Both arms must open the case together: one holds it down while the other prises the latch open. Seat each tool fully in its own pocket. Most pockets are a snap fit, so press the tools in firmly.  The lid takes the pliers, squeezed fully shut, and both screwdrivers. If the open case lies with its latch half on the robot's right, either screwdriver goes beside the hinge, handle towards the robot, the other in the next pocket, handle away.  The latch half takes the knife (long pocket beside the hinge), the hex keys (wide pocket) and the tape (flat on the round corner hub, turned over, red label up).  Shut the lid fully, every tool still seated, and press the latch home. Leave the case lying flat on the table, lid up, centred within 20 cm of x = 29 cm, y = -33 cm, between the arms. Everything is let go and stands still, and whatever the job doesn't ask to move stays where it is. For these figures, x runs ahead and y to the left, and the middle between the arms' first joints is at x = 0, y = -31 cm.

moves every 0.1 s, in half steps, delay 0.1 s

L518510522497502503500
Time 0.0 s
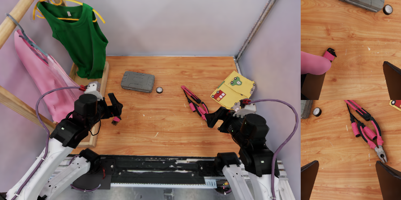C560 R571664326484542590593536499089 L456662340522551583595468494088

L536518543496504507500
L553526566493506510500
L546508556500504506500
L549490562507504502500
L548478567513504502500
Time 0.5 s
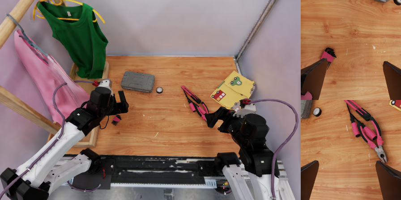C560 R571664326484542590593536499089 L461673346519563575597475496088

L557480582511506503500
L555492591507508507500
L549500591506510509500
L544492591507510507500
L537490598507512507500
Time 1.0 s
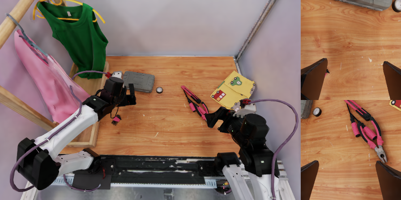C560 R571664326484542590593536499089 L470676360518567572598481493088

L528492601503512509500
L521496602501514510500
L518500599500514511500
L517504595497516511500
L515506594496516513500
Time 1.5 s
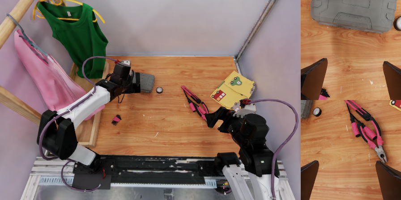C560 R571664326484542590593536499089 L473679380516570569599488490088

L509502564497514508500
L506506558496514510500
L506510558493514513500
L509510575493514513500
L506512561491512511500
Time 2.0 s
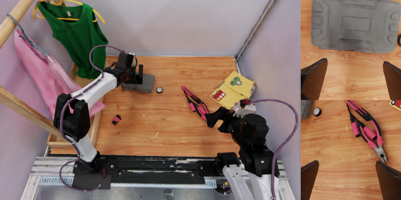C560 R571664326484542590593536499089 L475681395515573566599493485088

L501516544491510511500
L501510533493510510500
L504504535494510508500
L502506531494510508500
L500506525493508507500
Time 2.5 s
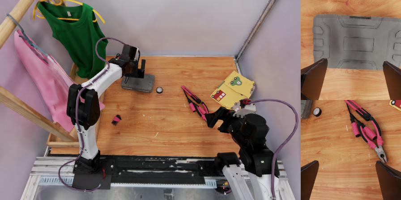C560 R571664326484542590593536499089 L476684404513576563598498482088

L500506517494508506500
L500504514496506504500
L501502513496506504500
L501502516496506504500
L503502517497506503500
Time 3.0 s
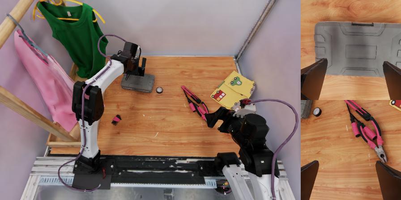C560 R571664326484542590593536499089 L476685408512578561598500480088

L500502511497506503500
L500500503497506503500
hold
L503496500
L503496500
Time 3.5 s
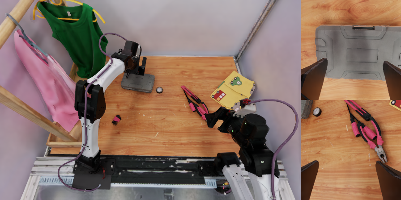C560 R571664326484542590593536499089 L476686409511579560598501479088

L503496503
L503496503
L503496503
L503496503
L503496503
L504496501
L504496501
L504496501
L501496501
L503496503
L501496501
hold
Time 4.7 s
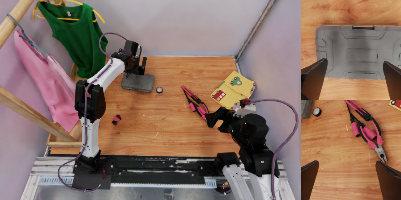C560 R571664326484542590593536499089 L476686409512579560598502479088

hold
hold
R493500501500496497482 L507504530506502497500
R483502503500494497482 L512508561513502496500
R476502504500490494486 L516514588520500495500
R483500505501494496500 L512512572517500495500
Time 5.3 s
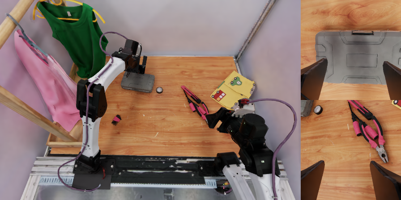C560 R568665326480543588594534505071 L477688415513578562598501478088

R490498510503498497500 L514506575520500495500
R490496513504500499500 L517496584524502493500
R481494512504496499500 L524490602531502492500
R483490511506496500500 L517494581524502493500
R480490514507496499500 L513516562516502496500
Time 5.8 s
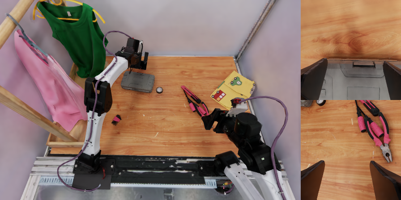C560 R565667326477546586595531510070 L479692429515571569598501478088

R476488515507494499500 L511532548509502497500
R464490515507488496500 L508550534503502497500
R463492516506488494500 L504570516494500500500
R464490518507490496500 L497566486486500503500
R464488518507490496500 L495552466480500505500
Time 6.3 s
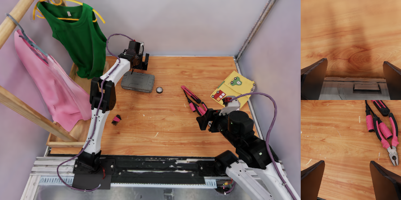C560 R558668327470547583595526519070 L479703433514573567598501478088

R464488518509490497500 L490530438472500505500
R463488516509488497500 L484522415465500506500
R460486516510488496500 L473516403459490506500
R460486516510486496500 L465504398457480505500
R460486516509484494500 L455496396457468505500
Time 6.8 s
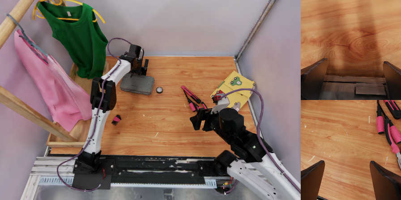C560 R551669328465549580593522528070 L477709424510583555598501479088

R462484518509484494500 L452490399459458504500
R457482516511484495500 L454486400462452504500
R452478513513482496500 L456484400463448502500
R452472513513480499500 L458480399465446501500
R456470518513482499500 L459478398466444499500
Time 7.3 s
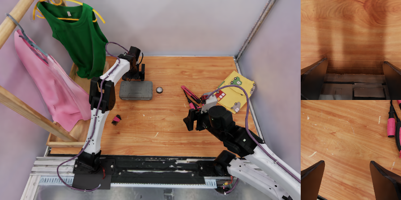C560 R544672329460553575591516538070 L472711410500593536600500502088

R456468518513482499500 L463476396473442498500
R450464515513480499500 L469474393479440498500
R446458513513478502500 L476472392489438500500
R445454515514478503500 L483474396493436501500
R443454516514478503500 L493474404500436503500
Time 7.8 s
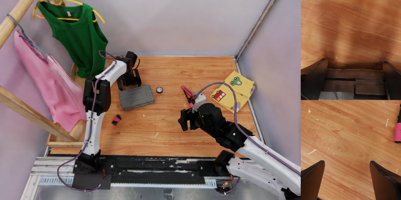C560 R538675331458558570588509546070 L465711391491598520594502534088

R443454513514478503500 L506474411506436503500
R442454515513478504500 L518476413507436502500
R442456515513478504500 L523478414507436502500
R442456515513478504500 L534480420507446502500
R442456515513476504500 L541482421507458502500
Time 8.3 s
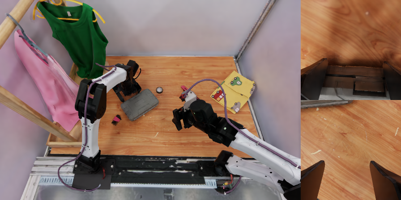C560 R531676332453560565583505555070 L468710376484598515578503563088

R440456513513476504500 L532482444506472503500
R440458513511476503500 L516484462506480503500
R443458510511478503500 L495454486504486504500
R446458510513478504500 L480426494503490503500
R452458511511482506500 L476402498503494503500
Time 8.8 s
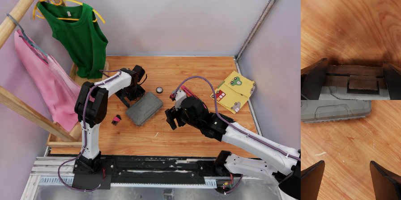C560 R524677334449562559576501564070 L473708370483597515571502570088

R450458512511480506500 L479398501506506500500
R445458512510478504500 L479410495504518499500
R436472526510482507500 L485440484501532499500
R430486537511486509500 L493462482500544494500
R427500548510492510500 L500472483502550493500
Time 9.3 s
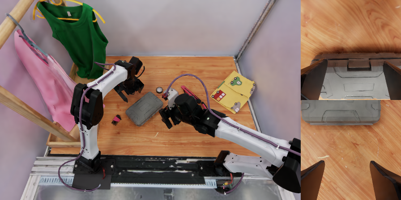C560 R517679336447565555571499571070 L472696373487597519578498563088

R426500555511494511500 L503478486504554490500
R421494560512494516500 L504480487506556489500
R420488564514494517500 L507482490507556487500
R418486568515496519500 L509480494509558486500
R418486568515496519500 L509480494509558486500
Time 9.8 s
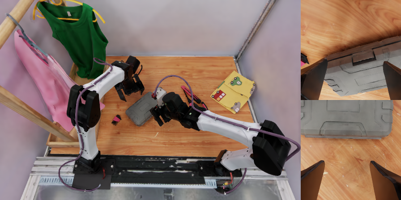C560 R507690343447567552569498572070 L474695372501598522593491536088

R423488567514498517500 L510480496510558485500
R427488565514498517500 L511480495510558485500
R440486556514498517500 L513480493509558483500
R448486547512498516500 L514480492509558483500
R464486535512498516500 L514480492509558483500
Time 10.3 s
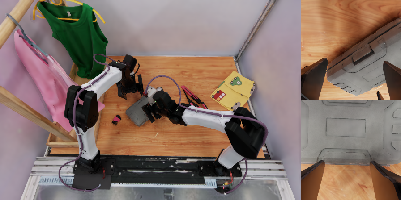C560 R499698350446566553569499572070 L475695372516596521598483505088

R471484528512498516500 L514480492509558483500
R481490521511498514500 L516480490509558483500
R491502511507498510500 L516482493510558482500
R500512503507498507500 L517482495510556482500
R506518497 L518482496509552483500
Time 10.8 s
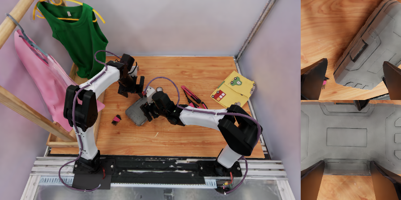C560 R496698353442560556569499573070 L477694371530594516593475474088

R510520496 L517484497509544486500
R514526492 L517486497504538487500
R519532488496500496500 L511496492502536490500
R521536485493500493500 L510500490499534490500
R524540482492500491500 L507500487497530491500
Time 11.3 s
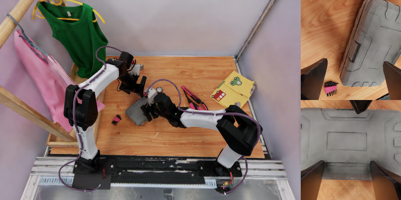C560 R495698354439554558569499573070 L479692373540591514583471452088

R524540482490500490500 L512498486497538489500
R524540482489500489500 L513496487499544487500
R526540481489500489500 L512496486497538489500
R526540481487500487500 L507498482497526491500
R526540481487500487500 L505498479494514494500
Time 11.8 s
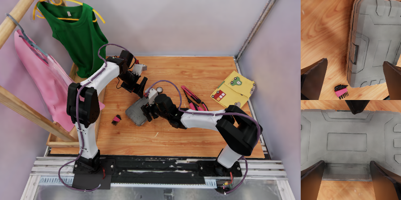C560 R495698354438552559569499573070 L480691374545589507571469437088

R526540481487500487500 L505498482494508494500
R526540481487500487500 L505498482493506496500
R526540481487500487500 L503498483493504496500
R526540481487500487500 L503498483493504496500
R526540481487500487500 L504498485493502496500
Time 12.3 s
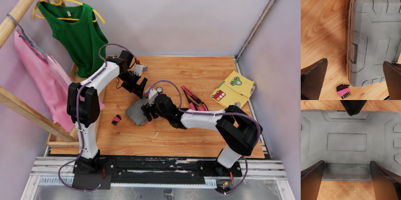C560 R495698354438552559569499573070 L480691373546589506569468435088

R526540481487500487500 L503498486494502497500
R526540481487500487500 L504498487494502497500
R526540481487500487500 L503498486494502497500
R526540481487500487500 L504498487494502497500
R526540481487500487500 L504498487494502497500
R526540481487500487500 L503498486494502497500
R526540481487500487500 L503498486494502497500
R526540481487500487500 L504498487494502497500
R526540481487500487500 L504498487494502497500
R526540481487500487500 L503498486494502497500
R526540481487500487500 L504498487494502497500
R526540481487500487500 L504498487494502497500
R526540481487500487500 L504498487494502497500
R526540481487500487500 L504498487494502497500
R526540481487500487500 L504498487494502497500
R526540481487500487500 L504498487496502496500
R526540481487500487500 L503498492
R526540481487500487500 L502500493
R526540481487500487500 L500500494
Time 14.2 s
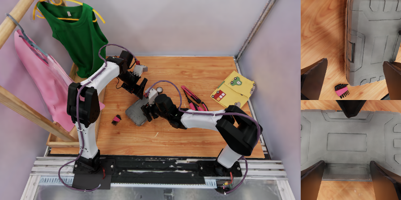C560 R495698354438552559569499573070 L481691372547588504569466435088

R526540481487500487500 L500500494
R526540481487500487500 L500500494
R526540481487500487500 L493506498499506499460
R526540481487500487500 L484512501499512499460
R526540481487500487500 L486522503497510500460
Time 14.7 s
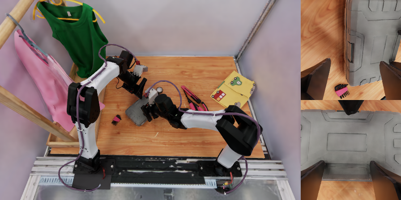C560 R495698354438552559569499573070 L480691372548588503567466434050

R526540481487500487500 L490530501499508501480
R526540481487500487500 L499534499500504500484
R526540481487500487500 L500534497500504500493
R526540481487500487500 L503542497
R526540481487500487500 L503542500
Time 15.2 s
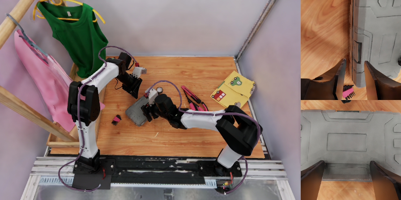C560 R495698354438552559569499573070 L478696372547588501566466433030

R526540481487500487500 L503540500
R526540481487500487500 L504538499
R526540481487500487500 L504532499
R526540481487500487500 L506532500
R526540481487500487500 L504532499
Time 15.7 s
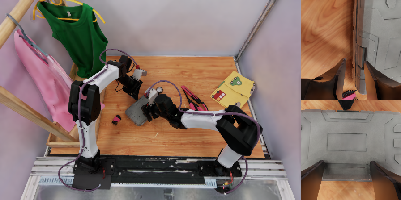C560 R495698354438552559569499573070 L478700372547588501565466433030

R526540481487500487500 L504534496
R526540481487500487500 L504530496
R526540481487500487500 L503526494
R526540481487500487500 L503526494
R526540481487500487500 L503526494
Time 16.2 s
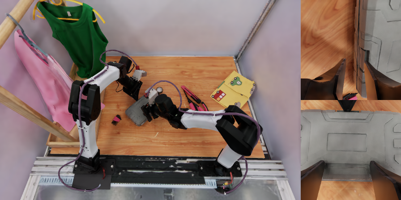C560 R495698354438552559569499573070 L478701373548588502565465433030

R526540481486500486500 L503526494
R526540481486500486500 L503526494
R524540479486500486500 L503526494
R526540481486500486500 L503526494
R526540481486500486500 L503526494
R526540481486500486510 L506528492
R526540481486500486510 L507530490
R526540481486500486508 L501532496
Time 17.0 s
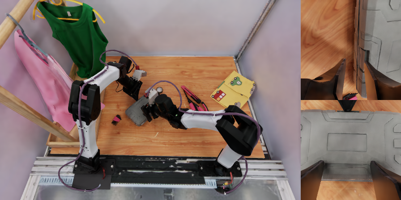C560 R495698354438552559568499573079 L478701373548588502565465433030

R526540481486500486500 L497534503
R524538482487500487500 L490534510
R524538482487500487500 L481536518
R523536483487500487500 L474538525
R523538483487500487500 L470538532
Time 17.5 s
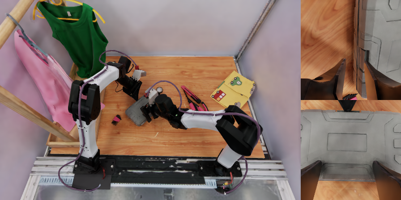C560 R495698354438552559568499573079 L478701373551586499564461433030

R523538483487500487500 L460536542506500509500
R523538483487500487500 L452532552508500511500
R523538483487500487500 L450526554513500513500
R523536483487500487500 L448518556514500514500
R523538483487500487500 L464504532508496500500
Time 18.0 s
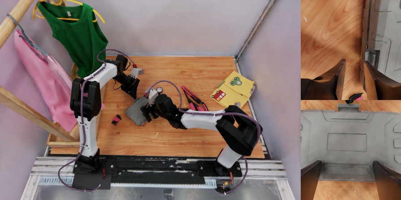C560 R495698354438552559568499573079 L473704378552586499564461434030

R523538483487500487500 L484482512506492483500
R524508476489502489500 L499472501505490473500
R526478472490504490500 L507464496506488466500
R529460469490506490500 L510454499508488468500
R540470455493506493500 L514440503511486462500
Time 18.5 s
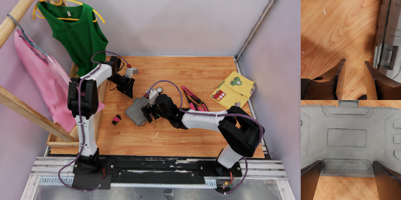C560 R499698351441558556569499573079 L470704378560580501563454438030

R543476453 L518434505511484459500
R526468464507504510500 L517444500508486465500
R500476486511504514500 L516452502506488469500
R474480511515502519500 L517458503505490473500
R464488521515502521500 L514462500503492475500
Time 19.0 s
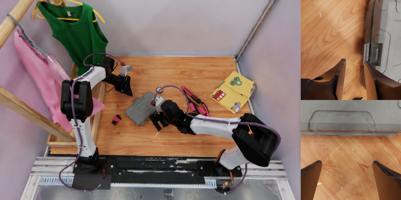C560 R509704342448567553570498572079 L471699379572569508560445442030

R460492525515502521500 L513464499502494479500
R456484526517502523500 L510462499503494480500
R453472529518502524500 L508464500503494483500
R453460529519502526500 L509466497503496486500
R460462525518502522500 L513468493495496480500
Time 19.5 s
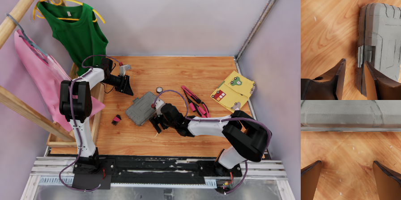C560 R508710342447566554570498572079 L472697379577563509556439445030

R464462521515502519500 L516470488486498474500
R466462519514502517500 L513472487486498474500
R467462518512502516500 L514478486479498473500
R467462518512502516500 L517484483471498470500
R467462518512500516500 L517490483472498474500
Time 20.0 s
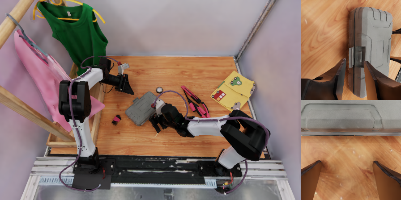C560 R508710343446564554570498571079 L474694378584553506549429449030

R467462518512500516500 L513492487479500481500
R467462518512500516500 L509490489487500487500
R469462516512500516500 L506488494493500490500
R469462516512500516500 L504490496496498493500
R469462516511500514500 L503492497494498494500
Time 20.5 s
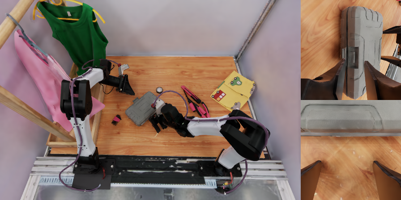C560 R508710343446564555570498571079 L475694376587548503544423454030

R471462517511502514500 L503494497496498496500
R471462517511502514500 L503494497496498496500
R471462517511502514500 L503494497496498496500
R471462517511500514500 L503494497496500496500
R471462517511500514500 L503494497
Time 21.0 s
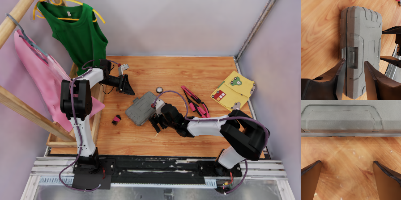C560 R508710343446564555570498571079 L475694376587548503544422455030

R471464517511500514500 L503494497
R473466515510502513500 L503494497
R474466514510500513500 L503494497
R476468515508500511500 L501494499
R477468517508502511500
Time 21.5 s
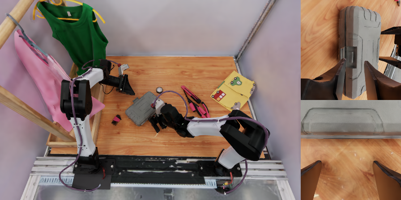C560 R507709343445563555570498571079 L475693376588548502544422456030

R479468515508502511500
R477468517508502511500
R477468517508500511500
R476468515508500511500
R476468515508500511500
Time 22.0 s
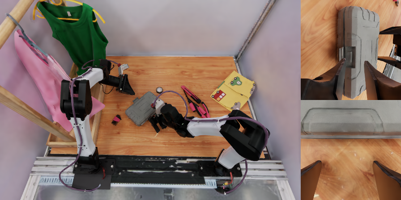C560 R507709343445563555570499571079 L475693376588547502543421456030

R477468517508500511500
R477468517508500511500
R477468514508500511500
R477468514508500511500
R476468515508500511500
R473460518511500514500
R467452521514500517500
R463442522517500520500
R459436523518500522500
R463438522517502520500
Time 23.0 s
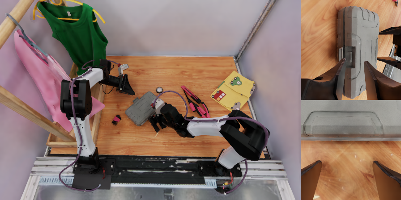C560 R506708343444561556570499571079 L475693376588547502543421456030

R467442521515502519500
R470446521514502517500
R470446521512502519500
R471448519512500519500
R471448519511500517500
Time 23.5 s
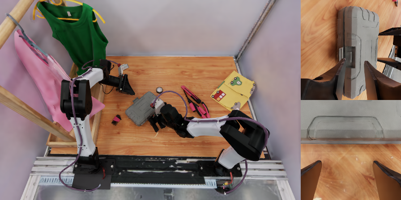C560 R505708344443559557570499571079 L475693376588547502543421456030

R471450519512500516500
R473450518512500516500
R473450518512500516500
R473450518512500516500
R473450518512500516500
R473452518511500514500
R474454517511500514500
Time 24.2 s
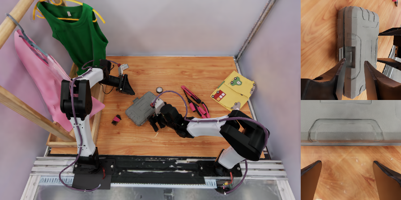C560 R504707344442558558570499571079 L475693376588547502543421456030

R479458515508500511500
R483462514508502511500
R484464512507502510500
R486466511507502510500
R486466511506500509500
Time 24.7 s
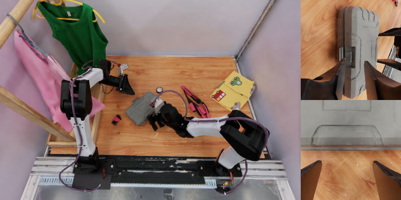C560 R503706345442556559570499571079 L475693376588547502543421456030

R484468510506500509500
R484468510506500509500
R484468510506500509500
R484468510506500509500
R484468510506500509500
R486470508506500509500
R491478506504500507500
R496488501
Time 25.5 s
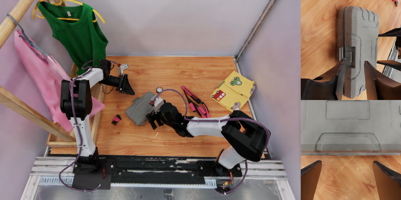C560 R502702346440553560570500571079 L475693376588547502543421456030

hold
hold
hold
R506522500494500494500 L504508496496500496470
R511544500492500489500 L509514492492500491470
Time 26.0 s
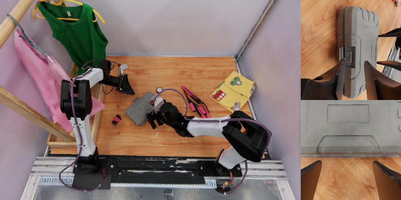C560 R502702346440552560571500571079 L475693376588547502543421457020

R506544503492500489500 L513524487485500484481
R501542510492500489500 L516534485481500480500
R500534511493500490500 L514538480483500483500
R500526511494500491500 L515536478487500487500
R503526506494500491500 L514528480496500493500
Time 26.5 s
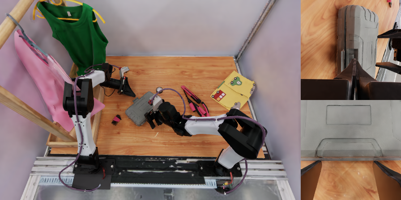C560 R500703347440553560571500571079 L477698374592540498537414465000

R506528506493500490500 L516524485
R504532507492500489500 L514526486
R504532510492500489500 L514526486
R503534509493500490500 L516522488
R506534506493500490500 L517518486
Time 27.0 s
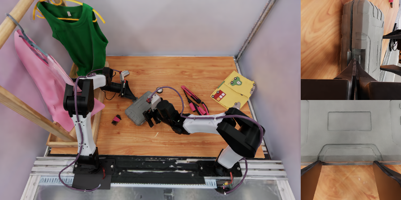C560 R498702349440553560571500571079 L477703373592539500537414465000

R508534506493500490500 L519518482
R507532507493500490500 L520520478
R504528510494500491500 L522522473
R503526511496500493500 L520522472
R501522510497500494500 L519522473496504504500
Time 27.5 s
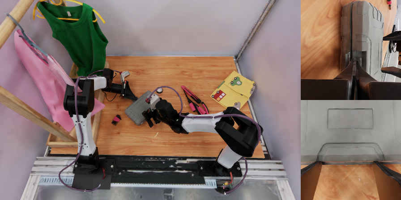C560 R498704349442556559571499571079 L479703373594535502533413465000

R500520511 L517522472496504507500
R500520511 L517522472497504508500
R500520511 L517522472497506508500
R500520511 L516522471497506508500
R500520511 L516522471497506508500
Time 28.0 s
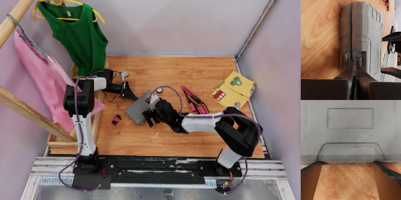C560 R498704349442556559571499571080 L479703374594534502533412465000

R500520511 L516522471497506508500
R500520511 L516522471497506508500
R500520511 L522506465497506508540
R500520511 L526488461497506508540
R500520511 L528480459497506508539
R500500500500500500500 L500500500500500500512
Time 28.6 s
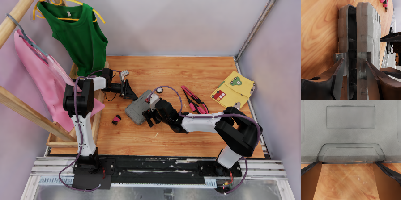C560 R498704349442557559571499571080 L479701374595532502531412465040

R500500500 L500500500500500500506
R501502496 L493506510
R504502499 L493506507
L497506503
L499506501
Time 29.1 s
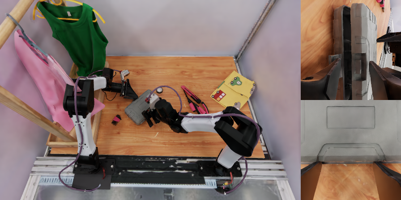C560 R498704349442556559571499571080 L479700374595531502530411465046

L499506501
R513504496499498499500 L484500507500502508500
R520506495 L473496512498504516500
R523506495497498497500 L470496512500506517500
R521510490 L469504508498504516500
R523514489 L475516497496504513500
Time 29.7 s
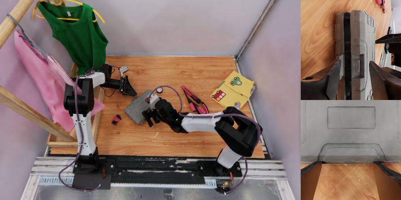C560 R498703349441556559571500571080 L476697379594534501532413463046

R524520488 L476522495494502511500
R524522488497500494500 L480518500496502510500
R521520490 L480514503500502508500
R520518492 L482510507501502507500
R520520492 L482512507501502507500
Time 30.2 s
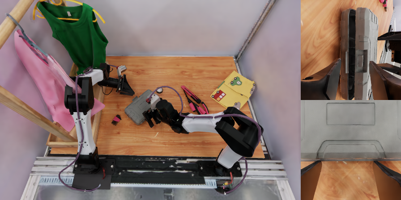C560 R499704349441556558570500571080 L473698380593536500533412465046

R521520490 L486512503500502508500
R521520490 L489512497500502508500
R520518492 L493512493498502507500
R520518492 L494512494500502506500
R520518492497500494500 L496512496501502507500
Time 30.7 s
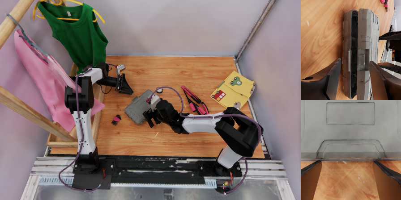C560 R499704349441556559570500571080 L472698381593536500534413465046

R520518492497500494500 L494512497503502506500
R520518492497500494500 L494512497503502506500
R520518492497500494500 L494512497503502506500
R520518492497500494500 L494512497501502507500
R518516493 L494512497501502507500
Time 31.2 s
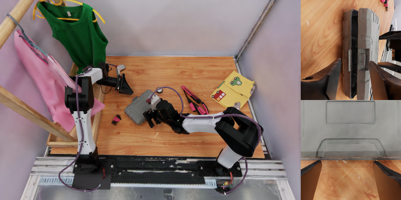C560 R500705348442557558571500571080 L472698381593536500534413464046

R511508497 L496510499
R504500499 L496510499
L497508497
L497510497
L497508497
L497510497
L497508497
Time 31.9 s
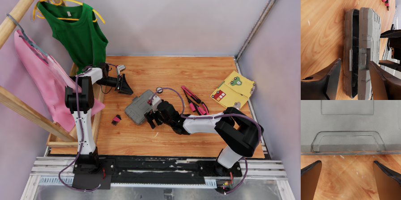C560 R501706348443558558571500571080 L472698381593537499534413464046

L497508497
R501502499 L497508497
R503504497 L497508497
R503504497 L497508497
R503504497 L497508497
R501504499 L497506497
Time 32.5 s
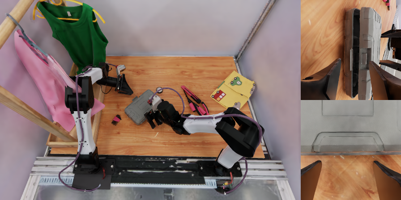C560 R501706348442557558571499571080 L472698381593537499535413464046

R501504499 L497506497
L497506497
L499504499
L499504499
L501504496499500501460
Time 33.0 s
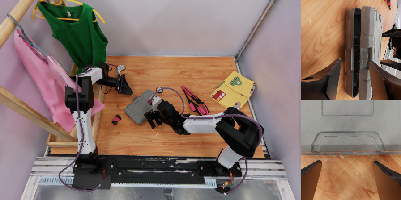C560 R501706348442557558571499571080 L472699381592538499535414464046

L503504494499500501460
L509506489499500501466
L513508485
L514510480
L516506482
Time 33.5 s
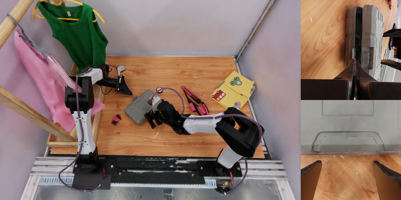C560 R501706348442557558571499571080 L472701379592538499536413466000

L517498486
L520492486
L520488489
L519484490506500500500
L514478495508500500500
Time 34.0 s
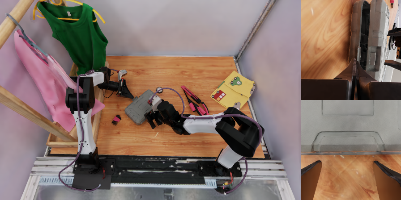C560 R501706347442558558571499571080 L473704377592538498536412468000

L513478496507500502500
L511476495506502500500
L511476495
L511476495
L511476495
L511476495
L511476495
L511476495
L511476495
L511476495
L511478495
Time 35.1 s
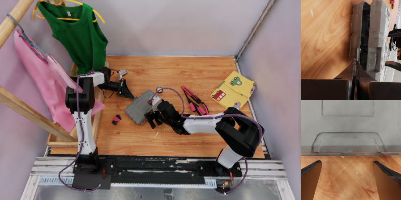C560 R501706347442558558571499571080 L474704377592538499536413467000

L507484496
L501494496
L497502497
L496504499
L496504499
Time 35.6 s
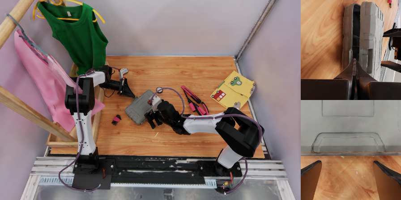C560 R501706347442558558571499571080 L476701376592538498535413465000

L494504500
L496504499
L496504499
L496504499
L496504499
L494502500
L496502501
L497500503
L497500503
R493500493 L503504497
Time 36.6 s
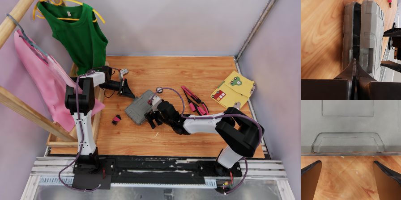C560 R501706347442558558571499571080 L476701376592538498535413466000

R485500487 L509508492503496500500
R475500480 L516510485
R465500475 L521508485
R462500478 L524502490507500502500
R463496488 L526498492507500502500
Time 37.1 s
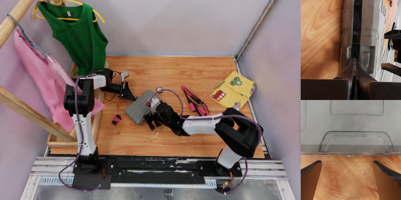C560 R499708344442559556569498573080 L478704372592539499536413467000

R467488501 L529498486
R467480509503504506500 L530498482
R469480511503504506500 L530498482
R470480512503502506500 L526496486
R469476514504502507500 L524496488
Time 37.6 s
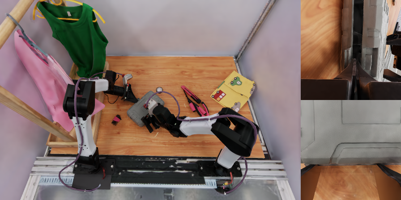C560 R498710343444562555569498572080 L482704368592540500538414466000

R467472515506502509500 L520494492
R466470516505502511500 L518494493
R463470516505502511500 L519494490
R463470516507502513500 L520496486
R463468519508502511500 L524496482
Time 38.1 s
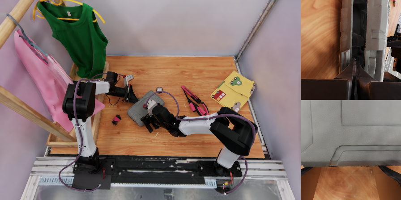C560 R498710343445562555569498572080 L484705367591541502538415465000

R464468518508502511500 L523496483
R464468518508502511500 L520496486497502494500
R464468518508502511500 L514494489497502494500
R464468518508502511500 L511494492497502494500
R466468516508502511500 L510492493499504496500
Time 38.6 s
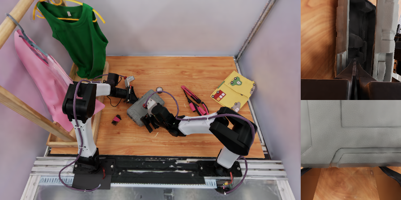C560 R497710343445562555569498572080 L485705366591541502539414466000

R466468516508502511500 L510490493499504496500
R466468516508502511500 L510490493499504496500
R466468516508502511500 L510490493499504496500
R466468516508502511500 L510490493499504496500
R466468516508502511500 L510490493499504496500
R469470514507502510500 L510490493499504496500
R474470511507500510500 L510490493499504496500
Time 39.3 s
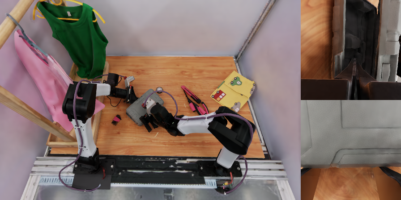C560 R495710344444562556570498572080 L485705366591541502539414466000

R481474510505500511500 L510490493499504496500
R486478508506500509500 L509492494
R491484506504502507500 L501492499
R493486504503500506500 L499492501
R493486504 L497492503
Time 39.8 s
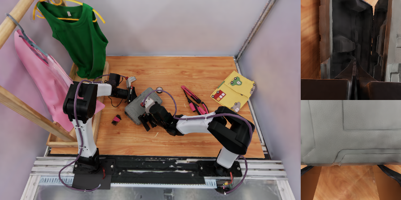C560 R494708345443560557570498572080 L487705364592540500538414465000

R493486504 L497494503
R493488504 L497492503
R493488504 L497494503
R493488504 L497492503
R494488503 L497494503
R494488503 L497494503
R494490503 L499494504
R496490501 L499494504
R497490503 L499494504
R521482488501500504460 L499496501501500499540
R546474472501498504460 L501496499503500497540
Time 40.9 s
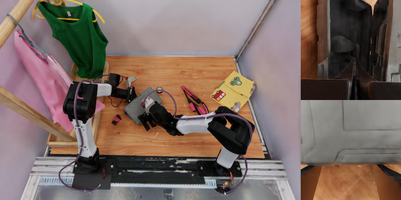C560 R493707345443559557570498572070 L487705364592540500538414466006

R570466457500498503460 L503498497504500499540
R564472460500498503474 L497520503504496507540
R564468469497498497479 L499516499504496510540
R568474476493498490490 L500518500507494516535
R580470476489498486500 L497532500510492521514
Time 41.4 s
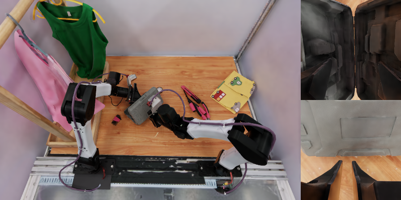C560 R499695342438551560570501572016 L489697362594534498531412463081

R582460479489498483500 L497532500507492521507
R580460481486496480500 L499530499507492521500
R571460484485494479500 L499524499505492520500
R554462501475494468500 L499520499507492518500
R541466511467492460500 L497514500507492516500
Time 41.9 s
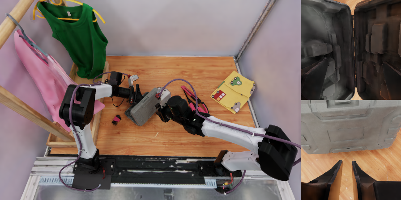C560 R508679344440552561571501570016 L491697360592540499536416460087

R529476519456492451500 L494514506505492514500
R528498517447492443500 L493516510505494511500
R537518509439492437500 L491534511504494510500
R542520501436492434500 L491552511503494509500
R544514499437494438500 L491552511503494509500
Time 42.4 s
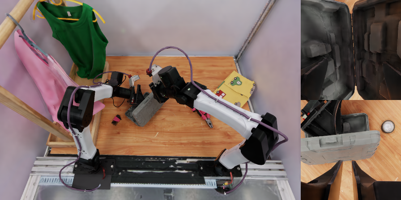C560 R504664358452572550571499571016 L492696359591542500538417458087

R542510498442494442500 L491548511501494510500
R528526498454494458500 L491544514500494508500
R514544500467494471500 L491544514500494508500
R500554503476494481500 L493544513500494508500
R503544497482494487500 L491542511498494510500
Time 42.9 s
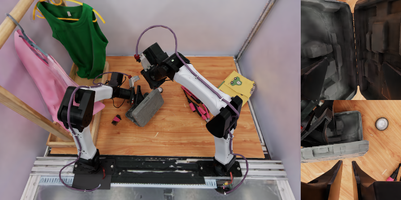C560 R500663366464585538570498571016 L492697359591541501538418457087

R489538511490496496500 L491544511498494510500
R480538519494496497500 L491544511498494510500
R464538535500496503500 L491544511498494510500
R458556543 L491544511498494510500
R464578538 L491544511498494510500
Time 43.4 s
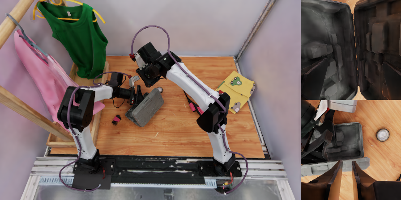C560 R493667374461583540570498571016 L492697359591541501538418457087

R480566522494496497500 L491544511498494510500
R493570507489496491500 L491538508497494508500
R504568496483496488500 L491534506498496507500
R517580483476496481500 L491534506500496508500
R527596474469496474500 L490534504500496508500
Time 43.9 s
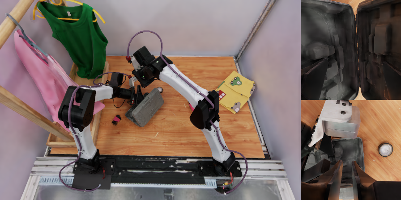C560 R488677379462584539570498571016 L492698360591542502539418458087

R537582461469498471500 L490534504500496508500
R545558454469496474500 L490534504500496508500
R550530440469496474500 L490534504500496508500
R555514430466496474500 L490534504500496508500
R568502420469496474500 L490534504500498508500
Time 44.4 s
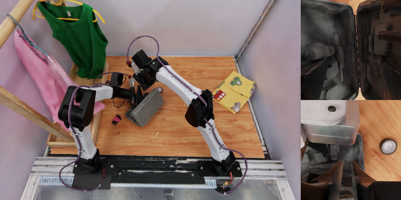C560 R491683377470590532570498571016 L492698360591542502539418458087

R578496411469496474500 L490534504500498508500
R592498400473496478500 L490534504500498508500
R599482393480496486500 L490534504500498508500
R586472408486496491500 L490534504500496508500
R578476419492496494500 L490534504500496508500
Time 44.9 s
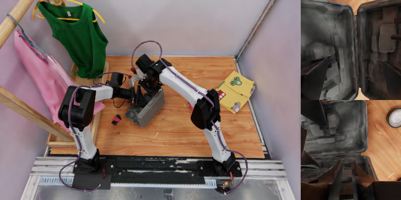C560 R503684364479595523570498571016 L492698360591541502538418458087

R572494428493496496500 L490534504500496508500
R575518428489496491500 L490534504500498508500
R578528425487496493500 L490534504500498508500
R573532429492496494500 L490534504500498508500
R572536430490496496500 L490534504500498508500
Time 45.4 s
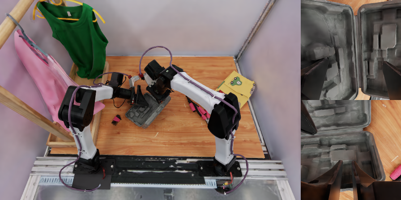C560 R512685355479595523570498572016 L492698360591541502538418458087

R570546435490496496500 L490534504500498508500
R563556442493498498500 L490534504500498508500
R559556449493498496500 L490534504500498508500
R553566451493498496500 L490534504500498508500
R542562462494498497500 L490534504500498508500
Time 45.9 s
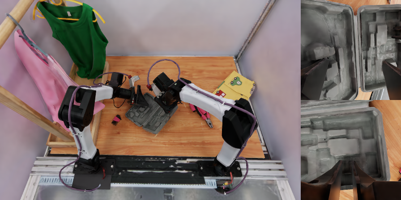C560 R520694346480595522569498572016 L492698360591541502538418458087

R539560465494498497500 L490534504500498508500
R536554471493498496500 L490534504500498508500
R530546476494498497500 L490534504500498508500
R527542479494498497500 L490534504500498508500
R530538476490498496500 L490534504500498508500
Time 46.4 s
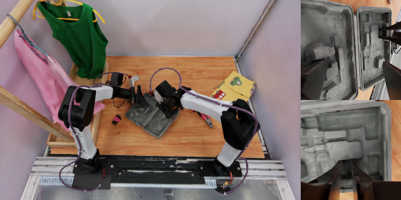C560 R522704345478595523570498572016 L492698360591541502538418458087

R530536476490498496500 L490534504500498508500
R527536476489498494500 L490534504500498508500
R529540472487496493500 L490534504500498508500
R530542471486496491500 L490534504500498508500
R532548467485496490500 L490534504500498508500
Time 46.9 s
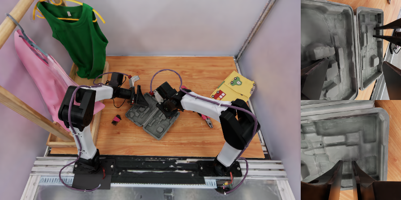C560 R521705347476593526570498572016 L492698360591541502538418458087

R533550465483496488500 L490534504500498508500
R535546464483496488500 L490534504500498508500
R535538464483496488500 L490534504500498508500
R535534464483498488500 L490534504500498508500
R535534464483498488500 L490534504500498508500
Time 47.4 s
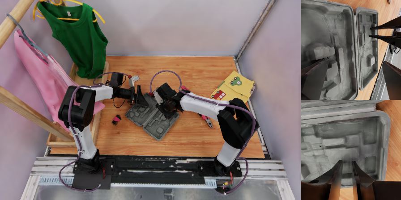C560 R521707347476593526570498572016 L492698360591541502538418458087

R535534464483498488500 L490534504500498508500
R535534464483498488500 L490534504500498508500
R535534464483498488500 L490534504500498508500
R535534464483498488500 L490534504500498508500
R535490464483498488500 L480502511500498508500
R535448464483498488500 L470468521500498508500
R535406464483498488500 L460438528500496508500
R532370467486498491500 L454408533501498507500
R555396485480506488500 L449406527504496504500
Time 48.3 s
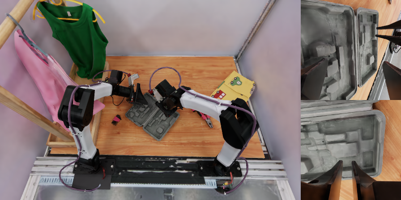C560 R520697348476594526570498572016 L489694364589545502542418460087

R582438498473514484500 L447408515507496504500
R606484512465522478500 L448416503507496504500
R598516497462518475500 L460432499506498503500
R586528497461516477500 L457432505510498504500
R581526500461516480500 L450432506511496506500
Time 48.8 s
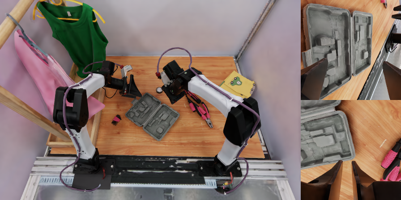C560 R530686358482595525579499561016 L482684367588547505545420461087

R583516514462520481500 L439426509514494506500
R575512505468516484500 L449432508514494503500
R575522500465516484500 L450430506515494504500
R574532496464516482500 L450432503514496506500
R573536507462518484500 L448428506514496506500
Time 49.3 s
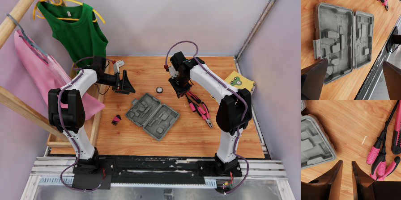C560 R538687369489598518586500551016 L473677369586550510549423460087

R569536500466516485500 L452434505515496504500
R568532490466516485500 L455440502513494504500
R555524480469512488500 L462446495511496503500
R550520482470510490500 L465444498511496503500
R546522478470510490500 L469444499514498503500
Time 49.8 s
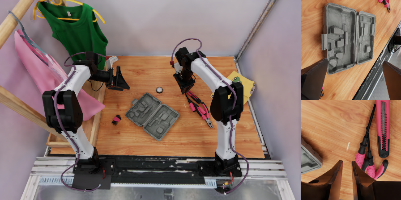C560 R546692377494599513591500542016 L467672371584552514553425460087

R549524472470510490500 L472446500513498502500
R544520468470510490500 L475450497513498502500
R539516465472508491500 L477452497511498503500
R534514467475508491500 L479454495511498503500
R536514465475508491500 L479452498513498502500
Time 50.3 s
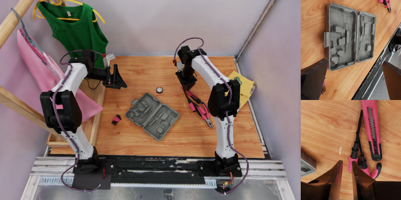C560 R549694381496599510592500538016 L464669372583553516554427459087

R536516465475508491500 L479452498513498502500
R535514464473508492500 L480456497511498500500
R530512459473506492500 L483458497511498500500
R526510455475506494500 L487462496511500500500
R523508452476504493500 L490462496511500500500
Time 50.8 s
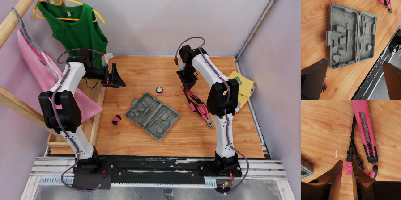C560 R551696383497600509593500537016 L462668372583553517555427459087

R522506454477504494500 L490462496511500500500
R522506454477504494500 L489462497511500500500
R522508454477504494500 L489462497511498500500
R522506454477504494500 L490462498511498500500
R522506454477504494500 L490462498510498499500
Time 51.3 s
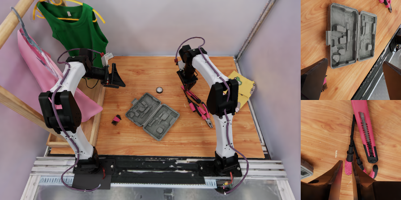C560 R551696383497600509593499536016 L462668372583553517555427459087

R522506454477504494500 L490462498510498499500
R522508454477504494500 L490462498510498499500
R522506454477504494500 L490462498510498499500
R521506455477504494500 L490462498510498499500
R520508458480504494500 L492464497510500499500
R519506459480502494500 L496472496507500499500
R519508462480502494500 L500486494
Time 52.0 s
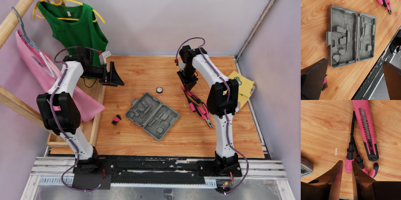C560 R552695382498600507593500536016 L461664372583553520556430456087

R519508462482502495500 L501498496
R519508462482502495500 L503502497
R518508464482502495500
R519508462482502495500
R518508464482502495500
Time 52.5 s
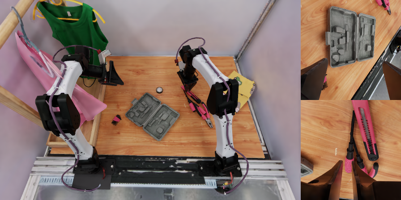C560 R552695382498600507593500536016 L461663372583553520556430456087

R518508464482502495500
R516508462482502495500
R518508464482502495500
R518508464482502495500
R518508464482502495500
R522508457477504494510 L513522496499502499460
R526508450475508494510 L526542495499500499460
R529508447473510492507 L534560495499500499470
R528508445475510494500 L543564495
R526510444475510494500 L541556499506500503500
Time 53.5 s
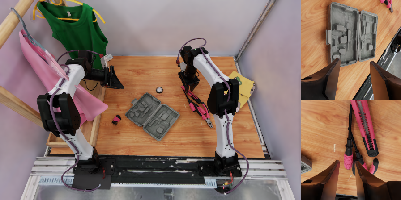C560 R554695379499600503594500533026 L464671370583553517555428458048

R528510442473512492500 L535554502510498507500
R522506448477510494500 L523552495514496520500
R518502455480506494500 L510554487515492533500
R515502461482504495500 L496552479518492544500
R513498462483502497500 L486552474518490553500
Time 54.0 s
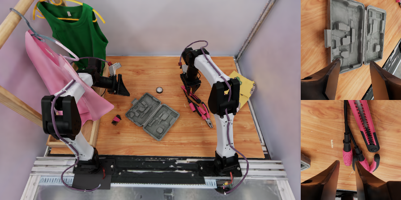C560 R556697377501600498596500529026 L469681365579559518560435454048

R512498463485502496500 L472554468519490557500
R512500466486502497500 L461558465516488560500
R512500466486502497500 L446558458516488562500
R512500466486502497500 L434554458517488564500
R512500466486502497500 L431550461517490561500
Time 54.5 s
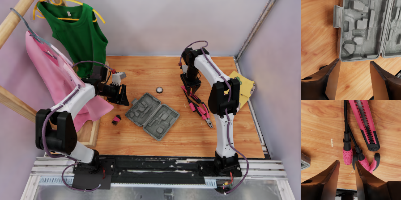C560 R556697376501600497596500529026 L465688354557578525577459451048

R512500466486502497500 L434544466517490555500
R510498470486502497500 L441540474515492550500
R507494479490500498500 L455534485511492537500
R503492489 L461528491509494533500
R500494494 L465524492508494528500
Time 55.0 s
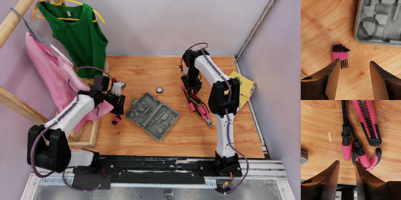C560 R557697373502600491596500528026 L457693347537587531585482451048

R500494497 L468524490507494527500
R499496499 L470520490507494524500
R499496499 L472520491508494523500
R499496499 L473520492507494521500
R499496499 L473520492507494521500
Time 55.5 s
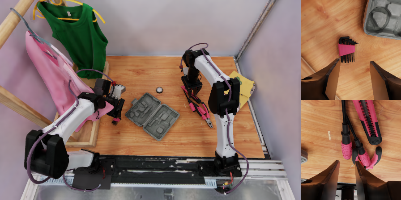C560 R557697372502600490596500528026 L454695344528590534587491451048

R499496499 L476518495505494520500
R499496499 L480516500505496517500
R499496499 L483512503504496513500
R499496499 L487512504504496510500
R500496500 L487510504504496510500
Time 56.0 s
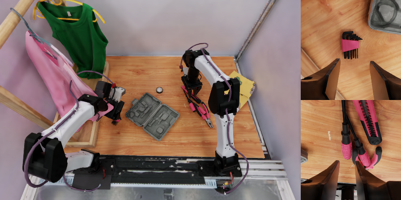C560 R557697372502600490596500528026 L452696343524591535587496451048

R500496500 L487510504504496510500
R500496500 L489510505504496510500
R499496501 L490510504503496509500
R500496503 L490510504503496509500
R500496503 L490510504503496509500
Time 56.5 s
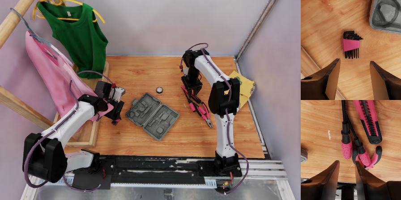C560 R558697372503599490596500528026 L452696343523591535587497451048

R500496503 L490510504503496509500
R500496503 L490510504503496509500
R500496503 L490510504503496509500
R500496503 L493510504503496506500
R500496503 L496508504
R500496503 L500504506
R500496503 L500500506
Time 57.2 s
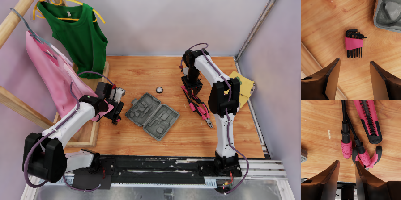C560 R558697372503599490596500528026 L450697343520591536588500452048

R500496503 L503500506
R500496503 L501500504
R500496503 L501500504
R500496503 L501500504
R500496503 L501500504
R500496503 L501500504
R500496503 L501500504
R500496503
R500496503
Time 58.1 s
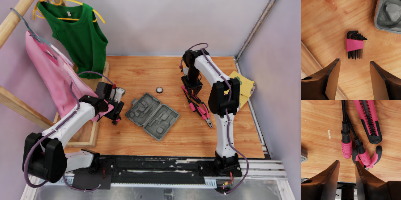C560 R558697372503599490596500528026 L451697343520591537588501452048

R500496503
hold
hold
hold
hold
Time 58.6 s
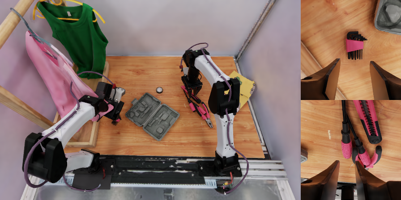C560 R558697372502599490596500528026 L451697343520591537588500452048

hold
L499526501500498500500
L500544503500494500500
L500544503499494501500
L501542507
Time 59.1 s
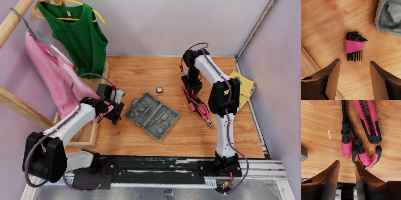C560 R558697372502599490596500528026 L450702342519591536589500454048

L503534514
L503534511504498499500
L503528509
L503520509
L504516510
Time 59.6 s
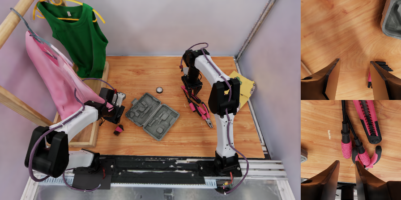C560 R558697372502599490596500528026 L450707343518591537590500455048

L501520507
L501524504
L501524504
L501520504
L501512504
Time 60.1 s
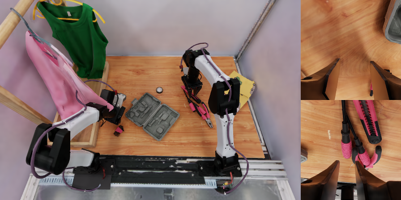C560 R558697372502599490596500528026 L450711343518591537590500456048

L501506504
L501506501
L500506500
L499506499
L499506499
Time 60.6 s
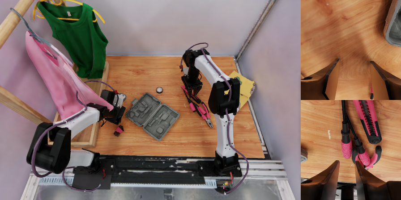C560 R558697372502600490596500528026 L451711344519590539590501456048

L499506499
L499506499
L499506499
L499506499
L499506499
L499506499
L500470494
L500434492
L509424466496504501500
L518422452500506500500
L519442439500508500500
L512466432496506501500
L505480442494502503500
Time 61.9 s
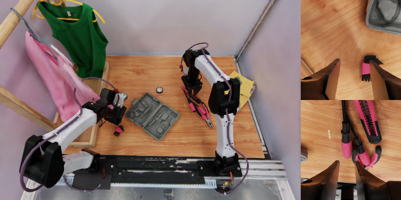C560 R558697372502600490596500528026 L454700338521590539587501451048

L502488448494500503500
L501494452494500503500
L498494460
L498494466
L499494470497500503500
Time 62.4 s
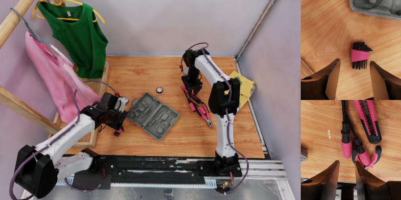C560 R558697372502600490596500528026 L456699331521590537587500450048

L499494470
L499494470
L498494475499500501500
L496496482
L495496486
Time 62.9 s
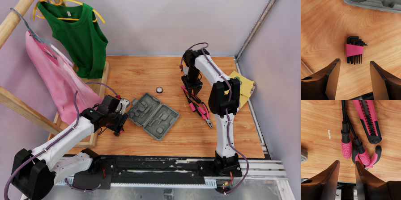C560 R558697372502600490596500528026 L457698328522590537586500449048

L495498489
L495498489
L496496490
L496496490
L494496491
L494496491
L494496491
L494496491
L494496491
L496496493
L497498494
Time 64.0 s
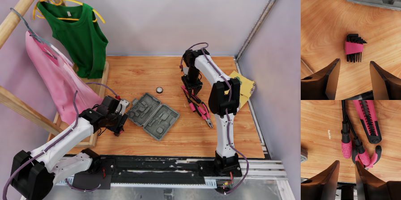C560 R558697372502600490596500528026 L456698327521591537586500449048

L499500496
hold
hold
hold
L500520503
L500538503
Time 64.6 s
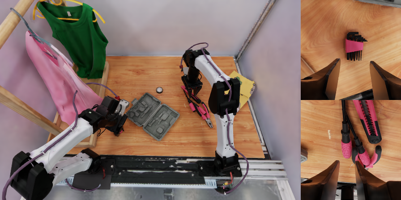C560 R558697372502600490596500528026 L456698327521591536586501449048

L500540506
L504536513
L508528520504500496500
L510528521507500496500
L507522518506500497500
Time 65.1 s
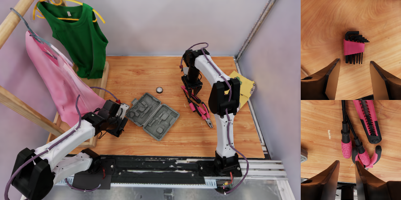C560 R558697372502600490596500528026 L455706325519592534586501449048

L507516518506500497500
L505514520506500497500
L505516517
L503520514
L503520514
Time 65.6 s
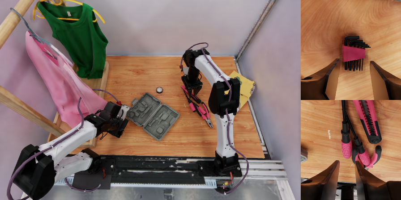C560 R558697372502600490596500528026 L455709325520592535586501449048

L504514516
L504508516
L505502514
L503502514
L503502511
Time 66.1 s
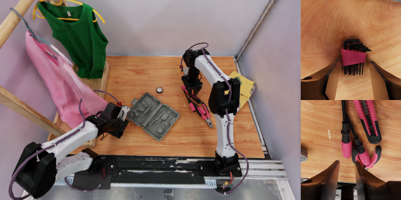C560 R558697372502600490596500528026 L456711326520591535586501449048

L501502510
L501502510
L501502510
L501502510
L501502510
L501502510
L500502511
L501502510
L501502510
L501502510
L501502510
L501502510
L501502510
L500502511
L500502511
L501502510
L501502510
L501502510
L501502510
L501502510
L501502510
L501502516
L501502518
L501502516
L503500511
L503500511
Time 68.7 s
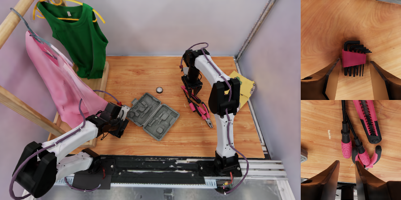C560 R558697372502600490596500528026 L456711326520591535586500450047

L501500510
L500500511
L501500510
L501500510
L501500510
L500500511
L500500511
L500500511
L501500510
L501500510
L501500510
L501500510
L503500509
L503500509
L503500509
L501500510
L501500510
L500500508
L500500506
L500500506
L500500503500500500460
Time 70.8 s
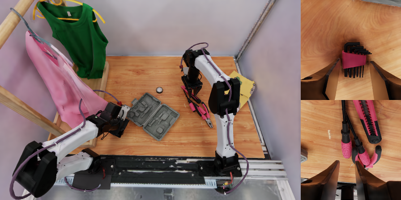C560 R558697372502600490596500528026 L456711327521591536586501449047

L500502500500500500460
L500502500500500500464
L500502500500500500466
L499472501500500500466
L499442501500500500466
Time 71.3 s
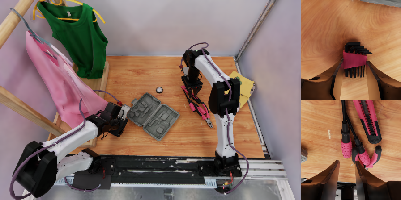C560 R558697372502600490596500528026 L456711327521591536586500449035

L504422507500494500490
L514410520504488499490
L522432531503474500490
L528460534497462503490
L549474562494436503490
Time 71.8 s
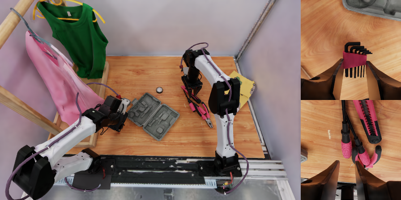C560 R558697372502600490596500528026 L459699331519590539589501455035

L565476590496412501490
L582468613503394497490
L586466623507384496490
L579476619509380497490
L575488614506378500490
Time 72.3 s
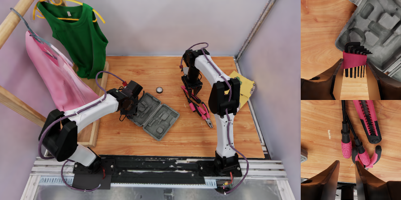C560 R558697372502600490596500528026 L476696352497592540600501507035

L569500606503378503490
L566506600501378504490
L547504577501396507490
L527502551498412510490
L497496511497440511490
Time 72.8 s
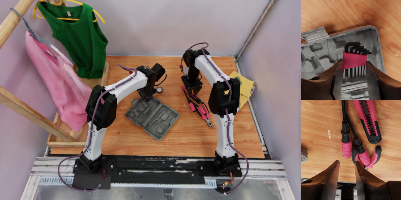C560 R558697372502600490596500528026 L494699376476591533576496565035

L480490488496464513490
L471490475496480513490
L476488481497490511490
L483488488498494510490
L486488491500496508490
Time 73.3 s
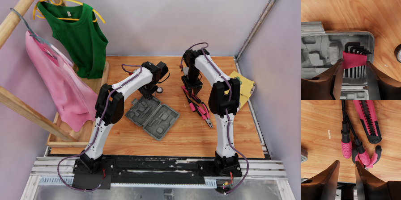C560 R558697372502600490596500528026 L493699375470592527565499576035

L487486493500498508490
L489488494500498508490
L489488494501498507490
L490488496501498507490
L489488494501498507490
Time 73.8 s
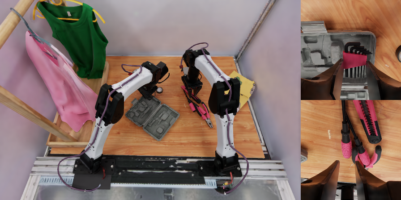C560 R558697372502600490596500528026 L493699375470592526565500576035

L490490496501498507490
L489490494501498507490
L489488494501498507490
L489488494500498508490
L489490494500500508490
L489488494500500508490
L490490496501500507490
L490490496501500507490
L490490496501500507490
L490490496501500507490
L490490496501500507490
L490490496501500507490
L493490496500500506490
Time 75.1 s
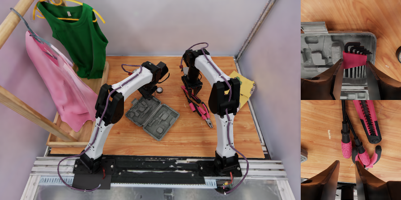C560 R558697372502600490596500528026 L492699375468591527565501576035

L494492497
L497492500
L497494500
L497494500
L504514499
L509530497501498501490
L513540496
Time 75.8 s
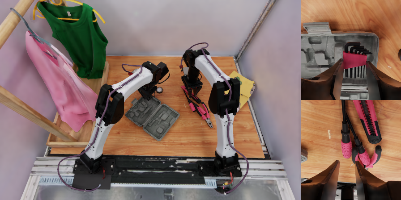C560 R558697372502600490596500528026 L492699374467591527565502576035

L510548496
L508548500
L504546501
L503538503
L501536501
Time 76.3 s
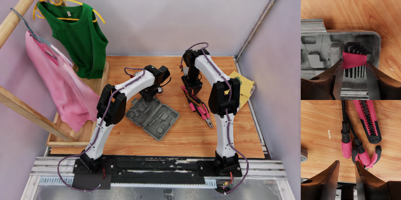C560 R558697372502600490596500528026 L494704374467590527565501576035

L501534501
L500536500
L500538500
L499532499
L499526499
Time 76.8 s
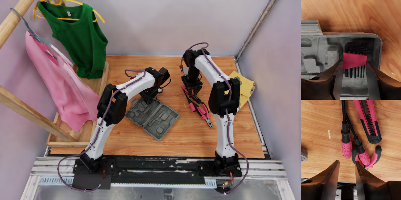C560 R558697372502600490596500528026 L494708374467590527565501576035

L499520499
L500518500
L499518499
L499516499
L497514497
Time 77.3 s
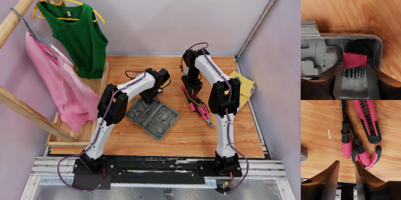C560 R558697372502600490596500528026 L494709374467590527565501576035

L497512497
L497512497
L499510499
L499510499
L499510499
L499510499
L499510499
L499510499
L499508499
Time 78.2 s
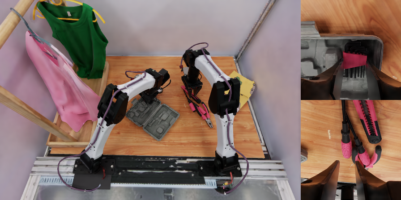C560 R558697372502600490596500528026 L494709374467590527565501576035

L499506499
L499504499
L500504497
L500504497
L499504499
L499504499
L499504499
L499504499
L499504499
R494516508506500500500 L496506499
R490530518511498503500 L494508500
R485546525514496503500 L497510500
R484550527514496503500 L496510499
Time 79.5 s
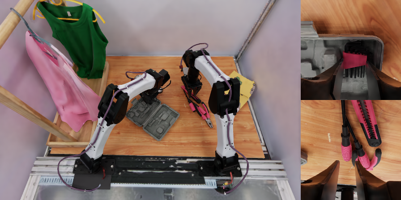C560 R557700373502600492596500528026 L494710374467590527564501576035

R487534524514496503500 L496508499
R488532520511498503500 L496508499
R490530513507498502500 L494508497
R491530508506496503500 L494508497
R491524506 L494508497
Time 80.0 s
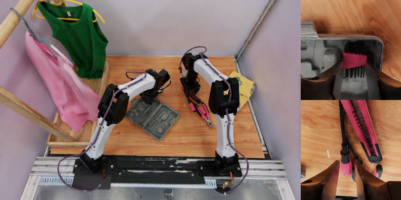C560 R557705376501600497596500528026 L494710374467590527564501576035

R493524501 L494508497
R493524501 L494508497
R494526500 L494508497
R494528500 L494508497
R494526500 L494508497
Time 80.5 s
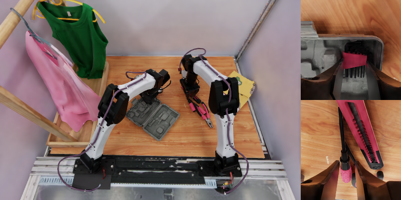C560 R557708376500600498596500528026 L494710374467590527564501576035

R496522499 L494508497
R494518497 L494508497
R496516496 L494508497
R496516496 L494508497
R496516496 L494508497
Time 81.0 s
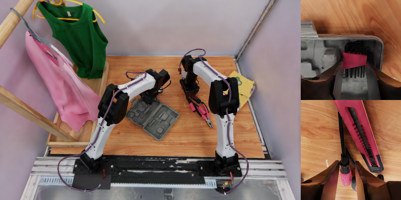C560 R556709377500600499596500529026 L494710374467590527564501576035

R496516496 L494508497
R496516493 L494508497
R496514493 L494508497
R496514493 L494508497
R496514493 L494508497
R497514494 L494508497
R497514494 L494508497
R496514496 L494508497
R496514496 L494508497
R496514496 L494508497
R496514496 L494508497
R496514496 L494508497
R497514494 L494508497
R496512493 L494508497
R496508496 L494508497
R496506499 L494508497
R496504499 L494508497
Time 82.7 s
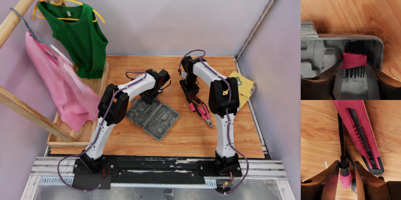C560 R557710377500600499596500529026 L494710374467590527564501576035

R496504499 L494508497
R494504497 L494508497
R494504497 L494508497
R493508498 L494508497
R490510498 L494508497
R490508498 L494508497
R494506497 L494508497
R496506496 L494508497
R497506497 L494508497
R497506497 L494508497
R497506497 L494508497
R497506497 L494508497
R497506497 L494508497
R497506497 L494508497
R497506497 L494508497
R497506497 L494508497
R499506499 L494508497
R499506499 L494508497
R500506497 L494508497
R499506499 L494508497
R500506497 L494508497
R500506497 L494508497
R500506497 L494508497
R500506497 L494508497
R500506497 L494508497
R500506497 L494508497
R500506497 L494508497
R500506497 L494508497
R500506497 L494508497
R499506499 L494508497
R500504500 L494508497
R500504500 L494508497
R499506501 L497506497499498501514
R500508503 L500502500499498501505
R499510504 L500482500
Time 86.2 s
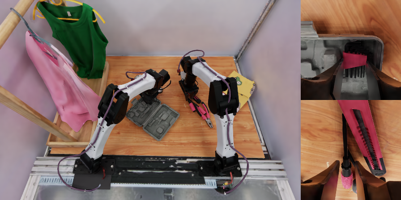C560 R556711376500600499595500530026 L494710374467590527565501576035

R499510504 L501464501
R499508504 L501444501
R497504506 L501424501
R497502506 L500412500
R499502504 L499412499
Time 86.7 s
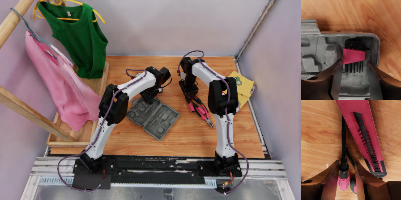C560 R556712376501600498595500530026 L495704375466590527564501577039

R500502506 L489428497500512492500
R499502504 L482442498503524483500
R499502504 L470444504508548465500
R500502506 L474422519518568444500
R499502504 L484400544527582424500
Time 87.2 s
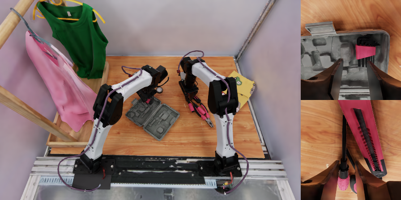C560 R556712376501600498595500530026 L487701370474593526574502567039

R499502504 L499392559535590416500
R499502504 L513400560537598414500
R499502504 L518412550537606417500
R499502504 L516416540538608419500
R499502504 L514412531540610417500
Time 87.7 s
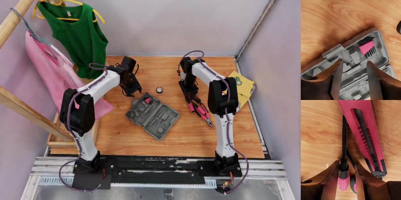C560 R556712376501600498595500530026 L478693377528590533587462531039

R499502504 L510408524542610414500
R499500504 L508410517544610413500
R500498506 L505418517542610412500
R499496504 L500420508540610412500
R499496504 L499420496535596421500
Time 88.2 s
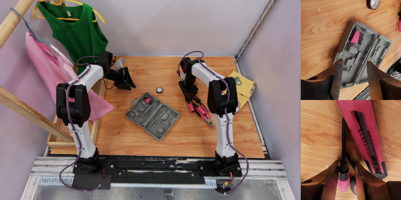C560 R556712376501600497595500530026 L473687384575565514566427481039

R499496504 L500420483529580427500
R499496504 L508424465519554442500
R499496504 L513428465512532455500
R499496504 L516434468506514466500
R499496504 L513436485508506473500
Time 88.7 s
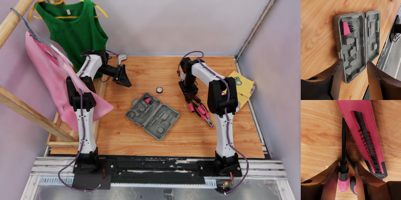C560 R556712376501600497595500530026 L471684383588546490538418457039

R499496504 L513442499510502476500
R499496504 L511446503510500476500
R499496504 L513446507512498478500
R500498503 L513446507512498478500
L513448507510498479500
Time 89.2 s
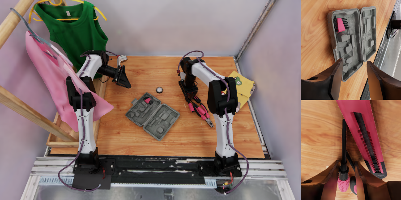C560 R556712377500600498595500530026 L471684382589545489536417457039

L511448509510498479500
L511448509510498479500
L513446507510498479500
L513448507510498479500
L511448509510498479500
L511448509510498479500
L513446507510498479500
L511448509510498479500
L511448509510498479500
L513448507510498479500
L511448509510498479500
L513448507510498479500
L511448509510498479500
L511448509510498479500
L511448509510498479500
L511446509510498479500
R500500500500500500475 L514452500510496476540
R500500500500500500475 L514460492512494478540
R500500500500500500483 L516470485510494479539
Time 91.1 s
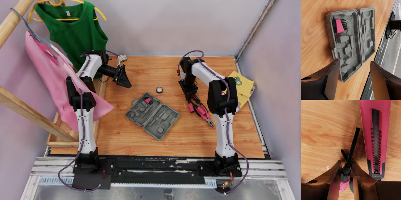C560 R555712377499600498596501530011 L471684380590543489535416458077

R501500501500500497490 L516464485514492480511
R506498483500500497490 L518454493519492479507
R512498466501500499490 L518454493520492478500
R515492455 L518458493519492479500
R519488445 L520462492517492478500
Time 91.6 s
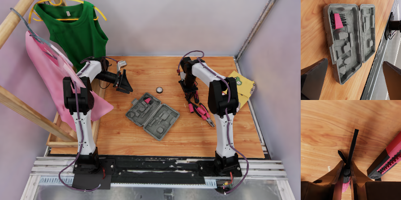C560 R555712376499600501596501529011 L472687375591541492535416459087

R515458455494500497490 L520458497516494479500
R512428466494500497490 L518452507517496480500
R503414469494490497491 L517446514516500482500
R495402469497482497491 L515446510513500482500
R482414464500468497491 L515446504512500483500
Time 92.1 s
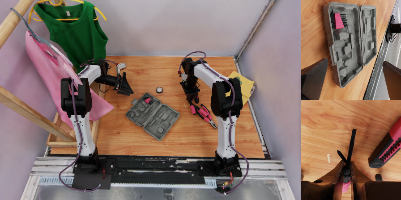C560 R556707372499600498595501531010 L472689374591540495535416459087

R468428461501456499491 L514446506512500483500
R447436451501432499491 L515446504512500483500
R432440447503412500491 L515446504512502483500
R423442441504398501491 L514446503512502483500
R425444439501390501492 L514446503512502483500
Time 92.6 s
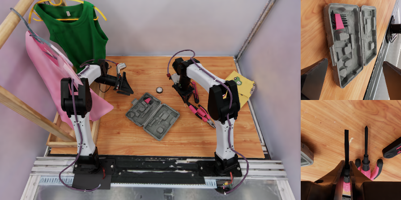C560 R544701365500600498575501566009 L472689374591540495535416459087

R432452438500390500492 L515446504512502483500
R436460437499388499492 L515446504513502482500
R435474438499388499492 L514446506513502482500
R435482438499386499492 L514446506513502482500
R436494440500386497492 L515448504512502483500
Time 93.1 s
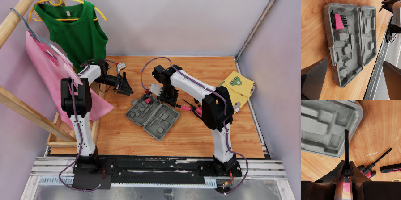C560 R526697355501600499516501599009 L472689374591540495535416459087

R434502444501386499492 L514448506512502483500
R430504448503388500492 L514448506512502483500
R426504452503388503492 L515448504512502483500
R437500464504402504492 L514448506512502483500
R452502471503418503492 L514448506512502483500
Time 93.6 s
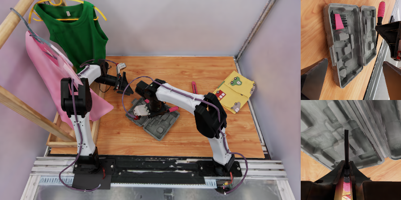C560 R510701345502600499450502587009 L472689374591540495535416459087

R464502477501432501492 L515448504512502483500
R468502478501438501492 L514448506513502482500
R480502483500456500492 L514448506512502483500
R493500487501472499492 L514448506512502483500
R504500493500486497492 L514448506512502483500
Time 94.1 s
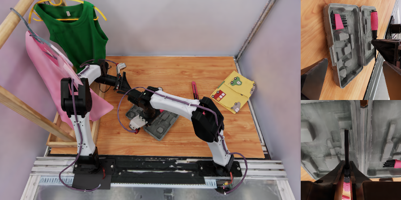C560 R502702341500600500424500565009 L472689374591540495535416459087

R511500495500492497492 L514448506512502483500
R511500495 L515448504512502483500
R513500493 L513450504513502485500
R513500493 L511458503510502487500
R513500493 L510466502509500489500
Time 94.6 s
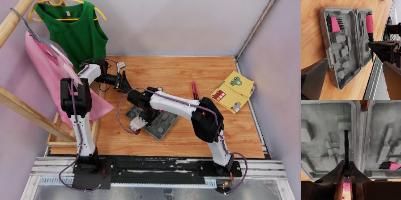C560 R502702342500600500423500563009 L473686374593537496532416457087

R513500493 L507470502507500490500
R513500493 L508472500506500492500
R513500493 L507474499506500492500
R513500493 L507476499504500493500
R513500493 L507476499504500493500
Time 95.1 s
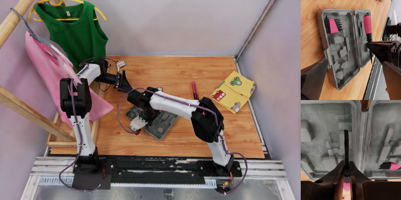C560 R503702341501600500422501563009 L473685375593537496532416456087

R509496494 L507478499503500492500
R503492497 L507478499503500492500
R500488500 L507478499503500492500
R500488500 L507478499503500492500
R500488500 L507478499504500493500
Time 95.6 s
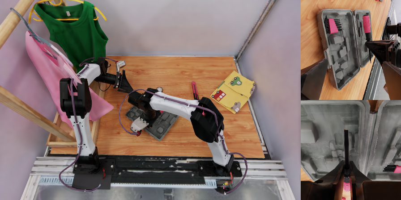C560 R504703341503600499422503563009 L473685375593536496531416456087

R500488500 L507480499504500493500
R500488500 L504486499
R500486500 L504492499
R500488500
R500488500
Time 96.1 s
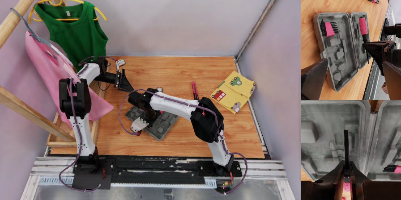C560 R504703341503600499422502563009 L474682375594534497529416454087

R500488500
R499488501
R497490500
R497490500
R499488501
R499488501
R497488500
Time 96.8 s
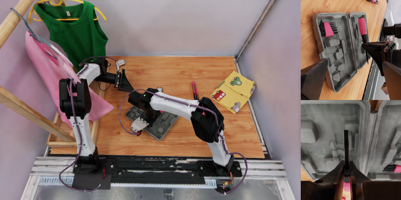C560 R504703341503600499422502563009 L474682375594533497529416454087

R497488500
R499490501
R499490501
R499490501
R497500506501496501492
R497510511500494503492
R496516515500492503492
R498522513
R498526507
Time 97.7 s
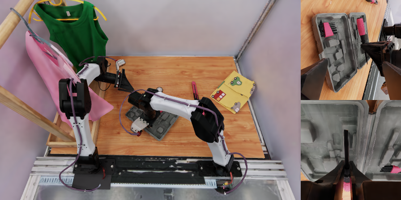C560 R503704341501600500420501559009 L474682375594533497529416454087

R503528506
R503530506
R501530507
R503534506
R503530506
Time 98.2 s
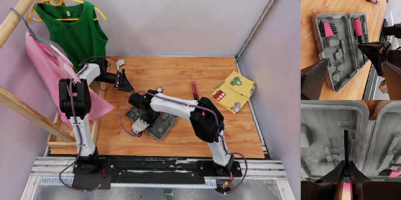C560 R503706342500600501419500558009 L474682375594533497529416454087

R504526504
R504522504
R504522504
R506522503
R506522503
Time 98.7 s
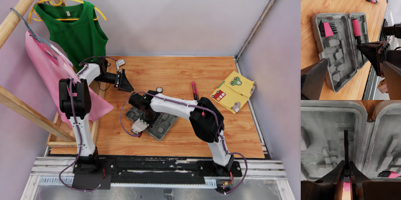C560 R502707342500600501419499558009 L474682375594533497529416454087

R507522502496502496492
R507522502496502496492
R507522502496502496492
R507522502496502496492
R507522502496502496492
R507522502496502496492
R507518502
R506512503
R504510501
R504510501
R504500501
R506490500
R506490503
R507492504
R507498504
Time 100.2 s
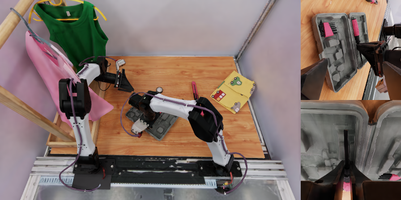C560 R503708342501600500419500559009 L474682375594533497529416454087

R504504504
hold
hold
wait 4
R500496500500502500514
R500494500500502500509
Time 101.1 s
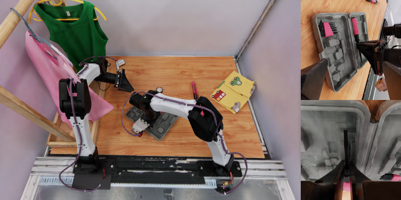C560 R503709343501600500419501559009 L474682375594533497528416454087

R500466500500502500508
R496436501
R497422500
R499418499
R515442507497502497500
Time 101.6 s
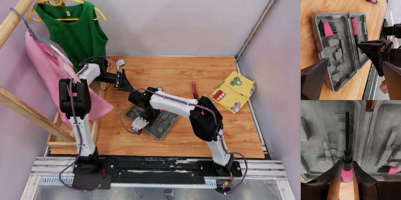C560 R503702344501600500419501559018 L474682375594533497528416454087

R528460517496504496500
R531474526494504497500
R525486517494502497500
R515490513
R507490507496498499500
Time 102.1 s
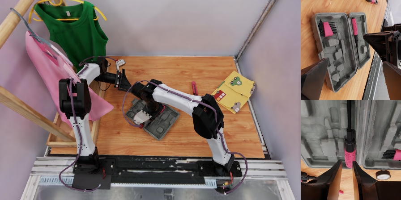C560 R508699348505600498422505562018 L474682375594533497528416454087

R506488509
R505488511497498500500
R508488511
R508488511497500500500
R507488510
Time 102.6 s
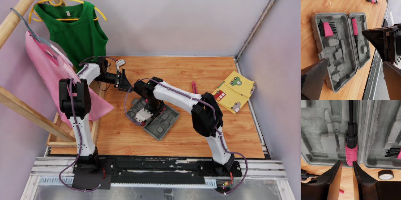C560 R510699351506600496422507562018 L474682375594533497528416454087

R503488506
R499488501
R494486497
R493486496
R493486496
R493486496
R493486496
R493486496
R493488496
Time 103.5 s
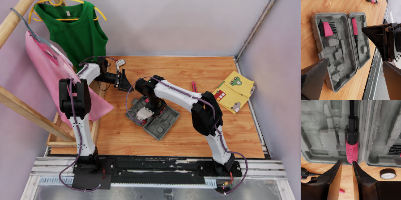C560 R511699352506600495422508563018 L474682375594533497528416454087

R494490497
R497492497
R499494499
R499494499
R499494499
R497494497
R496494499
R497494497
R497494500
R499494499
R499494499
R497494500
R497494500
R497494500
R496494499
R497496497
R499496499
R497500500500500500492
R496508499500500500492
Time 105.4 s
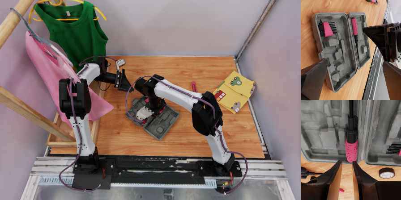C560 R511698352506600495422508562016 L474682375594533497528416454087

R496520499500500500494
R496528499
R496536499
R497546497
R499556496
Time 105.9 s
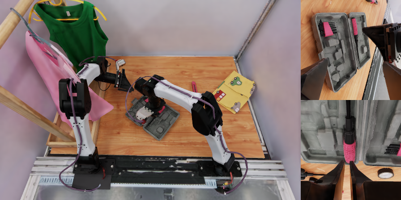C560 R511700352505600495422507562009 L474682375594533497528416454087

R499564496
R499570496
R497570497
R497572497
R499572496
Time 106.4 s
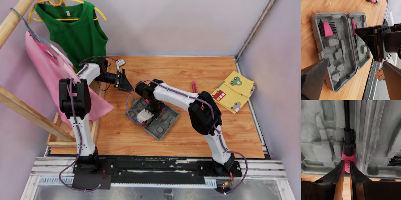C560 R511706352505600496422507562009 L474682375594533497528416454087

R502582493
R502594493
R502604493494500497500
R503614492493500496500
R502622490492500497500
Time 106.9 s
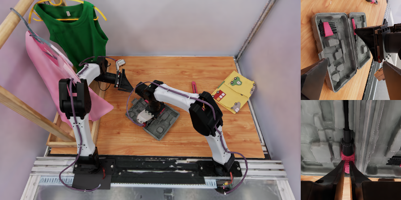C560 R510706352505600499422505562008 L474682375594533497528416454087

R502624490492500497500
R502626490489500497500
R497624491489502497500
R500624489487502496500
R502628487487502496500
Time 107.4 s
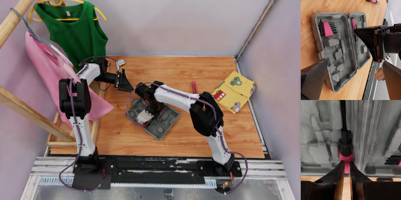C560 R510706353504600501421503562009 L474682375594533497528416454087

R504630487487502496500
R503628486487502496500
R500628489489502497500
R500630489489502497500
R502632490489502497500
R500500500500500500500
R500500500
R504510496
R501512499
R501512499
R501512499
R501512499
R501512499
R501512499
R501512499
R501512499
R501512499
R501512499
R501512499
R501512499
R501476499
R501440499
R500406497
R503374497
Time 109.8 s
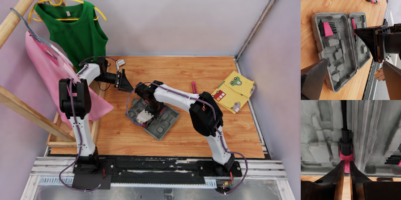C560 R509703353504600500421504562009 L474682375594533497528416454087

R520392503501516501500
R540426506500530503500
R568452521501560507500
R583456540505586511500
R590450550511604517500
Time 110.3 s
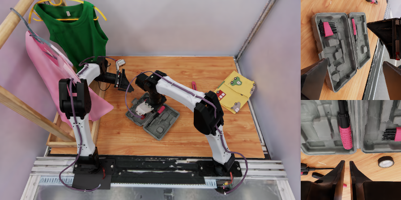C560 R515694358503600498434503575009 L474682375594533497528416454087

R587446552514610520500
R580440551517612523500
R573438552521612524500
R571440553521614524500
R571440556521614524500
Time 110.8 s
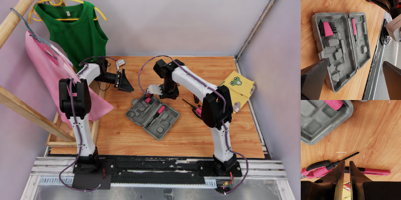C560 R533692369497600502493497600009 L474682375594533497528416454087

R571450556521616524500
R570456561524616524500
R567462566526616524500
R565468568528614523500
R568474568525614523500
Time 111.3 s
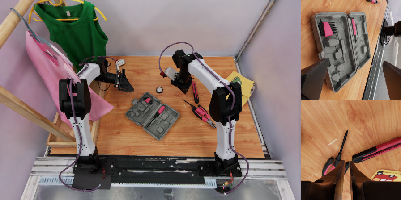C560 R549693379493599512558494582009 L474682375594533497528416454087

R568480568524616522500
R571484570522616520500
R572490572521616519500
R560494567520602514500
R550490563520586512500
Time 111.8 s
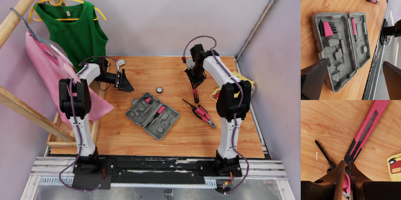C560 R564696387495598521596499529009 L474682375594533497528416454087

R527478551520558506500
R511466543520536503500
R502462534520520500500
R502464531518514499500
R504466527517510497500
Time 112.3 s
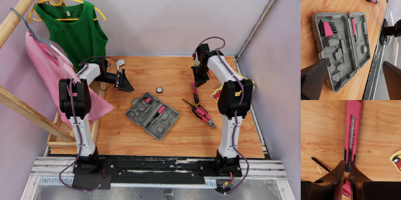C560 R567697391496597523600502508009 L474682375594533497528416454087

R505466526516510496500
R504466524516508496500
R504466524516508496500
R504466524514508497500
R505466526514508497500
R504466524514508497500
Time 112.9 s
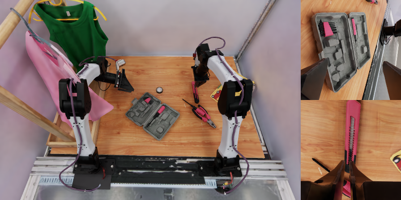C560 R567697391497597524600502507009 L474682375594533497528416454087

R504468521514508497500
R505470520514508497500
R505470520513508496500
R505470520513508496500
R505470520514508497500
R505470520514506497500
R505470520513506496500
R505470520513506496500
R505470520513506496500
R505470520513506496500
R505470520513506496500
R504470518514506497500
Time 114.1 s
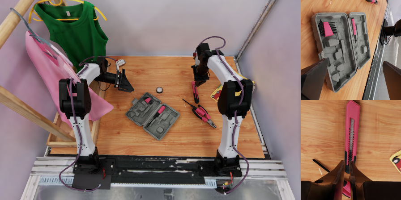C560 R567696392498597525600501506009 L474682375594533497528416454087

R501474516511506497500
R501478510508504500500
R501480507508502500500
R501480507507502502500
R498480507507500502500
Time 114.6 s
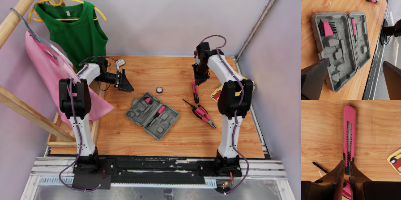C560 R567696393499596527600500504009 L474682375594533497528416454087

R499480504507500502500
R497480506506500500500
R498496513508502500531
R503514520508504500531
R504530524508506500523
R504544521507506502500
R505548511503506500500
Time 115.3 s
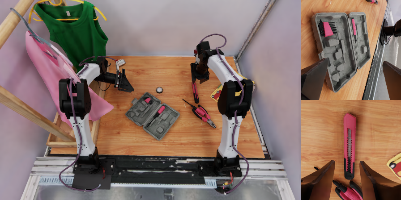C560 R567696397499595532600500503040 L474682375594533497528416454087

R506552506
R506546503
R506542503
R507536499
R506534497
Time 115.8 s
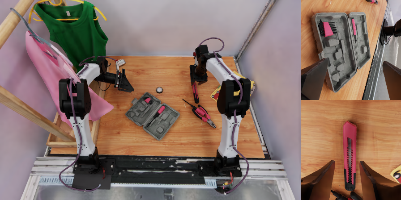C560 R567702398499594533600500502040 L474682375594533497528416454087

R507534496
R507536496
R506538494
R507538493
R507532493
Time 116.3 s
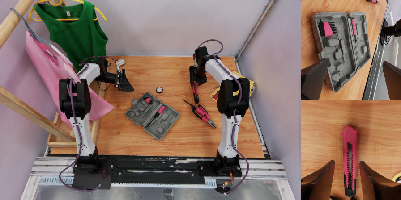C560 R567705398499594533600500502040 L474682375594533497528416454087

R507524493
R507520493
R507518493
R507518490
R507520490
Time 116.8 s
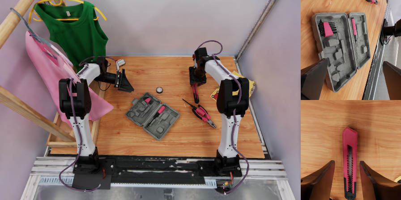C560 R567706399499594534600500502040 L474682375594533497528416454087

R507520490
R507518490
R507520490
R507520490
R507520490
R507520490
R507518490
R507516490
R507514493
R506512494
R504512493
R504512493
R504512493
R504512493
R504512493
R504512493
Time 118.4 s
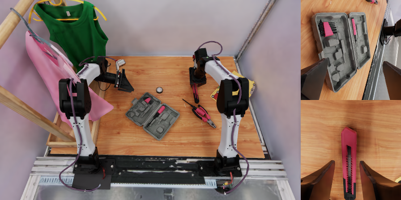C560 R567707398499594533600500502040 L474682375594533497528416454087

R506508494
R504504499
hold
hold
hold
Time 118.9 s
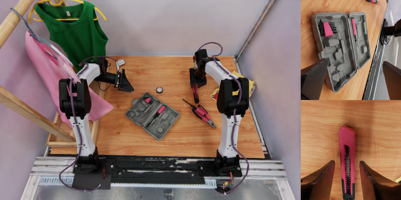C560 R568708397500595532600500501040 L474682375594533497528416454087

R500508497
R499512496
R499518493
R499512496
R499498501
R498486507
R498484507
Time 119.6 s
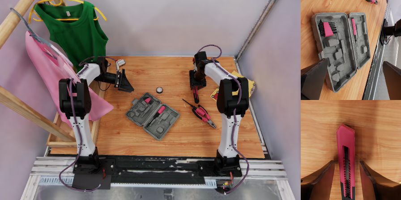C560 R568711396500595531600500501040 L474682375594533497528416454087

R498484507
R498484507
R498484507
R498484507
R498486507
R499492501
R499496499
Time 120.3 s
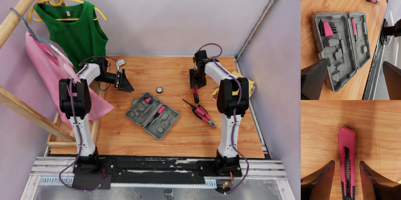C560 R568709397500595533600500501040 L474682375594533497528416454087

hold
hold
hold
hold
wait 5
R500498500500500500460
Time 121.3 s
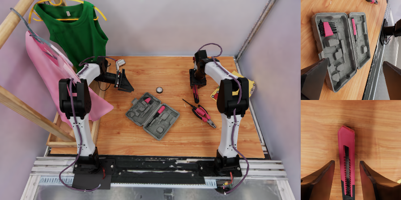C560 R568709397500595532600500501040 L474682375594533497528416454087

R500498500500500500460
R500498500500500500474
R499500501500500500479
R499500501500500500479
R499500501500500500479
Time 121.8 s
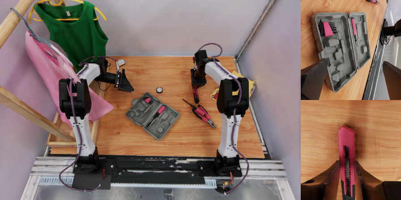C560 R568709397500595532600500501022 L474682375594533497528416454087

hold
hold
R500472497
R500440497
R490428493500490500490
R480426483500482500490
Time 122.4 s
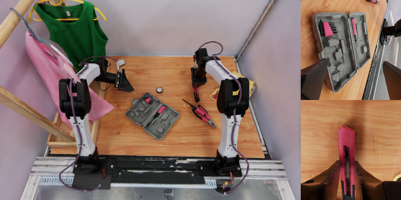C560 R568704398500595533600500501022 L474682375594533497528416454087

R465448464499466499490
R450456454499452499490
R416450442504426501490
R392450429504404501490
R378454417503388503490
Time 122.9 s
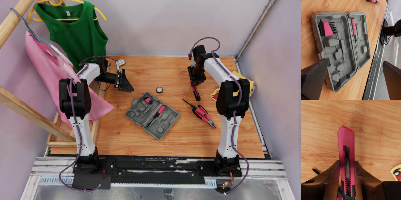C560 R560699392494595530597498525022 L474682375594533497528416454087

R373456417503380503490
R377462413503378503490
R381466409500378503490
R383470408500378503490
R384474406500376503490
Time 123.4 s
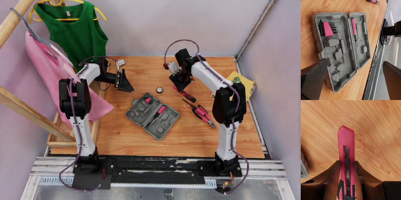C560 R537694379477595519559498581022 L474682375594533497528416454087

R383482408501376504490
R381486412503376506490
R380490416501378507490
R381500417500378506490
R383514416496378504490
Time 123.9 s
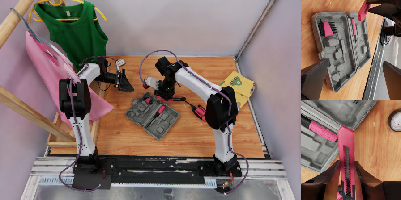C560 R514691365470595502492495600022 L474682375594533497528416454087

R388528411492378500490
R407528418490394498490
R425520428492410500490
R443512435490424501490
R451510441490432501490
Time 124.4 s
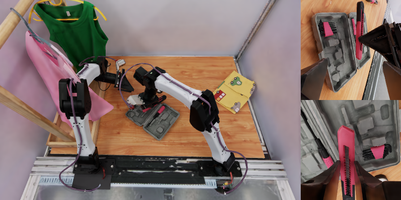C560 R495695355476596486438496578022 L474682375594533497528416454087

R467508451490450501490
R482510459489466500490
R496508465489480500490
R499504473490488501490
R499504476490490501490
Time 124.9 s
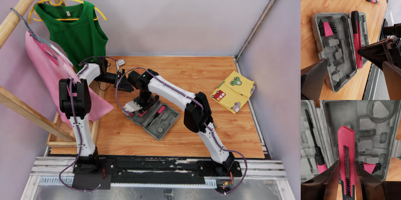C560 R491696352480596482424496565022 L474682375594533497528416454087

R498504477489492503490
R499504476489492503490
R498504477489492503490
R498504477490492501490
R498504477490492501490
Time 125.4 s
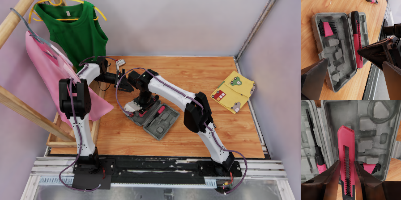C560 R491696351480596482424496565022 L474682375594533497528416454087

R498504477490494501490
R496504479490494501490
R496504479490494501490
R496504479490494501490
R498506477490494501490
R498508477490494501490
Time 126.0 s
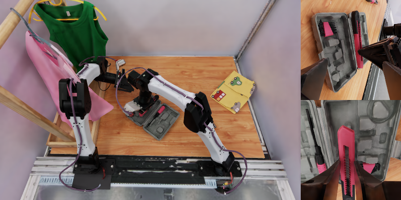C560 R491696351480596481424496565022 L474682375594533497528416454087

R499508479490494501490
R497508480490494501490
R497508480492494500490
R499508482492494500490
R499506482493494501490
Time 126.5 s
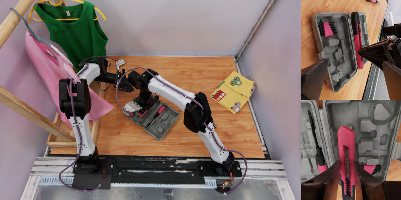C560 R491696351480596480423497564022 L474682375594533497528416454087

R497504483493494501490
R497504483493496501490
R497504483493496501490
R497504483493496501490
R497512480491494503490
R499520476489494503490
R499526473489494503490
R499524476489494503490
R498522477489494503490
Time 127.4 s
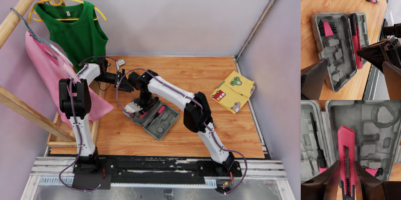C560 R491698349481596478423499564022 L474682375594533497528416454087

R495518480490494504490
R498524477490494504490
R499528476489494503490
R500526477489494503490
R496514482493494504490
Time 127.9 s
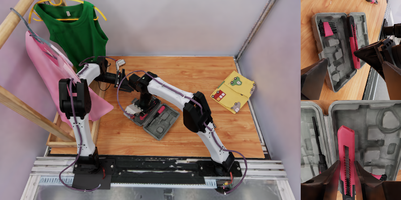C560 R491700348481595475422500563022 L474682375594533497528416454087

R497512483493494504490
R500512483493496501490
R500510483493496501490
R500508483493496501490
R500508483493496501490
R500508483493496501490
R500510483493496501490
R499508482493496501490
R500508483493496501490
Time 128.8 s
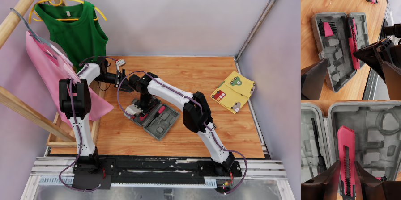C560 R491701348480595475422500563022 L474682375594533497528416454087

R499508484493496501490
R500508486494496503490
R500508486493496501490
R500508486494498500490
R500506489
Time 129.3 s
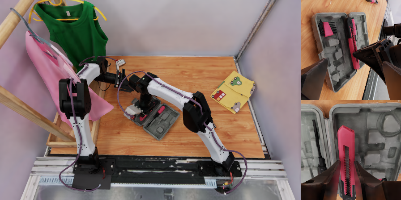C560 R491701348480594474422500562022 L474682375594533497528416454087

R500506489
R500506489
R500506489
R500506489
R500506489
R502506490
R502506490
R502504493
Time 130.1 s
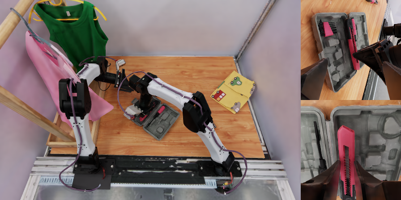C560 R491702347480594473422501562022 L474682375594533497528416454087

R500500494
R500498497
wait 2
R500504503
R500510506504500501490
R501510507
R500514508
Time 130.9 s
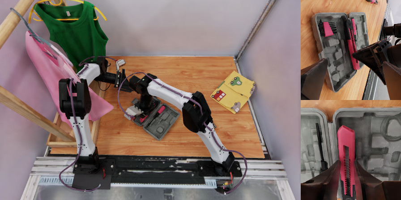C560 R492704346481594471421502561022 L474682375594533497528416454087

R496508510
R497512508
R497510508
R500510508
R498510507
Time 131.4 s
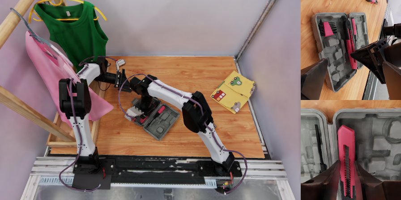C560 R491705346480594472421501561022 L474682375594533497528416454087

R500510506
R501510507
R503508506
R501502504
R501502504
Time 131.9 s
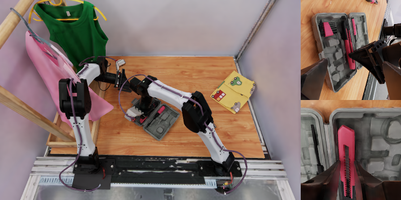C560 R491706347479594473421500561022 L474682375594533497528416454087

R501502504
R501502504
R501502504
R501502504
R501502504
R501502504
R501502504
R503502503
R503502503
R503502503
R503502503
R503500503
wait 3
R501500501501500499514 L499512501
R503500503501502499506 L497522503
R503472503501502499505 L496534501
R503444503 L494544503
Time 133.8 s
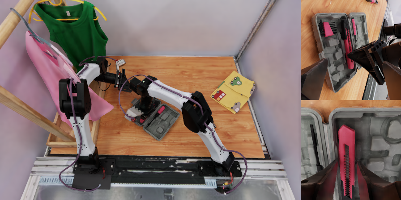C560 R491706347479594473421500561028 L474682375594533497528416454087

R500432503 L494542503
R500430506 L496536504
R506456503503502500500 L496526504
R511476500501502501500 L496522504
R508488511506502506500 L496520504
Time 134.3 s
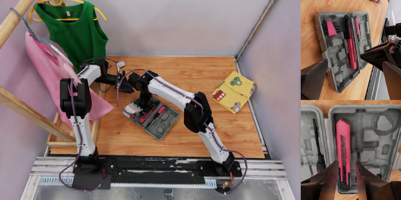C560 R490698348478594474421498561028 L474685374594533497528416454087

R505492523510502510500 L496520504
R499486537515500516500 L496520504
R494474548518500522500 L494520503
R494476548518500522500 L496518501
R492484541515500519500 L497512500
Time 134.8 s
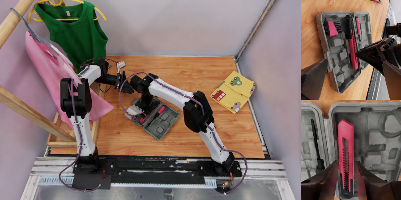C560 R491703350476594476421496562028 L474687375594533497528416454087

R491494528513500513500 L500508500
R490498521511498511500 L500506500
R490500518510498510500 L500506500
R493506515510498510500 L499506499
R493522515508498509500 L499506499
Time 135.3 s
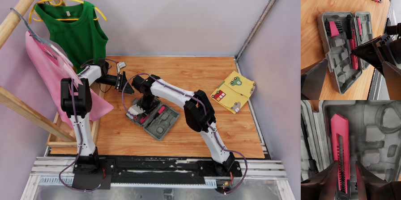C560 R492707351475594477422494562028 L474687375594533497528416453087

R493532515508498509500 L499506499
R493542515506498506500 L497506500
R491542517504498504500 L497504500
R491552517 L499504499
R491558517 L499504499
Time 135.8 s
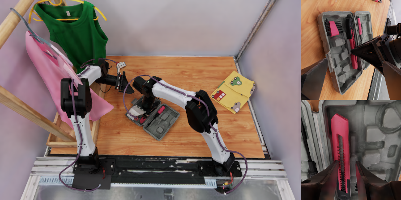C560 R492707351472594479422491562028 L474687375594533497528416453087

R491564517 L499504499
R493570515 L499504499
R491576517 L499504499
R491582517 L499504499
R491586517 L499504499
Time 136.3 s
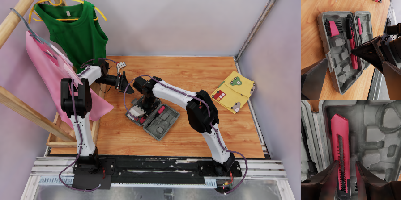C560 R492707351471594480422489562028 L474687375594533497528416453087

R491586517 L499504499
R491586517 L499504499
R491586517 L499504499
R491586517
R491586517
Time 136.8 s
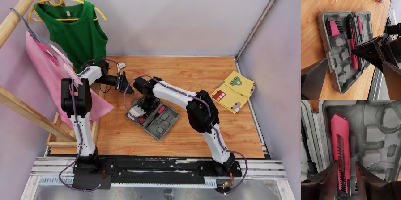C560 R492707351471594480422489562028 L474688375594533497528416454087

R491586517
R491586517
R491586517
R491586517
R491590517
R491594517
R491598517
R491602517
R491604517
R491604517
R491606517
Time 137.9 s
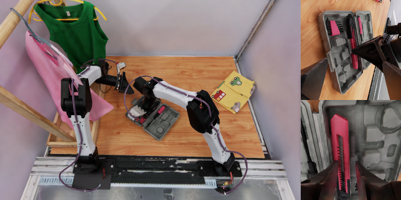C560 R492707351471594481422488562028 L474688375594533497528416454087

R491610517
R491612517
R500500500500500500500
hold
R501502501
R501502504
R501502504
R501502504
R500504506
R500504506
R500502506
R500504506
R500504506
R500502506
R500468506500500500493
R500432506500500500493
R500398506501500501495
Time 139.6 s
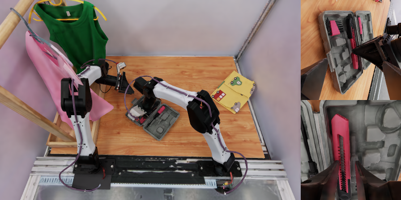C560 R492705350471594480422489562022 L474688375594533497528416454087

R498376507
R528408503499516496500
R555442502495532489500
R600472509490564481500
R631468521492588477500
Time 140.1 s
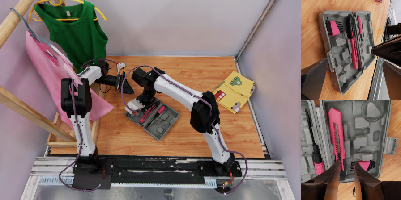C560 R494694351472594481427492568021 L474688375594533497528416454087

R651454535498606477500
R646442548503614477500
R644456545505616476500
R642476540503618475500
R645500535500618472500
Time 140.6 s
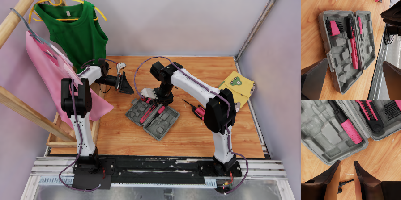C560 R522690357480598491482505598021 L474688375594533497528416454087

R647510536500618472500
R644512539503618472500
R644514539506618472500
R621508536507602476500
R599504530507584479500
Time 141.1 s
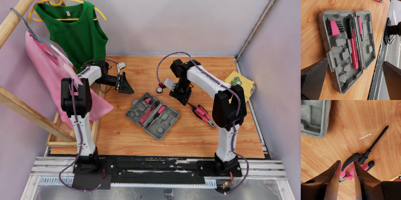C560 R550697361495600495550507586021 L474688375594533497528416454087

R558496522509554486500
R531496515507532490500
R513496510507516493500
R508496509506510494500
R508496509506506494500
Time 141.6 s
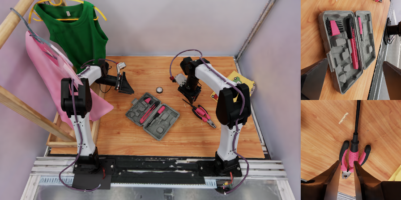C560 R556697363499600497568503573021 L474688375594533497528416454087

R508496509504504496500
R508496509504504496500
R508496509504504496500
R508496509504504496500
R508496509504504496500
R508496509504504496500
R508496509504504496500
R507496507
R504496507
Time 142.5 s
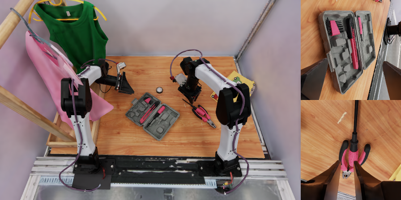C560 R557697363500600498569502572021 L474688375594533497528416454087

R501496507
R500496506
R500496506
R500496506
R500496506
R500496506
R500496506
R500496506
R500496506
R499496504
R499496504
R500514508
R503530514
R503546517
R504558513500502500500
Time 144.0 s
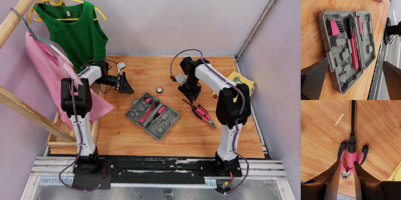C560 R556698365500600500569500572021 L474688375594533497528416454087

R508552506
R508546503
R506538503
R506538500
R506534497
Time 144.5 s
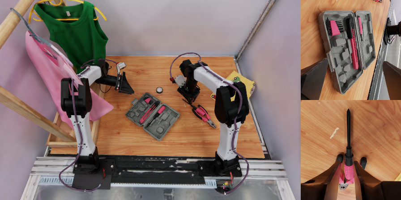C560 R557704366499600501570500572021 L474688375594533497528416454087

R507534496
R506532497
R506532494
R507534493
R507532493
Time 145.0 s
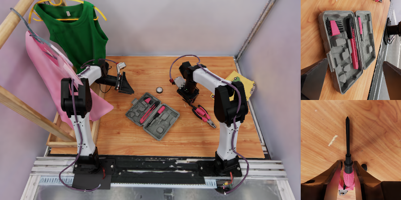C560 R557708367499600501570500572021 L474688375594533497528416454087

R507526493
R506520494
R507516493
R509516492
R507514490494500500500
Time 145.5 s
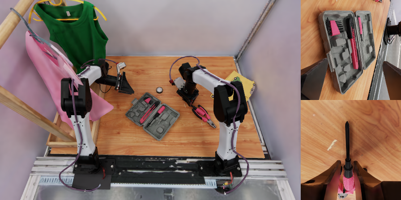C560 R556710367499600501570499571021 L474688375594533497528416454087

R507514490493500498500
R507514490493500498500
R507514490493500498500
R509514492
R507512493
R507512493
R507512493
R507512493
R507512493
R507512493
R507510493
R507510493
R506506494
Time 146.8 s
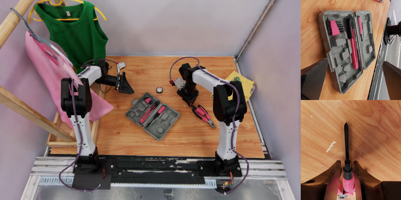C560 R557711367500600500570500571021 L474688375594533497528416454087

R504504496
R503504494
R503504494
R503504494
R503504494
R503504494
R504504496
R503502497
hold
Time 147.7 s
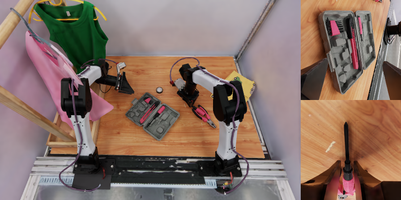C560 R557711366500600499570500571021 L474688375594533497528416454087

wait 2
R503504497
R506508494
R504508496
R503504500
R501498504
hold
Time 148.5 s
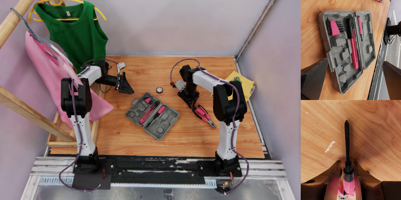C560 R558712365501600498570501571021 L474688375594533497528416454087

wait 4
R500492500503498500479
R499488499503500500479
R497488497501500501487
R496488496501500501492
R494488497501500501492
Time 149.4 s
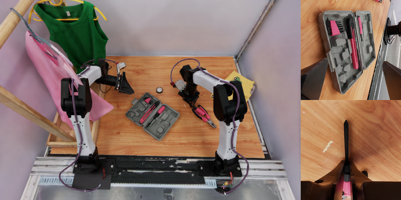C560 R559713365501600499570500571009 L474688375594533497528416454087

R494488497501500501492
R494488497
R496488499
R496488499
R496488499
R496488499
R496488499
R496488499
R496488499
R496488499
R496490499
R496490499
R494490500
R494490500
R494490500
R496490501
R496490501
R496492501
R496494501
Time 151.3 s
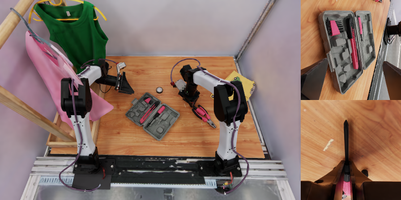C560 R559712365501600499570500571009 L474688375594533497528416454087

R496494501
R496494501
R496494501
R496464501
R497432500
R489414497501508501492
R480404500504514501492
R465426490503530500492
R454450478499542501492
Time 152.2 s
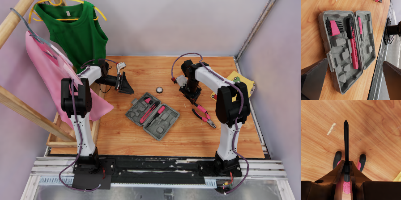C560 R558700366500600501573499568009 L474688375594533497528416454087

R423468461496568501492
R400468455497590500492
R382466453500608500492
R375464454501618501492
R378484454501624501492
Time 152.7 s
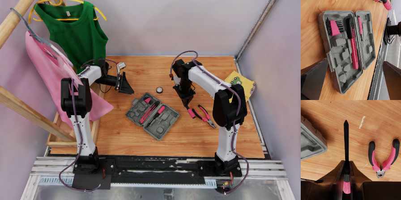C560 R542696357501600499595500531009 L474688375594533497528416454087

R381498454501628501492
R376512456501630501492
R375524454501630501492
R392526463501614501492
R408524474504598501492
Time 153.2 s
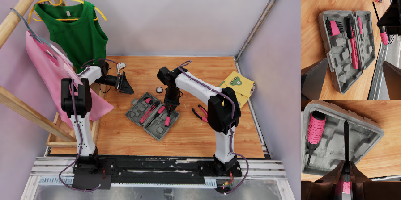C560 R521699346501600498593498465009 L474688375594533497528416454087

R441514493504568501492
R466508502504546501492
R483504508503526500492
R491504506503516500492
R493504504501510501492
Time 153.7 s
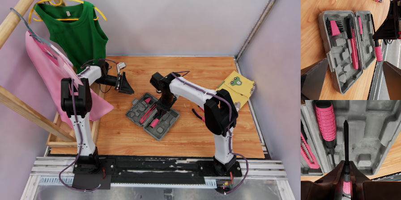C560 R514700344500600499581499441009 L474688375594533497528416454087

R494504503501506501492
R494502503
R494502503
R494500503
R494500503
R494502503
R494500503
R494500503
R494500503
R494500503
R494500503
R494500503
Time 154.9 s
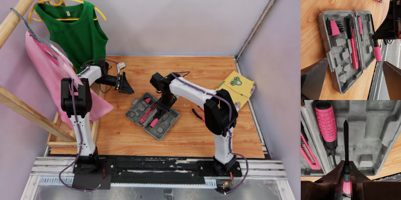C560 R514700344500600499580500439009 L474688375594533497528416454087

R496500501
R496500501
hold
hold
hold
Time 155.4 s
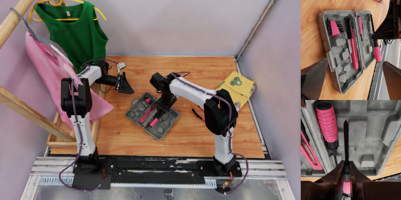C560 R513700345499600499579500438009 L474688375594533497528416454087

R492514494
R487526490500498497492
R486534488
R490538487
R496540493
R500542497
R501536499
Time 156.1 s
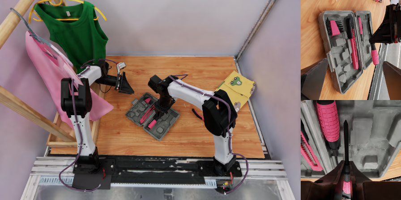C560 R511703344498600501579502439009 L474688375594533497528416454087

R503538497
R504542496496498496492
R504546493494498494492
R504542493494498494492
R503536494494498494492
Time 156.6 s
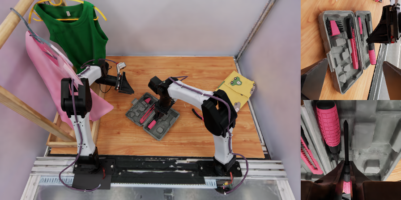C560 R511705344497600502579503439009 L474688375594533497528416454087

R504534493494498494492
R504532493494498494492
R506532492493498493492
R506532492493498493492
R506530492493498493492
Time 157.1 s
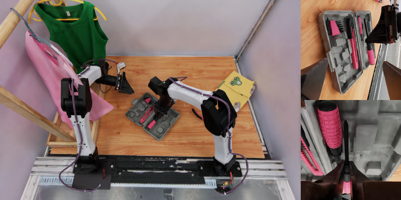C560 R510706344497600502579503439009 L474688375594533497528416454087

R506530492493498493492
R506530492493498493492
R506530492493498493492
R506530492493498493492
R506528492493498493492
R506528492493498493492
R506526492494498494492
R506518494496498496492
R506516494
R504514493
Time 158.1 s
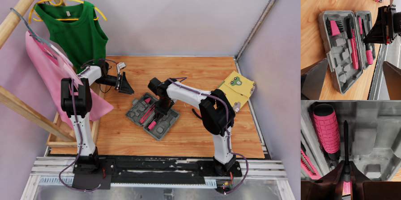C560 R511708344498600500579502439009 L474688375594533497528416454087

R504514493
R506514494
R506514494
R506514494
R506514494
R503514494
R503514494
R504514496
R504510496
R503508497
R503508497
R503508497500498497514
R503508497500498497509
R503508497500498497507
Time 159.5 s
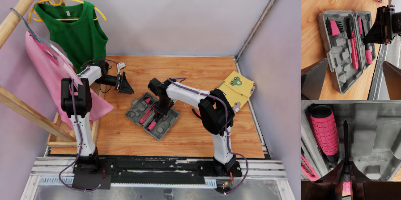C560 R511708344499600500579501439019 L474688375594533497528416454087

R503508497
R503508497
R503506497
R501506499
R501470499
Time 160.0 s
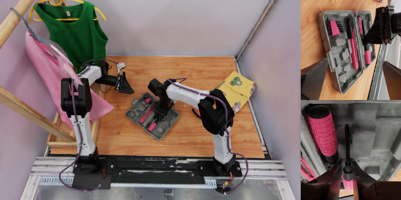C560 R511709343499600499579500439017 L474688375594533497528416454087

R501434499
R503418500
R499410504
R492434486501500499500
R488454470
R481468463500502497500
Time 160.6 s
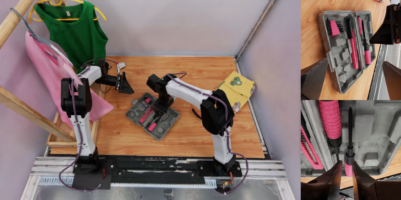C560 R510701342501600497580498440017 L474688375594533497528416454087

R483468474
R486470483503506500500
R490472490504506501500
R487472490504506501500
R486472488504504501500
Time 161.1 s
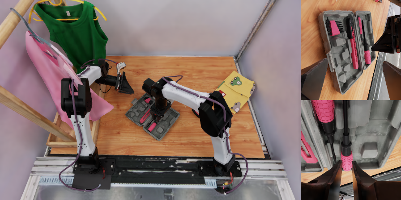C560 R507701337503600496579496439017 L474688375594533497528416454087

R486474488504504501500
R487474490504504501500
R489474491504504501500
R493474496504504501500
R496474499
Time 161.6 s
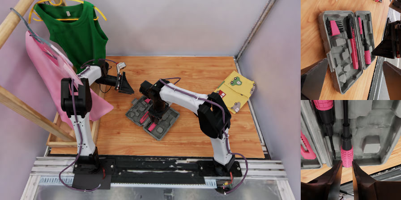C560 R504701334503600496579495439017 L474688375594533497528416454087

R499474501
R500474503
R500474503
R500474503
R500474503
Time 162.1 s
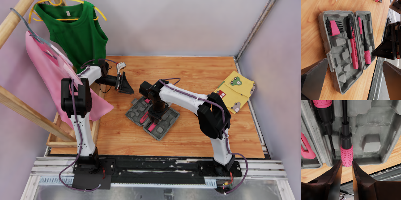C560 R504701334503600496579494438017 L474688375594533497528416454087

R499476504
R497482506
R497490503
R497494503
R499494504
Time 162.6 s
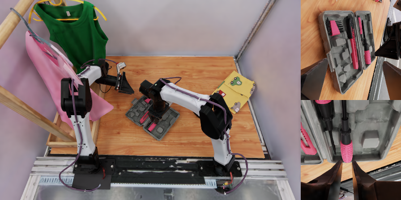C560 R504699334503600497578496438017 L474688375594533497528416454087

R499494504
R499494504
R499494504
R499494504
R499494504
R499494504
R499496501
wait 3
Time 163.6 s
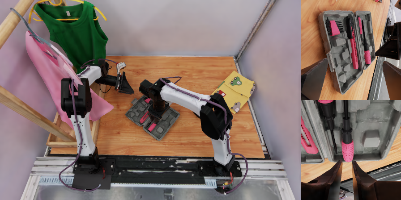C560 R504698334502600498578497438017 L474688375594533497528416454087

hold
R499504499500500500493
R497514497500500500493
R497524497500500500495
R497530497
R500536497
R503548497
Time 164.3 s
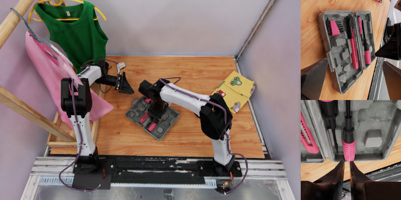C560 R503699334502600498578498438010 L474688375594533497528416454087

R503556497
R503562497
R501568499
R501574499
R501578499
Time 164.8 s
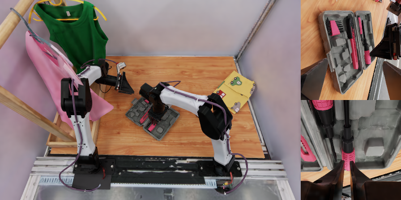C560 R503704334501600499578499438010 L474688375594533497528416454087

R503574497
R506580497496500496500
R506586497494500494500
R506596497494500494500
R506608497494500494500
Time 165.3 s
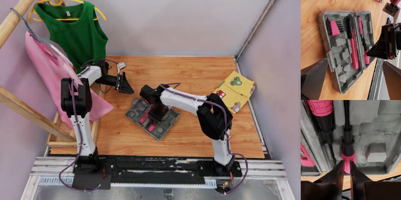C560 R504706334500600500578500438010 L474688375594533497528416454087

R506616497494500494500
R506620497493500493500
R506624497493500493500
R506628497493500490500
R506630497493500490500
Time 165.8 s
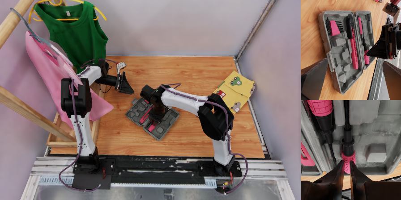C560 R504706334498600501578502438010 L474688375594533497528416454087

R506632497493500490500
R506636497493500490500
R506636497493500490500
R506636497493500490500
R506638497493500490500
R506640497493500490500
R500500500500500500500
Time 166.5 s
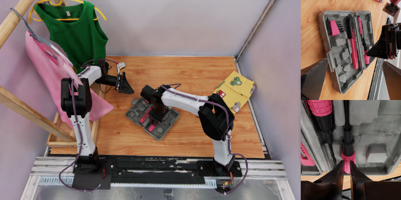C560 R504706334498600501578502438010 L474688375594533497528416454087

R500500500
R500504500
R499506501
R499506501
R499506501
R499506501
R499506501
R499506501
R499506501
R499506501
R499506501
R499504501
R499506501
R499506501
R499504501
R499504501
R499506501
R499506501
R499506501
R499506501
R499506501
R499506501
R499504501
R500504500
R500504500
R500504500
R500504500
R500504500
R500470500499500499540
R501434499499500499540
R501400499500500500534
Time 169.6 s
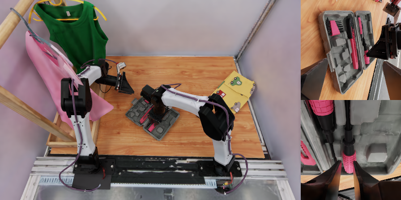C560 R503704335497600502578503438048 L474688375594533497528416454087

R509382494499500499506
R547408488496484496500
R579434487496470493500
R639460491494442491500
R681472500496420490500
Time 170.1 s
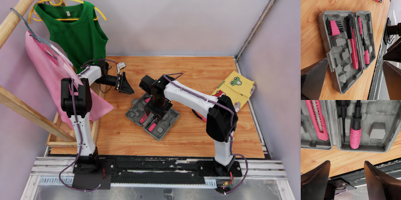C560 R506689336495600504584506445053 L474688375594533497528416454087

R709480506496402490500
R709480506496388493500
R702496502497380494500
R699516499496374493500
R699532499494372494500
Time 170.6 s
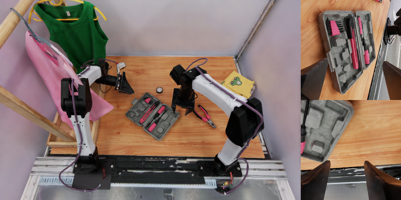C560 R544687340499600501600501494053 L474688375594533497528416454087

R695538509497372497500
R664534514500386500500
R637530515501400501500
R583516511503426503500
R541508508503450503500
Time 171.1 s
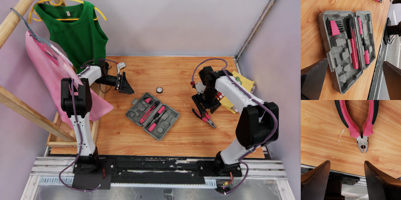C560 R574693342501600498588500547053 L474688375594533497528416454087

R514502500503468503500
R504502496501482504500
R503502492500488503500
R502502490499492504500
R503502489499494504500
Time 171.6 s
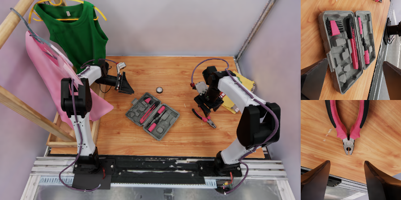C560 R576693344501600500582499557053 L474688375594533497528416454087

R503502489499494504500
R503502489
R502500487
R500500489
R500500489
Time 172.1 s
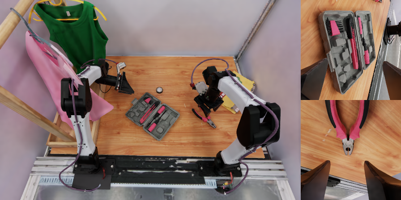C560 R576693344501600500582499557053 L474688375594533497528416454087

R502502487
R502502487
R502502487
R503502489
R502500490
R500500492
R499500493
R499500493
R499500493
R499500493
R499500493
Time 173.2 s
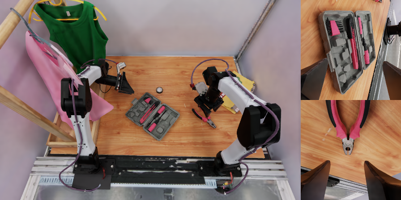C560 R576693344501600500581499559053 L474688375594533497528416454087

R499500493
R499502496
hold
hold
hold
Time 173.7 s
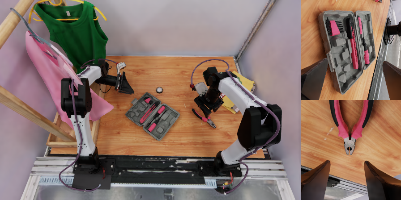C560 R576693343499600500580500560053 L474688375594533497528416454087

R503522500499504499500
R504542501
R506558503499506499500
R504562510499506499500
R503550514500506500500
R500550514
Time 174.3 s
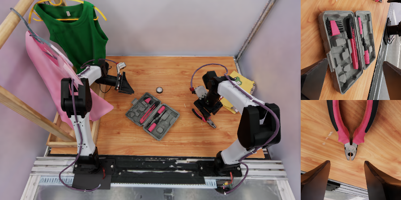C560 R577700342500600499581501559053 L474688375594533497528416454087

R500546511
R500544508
R500536506
R500532506
R500530503
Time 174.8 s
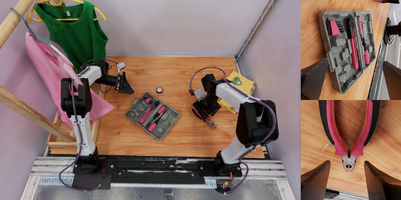C560 R577705343499600501581500559053 L474688375594533497528416454087

R500534503496504499500
R500536500496504499500
R500536500496504499500
R500528500496504499500
R499522501496504499500
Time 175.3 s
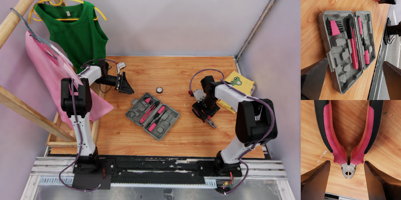C560 R577709343499600501581500559053 L474688375594533497528416454087

R500518503496504499500
R500516500496504499500
R501514499496504499500
R500514497494504497500
R500514497494504497500
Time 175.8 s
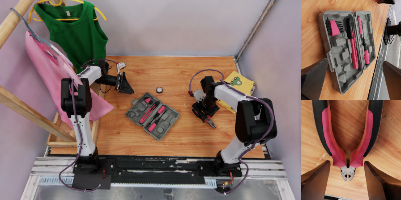C560 R577709343499600501581500559053 L474688375594533497528416454087

R500514497493504498500
R500514497493504498500
R500514497494504497500
R500512497496504499500
R500512497496504499500
R500512497496504499500
R500512497496504499500
R500512497496504499500
R500512497496504499500
R500512497496504499500
R500512497496504499500
R500510497496504499500
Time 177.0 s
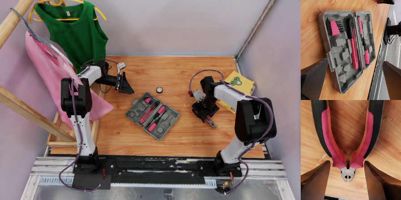C560 R577710343499600500581500558053 L474688375594533497528416454087

R501506499
hold
hold
hold
R501496499499500499460
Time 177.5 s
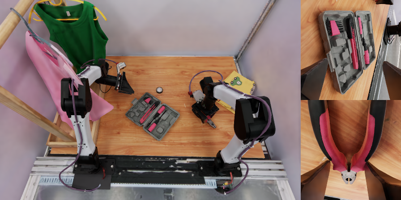C560 R576711343500600499582501557053 L474688375594533497528416454087

R501494499499500499460
R500494500500500500460
R500494500500500500460
R500464500500500500460
R500434500
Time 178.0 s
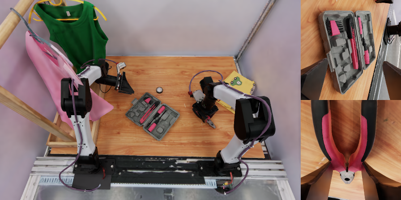C560 R577711343500600500582500557044 L474688375594533497528416454087

R490416498500490500490
R482404504503482500490
R465414501507468502490
R451428495504454501490
R425434486504428501490
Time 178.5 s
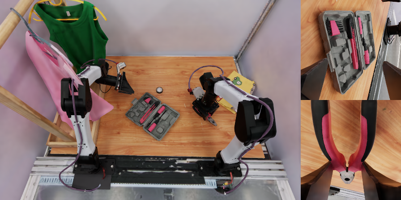C560 R573702343500600497577502563044 L474688375594533497528416454087

R407432487504408501490
R393424490506394503490
R388420491507388504490
R393424490507388504490
R396436487504388504490
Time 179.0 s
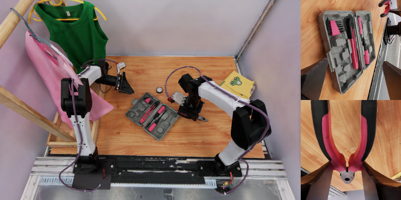C560 R553694340501600498529502596044 L474688375594533497528416454087

R397454483503386503490
R394470486501384501490
R391486486501384501490
R388492488500384500490
R404488493503398503490
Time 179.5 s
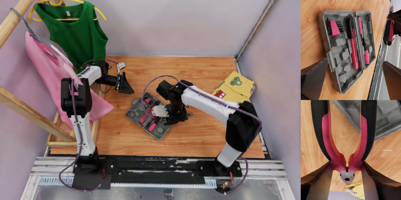C560 R532692336502600498463503593044 L474688375594533497528416454087

R417482497501414504490
R431480497503426506490
R432480499503432506490
R451482498501448504490
R465480498501466504490
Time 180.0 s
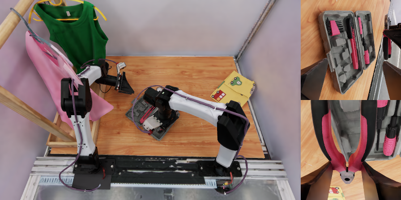C560 R520693335502600498428502569044 L474688375594533497528416454087

R479478501501480504490
R484476501501486504490
R486476500501488504490
R487478498501490504490
R487478498503492503490
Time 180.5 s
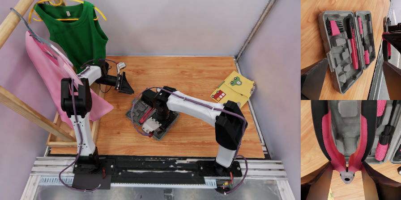C560 R519693335502600498424502565044 L474688375594533497528416454087

R487478498501492504490
R487478498501492504490
R487478498501492504490
R487478498503492503490
R487478498503492503490
R490480498503492503490
R492484497501494501490
R493484498501494501490
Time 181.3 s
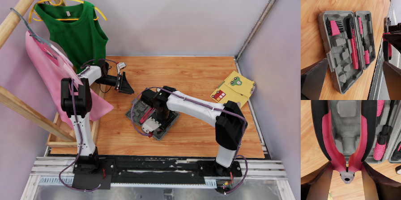C560 R518693335501600499423502564044 L474688375594533497528416454087

R493484498501494501490
R493484498501494501490
R493484498501494501490
R493484498501494501490
R493484498501494501490
R493486498
R496490499
R499494499
hold
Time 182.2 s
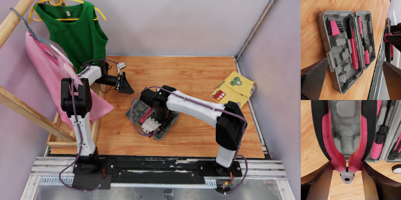C560 R517691335501600499422501562044 L474688375594533497528416454087

hold
hold
hold
R501520501493500507490
R504542504487500513490
R504560504483500517490
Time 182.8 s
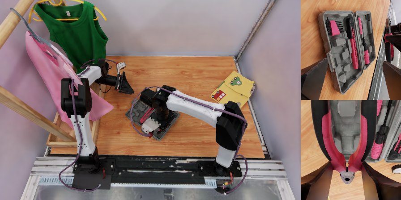C560 R516691334499600498421501561044 L474688375594533497528416454087

R508568506481500515490
R506560506483500514490
R497552503487500513490
R497552500489500511490
R500550497490502507490
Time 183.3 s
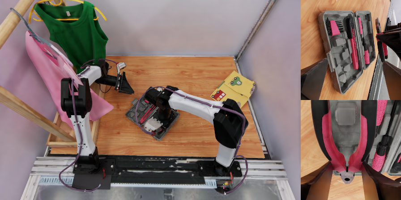C560 R517699336493599490420500560044 L474688375594533497528416454087

R503542497491502506490
R504538499493502504490
R506538497494504503490
R507540496493504501490
R507540496493504501490
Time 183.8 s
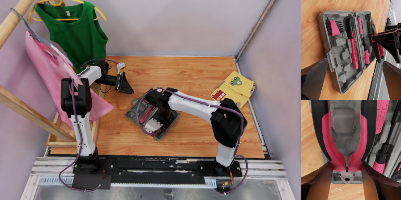C560 R517703336491599489420499560044 L474688375594533497528416454087

R507536496493504501490
R510530496493504501490
R510524496493504501490
R510522496493504501490
R511522495494504500490
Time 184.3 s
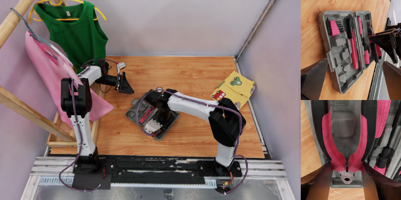C560 R516705336491599489420499560044 L474688375594533497528416454087

R511522495494504500490
R511522495494504500490
R511522495494504500490
R511522495494504500490
R510518496494504500490
R506514497496504501490
R506514497496504501490
R506514497496504501490
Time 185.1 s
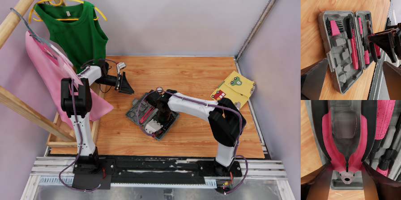C560 R517706336491599489420499560044 L474688375594533497528416454087

R507514496494504500490
R507514496494504500490
R507514496494504500490
R507512496494504500490
R507514496494504500490
R507514496494504500490
R507512496494504500490
R507512496494504500490
R509512497494504500490
R509512497494504500490
R509512497494504500490
R507512496
R507512496
R507512496
R507516493
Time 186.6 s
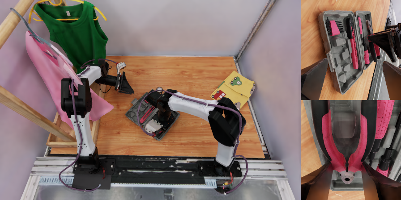C560 R517706336490599488420500561044 L474688375594533497528416454087

R511522492
R511522492
R507514496
R500504500
hold
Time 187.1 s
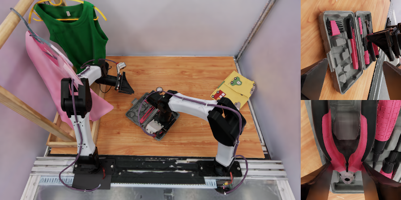C560 R518708335491599488421500561044 L474688375594533497528416454087

hold
hold
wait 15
R503502500
R504504501
R504504501
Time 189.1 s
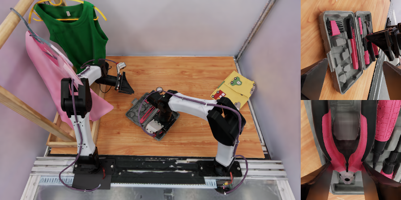C560 R518708335490599487421501561044 L474688375594533497528416454087

R504504501
R504504501
R504504501
R504504501
R504504501
R504504501
R504502501
R504502501
R504502501
R504502501
R504502501
R504502501
R503502500
R503502500
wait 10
R501498501501500499514
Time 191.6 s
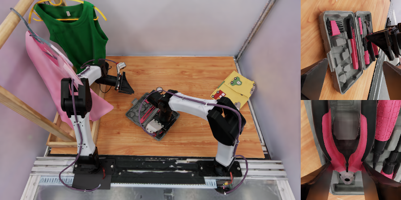C560 R518708335490599486421501561044 L474688375594533497528416454087

R501492501501500499505
R503464500501500499505
R503438500
R503422500
R499412501
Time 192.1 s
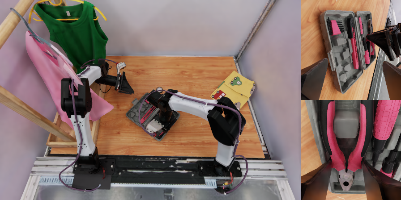C560 R519706335493599485421503561049 L474688375594533497528416454087

R500430511509502497500
R501446518511502495500
R502462523514502492500
R501470524516504490500
R498478527517504489500
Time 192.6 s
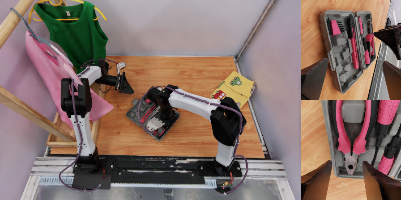C560 R522700336499599487421507561049 L474688375594533497528416454087

R498482527516504488500
R494486523514504489500
R488486517511502495500
R486482511510502499500
R481480510507500502500
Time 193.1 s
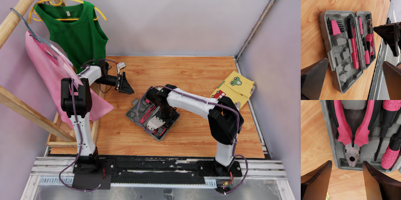C560 R524701339506599492423510563049 L474688375594533497528416454087

R480480508506500503500
R479482507507500504500
R477482505506500506500
R477484505506500506500
R477484505506500506500
R477484505506500506500
R477484505506500506500
R477484505506500506500
R480484505504500504500
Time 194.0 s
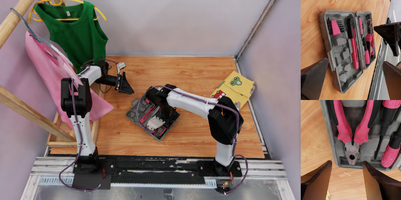C560 R523700340507600493423509563049 L474688375594533497528416454087

R486488505
R494494503
hold
hold
hold
R500504494500500500461
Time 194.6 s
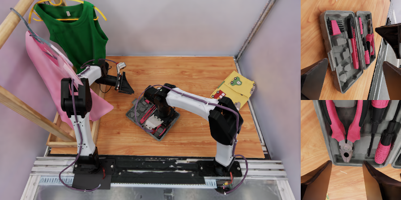C560 R522698340505600495423507563049 L474688375594533497528416454087

R499512490500500500461
R499522490500500500472
R500526492
R503534494
R503536497
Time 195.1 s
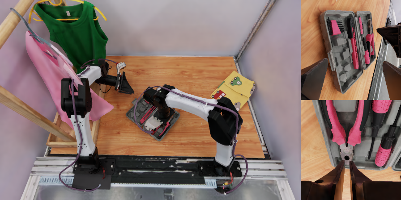C560 R521700339505600495423507563009 L474688375594533497528416454087

R501544499
R501554499
R501560499
R501564499
R500558500
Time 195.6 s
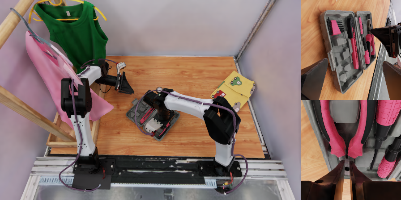C560 R521707339506600495423508563009 L474688375594533497528416454087

R501554499
R503564497
R503572497
R503578497
R503588497
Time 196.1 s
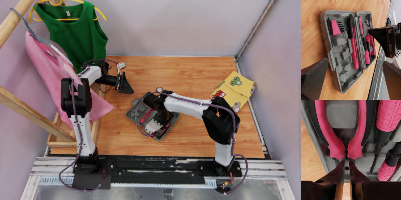C560 R521708339506600497423506563008 L474688375594533497528416454087

R501596496
R501598496494500500500
R502600493492500500500
R500600494491500503500
R499598496491500503500
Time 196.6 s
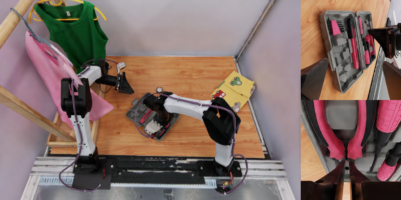C560 R521708339506600499423506563008 L474688375594533497528416454087

R497598497491500503500
R497598497491500503500
R499598496491500503500
R499600496491500503500
R499600496491500503500
R497600497491498503500
R500500500500500500500
hold
R504510496
R504510499
R504510499
R504510499
R504510499
R504510499
R504510499
R504510499
R504510499
R503510500
R503474497499500499540
R501440499499500499540
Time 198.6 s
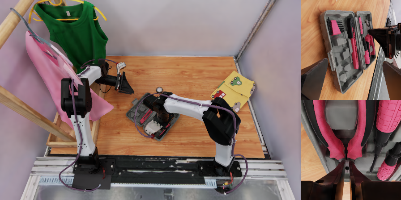C560 R522708338508600498423507563018 L474688375594533497528416454087

R496406501501500501539
R490376507503500506512
R497398514501514510508
R505424523501526516500
R502446545501552530500
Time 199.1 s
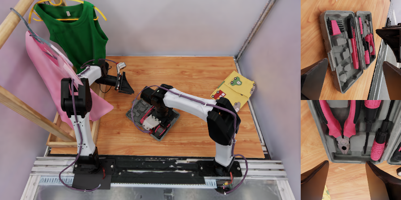C560 R519695341506600499425505566058 L474688375594533497528416454087

R495452572504572541500
R480448592506586552500
R464450601509592558500
R459462601509594561500
R454466603507594562500
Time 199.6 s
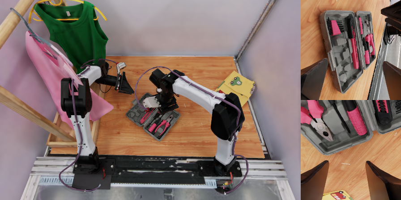C560 R521690356484599503466492594058 L474688375594533497528416454087

R453474607509596564500
R450478615513596565500
R449484619514598567500
R450490621516598565500
R456500621513598565500
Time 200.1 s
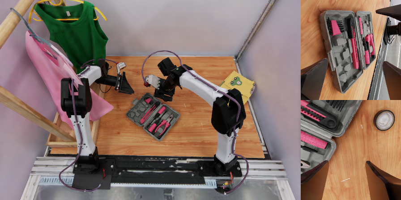C560 R517692373462590523527486595058 L474688375594533497528416454087

R457500625514598567500
R463492614516586560500
R469480603518574550500
R475468577519550537500
R482462556518532524500
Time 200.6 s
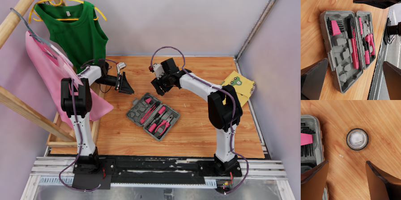C560 R513698388457579544570498572058 L474688375594533497528416454087

R489462541517518517500
R494466531514512512500
R497468528514508509500
R497470525513506507500
R498470524514504506500
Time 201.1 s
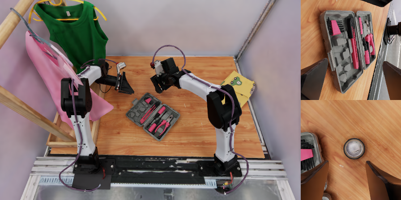C560 R512697390457576548574500567058 L474688375594533497528416454087

R498470524514504506500
R498470524514504506500
R498470524514504506500
R498470524514504506500
R498470524514504506500
R498472521513504507500
R500474517510502504500
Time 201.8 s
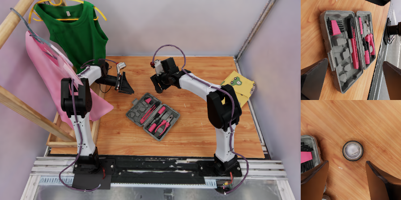C560 R511696391456574550575499566058 L474688375594533497528416454087

R501480510507502504500
R500480506
R500480503
R500482503
R501482501
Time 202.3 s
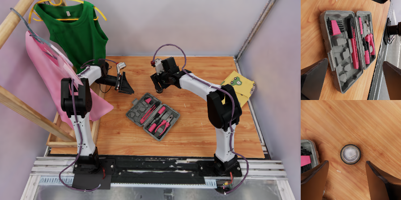C560 R512696393456573552576499565058 L474688375594533497528416454087

R501482501
R501482501
R501482501
R501482501
R501482501
R500482500
R500482500
R499484501
R499484501
R499484501
R499486501
R498506507
R498526513
R500530511
R498542510
R497552508
R497558506
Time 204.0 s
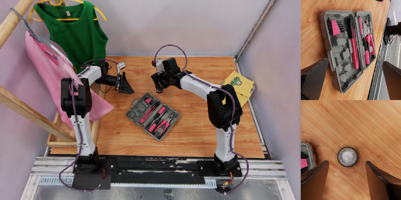C560 R512696394455570555576498565058 L474688375594533497528416454087

R497558503
R497560500494498497500
R497556500
R497556500
R499558499494498497500
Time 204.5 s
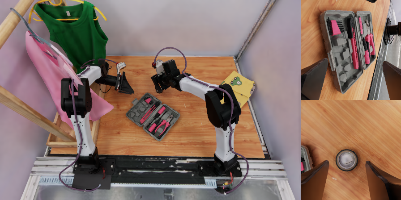C560 R512700395455570556576498565058 L474688375594533497528416454087

R499558499494498497500
R500556497494498497500
R499550499494498497500
R499544499494498497500
R499540499494498497500
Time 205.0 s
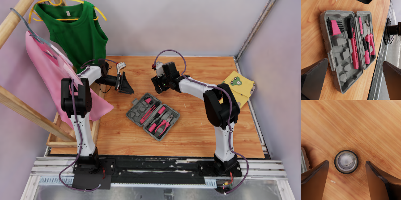C560 R511703395455570556576498565058 L474688375594533497528416454087

R499538496494498497500
R499538496494498497500
R500540494493498496500
R500538494493498496500
R500538494493498496500
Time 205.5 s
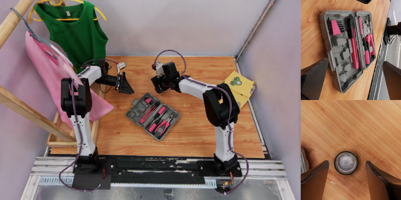C560 R511703395455569556576498565058 L474688375594533497528416454087

R500538494493498496500
R500538494493498496500
R500538494493498496500
R500536494493498496500
R499524496
R499508499
R497496500
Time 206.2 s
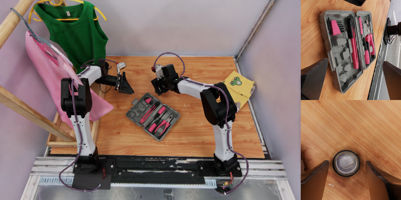C560 R512709394456572554576499565058 L474688375594533497528416454087

R497496500
R497494500
R497494500
R497496500
R497496500
R497494500
R497494500
R497496500
R497496500
R497494500
R497496500501498501460 L500500500500500500476
R497494500501498501460 L500500500500500500476
R497496500501498501460 L500500500500500500482
R497496500501498501460
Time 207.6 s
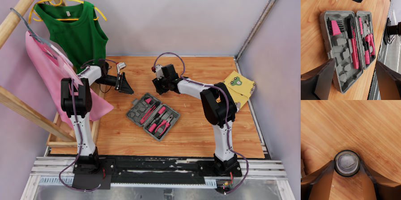C560 R512709395456572554576499565041 L474688375594533497528416454064

R497496500501498501460
R497496500501498501460
R497496500
R497496500
R497494500
R499464499
R499434499
R499410496496498507490
R499388493493500513490
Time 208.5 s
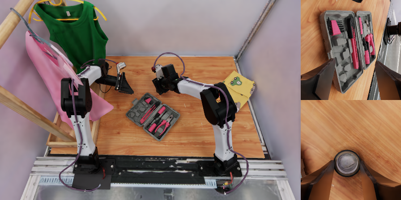C560 R512708394456574552576499565041 L474688375594533497528416454064

R499378487490502527490 L511496495511498500500
R500378480485506539490 L521490488523496498500
R502376462472508560490 L541480477545492498500
R502374448458510577490 L560458478569488497500
R503378431446512591490 L577444487589486494500
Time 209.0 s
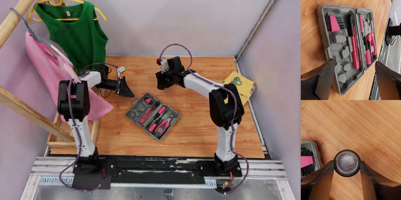C560 R514693392443568547577523560041 L477689367594533502529419449064

R500384419440510597490 L579440504599482493500
R493406412439508601490 L578446514603478492500
R486420413440508605490 L579448507603474492500
R487428415445508607490 L582436504608472490500
R490426423449508608490 L582422507612472486500
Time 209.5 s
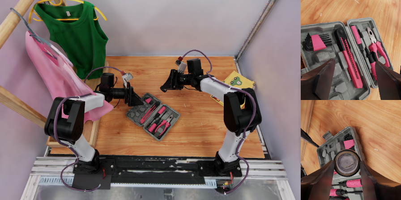C560 R518688377418545534555579527041 L491687358594528519531450419064

R491416442462506596490 L566416519599472485500
R492406460476504582490 L548422529585472484500
R495404472486502572490 L533428529572472486500
R499422473486502563490 L528434520567474488500
R502448479488500545490 L518442519551480490500
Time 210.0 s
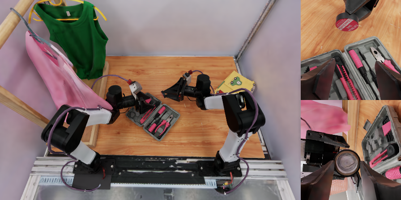C560 R518681368407511535513599503041 L502682356593513534536485408064

R502460487494500528490 L508446520540484489500
R500460497503498517490 L500452525530486491500
R500468500506498509490 L497460520523488492500
R499482499 L497468514516490493500
R500490500 L498472513514492495500
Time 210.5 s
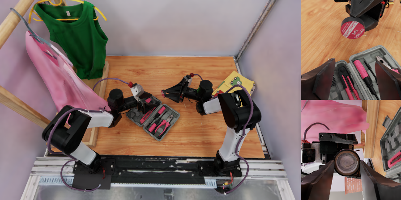C560 R518677366406502535502600500041 L503678357592507539539495408064

R500492500 L497474511514492495500
R500492500 L497474511514492495500
R500492500 L497474511513492493500
R500492500 L498474510513492493500
R500492500 L498474510513492493500
R500492500 L498476510511492495500
R500492500 L498476510511492495500
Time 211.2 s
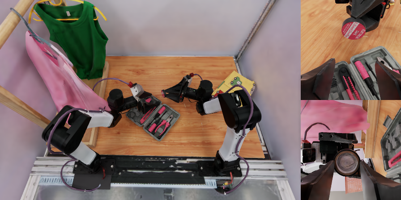C560 R518677366406501535501600500041 L503678357592506539539496408064

R500492500 L498476510511492495500
R501492501 L498476510511492495500
R501494501 L498476510511492495500
R500494503 L498476510511492495500
R499494501 L498478507510494496500
R499494501 L500482503509496497500
R499494501 L501486501506498497500
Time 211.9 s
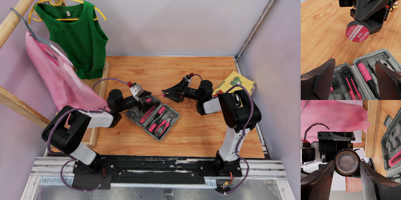C560 R518677366406501534501600499041 L503676358591504542542498409064

R499494501 L500494500
R499494501
R499494501
R499494501
R499494501
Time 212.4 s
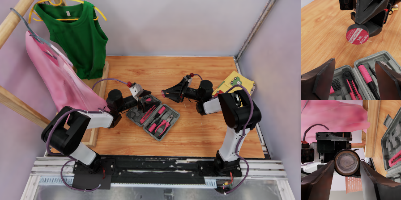C560 R518677366406501534501600499041 L503675358591503542542499409064

R499494501 L523498506
R499494501 L539498512
R499494501 L544498513
R499494501 L542500523
R500494503 L535502527
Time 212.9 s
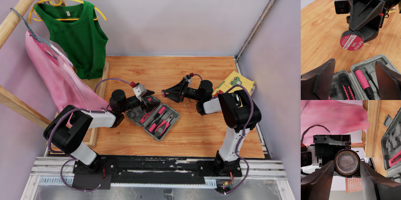C560 R518677366406501534501600499041 L508675358591502541541500409064

R500494503 L532504527
R500494503 L527504522
R499494501 L522504520
R499494501 L521504519
R499496501 L524504519
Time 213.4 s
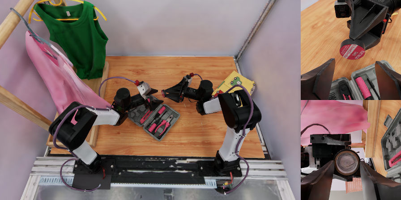C560 R518677366406501534501600499041 L512674360591501542542500409064

R500496500 L525506517
R501496501 L524508519
R501496501 L520510517
R500496500 L514510514
R500496500 L510510510
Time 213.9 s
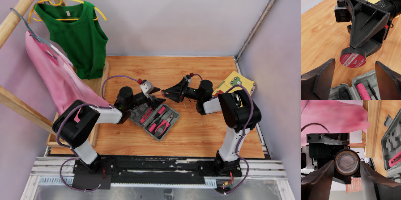C560 R518677366406501534501600499041 L515674362591501542542500409064

R500496500 L508510509
R500496500 L508510509
R500496500 L508510509
R500496500 L508510509
L508510509
L508510509
L507510507
L504508504
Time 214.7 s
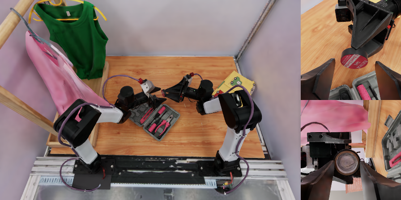C560 R518676366406501534501600500041 L516674363591501542542500409064

L501506501
hold
hold
hold
hold
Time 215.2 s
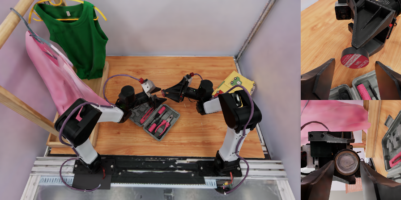C560 R518676366406501534501600500041 L516675363591503542542499409064

L500496500500500500460
L501494501500500500460
L500494500500500500460
L500494500500500500460
L500494500501500499460
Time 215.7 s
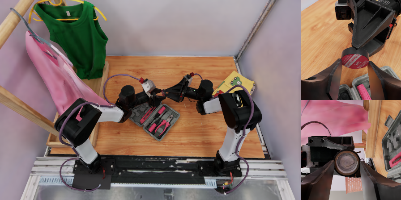C560 R518676366406501535501600500041 L516675363591503542542499409041

L500494500501500499460
L500494500
L500494500
L500494500
L500494500
L500494500
L500494500
L500494500
L500494500
L500494500
L500494500
L500494500
L500496500
L500496500
L500496500
L500496500
L500496500
L500496500
L500496500
L500496500
L500496500
L500496500
L500496500
L500496500
L500496500500500500514
L500496500500500500510
L500496500500500500509
hold
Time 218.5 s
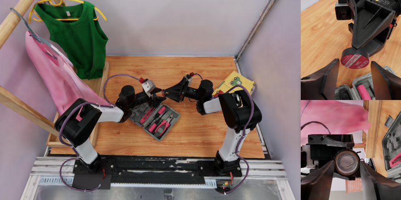C560 R518676367406501535501600500041 L516675363591503542542499409051

hold
hold
L501498499
L503500500
L503500500
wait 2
L500504500
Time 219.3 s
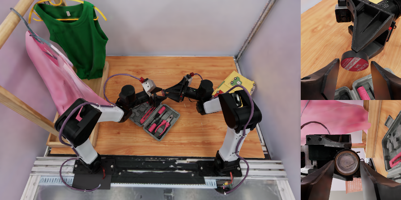C560 R518676367406501535501600500041 L517674363591502542542500409050

L500506500
L500506500
L500506500
L500506500
L500506500
L500506500
L501506499
L500506500
L499506499
L499506499
L499508499
L499508499
L499506499
L499506499
L499506499
L499506499
L499506499
L499506499
L499504499
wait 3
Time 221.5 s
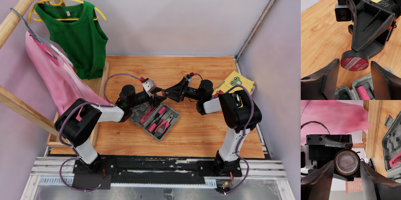C560 R518676367406501535501600500041 L517674363591503542542499409050

hold
L500502500500500500460
L500502500500500500460
L500500500500500500460
L500502500500500500460
L500502500500502500460
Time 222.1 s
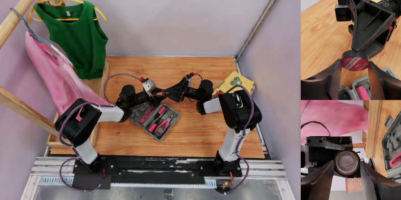C560 R518676366406501535501600500041 L517674363591503542542499409041

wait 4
R500500500500500500530
R500500500500500500530
R500500500500500500529
hold
hold
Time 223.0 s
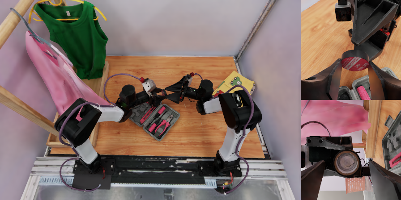C560 R518676366406501535501600500070 L517674363591503542542499409041

hold
hold
hold
hold
L476500490
L451500478
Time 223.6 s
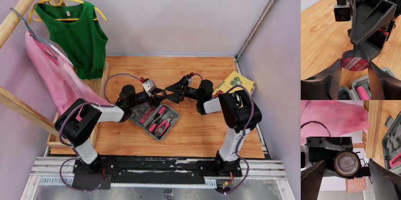C560 R518676366406501535501600500070 L517674363591503541541499409041

R541500485 L434504469500500506490
R583500470 L427500465500502511490
R605500456502500490500 L443504469497506523490
R607498449505498482500 L452524471489510538490
R599496435512490452500 L447560468478514566490
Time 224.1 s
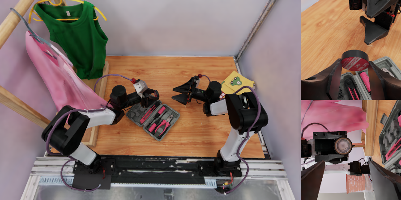C560 R532675365408503539503600501070 L505672360591508542542502409041

R604508424513488427500 L438578468470516590490
R616524413509488405500 L424588465466518606490
R640532403506488386500 L409604452460520617490
R667532382508490367500 L392620443454520628490
R690522360511488350500 L381628437453520635490
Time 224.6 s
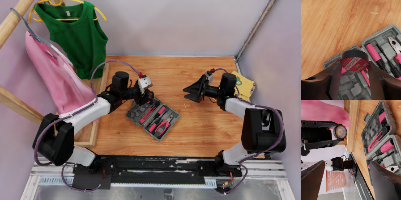C560 R544673363412523542529595511070 L498676361580550533533511406041

R709514339514486333500 L372634431450522641490
R724510320513482323500 L370628420448524642490
R732510306507480315500 L364612417451524636490
R731514299502478315500 L363590424455522632490
R697520315491478339500 L388556439467516598490
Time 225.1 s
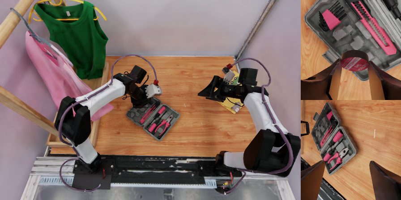C560 R573670353450566556585549519070 L484695355526596509516505401041

R651528351482480375500 L414526452478512566490
R588538407474484427500 L438504462487508538490
R552540447474490461500 L458494474491506522490
R526534466478494483500 L471496478491504517490
R513528476482496493500 L476496481493504513490
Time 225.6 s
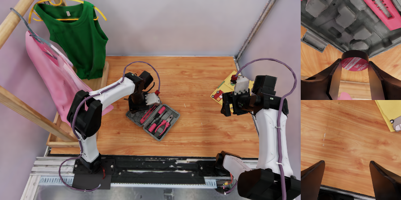C560 R591670337487583554597499525070 L476699352504600502511502401041

R506524480484498498500 L479496481493504513490
R502524482486498500500 L479498481493504513490
R500522483487498501500 L479498481493504513490
R500522483487498501500 L481498480493504513490
R499522484487498501500 L481498480491504511490
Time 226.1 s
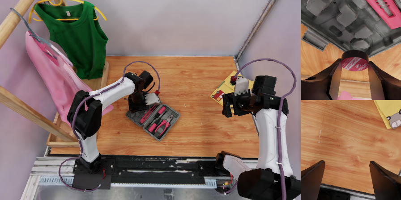C560 R592670336488584553597498525070 L476698352503600503511502401041

R499522484486498503500 L482498481493504510490
R499522484486498503500 L482498481493504510490
R499522484486498503500 L482498481493504510490
R499522484487498501500 L482498481493504510490
R499520484487498501500 L482498481493504510490
R499518484489500503500 L483498483493502510490
R499518487490500501500 L488498484494502508490
R499516487491500503500 L493500490497502506490
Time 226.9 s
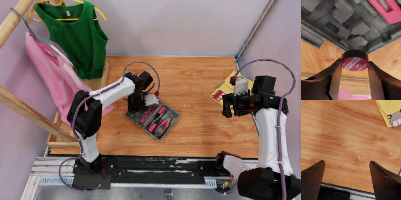C560 R592671336488585551597498525070 L474698350500600500510500401041

R499516490491500503500 L497500494
R497516489491500503500 L499500496
R497516489491500503500 L500500494
R497516489491500503500 L500500494
R497516489491500503500 L500500494
R497516489491500503500 L500500494
R497516489491500503500 L500500494
R499514490491500503500 L501500496
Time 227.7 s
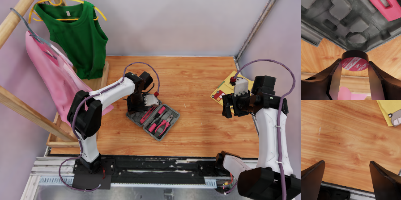C560 R592672335488586550597499525070 L473698350499600500510500400041

R500510494 L500500497
R500504497
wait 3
L499514499
L499526499
L500534497
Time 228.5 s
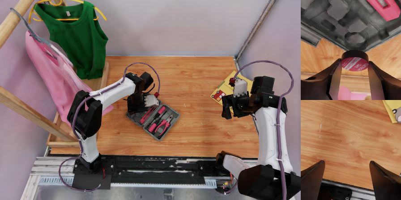C560 R592673334487587547597500525070 L473698349498600499509499400041

L499536496
L501534499
L503534500500502500490
L503534500
L501536499
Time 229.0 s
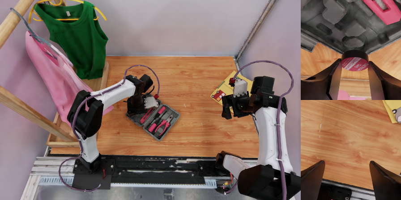C560 R592673334487587547597500525070 L473702349498600499509499400041

L500538500
L500532500
L500526500
L500522500
L499520499
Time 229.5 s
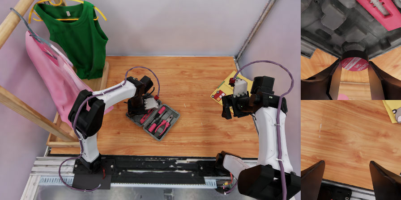C560 R592673334487587547597500525070 L473704349498600499509500400041

L497520497
L497520497
L499520496
L497518497
L499518496
L497518497
L497518497
L497518497
L497518497
L497518497
L499518496
L499512499
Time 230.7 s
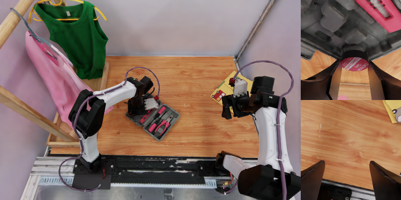C560 R592673334487587547597500525070 L473705349498600499508499400041

L500506500
hold
hold
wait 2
L500502500500500500514
L500506500500500500507
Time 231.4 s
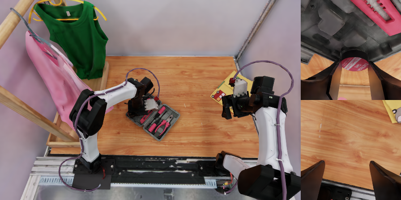C560 R592673334487587547597500525070 L473706349498600499508499400041

L500488500500500500506
L500472500
L500452500
L503432503
L503438503
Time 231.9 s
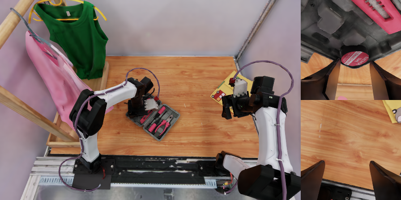C560 R592673334487587547597500525070 L473704349497600498508498400047

L500452500
L499466496
L499470499
L501470501
L503470503504500496500
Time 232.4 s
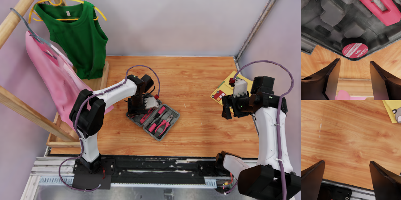C560 R592673334487587547597500525070 L473702349496600497508497400047

L503470503506500494500
L504470504506500494500
L504470504506500494500
L504470504506500494500
L504470504506500494500
L504470504506500494500
L504472504504500496500
L503478503
L501490501
hold
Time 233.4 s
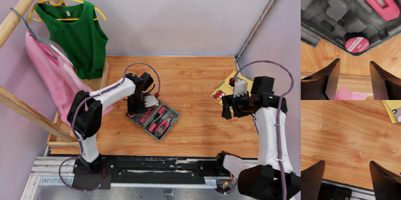C560 R592673334487587547597500525070 L473698349498600499508500400047

hold
hold
hold
L518506499500498500469
L535514499500498500469
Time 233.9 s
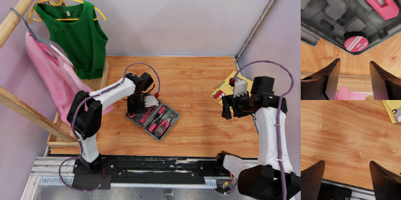C560 R592673334487587547597500525070 L473698349498600499508499400039

L535520499500498500477
L524530499
L509538497497496503500
L501540499497494503500
L500548500497494503500
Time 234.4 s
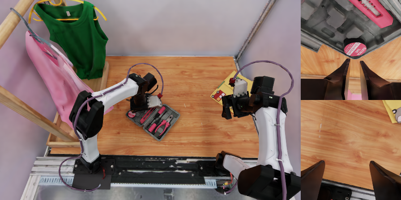C560 R592673334487587547597500525070 L477698349499600501506501400016

L499556496496494504500
L499564496496494504500
L499570496496496504500
L499578499496496504500
L500584500497496503500
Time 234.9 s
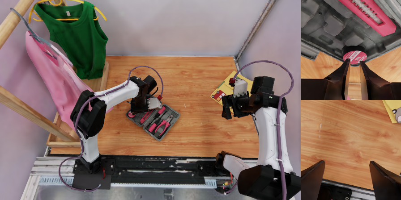C560 R592673334487587547597500525070 L477704349499600500506500400016

L500584500
L500582500
L500588497
L501598499
L501604501
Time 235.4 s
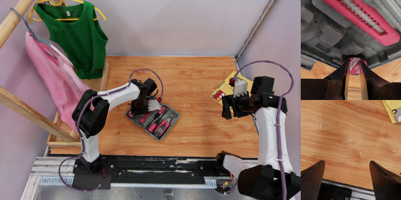C560 R592673334487587547597500525070 L477707349498600501506501400016

L503612503
L504618501494496500500
L504624501494496500500
L506618500493496498500
L506618500493496498500
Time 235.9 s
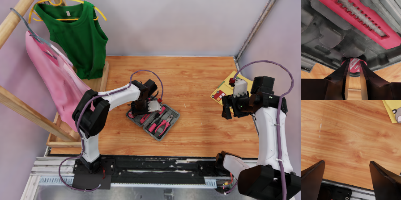C560 R592673334487587547597500525070 L477708349498600502506502400016

L506614500494496497500
L507614502494496497500
L507614502494496497500
L506614500494496497500
L507612502494496497500
L507612502494496497500
L506614500494498497500
L507614502494498497500
L500500500500500500500
L500500500
L497508497
L494512497
L496512499
L497512500
L497512500
L497512500
L497512500
L497514500
L497512500
L497512500
L496512499
L496512499
L496512499
L497512497
L497512497
L497512497
L496512499
L497512497
L497512497
L497512497
L496512496
L496512496
L497512497
L496512496
L496512496
L496512496
L496512496
L496506496
L497498497
L499480496
L499464499
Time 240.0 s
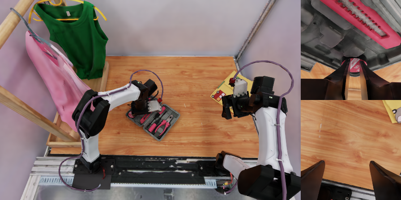C560 R592673334487587547597500525070 L477708349497600502507502400016

L486450497497498500500
L472442497494498500500
L473450495
L483456497
L500462497502502493500
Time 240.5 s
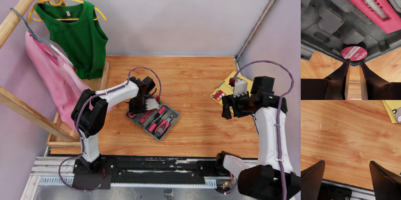C560 R592673334487587547597500525070 L472704349494600497509498400016

L507466499504502493500
L508468500504502493500
L508468500506502492500
L508468500506502492500
L510468502506500492500
L507468502504500493500
L507470502504500493500
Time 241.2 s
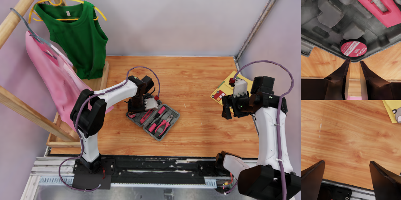C560 R592673334487587547597500525070 L472703348494600497508497400016

L507470502504500493500
L508470503506500494500
L508470503507500493500
L508470503507500493500
L508472503506500494500
L508472503506500494500
L508472503506500494500
L508472503507500493500
L508472503507500493500
L508472503506500494500
L507476502504500493500
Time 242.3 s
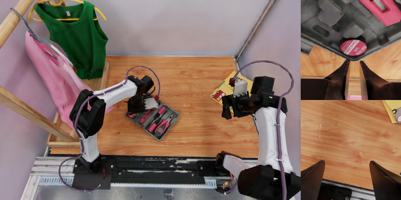C560 R592673334487587547597500525070 L472702348495600498508498400016

L507480502503500494500
L506482500
L506482500
L506482500
L506454500504500496511
L506426500504500496511
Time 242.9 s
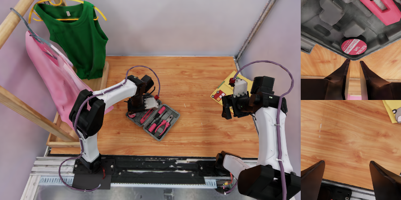C560 R592673334487587547597500525070 L472701348495600497508498400018

L534422495507490487509
L561434485510478479500
L608452465512456466500
L649458453513438454500
L682462455519424442500
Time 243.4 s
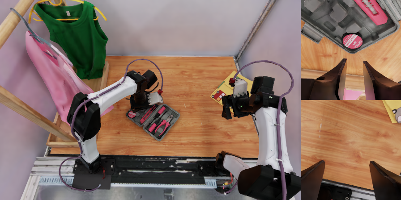C560 R592673334487587547597500525070 L484691345505600503520502402027

L700462465524416432500
L707476475528410428500
L708490479528406425500
L677500490524414435500
L647502500521424444500
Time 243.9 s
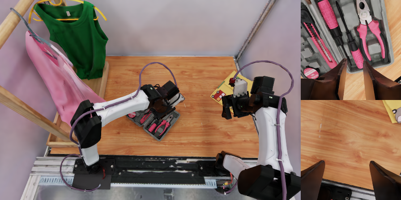C560 R592673334487587547597500525070 L518689334532592524559501419027

L599498519516444459500
L558506528510460473500
L528512526507474485500
L518512522506482492500
L514514517506488494500
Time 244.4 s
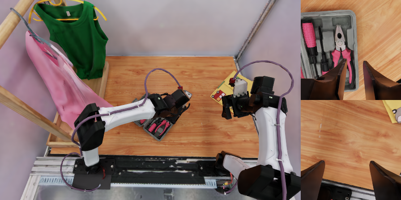C560 R592673334487587547597500525070 L528688335540584536574494433027

L512512516506490494500
L512512516507492496500
L511512514506492497500
L510514513506492497500
L510514513506494497500
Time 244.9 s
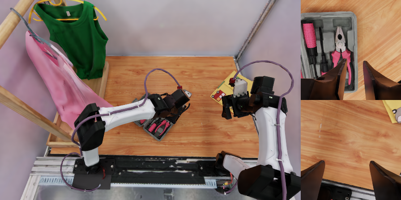C560 R592673334487587547597500525070 L529688335540584537575494434027

L510514513506494497500
L511514511506494497500
L511514511506494497500
L511514511506494497500
L511514511506494497500
L511514511506494497500
L510512510503494497500
L507510507
L506504503
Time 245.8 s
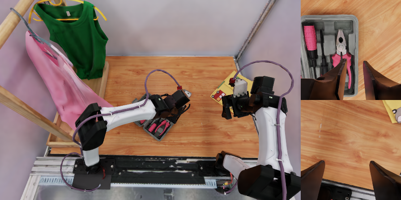C560 R592673334487587547597500525070 L529689337539583539576494436027

L504500501
hold
hold
hold
L510516507
L518530516
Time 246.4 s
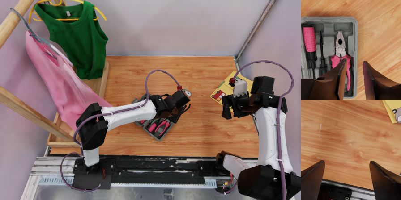C560 R592673334487587547597500525070 L530689337540583540577494436027

L525544523
L529546527
L532534533
L533522534504502493500
L531506532504502493500
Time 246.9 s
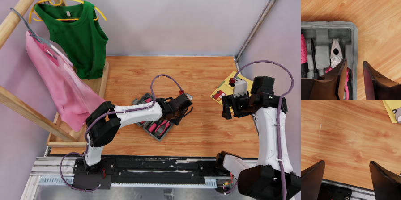C560 R592673334487587547597500525070 L533702339536585538577496436027

L528498529506502492500
L526494527506502492500
L524494524504504493500
L518494522503504494500
L515494521503504494500
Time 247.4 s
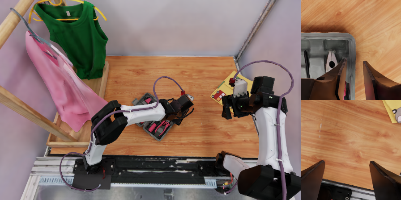C560 R592673334487587547597500525070 L536705341538584539577495436027

L512498519503502494500
L512504519
L511510517
L507510513
L503510511
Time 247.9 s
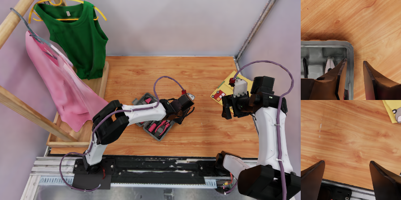C560 R592673334487587547597500525070 L539706343540582541577494437027

L498506507
L496500504
L496498504
L494498506
L494498506
L496498504
L496498504
L496500504
L496498504
L496498504
L496498504
L496498504
L494498506
L496498504
L496498504
hold
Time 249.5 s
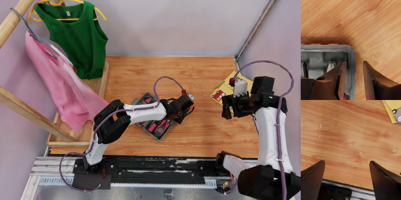C560 R592673334487587547597500525070 L538707344540582541577494437027

hold
hold
hold
hold
hold
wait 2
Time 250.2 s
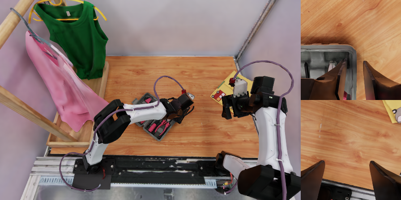C560 R592673334487587547597500525070 L538707344539583540577494436027

hold
hold
R473508490507490504490 L503498500500500500473
R448516478513482507490 L503498500500500500473
R423522466518474510492 L503498500500500500482
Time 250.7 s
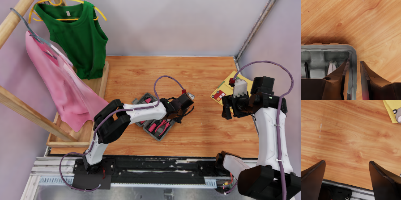C560 R590674333486586548596501527061 L538707344539583540576495436011

R410520467522468512500 L503498500501500499490
R409520472524468516500 L503490500494500491490
R408522474522470517500 L503482500488500484490
R423520480518476516500 L503476500482500476490
R435514488514480514500 L503468500478500471490
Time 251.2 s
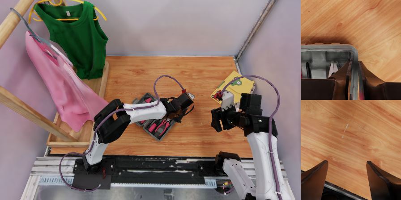C560 R573679324469578555588501547060 L538707344541584537576492435011

R448510492513486513500 L501462499478500469490
R452510494511488511500 L503456497478498466490
R452512491510488510500 L503450494478498466490
R452510491510488510500 L504448496478498463490
R456510492510490510500 L503448497477498464490
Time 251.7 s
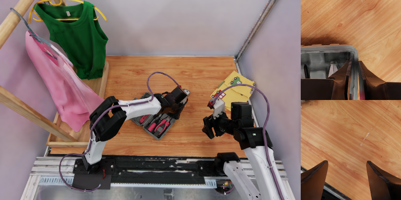C560 R564682321458572556581503558060 L537704345551582527574474438012

R459510492511492509500 L501450496477498464490
R460512494510494507500 L501450496477498464490
R460512494510494507500 L500452494477498464490
R460510497511496509500 L500452494477498464490
R462510498511496509500 L500454494477498464490
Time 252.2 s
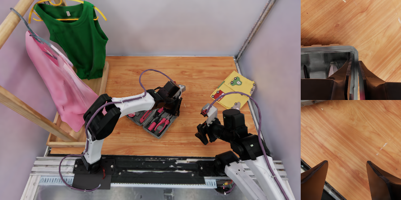C560 R555684316448566554574503567060 L536699346563576518569456442012

R462508498513496507500 L499456496477498464490
R462506501514496509500 L499456496475498466490
R462506501514498509500 L497456494475500466490
R460506502514500509500 L496456496475500466490
R462502506514500509500 L494454494475500466490
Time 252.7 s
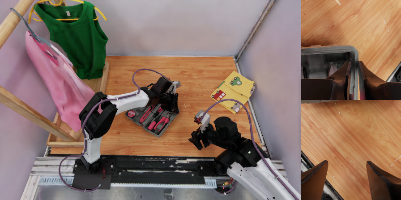C560 R547687312440561552566502575060 L535695348573567510562440450012

R462500512513502510500 L493454496475500466490
R464496518513504510500 L493454496475500466490
R462496518513504510500 L493456496475500466490
R460494522511504509500 L492456494476500467490
R461494529507506507500 L490456496476500467490
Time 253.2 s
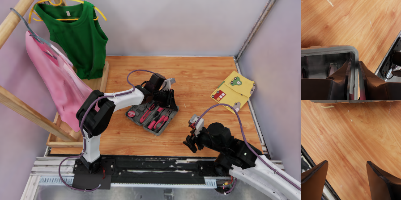C560 R540689311435557550561500579060 L533692350583556503552425458013

R464494535506508506500 L490458496476500467490
R463492536507506507500 L489458497476500467490
R453488543507506507500 L483454500471502461490
R441486551508504509500 L480452503467502457490
R434486558507504507500 L476452507461504451490
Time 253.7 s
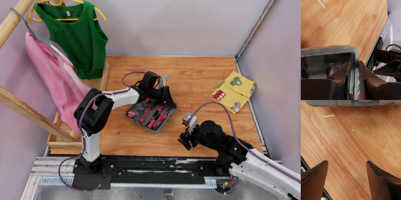C560 R534691316436558550562500579060 L531687353591541500539413470013

R428478564510504510500 L474454505460506450490
R424460568511504514500 L474458505458508448490
R418446574515504519500 L473462504458508448490
R418440574517504520500 L482472495469508463490
R424446568517504517500 L489478489479508476490
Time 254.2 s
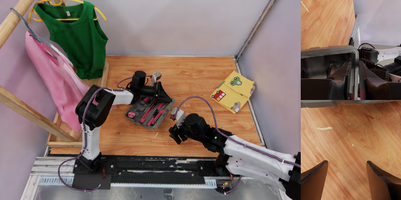C560 R524695324438562549562500578060 L526682358599513494513401490013

R443454553514504514500 L495484483489506489490
R451456547513504513500 L496488484493504493490
R457458542513504513500 L497490483493504496490
R458462540511504511500 L497490483493504496490
R464466535510504510500 L497490483494504497490
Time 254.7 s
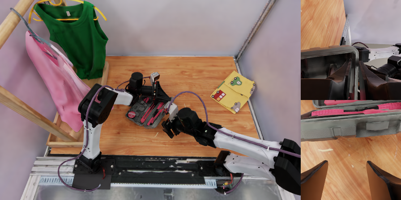C560 R517693329437559550562500578060 L525681358599510494509401493013

R468466533510504510500 L497490483494504497490
R470466532510504510500 L497490483494504497490
R468466533510504510500 L497490483494504497490
R468468533508504509500 L497490483494504497490
R470468532508504509500 L497490483494504497490
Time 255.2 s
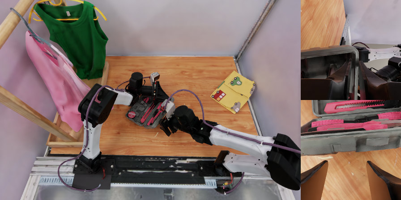C560 R515693332437559550562500578060 L525681358599510494509401493013

R474468528508504509500 L497490483494506497490
R478468524508504509500 L499490484494504497490
R481470521508504509500 L497490486496504499490
R483470520508504509500 L499490487496504499490
R483470520508504509500 L499492487496504499490
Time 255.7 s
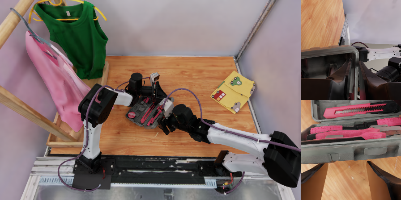C560 R513693333437559551562500578060 L525681358599509494509401493013

R483472520508504509500 L499490487496504499490
R486472520508504509500 L499492487496504499490
R486472520508504509500 L500492489496504499490
R486474520507504507500 L500492489496506499490
R486474520507504507500 L500492489496504499490
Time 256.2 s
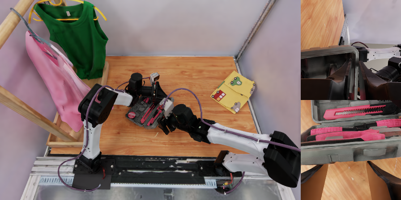C560 R513692333436558551562500578060 L525681358599509494508401494013

R487474518507504507500 L500492489
R486474517507504507500 L500492489
R486474517507504507500 L500492489
R487474518507504507500 L500492489
R487474518507504507500 L500492489
R486474520507504507500 L500492492
R486474517507504507500 L502492493
R487474518507504507500 L500492494
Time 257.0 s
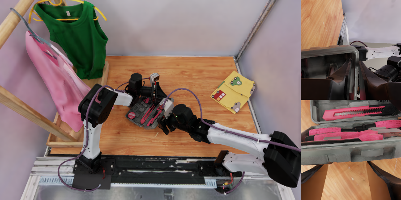C560 R513692333436558551562500578060 L524681357599508493508400495013

R487474518507504507500 L501492496
R486474517507504507500 L501494496
R487474518507504507500 L501492496
R486474520507504507500 L501494496
R486474520507504507500 L501494496
R486474517507504507500 L501494496
R486474517507504507500 L501494496
R483468522508506509500 L499492499500502500514
R480462528510506510500 L496490501500502500508
R480462528510506510500 L479480515501502499507
R480462528511506511500 L463470533506500500500
R480460528511506511500 L444472546513496504500
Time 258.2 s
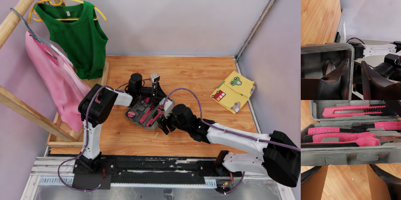C560 R513693333437558551562500578060 L523680356599508489508400500021

R480460528511506511500 L433470554520494506500
R478460527511506511500 L422488543531492515500
R478460527511506511500 L416510528539492523500
R478460527511504511500 L436520515535494522500
R478460527511504511500 L433532509536496526500
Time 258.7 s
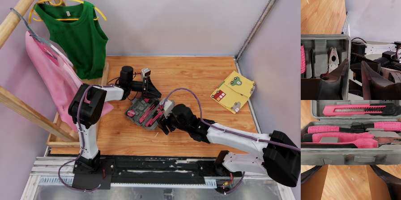C560 R513693333437558551562500578060 L509677363599515495515401493021

R478460527511504511500 L426542510539496529500
R478460527511506511500 L438538510535496527500
R480460528511506511500 L430536514538494527500
R481462524511504511500 L432534516539492529500
R484468521510504510500 L432532516539494529500
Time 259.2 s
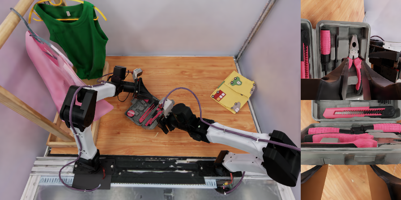C560 R512691334436557551562500578060 L499683363596528500527406482021

R486470520508504509500 L450524512532496525500
R486470520508504509500 L453524509529496522500
R486472520508504509500 L459524509525498520500
R486470520508504509500 L459522509524498519500
R486472520508504509500 L460522505522498517500
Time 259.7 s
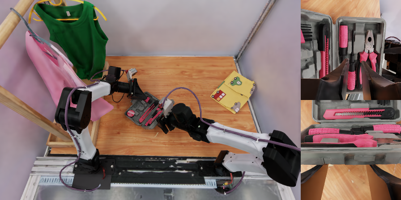C560 R512691334436557551562500578060 L492686364593536505536411472021

R486472520508504509500 L460520508520498517500
R487472518508504509500 L463518505520498517500
R487472518508504509500 L466518502518500516500
R487472518508504509500 L467518504518500516500
R487472518508504509500 L469518502517500514500
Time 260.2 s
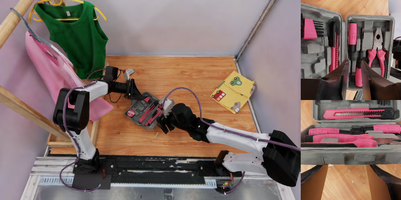C560 R512691334436557551562500578060 L488687365591540509541414468021

R487472518508504509500 L473516501515500513500
R487472518508504509500 L479514501513500510500
R490478515506504506500 L483510500513500510500
R493486510504504504500 L483510500510500510500
R496492507 L484510501511500509500
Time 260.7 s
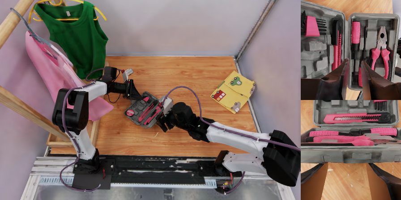C560 R511688336435554554563499578060 L487688365590542510542416467021

R499494504 L484508501511500509500
R497494503 L484508501511500509500
R497494503 L484508501511500509500
R497494503 L486508503511502509500
R497494503 L484508501511502509500
R497494503 L486508503511502509500
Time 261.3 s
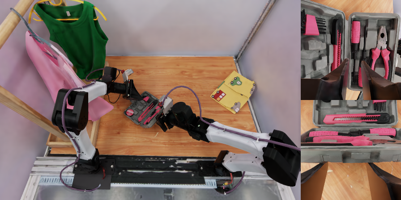C560 R511688336435554554563499577060 L487688365590542510543416467021

R497494503 L486508503510500507500
R497494503 L486508503510500507500
R499496501 L484508504510500507500
R499496501 L486508503510500507500
L486508503510500507500
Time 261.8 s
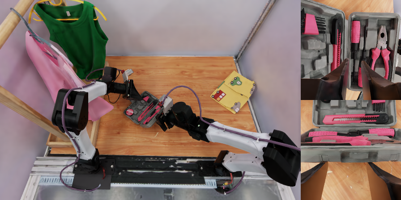C560 R511688336435553555564499577060 L487689365590542510543416467021

L486508503510500507500
L486508503510500507500
L486508503510500507500
L486506503510500507500
L490504501507502507500
L494504500504502504500
L497504500
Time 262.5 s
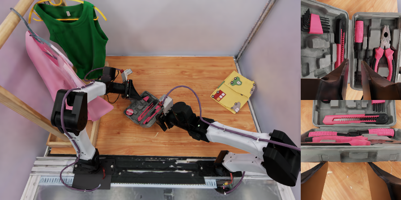C560 R511688336435553555564499577060 L485689365589544512545418464021

hold
hold
L490512510501500501540
L481524518501500501540
L491532511501500501540
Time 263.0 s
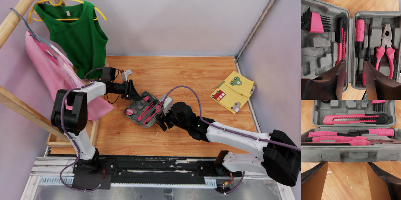C560 R511688336435553555564499577060 L484690365589544512545419463059

L506538500500500500530
L524540488497502500525
L533544479497502500513
L534542481
L528538489
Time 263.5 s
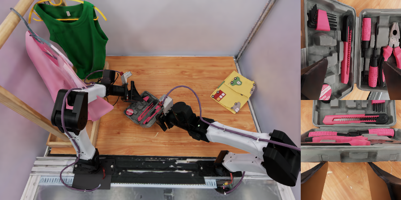C560 R511688336435553555564499577060 L485695363589545512546419463088

L520528497
L514528503
L511530503
L510536502
L510542499
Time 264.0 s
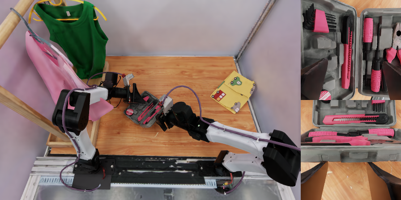C560 R511688336435553555564499577060 L487696363589544514546420461088

L509544497494500500500
L509538497
L509530497
L509530494493502501500
L507530493493502501500
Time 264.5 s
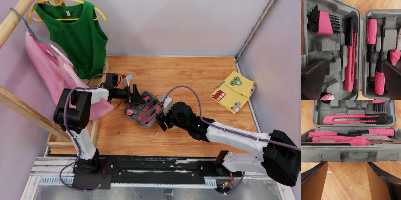C560 R511688336435553555564499577060 L487698364589543515545420461087

L507530493493502501500
L507530493493502501500
L507530493493502501500
L507530493493502501500
L507530493493502501500
L506530492491502503500
L503530492491500506500
R486502514499496499500 L502542490493500507500
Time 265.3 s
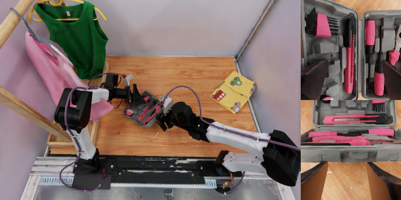C560 R511688336435553555564499577060 L488698364590541514543419460087

R470502526497494497500 L500552492493500507500
R460498533496494496500 L500552492493498507500
R460498533496496496500 L499552490491498508500
R468500525496496496500 L496552490489496511500
R473502521496496496500 L495552489487496513500
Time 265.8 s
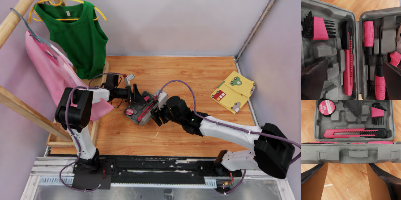C560 R503684343435552555564500577060 L489698364591538513540419458086

R484510512496496493500 L495554489487496513500
R486514511494496491500 L493552487487496513500
R489518508494496491500 L493552487487496513500
R487522510493496490500 L493554487488496514500
R494526503493496490500 L493554487488496514500
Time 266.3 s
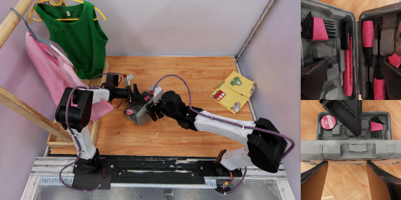C560 R498680347434550556564500576060 L489698364592538513540418458086

R497530500493496490500 L493554487488496514500
R500534497492496489500 L493554487488496514500
R497536500492496489500 L493554487488496514500
R494534503492496489500 L493554487488496514500
R496536501492496489500 L493554487488496514500
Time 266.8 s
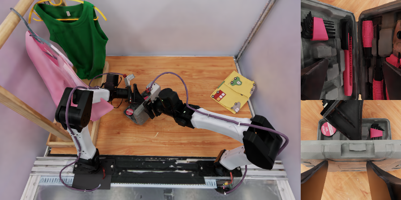C560 R495679349434549556564500576060 L489698364592538513540418458086

R500536497492496489500 L493554487488496514500
R506538494492496489500 L493554487488496514500
R510538490492496489500 L493554487488496514500
R510538490492496489500 L493554487488496514500
R510538490492496489500 L493554487488496514500
R510538490492496489500 L493554487488496514500
R510538490492496489500 L493554487488496514500
R510538490492496489500 L493552487488496514500
R510538490492496489500 L493554487488496514500
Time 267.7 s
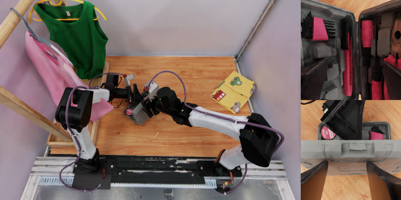C560 R494680350434550556564500577060 L489698364592538513540418458086

R510532490493496490500 L493554487488496514500
R511524492494498491500 L493554487488496514500
R510518493496498493500 L493554487488496514500
R510516493496498493500 L493554487488496514500
R510516493496498493500 L493554487488496514500
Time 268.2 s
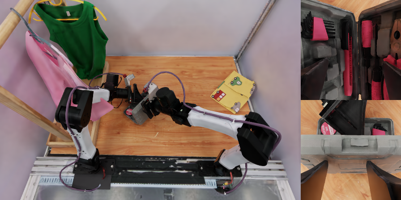C560 R494682350434552554563500578060 L489698364592538513540418458086

R509516494496500493500 L493554487488496514500
R509514494497500494500 L493554487488496514500
R509512494 L493554487488496514500
R509512497 L493554487488496514500
R509512497 L493554487488496514500
R509512494 L493552487488496514500
R507512496 L493554487488496514500
R509512497 L493554487488496514500
R509512497 L493554487488496514500
R509512497 L493554487488496514500
R509512497 L493554487488496514500
R509512497 L493552487488496514500
R506508494497504494520 L490530490487500513460
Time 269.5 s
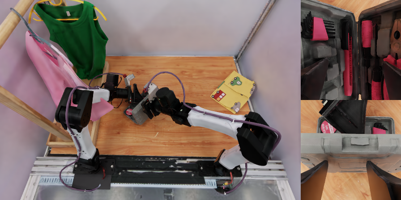C560 R494683349434553554563500578060 L489698364592538513540418458086

R503506492497508497520 L487508490486504511460
R494506500497508497515 L483506494483506505460
R486502508499508499500 L483492508489504497460
R474504514 L479500515490502493460
R469504516 L477506514489502489471
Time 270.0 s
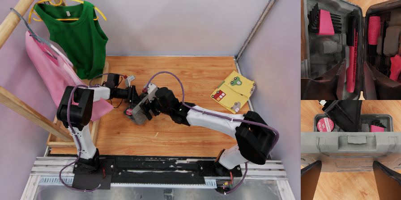C560 R494684351437555554564499577080 L487702364590543509544418464006

R464506518 L478504518490504487494
R464508518 L481498521495506486500
R464508518 L478494524499506487500
R464506518 L477494522500506489500
R464502518501502507500 L476488521502504490500
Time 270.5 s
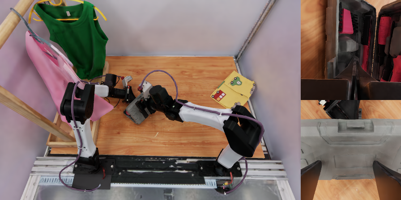C560 R490688355438558554565498576080 L482706368591542508542415469000

R466498516503502509500 L476482521500504492500
R486492503503502509500 L478474518499506490500
R506486489501502507500 L480474517500506492500
R522482479501502507500 L480478514497506491500
R537484469 L480482511497504491500
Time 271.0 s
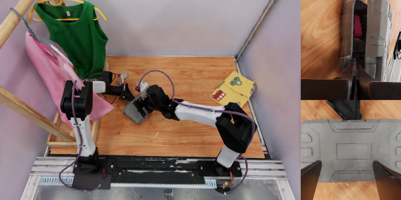C560 R488691356438558553565498576080 L477706373591541508541415467000

R544480465501502504500 L479484512497504491500
R543474467 L477482517499502493500
R543478470 L473480521504502499500
R547490468500502503500 L471476522507502504500
R549502467 L474468519511506514500
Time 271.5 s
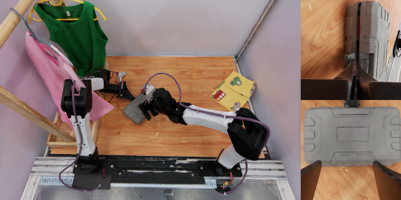C560 R496689351438557554565498576080 L473704376591540508540415466000

R544508465 L476466518514510526500
R543514464 L476468515514512534500
R539516465 L472468511514514540500
R533514471 L474470505512514538500
R526510475 L480472500511514537500
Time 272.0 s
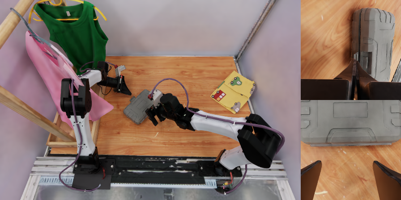C560 R504693345440560553565499576080 L469700382583555508552427455000

R520506481503500506500 L485474496508512531500
R513500487503500506500 L487476493505508523500
R509498489503500506500 L487474496505508517500
R511498489503500506500 L489470497507506516500
R514502486503500506500 L491466503510508516500
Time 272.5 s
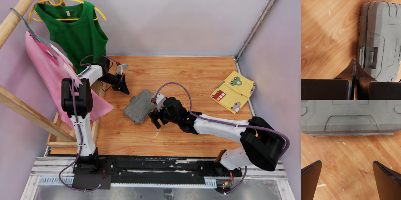C560 R506695343440560553565499576080 L467699382575566505560437451000

R516502485503502506500 L493464504510508516500
R514502486503502506500 L493462504510508516500
R510500487503502506500 L494464503508506511500
R507496490503500506500 L496470499506504509500
R504494493503500506500 L496474496504504504500
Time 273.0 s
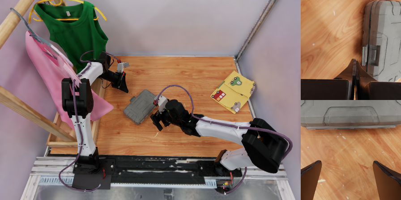C560 R508697341440560553565499576080 L466698383569572506563443447000

R503492494503500506500 L500472497
R503492494503502506500 L501470499
R504494493503502506500 L501470499
R504494493503502506500 L503470500
R504494493 L503470500
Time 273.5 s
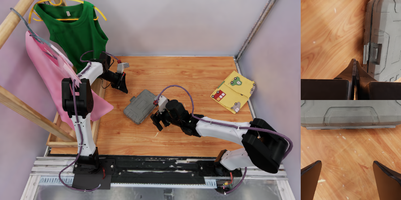C560 R508697341439559553565499576080 L465698382569572505563444446000

R504494493 L503470500
R503494494 L503470500
R504494496 L503470500
R500494497 L503470500
R501496496 L503472500
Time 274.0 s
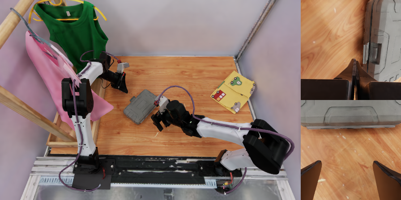C560 R509697341439558553565499576080 L465698382569572505563444446000

R501496496 L501476499
R501496496 L501480499
R501496496 L500486500
R501496496 L500490503
R501496496 L500494500
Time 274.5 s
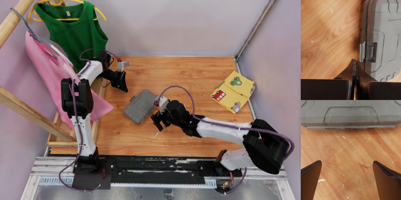C560 R509697341439558553565499576080 L466695382569572505562445445000

R503498497 L500494500
L500494503
L501494501
L501494501
L499494501
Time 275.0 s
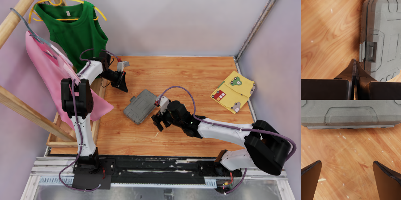C560 R509696340438557554565499576080 L466695382569572505562445445000

L499494501
L499494501
L499494501
L499494501
R483520514 L500508500503500503500
R467542526 L501522499501500504500
R466546528 L500528497
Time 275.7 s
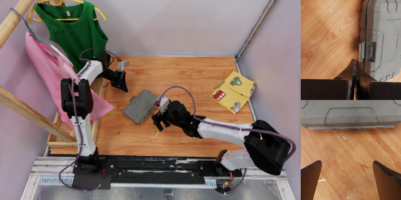C560 R508698341438557554566500575080 L465695382568573506563446444000

R458548535 L504554493500500506500
R447524546 L506574492501500507500
R443506550507498507500 L507576493504498507500
R445500547507498507500 L509566497506498506500
R460492536506498506500 L516540499510496507500
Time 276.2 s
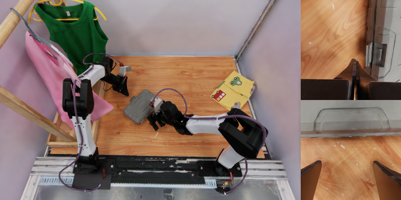C560 R502708346440560553566500575080 L467705379566575504564448443000

R466486531504498504500 L521518496511496509500
R471488525 L526500489514496512500
R477490519 L527486488517496514500
R481496515 L524486488519494520500
R484500512 L521490488521492524500
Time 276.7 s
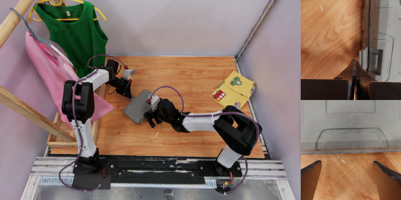C560 R499706349438557554566500575080 L471703376560579511566458437000

R481500515 L521498485518492524500
R480502517 L523502483517492523500
R477502519 L521508485512490519500
R478504518 L522510482508490511500
R480504517 L523512481503492506500
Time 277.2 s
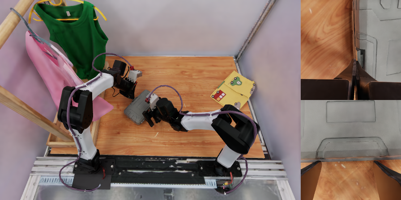C560 R497706350438557554566500575080 L475700373548585522571477433000

R480500517 L524514479500492503500
R478496518 L527514476496494499500
R476492521 L530514474494496497500
R476490524 L533514468493496496500
R474488525506500503500 L536514465493498496500
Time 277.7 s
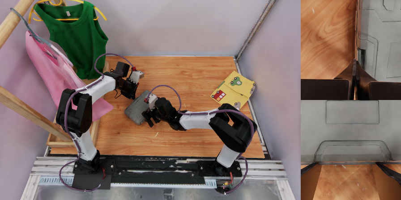C560 R497708350440560552565500576080 L476700373543586527574484434000

R473484526507500504500 L537514464492498494500
R473482526507500504500 L530514471492498494500
R473478526508498506500 L529514472489500491500
R471476525507498507500 L529516472487500490500
R471476525508498509500 L529516472487500490500
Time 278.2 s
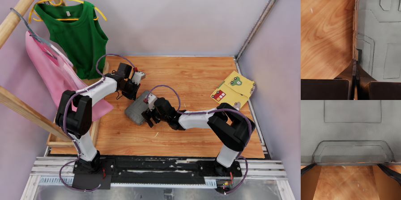C560 R497709350440562552565500576080 L477700372541586529574487435000

R471474525510498507500 L529516472487500490500
R473476526510500507500 L529516472487500490500
R473476526510500507500 L529516472487502490500
R473476526510500507500 L529516472487502490500
R473476526508498509500 L529514472487502490500
R471476525508498509500 L529514472487502490500
R471476525508498509500 L529514472487502490500
R473476526510500507500 L529514472487504490500
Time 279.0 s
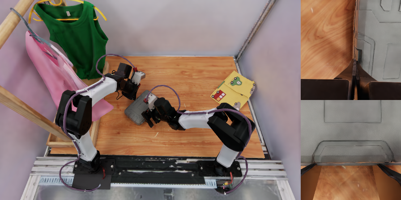C560 R497709350440562552565500576080 L477700372541586530575486435000

R473476526510500507500 L527514471487504490500
R473474526510500507500 L529514472487504490500
R473476526508498509500 L529514472487504490500
R471476525508498509500 L529514472487504490500
R471476525508498509500 L529514472487504490500
R473476526510500507500 L529514472487504490500
R473474526510500507500 L529514472487504490500
R473476526510500507500 L529514472487504490500
R473476526508498509500 L529514472487504490500
R471476525508498509500 L529514472487504490500
R471476525508498509500 L529514472487504490500
R473476526510500507500 L529514472487504490500
R473476526510500507500 L529514472487504490500
R491472508510500507500 L506512492482504484500
R511468492508498509500 L484508510476504478500
R511468492508498509500 L487508510476504478500
R530458476507498507500 L467508529476504478500
R537452469506500503500 L448512539478502480500
R534466472 L457514533482504484500
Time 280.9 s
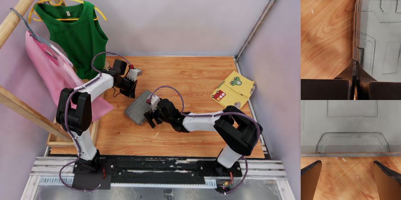C560 R501704347438557553565500576080 L475697375552583521572471437000

R536464471 L463512525482502484500
R533472474 L474510511482504484500
R540482467494498491500 L484506510482506484500
R539482468496500493500 L481508512483504486500
R533488474496498493500 L477512511485502490500
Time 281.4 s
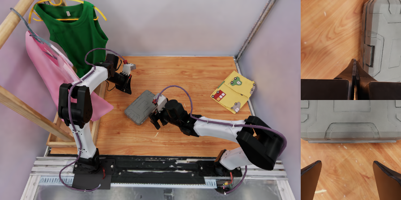C560 R506694343436553555565500576080 L470694379559579515569460439000

R524506479494498491500 L476514510483502488500
R517516486493500490500 L479512510485502487500
R511520489493498490500 L479512510485502487500
R511520492494500491500 L479512510485500487500
R510516493494500491500 L480512508485500487500
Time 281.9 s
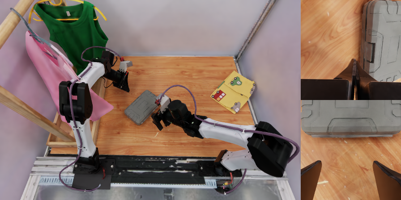C560 R508693341436554555565500576080 L468692381564576511566453441000

R507514493496500493500 L481512510485500487500
R507514493496498493500 L482516507487500490500
R507512496497500494500 L484520504490502493500
R507512496497500494500 L487522501492502494500
R507512496497498494500 L490524504493502496500
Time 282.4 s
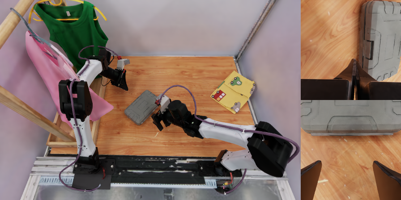C560 R508694340437555554565500576080 L466691382568573508564448443000

R506512497497500494500 L490524507494500497500
R506510497497500494500 L490524507494500497500
R504510496497498494500 L490524507494500497500
R506510497497500494500 L487524507494500497500
R506510497497500494500 L487524507494500497500
R504510496497498494500 L489524508494500497500
R506510497497498494500 L489526508494498497500
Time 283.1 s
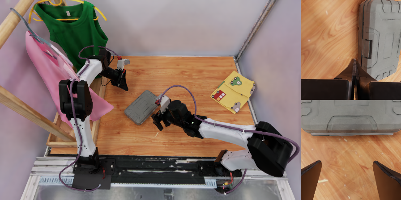C560 R508694340437555554565500576080 L467690382568573507563447443000

R506510497497500494500 L489526508494498497500
R504510496497498494500 L489526508494498497500
R504510496497500494500 L489526508494498497500
R507510496497500494500 L489526508494498497500
R506510497497500494500 L489526508
R506510497497500494500 L489526508494498497500
R506510497497500494500 L490524507
R504510496497498494500 L493514507
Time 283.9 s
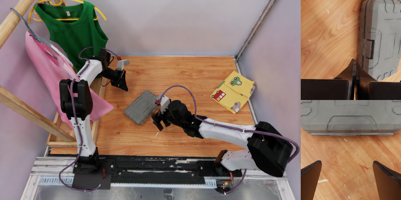C560 R508694340437555554565500576080 L465693382568573506563445446000

R506510497497500494500 L499502504
R506510497497500494500 L501496504
R506510497497500494500 L501496504
R506510497497500494500 L501496504
R506510497497500494500 L501496504
R504510496497498494500 L501496504
R504508499 L501496504
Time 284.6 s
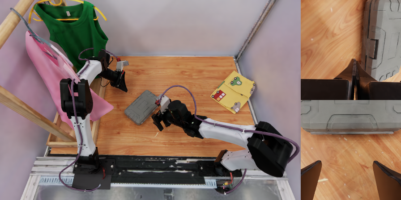C560 R509694340437556554565500576080 L465694382569572506563444446000

R503504500 L500498503
hold
hold
hold
hold
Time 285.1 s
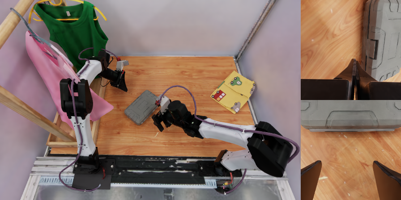C560 R509695340438557553565500576080 L465694383569572506563445445000

L524492490515504507540
L548484481531508512540
L564476469544510516540
L575456469553510521513
L564436483562504521509
L545434489565498521500
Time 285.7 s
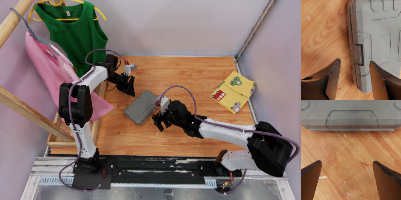C560 R509695340438558553565500576080 L477691375566574513558461429050

L526430486562488521500
L516424482562484521500
L510414479562480518500
L506408480563478517500
L499400482562474512500
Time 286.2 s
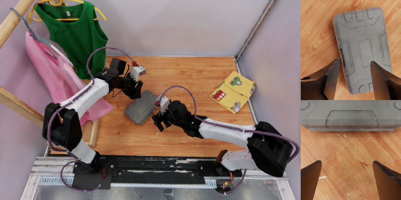C560 R509695340438558553565499576080 L484677366559571538560493420050

L493394484561472511500
R497498503 L483382488558466505500
L475372491554464501500
L466360494551460495500
L460352497548456492500
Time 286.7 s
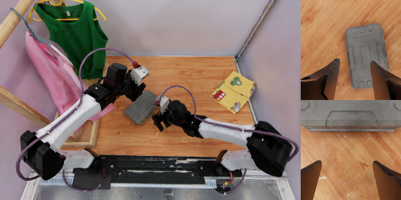C560 R509695340438558553565499576080 L485656360554555564565521427050

L459340498548456489500
L459326495548456487500
L453326492548454487500
L449330488547454485500
L441340488544452485500
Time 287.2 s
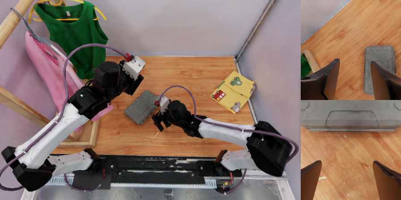C560 R509695340438558553565499576080 L483626356546530584577535446050

L434346489541450485500
L420354492540446484500
L410358493537442481500
L395370495534438478500
L387376495532436475500
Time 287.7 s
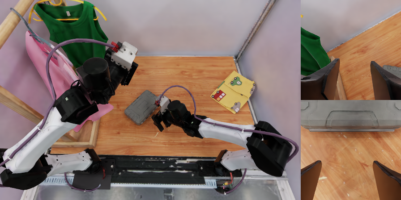C560 R509695340438558553565499576080 L475602354527508596588539472050

L381382492530434471500
L380386491527434471500
L383390488527436471500
L384396487526436469500
L387414490523436472500
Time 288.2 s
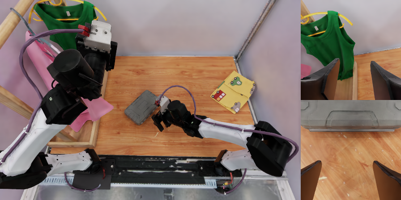C560 R509695340438558553565499576080 L458582353496489599596528506050

L387430490519434473500
L386448488515434475500
L387458487513434473500
L414476486509450478500
L421484485507454479500
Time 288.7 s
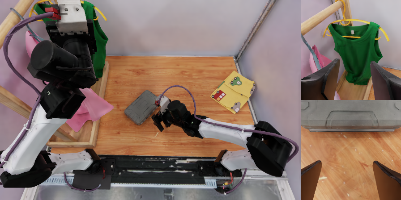C560 R509695340438558553565499576080 L441571354462481591590516541050

L431490483506460480500
L432492485505460482500
L446498488502468484500
L455500488503472486500
L461502488502476487500
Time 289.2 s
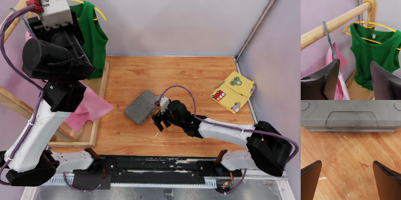C560 R509695340438557553565499576080 L432568353446480582582509557050

L461502488502476487500
L466506491500478489500
L470506492500480489500
L472506491499482490500
L472506491499482490500
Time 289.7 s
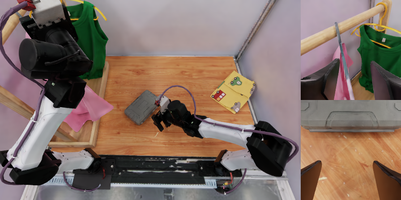C560 R509695340438557553565499576080 L427567352437480575576505565050

L475506491499484490500
L482508493499486490500
L489510494497490491500
L493512496496492493500
L493512496496494493500
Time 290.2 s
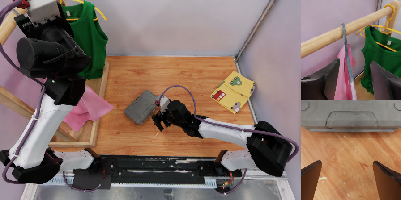C560 R509695340438557553565499576080 L424566352434481572573502568050

L493512496497494494500
L493514496496494496500
L494516497496494496500
L494516497496494496500
L494516497496494496500
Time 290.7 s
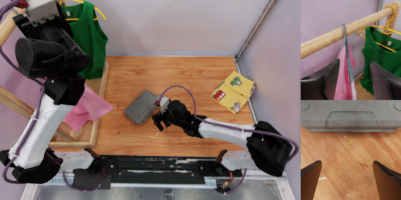C560 R509695340438557553565499576080 L424566352433481572573501568050

L496516499494494494500
L496516499493494496500
L496518499493494496500
L496516499494494497500
L496516499494494497500
L496516499494494497500
L496518499494494494500
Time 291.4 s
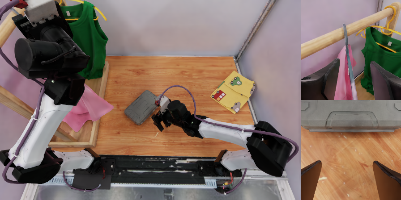C560 R509695340438557553565499576080 L424566351433481572573501568050

L497518500494494494500
L497518500494494494500
L497518500493494496500
L497518500494496497500
L497518500494496497500
L497518500494496497500
L497518500494496497500
L497518500494496497500
L499516499496496496500
L483530511495490489486
L466542522493486482486
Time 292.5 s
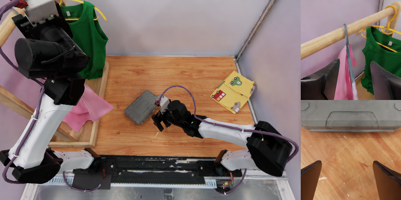C560 R509695340438557553565499576080 L424566351433481571573501569047

L451554533490482476489
L453558537491482473500
L463564542492486474500
L472566543490490479500
L480562539490492481500
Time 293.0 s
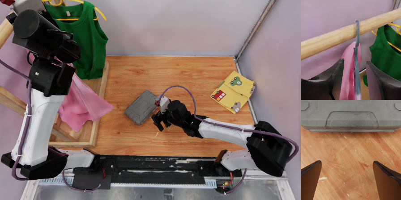C560 R509695340438557553565499576080 L413572357422493562562494578036

L488544525495496486500
L490534515497496486500
L489526511499496487500
L486520508500494489500
L484520510500492489500
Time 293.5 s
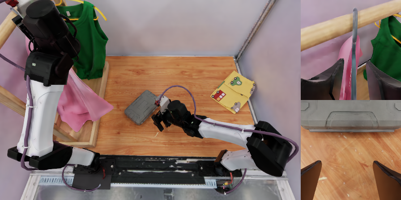C560 R509695340438557553565499576080 L410578361420500560560493580036

L487522510500492492500
L486518508500492492500
L484518507500492492500
L489512503502492493500
L494508500503494494500
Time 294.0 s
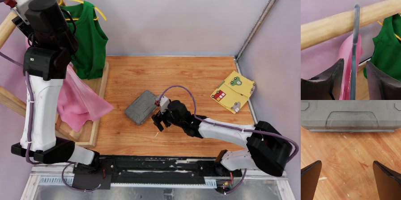C560 R509695340438557553565499576080 L407580363419504558558492581036

L497506497501496496500
L496502496503494497500
L496500496503494497500
L496500496503494497500
L496500496503494497500
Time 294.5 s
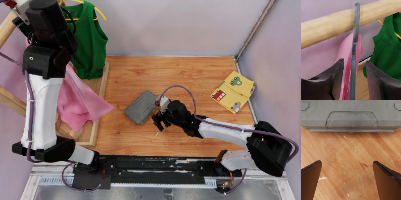C560 R509695340438557553565499576080 L407581363419505559558492581036

L496500496504494499500
L496500496504494499500
L496500496504494499500
L496500496504494499500
L496498496504494499500
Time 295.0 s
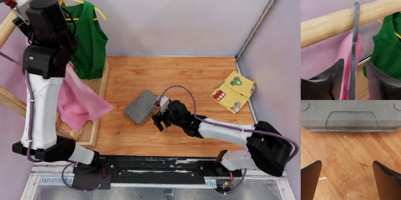C560 R509695340438557553565499576080 L408581364419505559558492581036

L496500496504494499500
L496498496504494499500
L496498496504494499500
L496498496504494499500
L496498496504494499500
L494498494504494499500
L496498496504494499500
L496500496504494499500
L496500496504494499500
L496500496501494499500
L494498494501494499500
L496498493504494499500
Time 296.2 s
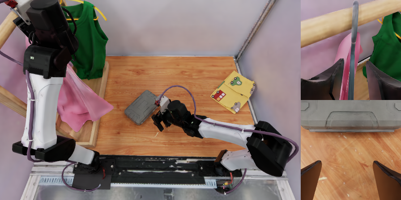C560 R509695340438557553565499576080 L408581364419505559558491581036

L496500493
L496500493
L494498491
L493496490503494500500
L493496490503494500500
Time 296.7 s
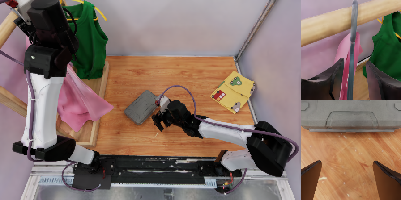C560 R509695340438557553565499576080 L408582364419505559558491581036

L485498496503494500500
L476500501501494499500
L470500507
L473500509
L481500515
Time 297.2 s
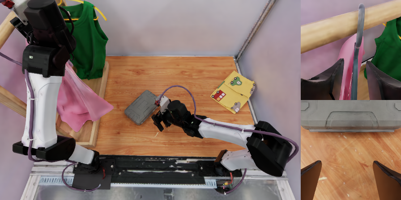C560 R509695340438557553565499576080 L404582364417505556555491583036

L493500513
L493498513
L489496511
L484496512
L487494513
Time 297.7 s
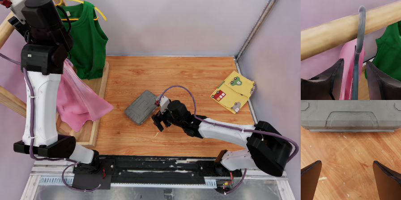C560 R509695340438557553565499576080 L401583366418506556556492583036

L493494510
L498492507
L499490504
L499490501
L497490500
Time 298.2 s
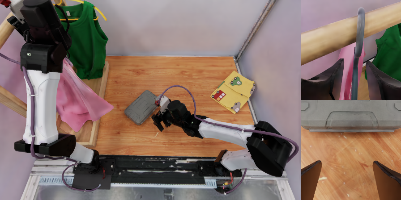C560 R509695340438557553565499576080 L401583368418506557556491582036

L497492500
L497492500
L497492500
L497492500
L497492500
L497492500
L497494500
L497494500
L497494500
L500494500
L500494500
L500494500
L500494500
L499494499
L497494500
L497496500
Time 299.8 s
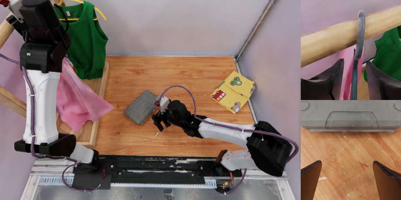C560 R509695340438557553565499576080 L400583368418505557556490582036

hold
hold
L500500500501500501464
L499500499501500501464
L499500499500500500476
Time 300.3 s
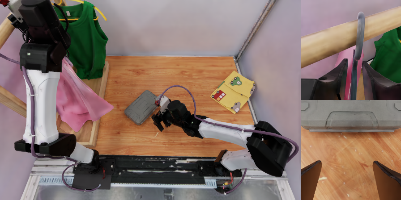C560 R509695340438557553565499576080 L401582368418505557556489582000

L499502496
L499502496
L499502496
L499504496
L499506496
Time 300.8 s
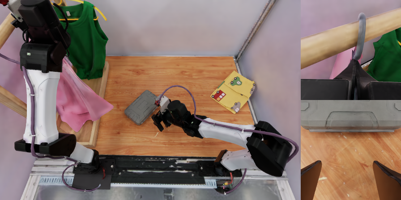C560 R509695340438557553565499576080 L400582368418504557556489582000

L499506496
L499506496
L499506496
L499506496
L499506496
L500506497
L500506497
L500504497
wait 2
L499502499500500500526
L500502497500500500526
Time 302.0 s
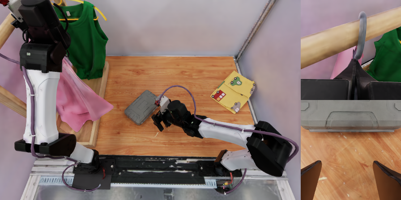C560 R509695340438557553565499576080 L400582368418505557556490582003

L500502497500500500523
hold
hold
hold
hold
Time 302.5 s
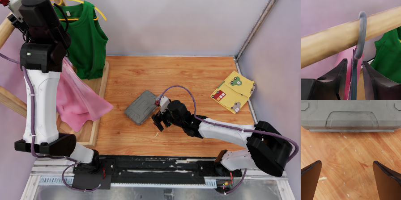C560 R509695340438557553565499576080 L400583368418505557556491582026

L500496497
L499494496
L494498500
L491500503
L490502507
L490502510
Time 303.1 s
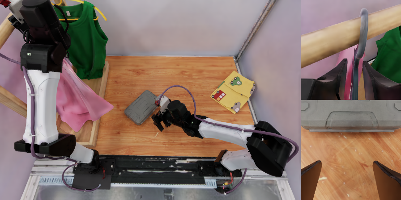C560 R509695340438557553565499576080 L399584368417506556556492583026

L490500513
L490500513
L494496508506502500500
L498494507
L503492506
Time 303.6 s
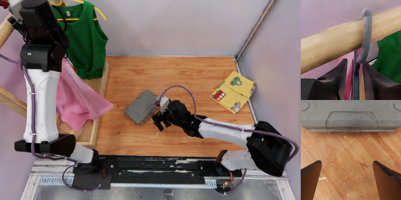C560 R509695340438557553565499576080 L397585369417506556555491583026

L501492504
L501492504
L501492504
L501492504
L503492503
L501492501
L500492503
L500492503
L500492503
L501492501
L501492501
L503492503
L500492503
L500492503
L500492503
L501492501
L501492501
L501492501
L501494501
L501494501
L501494501
L501494501
L501494501503500500474
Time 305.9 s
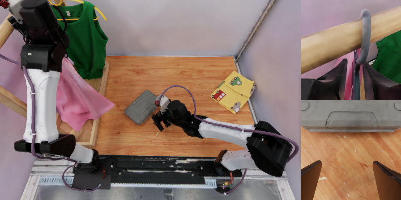C560 R509695340438557553565499576080 L397585370417505556556490583026

L500494500503500500474
L499496501501500501483
L497498497500498500495
L499498499500498500495
L499498499500500500495
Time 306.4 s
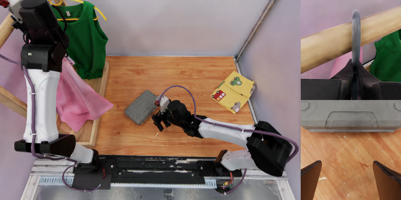C560 R509695340438557553565499576080 L398584370418505558557490582006

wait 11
L497498494501498504495
L496498490501498510495
L493498487501498513495
L492498483503498514495
L490496484501498516495
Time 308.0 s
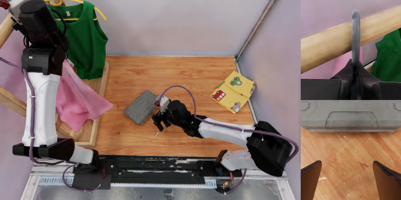C560 R509695340438557553565499576080 L397584368419502558558493581006

L490496487503498517495
L490494487503496517495
L490494487503496517495
L490494487503496517495
L492494486504498518495
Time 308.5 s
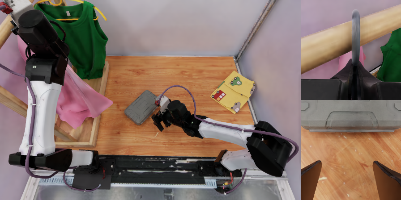C560 R509695340438557553565499576080 L396584366419494558558499581006

L492494486505498517495
L492492486505498517495
L493492490504498513495
L496494496504498507495
L496494499
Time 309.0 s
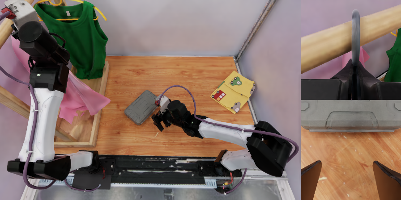C560 R509695340438557553565499576080 L395584363419487558558505582006

L497496500
hold
hold
hold
L500498500504500501540
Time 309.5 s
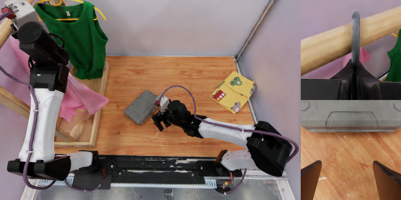C560 R509695340438557553565499576080 L395584363419487557557504582006

L500498500504500501540
L500498500503500500540
L504502504500502500518
L504504504499502501514
L504504504499502501508
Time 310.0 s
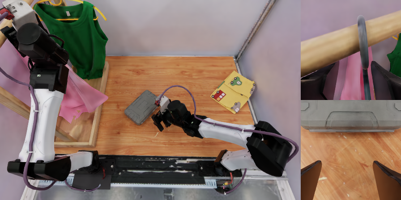C560 R509695340438557553565499576080 L394583363419485557557503582058

L504504504
L504504504
L504504504
L504504504
L504504504
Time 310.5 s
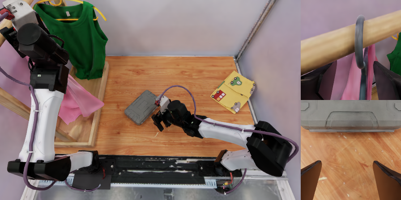C560 R509695340438557553565499576080 L394583363419485556557503582059

L520500492
L536498479
L553492468
L560486461499502499500
L563478459497504497500
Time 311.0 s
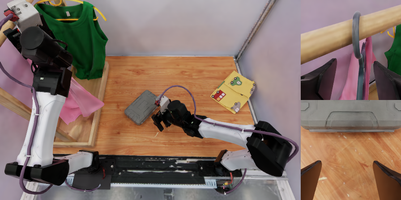C560 R509695340438557553565499576080 L401581359421484559559502580059

L566476459497508497500
L549482470496504499500
L550472468497508497500
L553464465497510497500
L553466471497512497500
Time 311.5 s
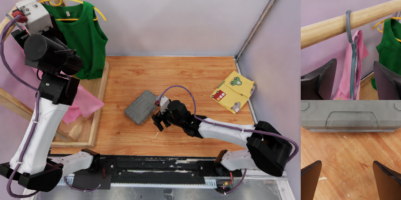C560 R509695340438557553565499576080 L413577354425485565565502576059

L557470475499514499500
L553478480494512500500
L558478483494514500500
L543484489496510501500
L534486495496508501500
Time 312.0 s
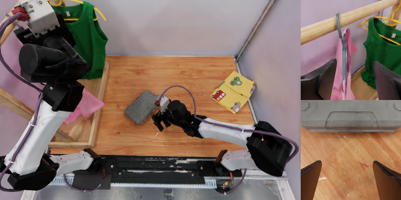C560 R509695340438557553565499576080 L424572349433486573574499568059

L533490499494506503500
L540492503493510504500
L541492505493510504500
L535494505493508504500
L531494503496508504500
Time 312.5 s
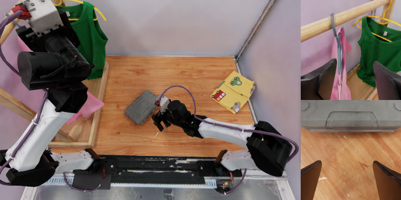C560 R509695340438557553565499576080 L428570347436487576576499564059

L530494505496506504500
L532494505496508504500
L531496506494506506500
L527498508494506506500
L518498507496504507500
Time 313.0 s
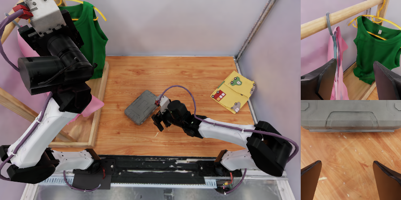C560 R509695340438557553565499576080 L432570347438487578578498562059

L515498507496502507500
L517498509496502507500
L518498510496504507500
L520500512494504508500
L521502513494504508500
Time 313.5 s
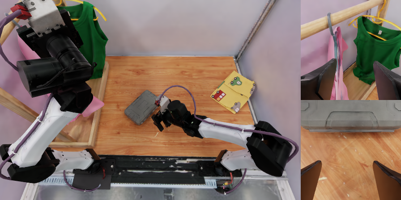C560 R509695340438557553565499576080 L431569346438487577578497562059

L520500512494504508500
L520500512494504508500
L521500513494504508500
L521500513494504508500
L521500513494504508500
L521500513494504508500
L521500513494504508500
L521500513494504508500
L518502513494504508500
L514502509496502507500
L507500504
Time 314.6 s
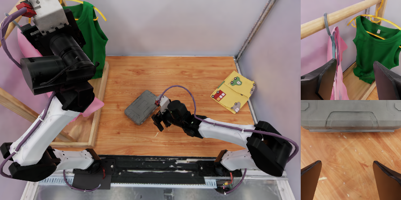C560 R509695340438557553565499576080 L433569347439487578579501562059

L504498501
hold
hold
hold
hold
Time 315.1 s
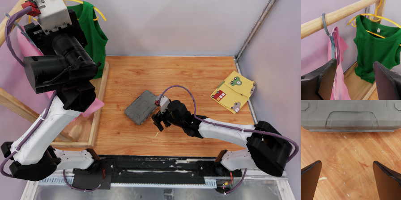C560 R509695340438557553565499576080 L434570348439487578579502562059

hold
hold
hold
hold
hold
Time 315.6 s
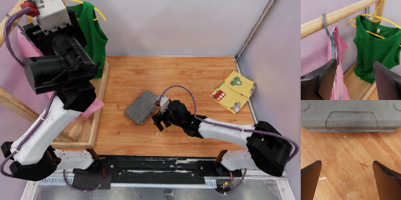C560 R509695340438557553565499576080 L433569348439487578579501562059

hold
hold
hold
hold
hold
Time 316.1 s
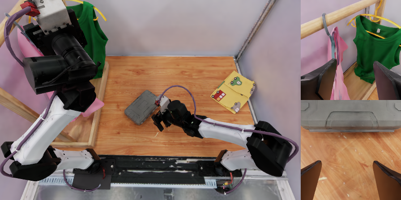C560 R509695340438557553565499576080 L433569348439487578579501562059

done
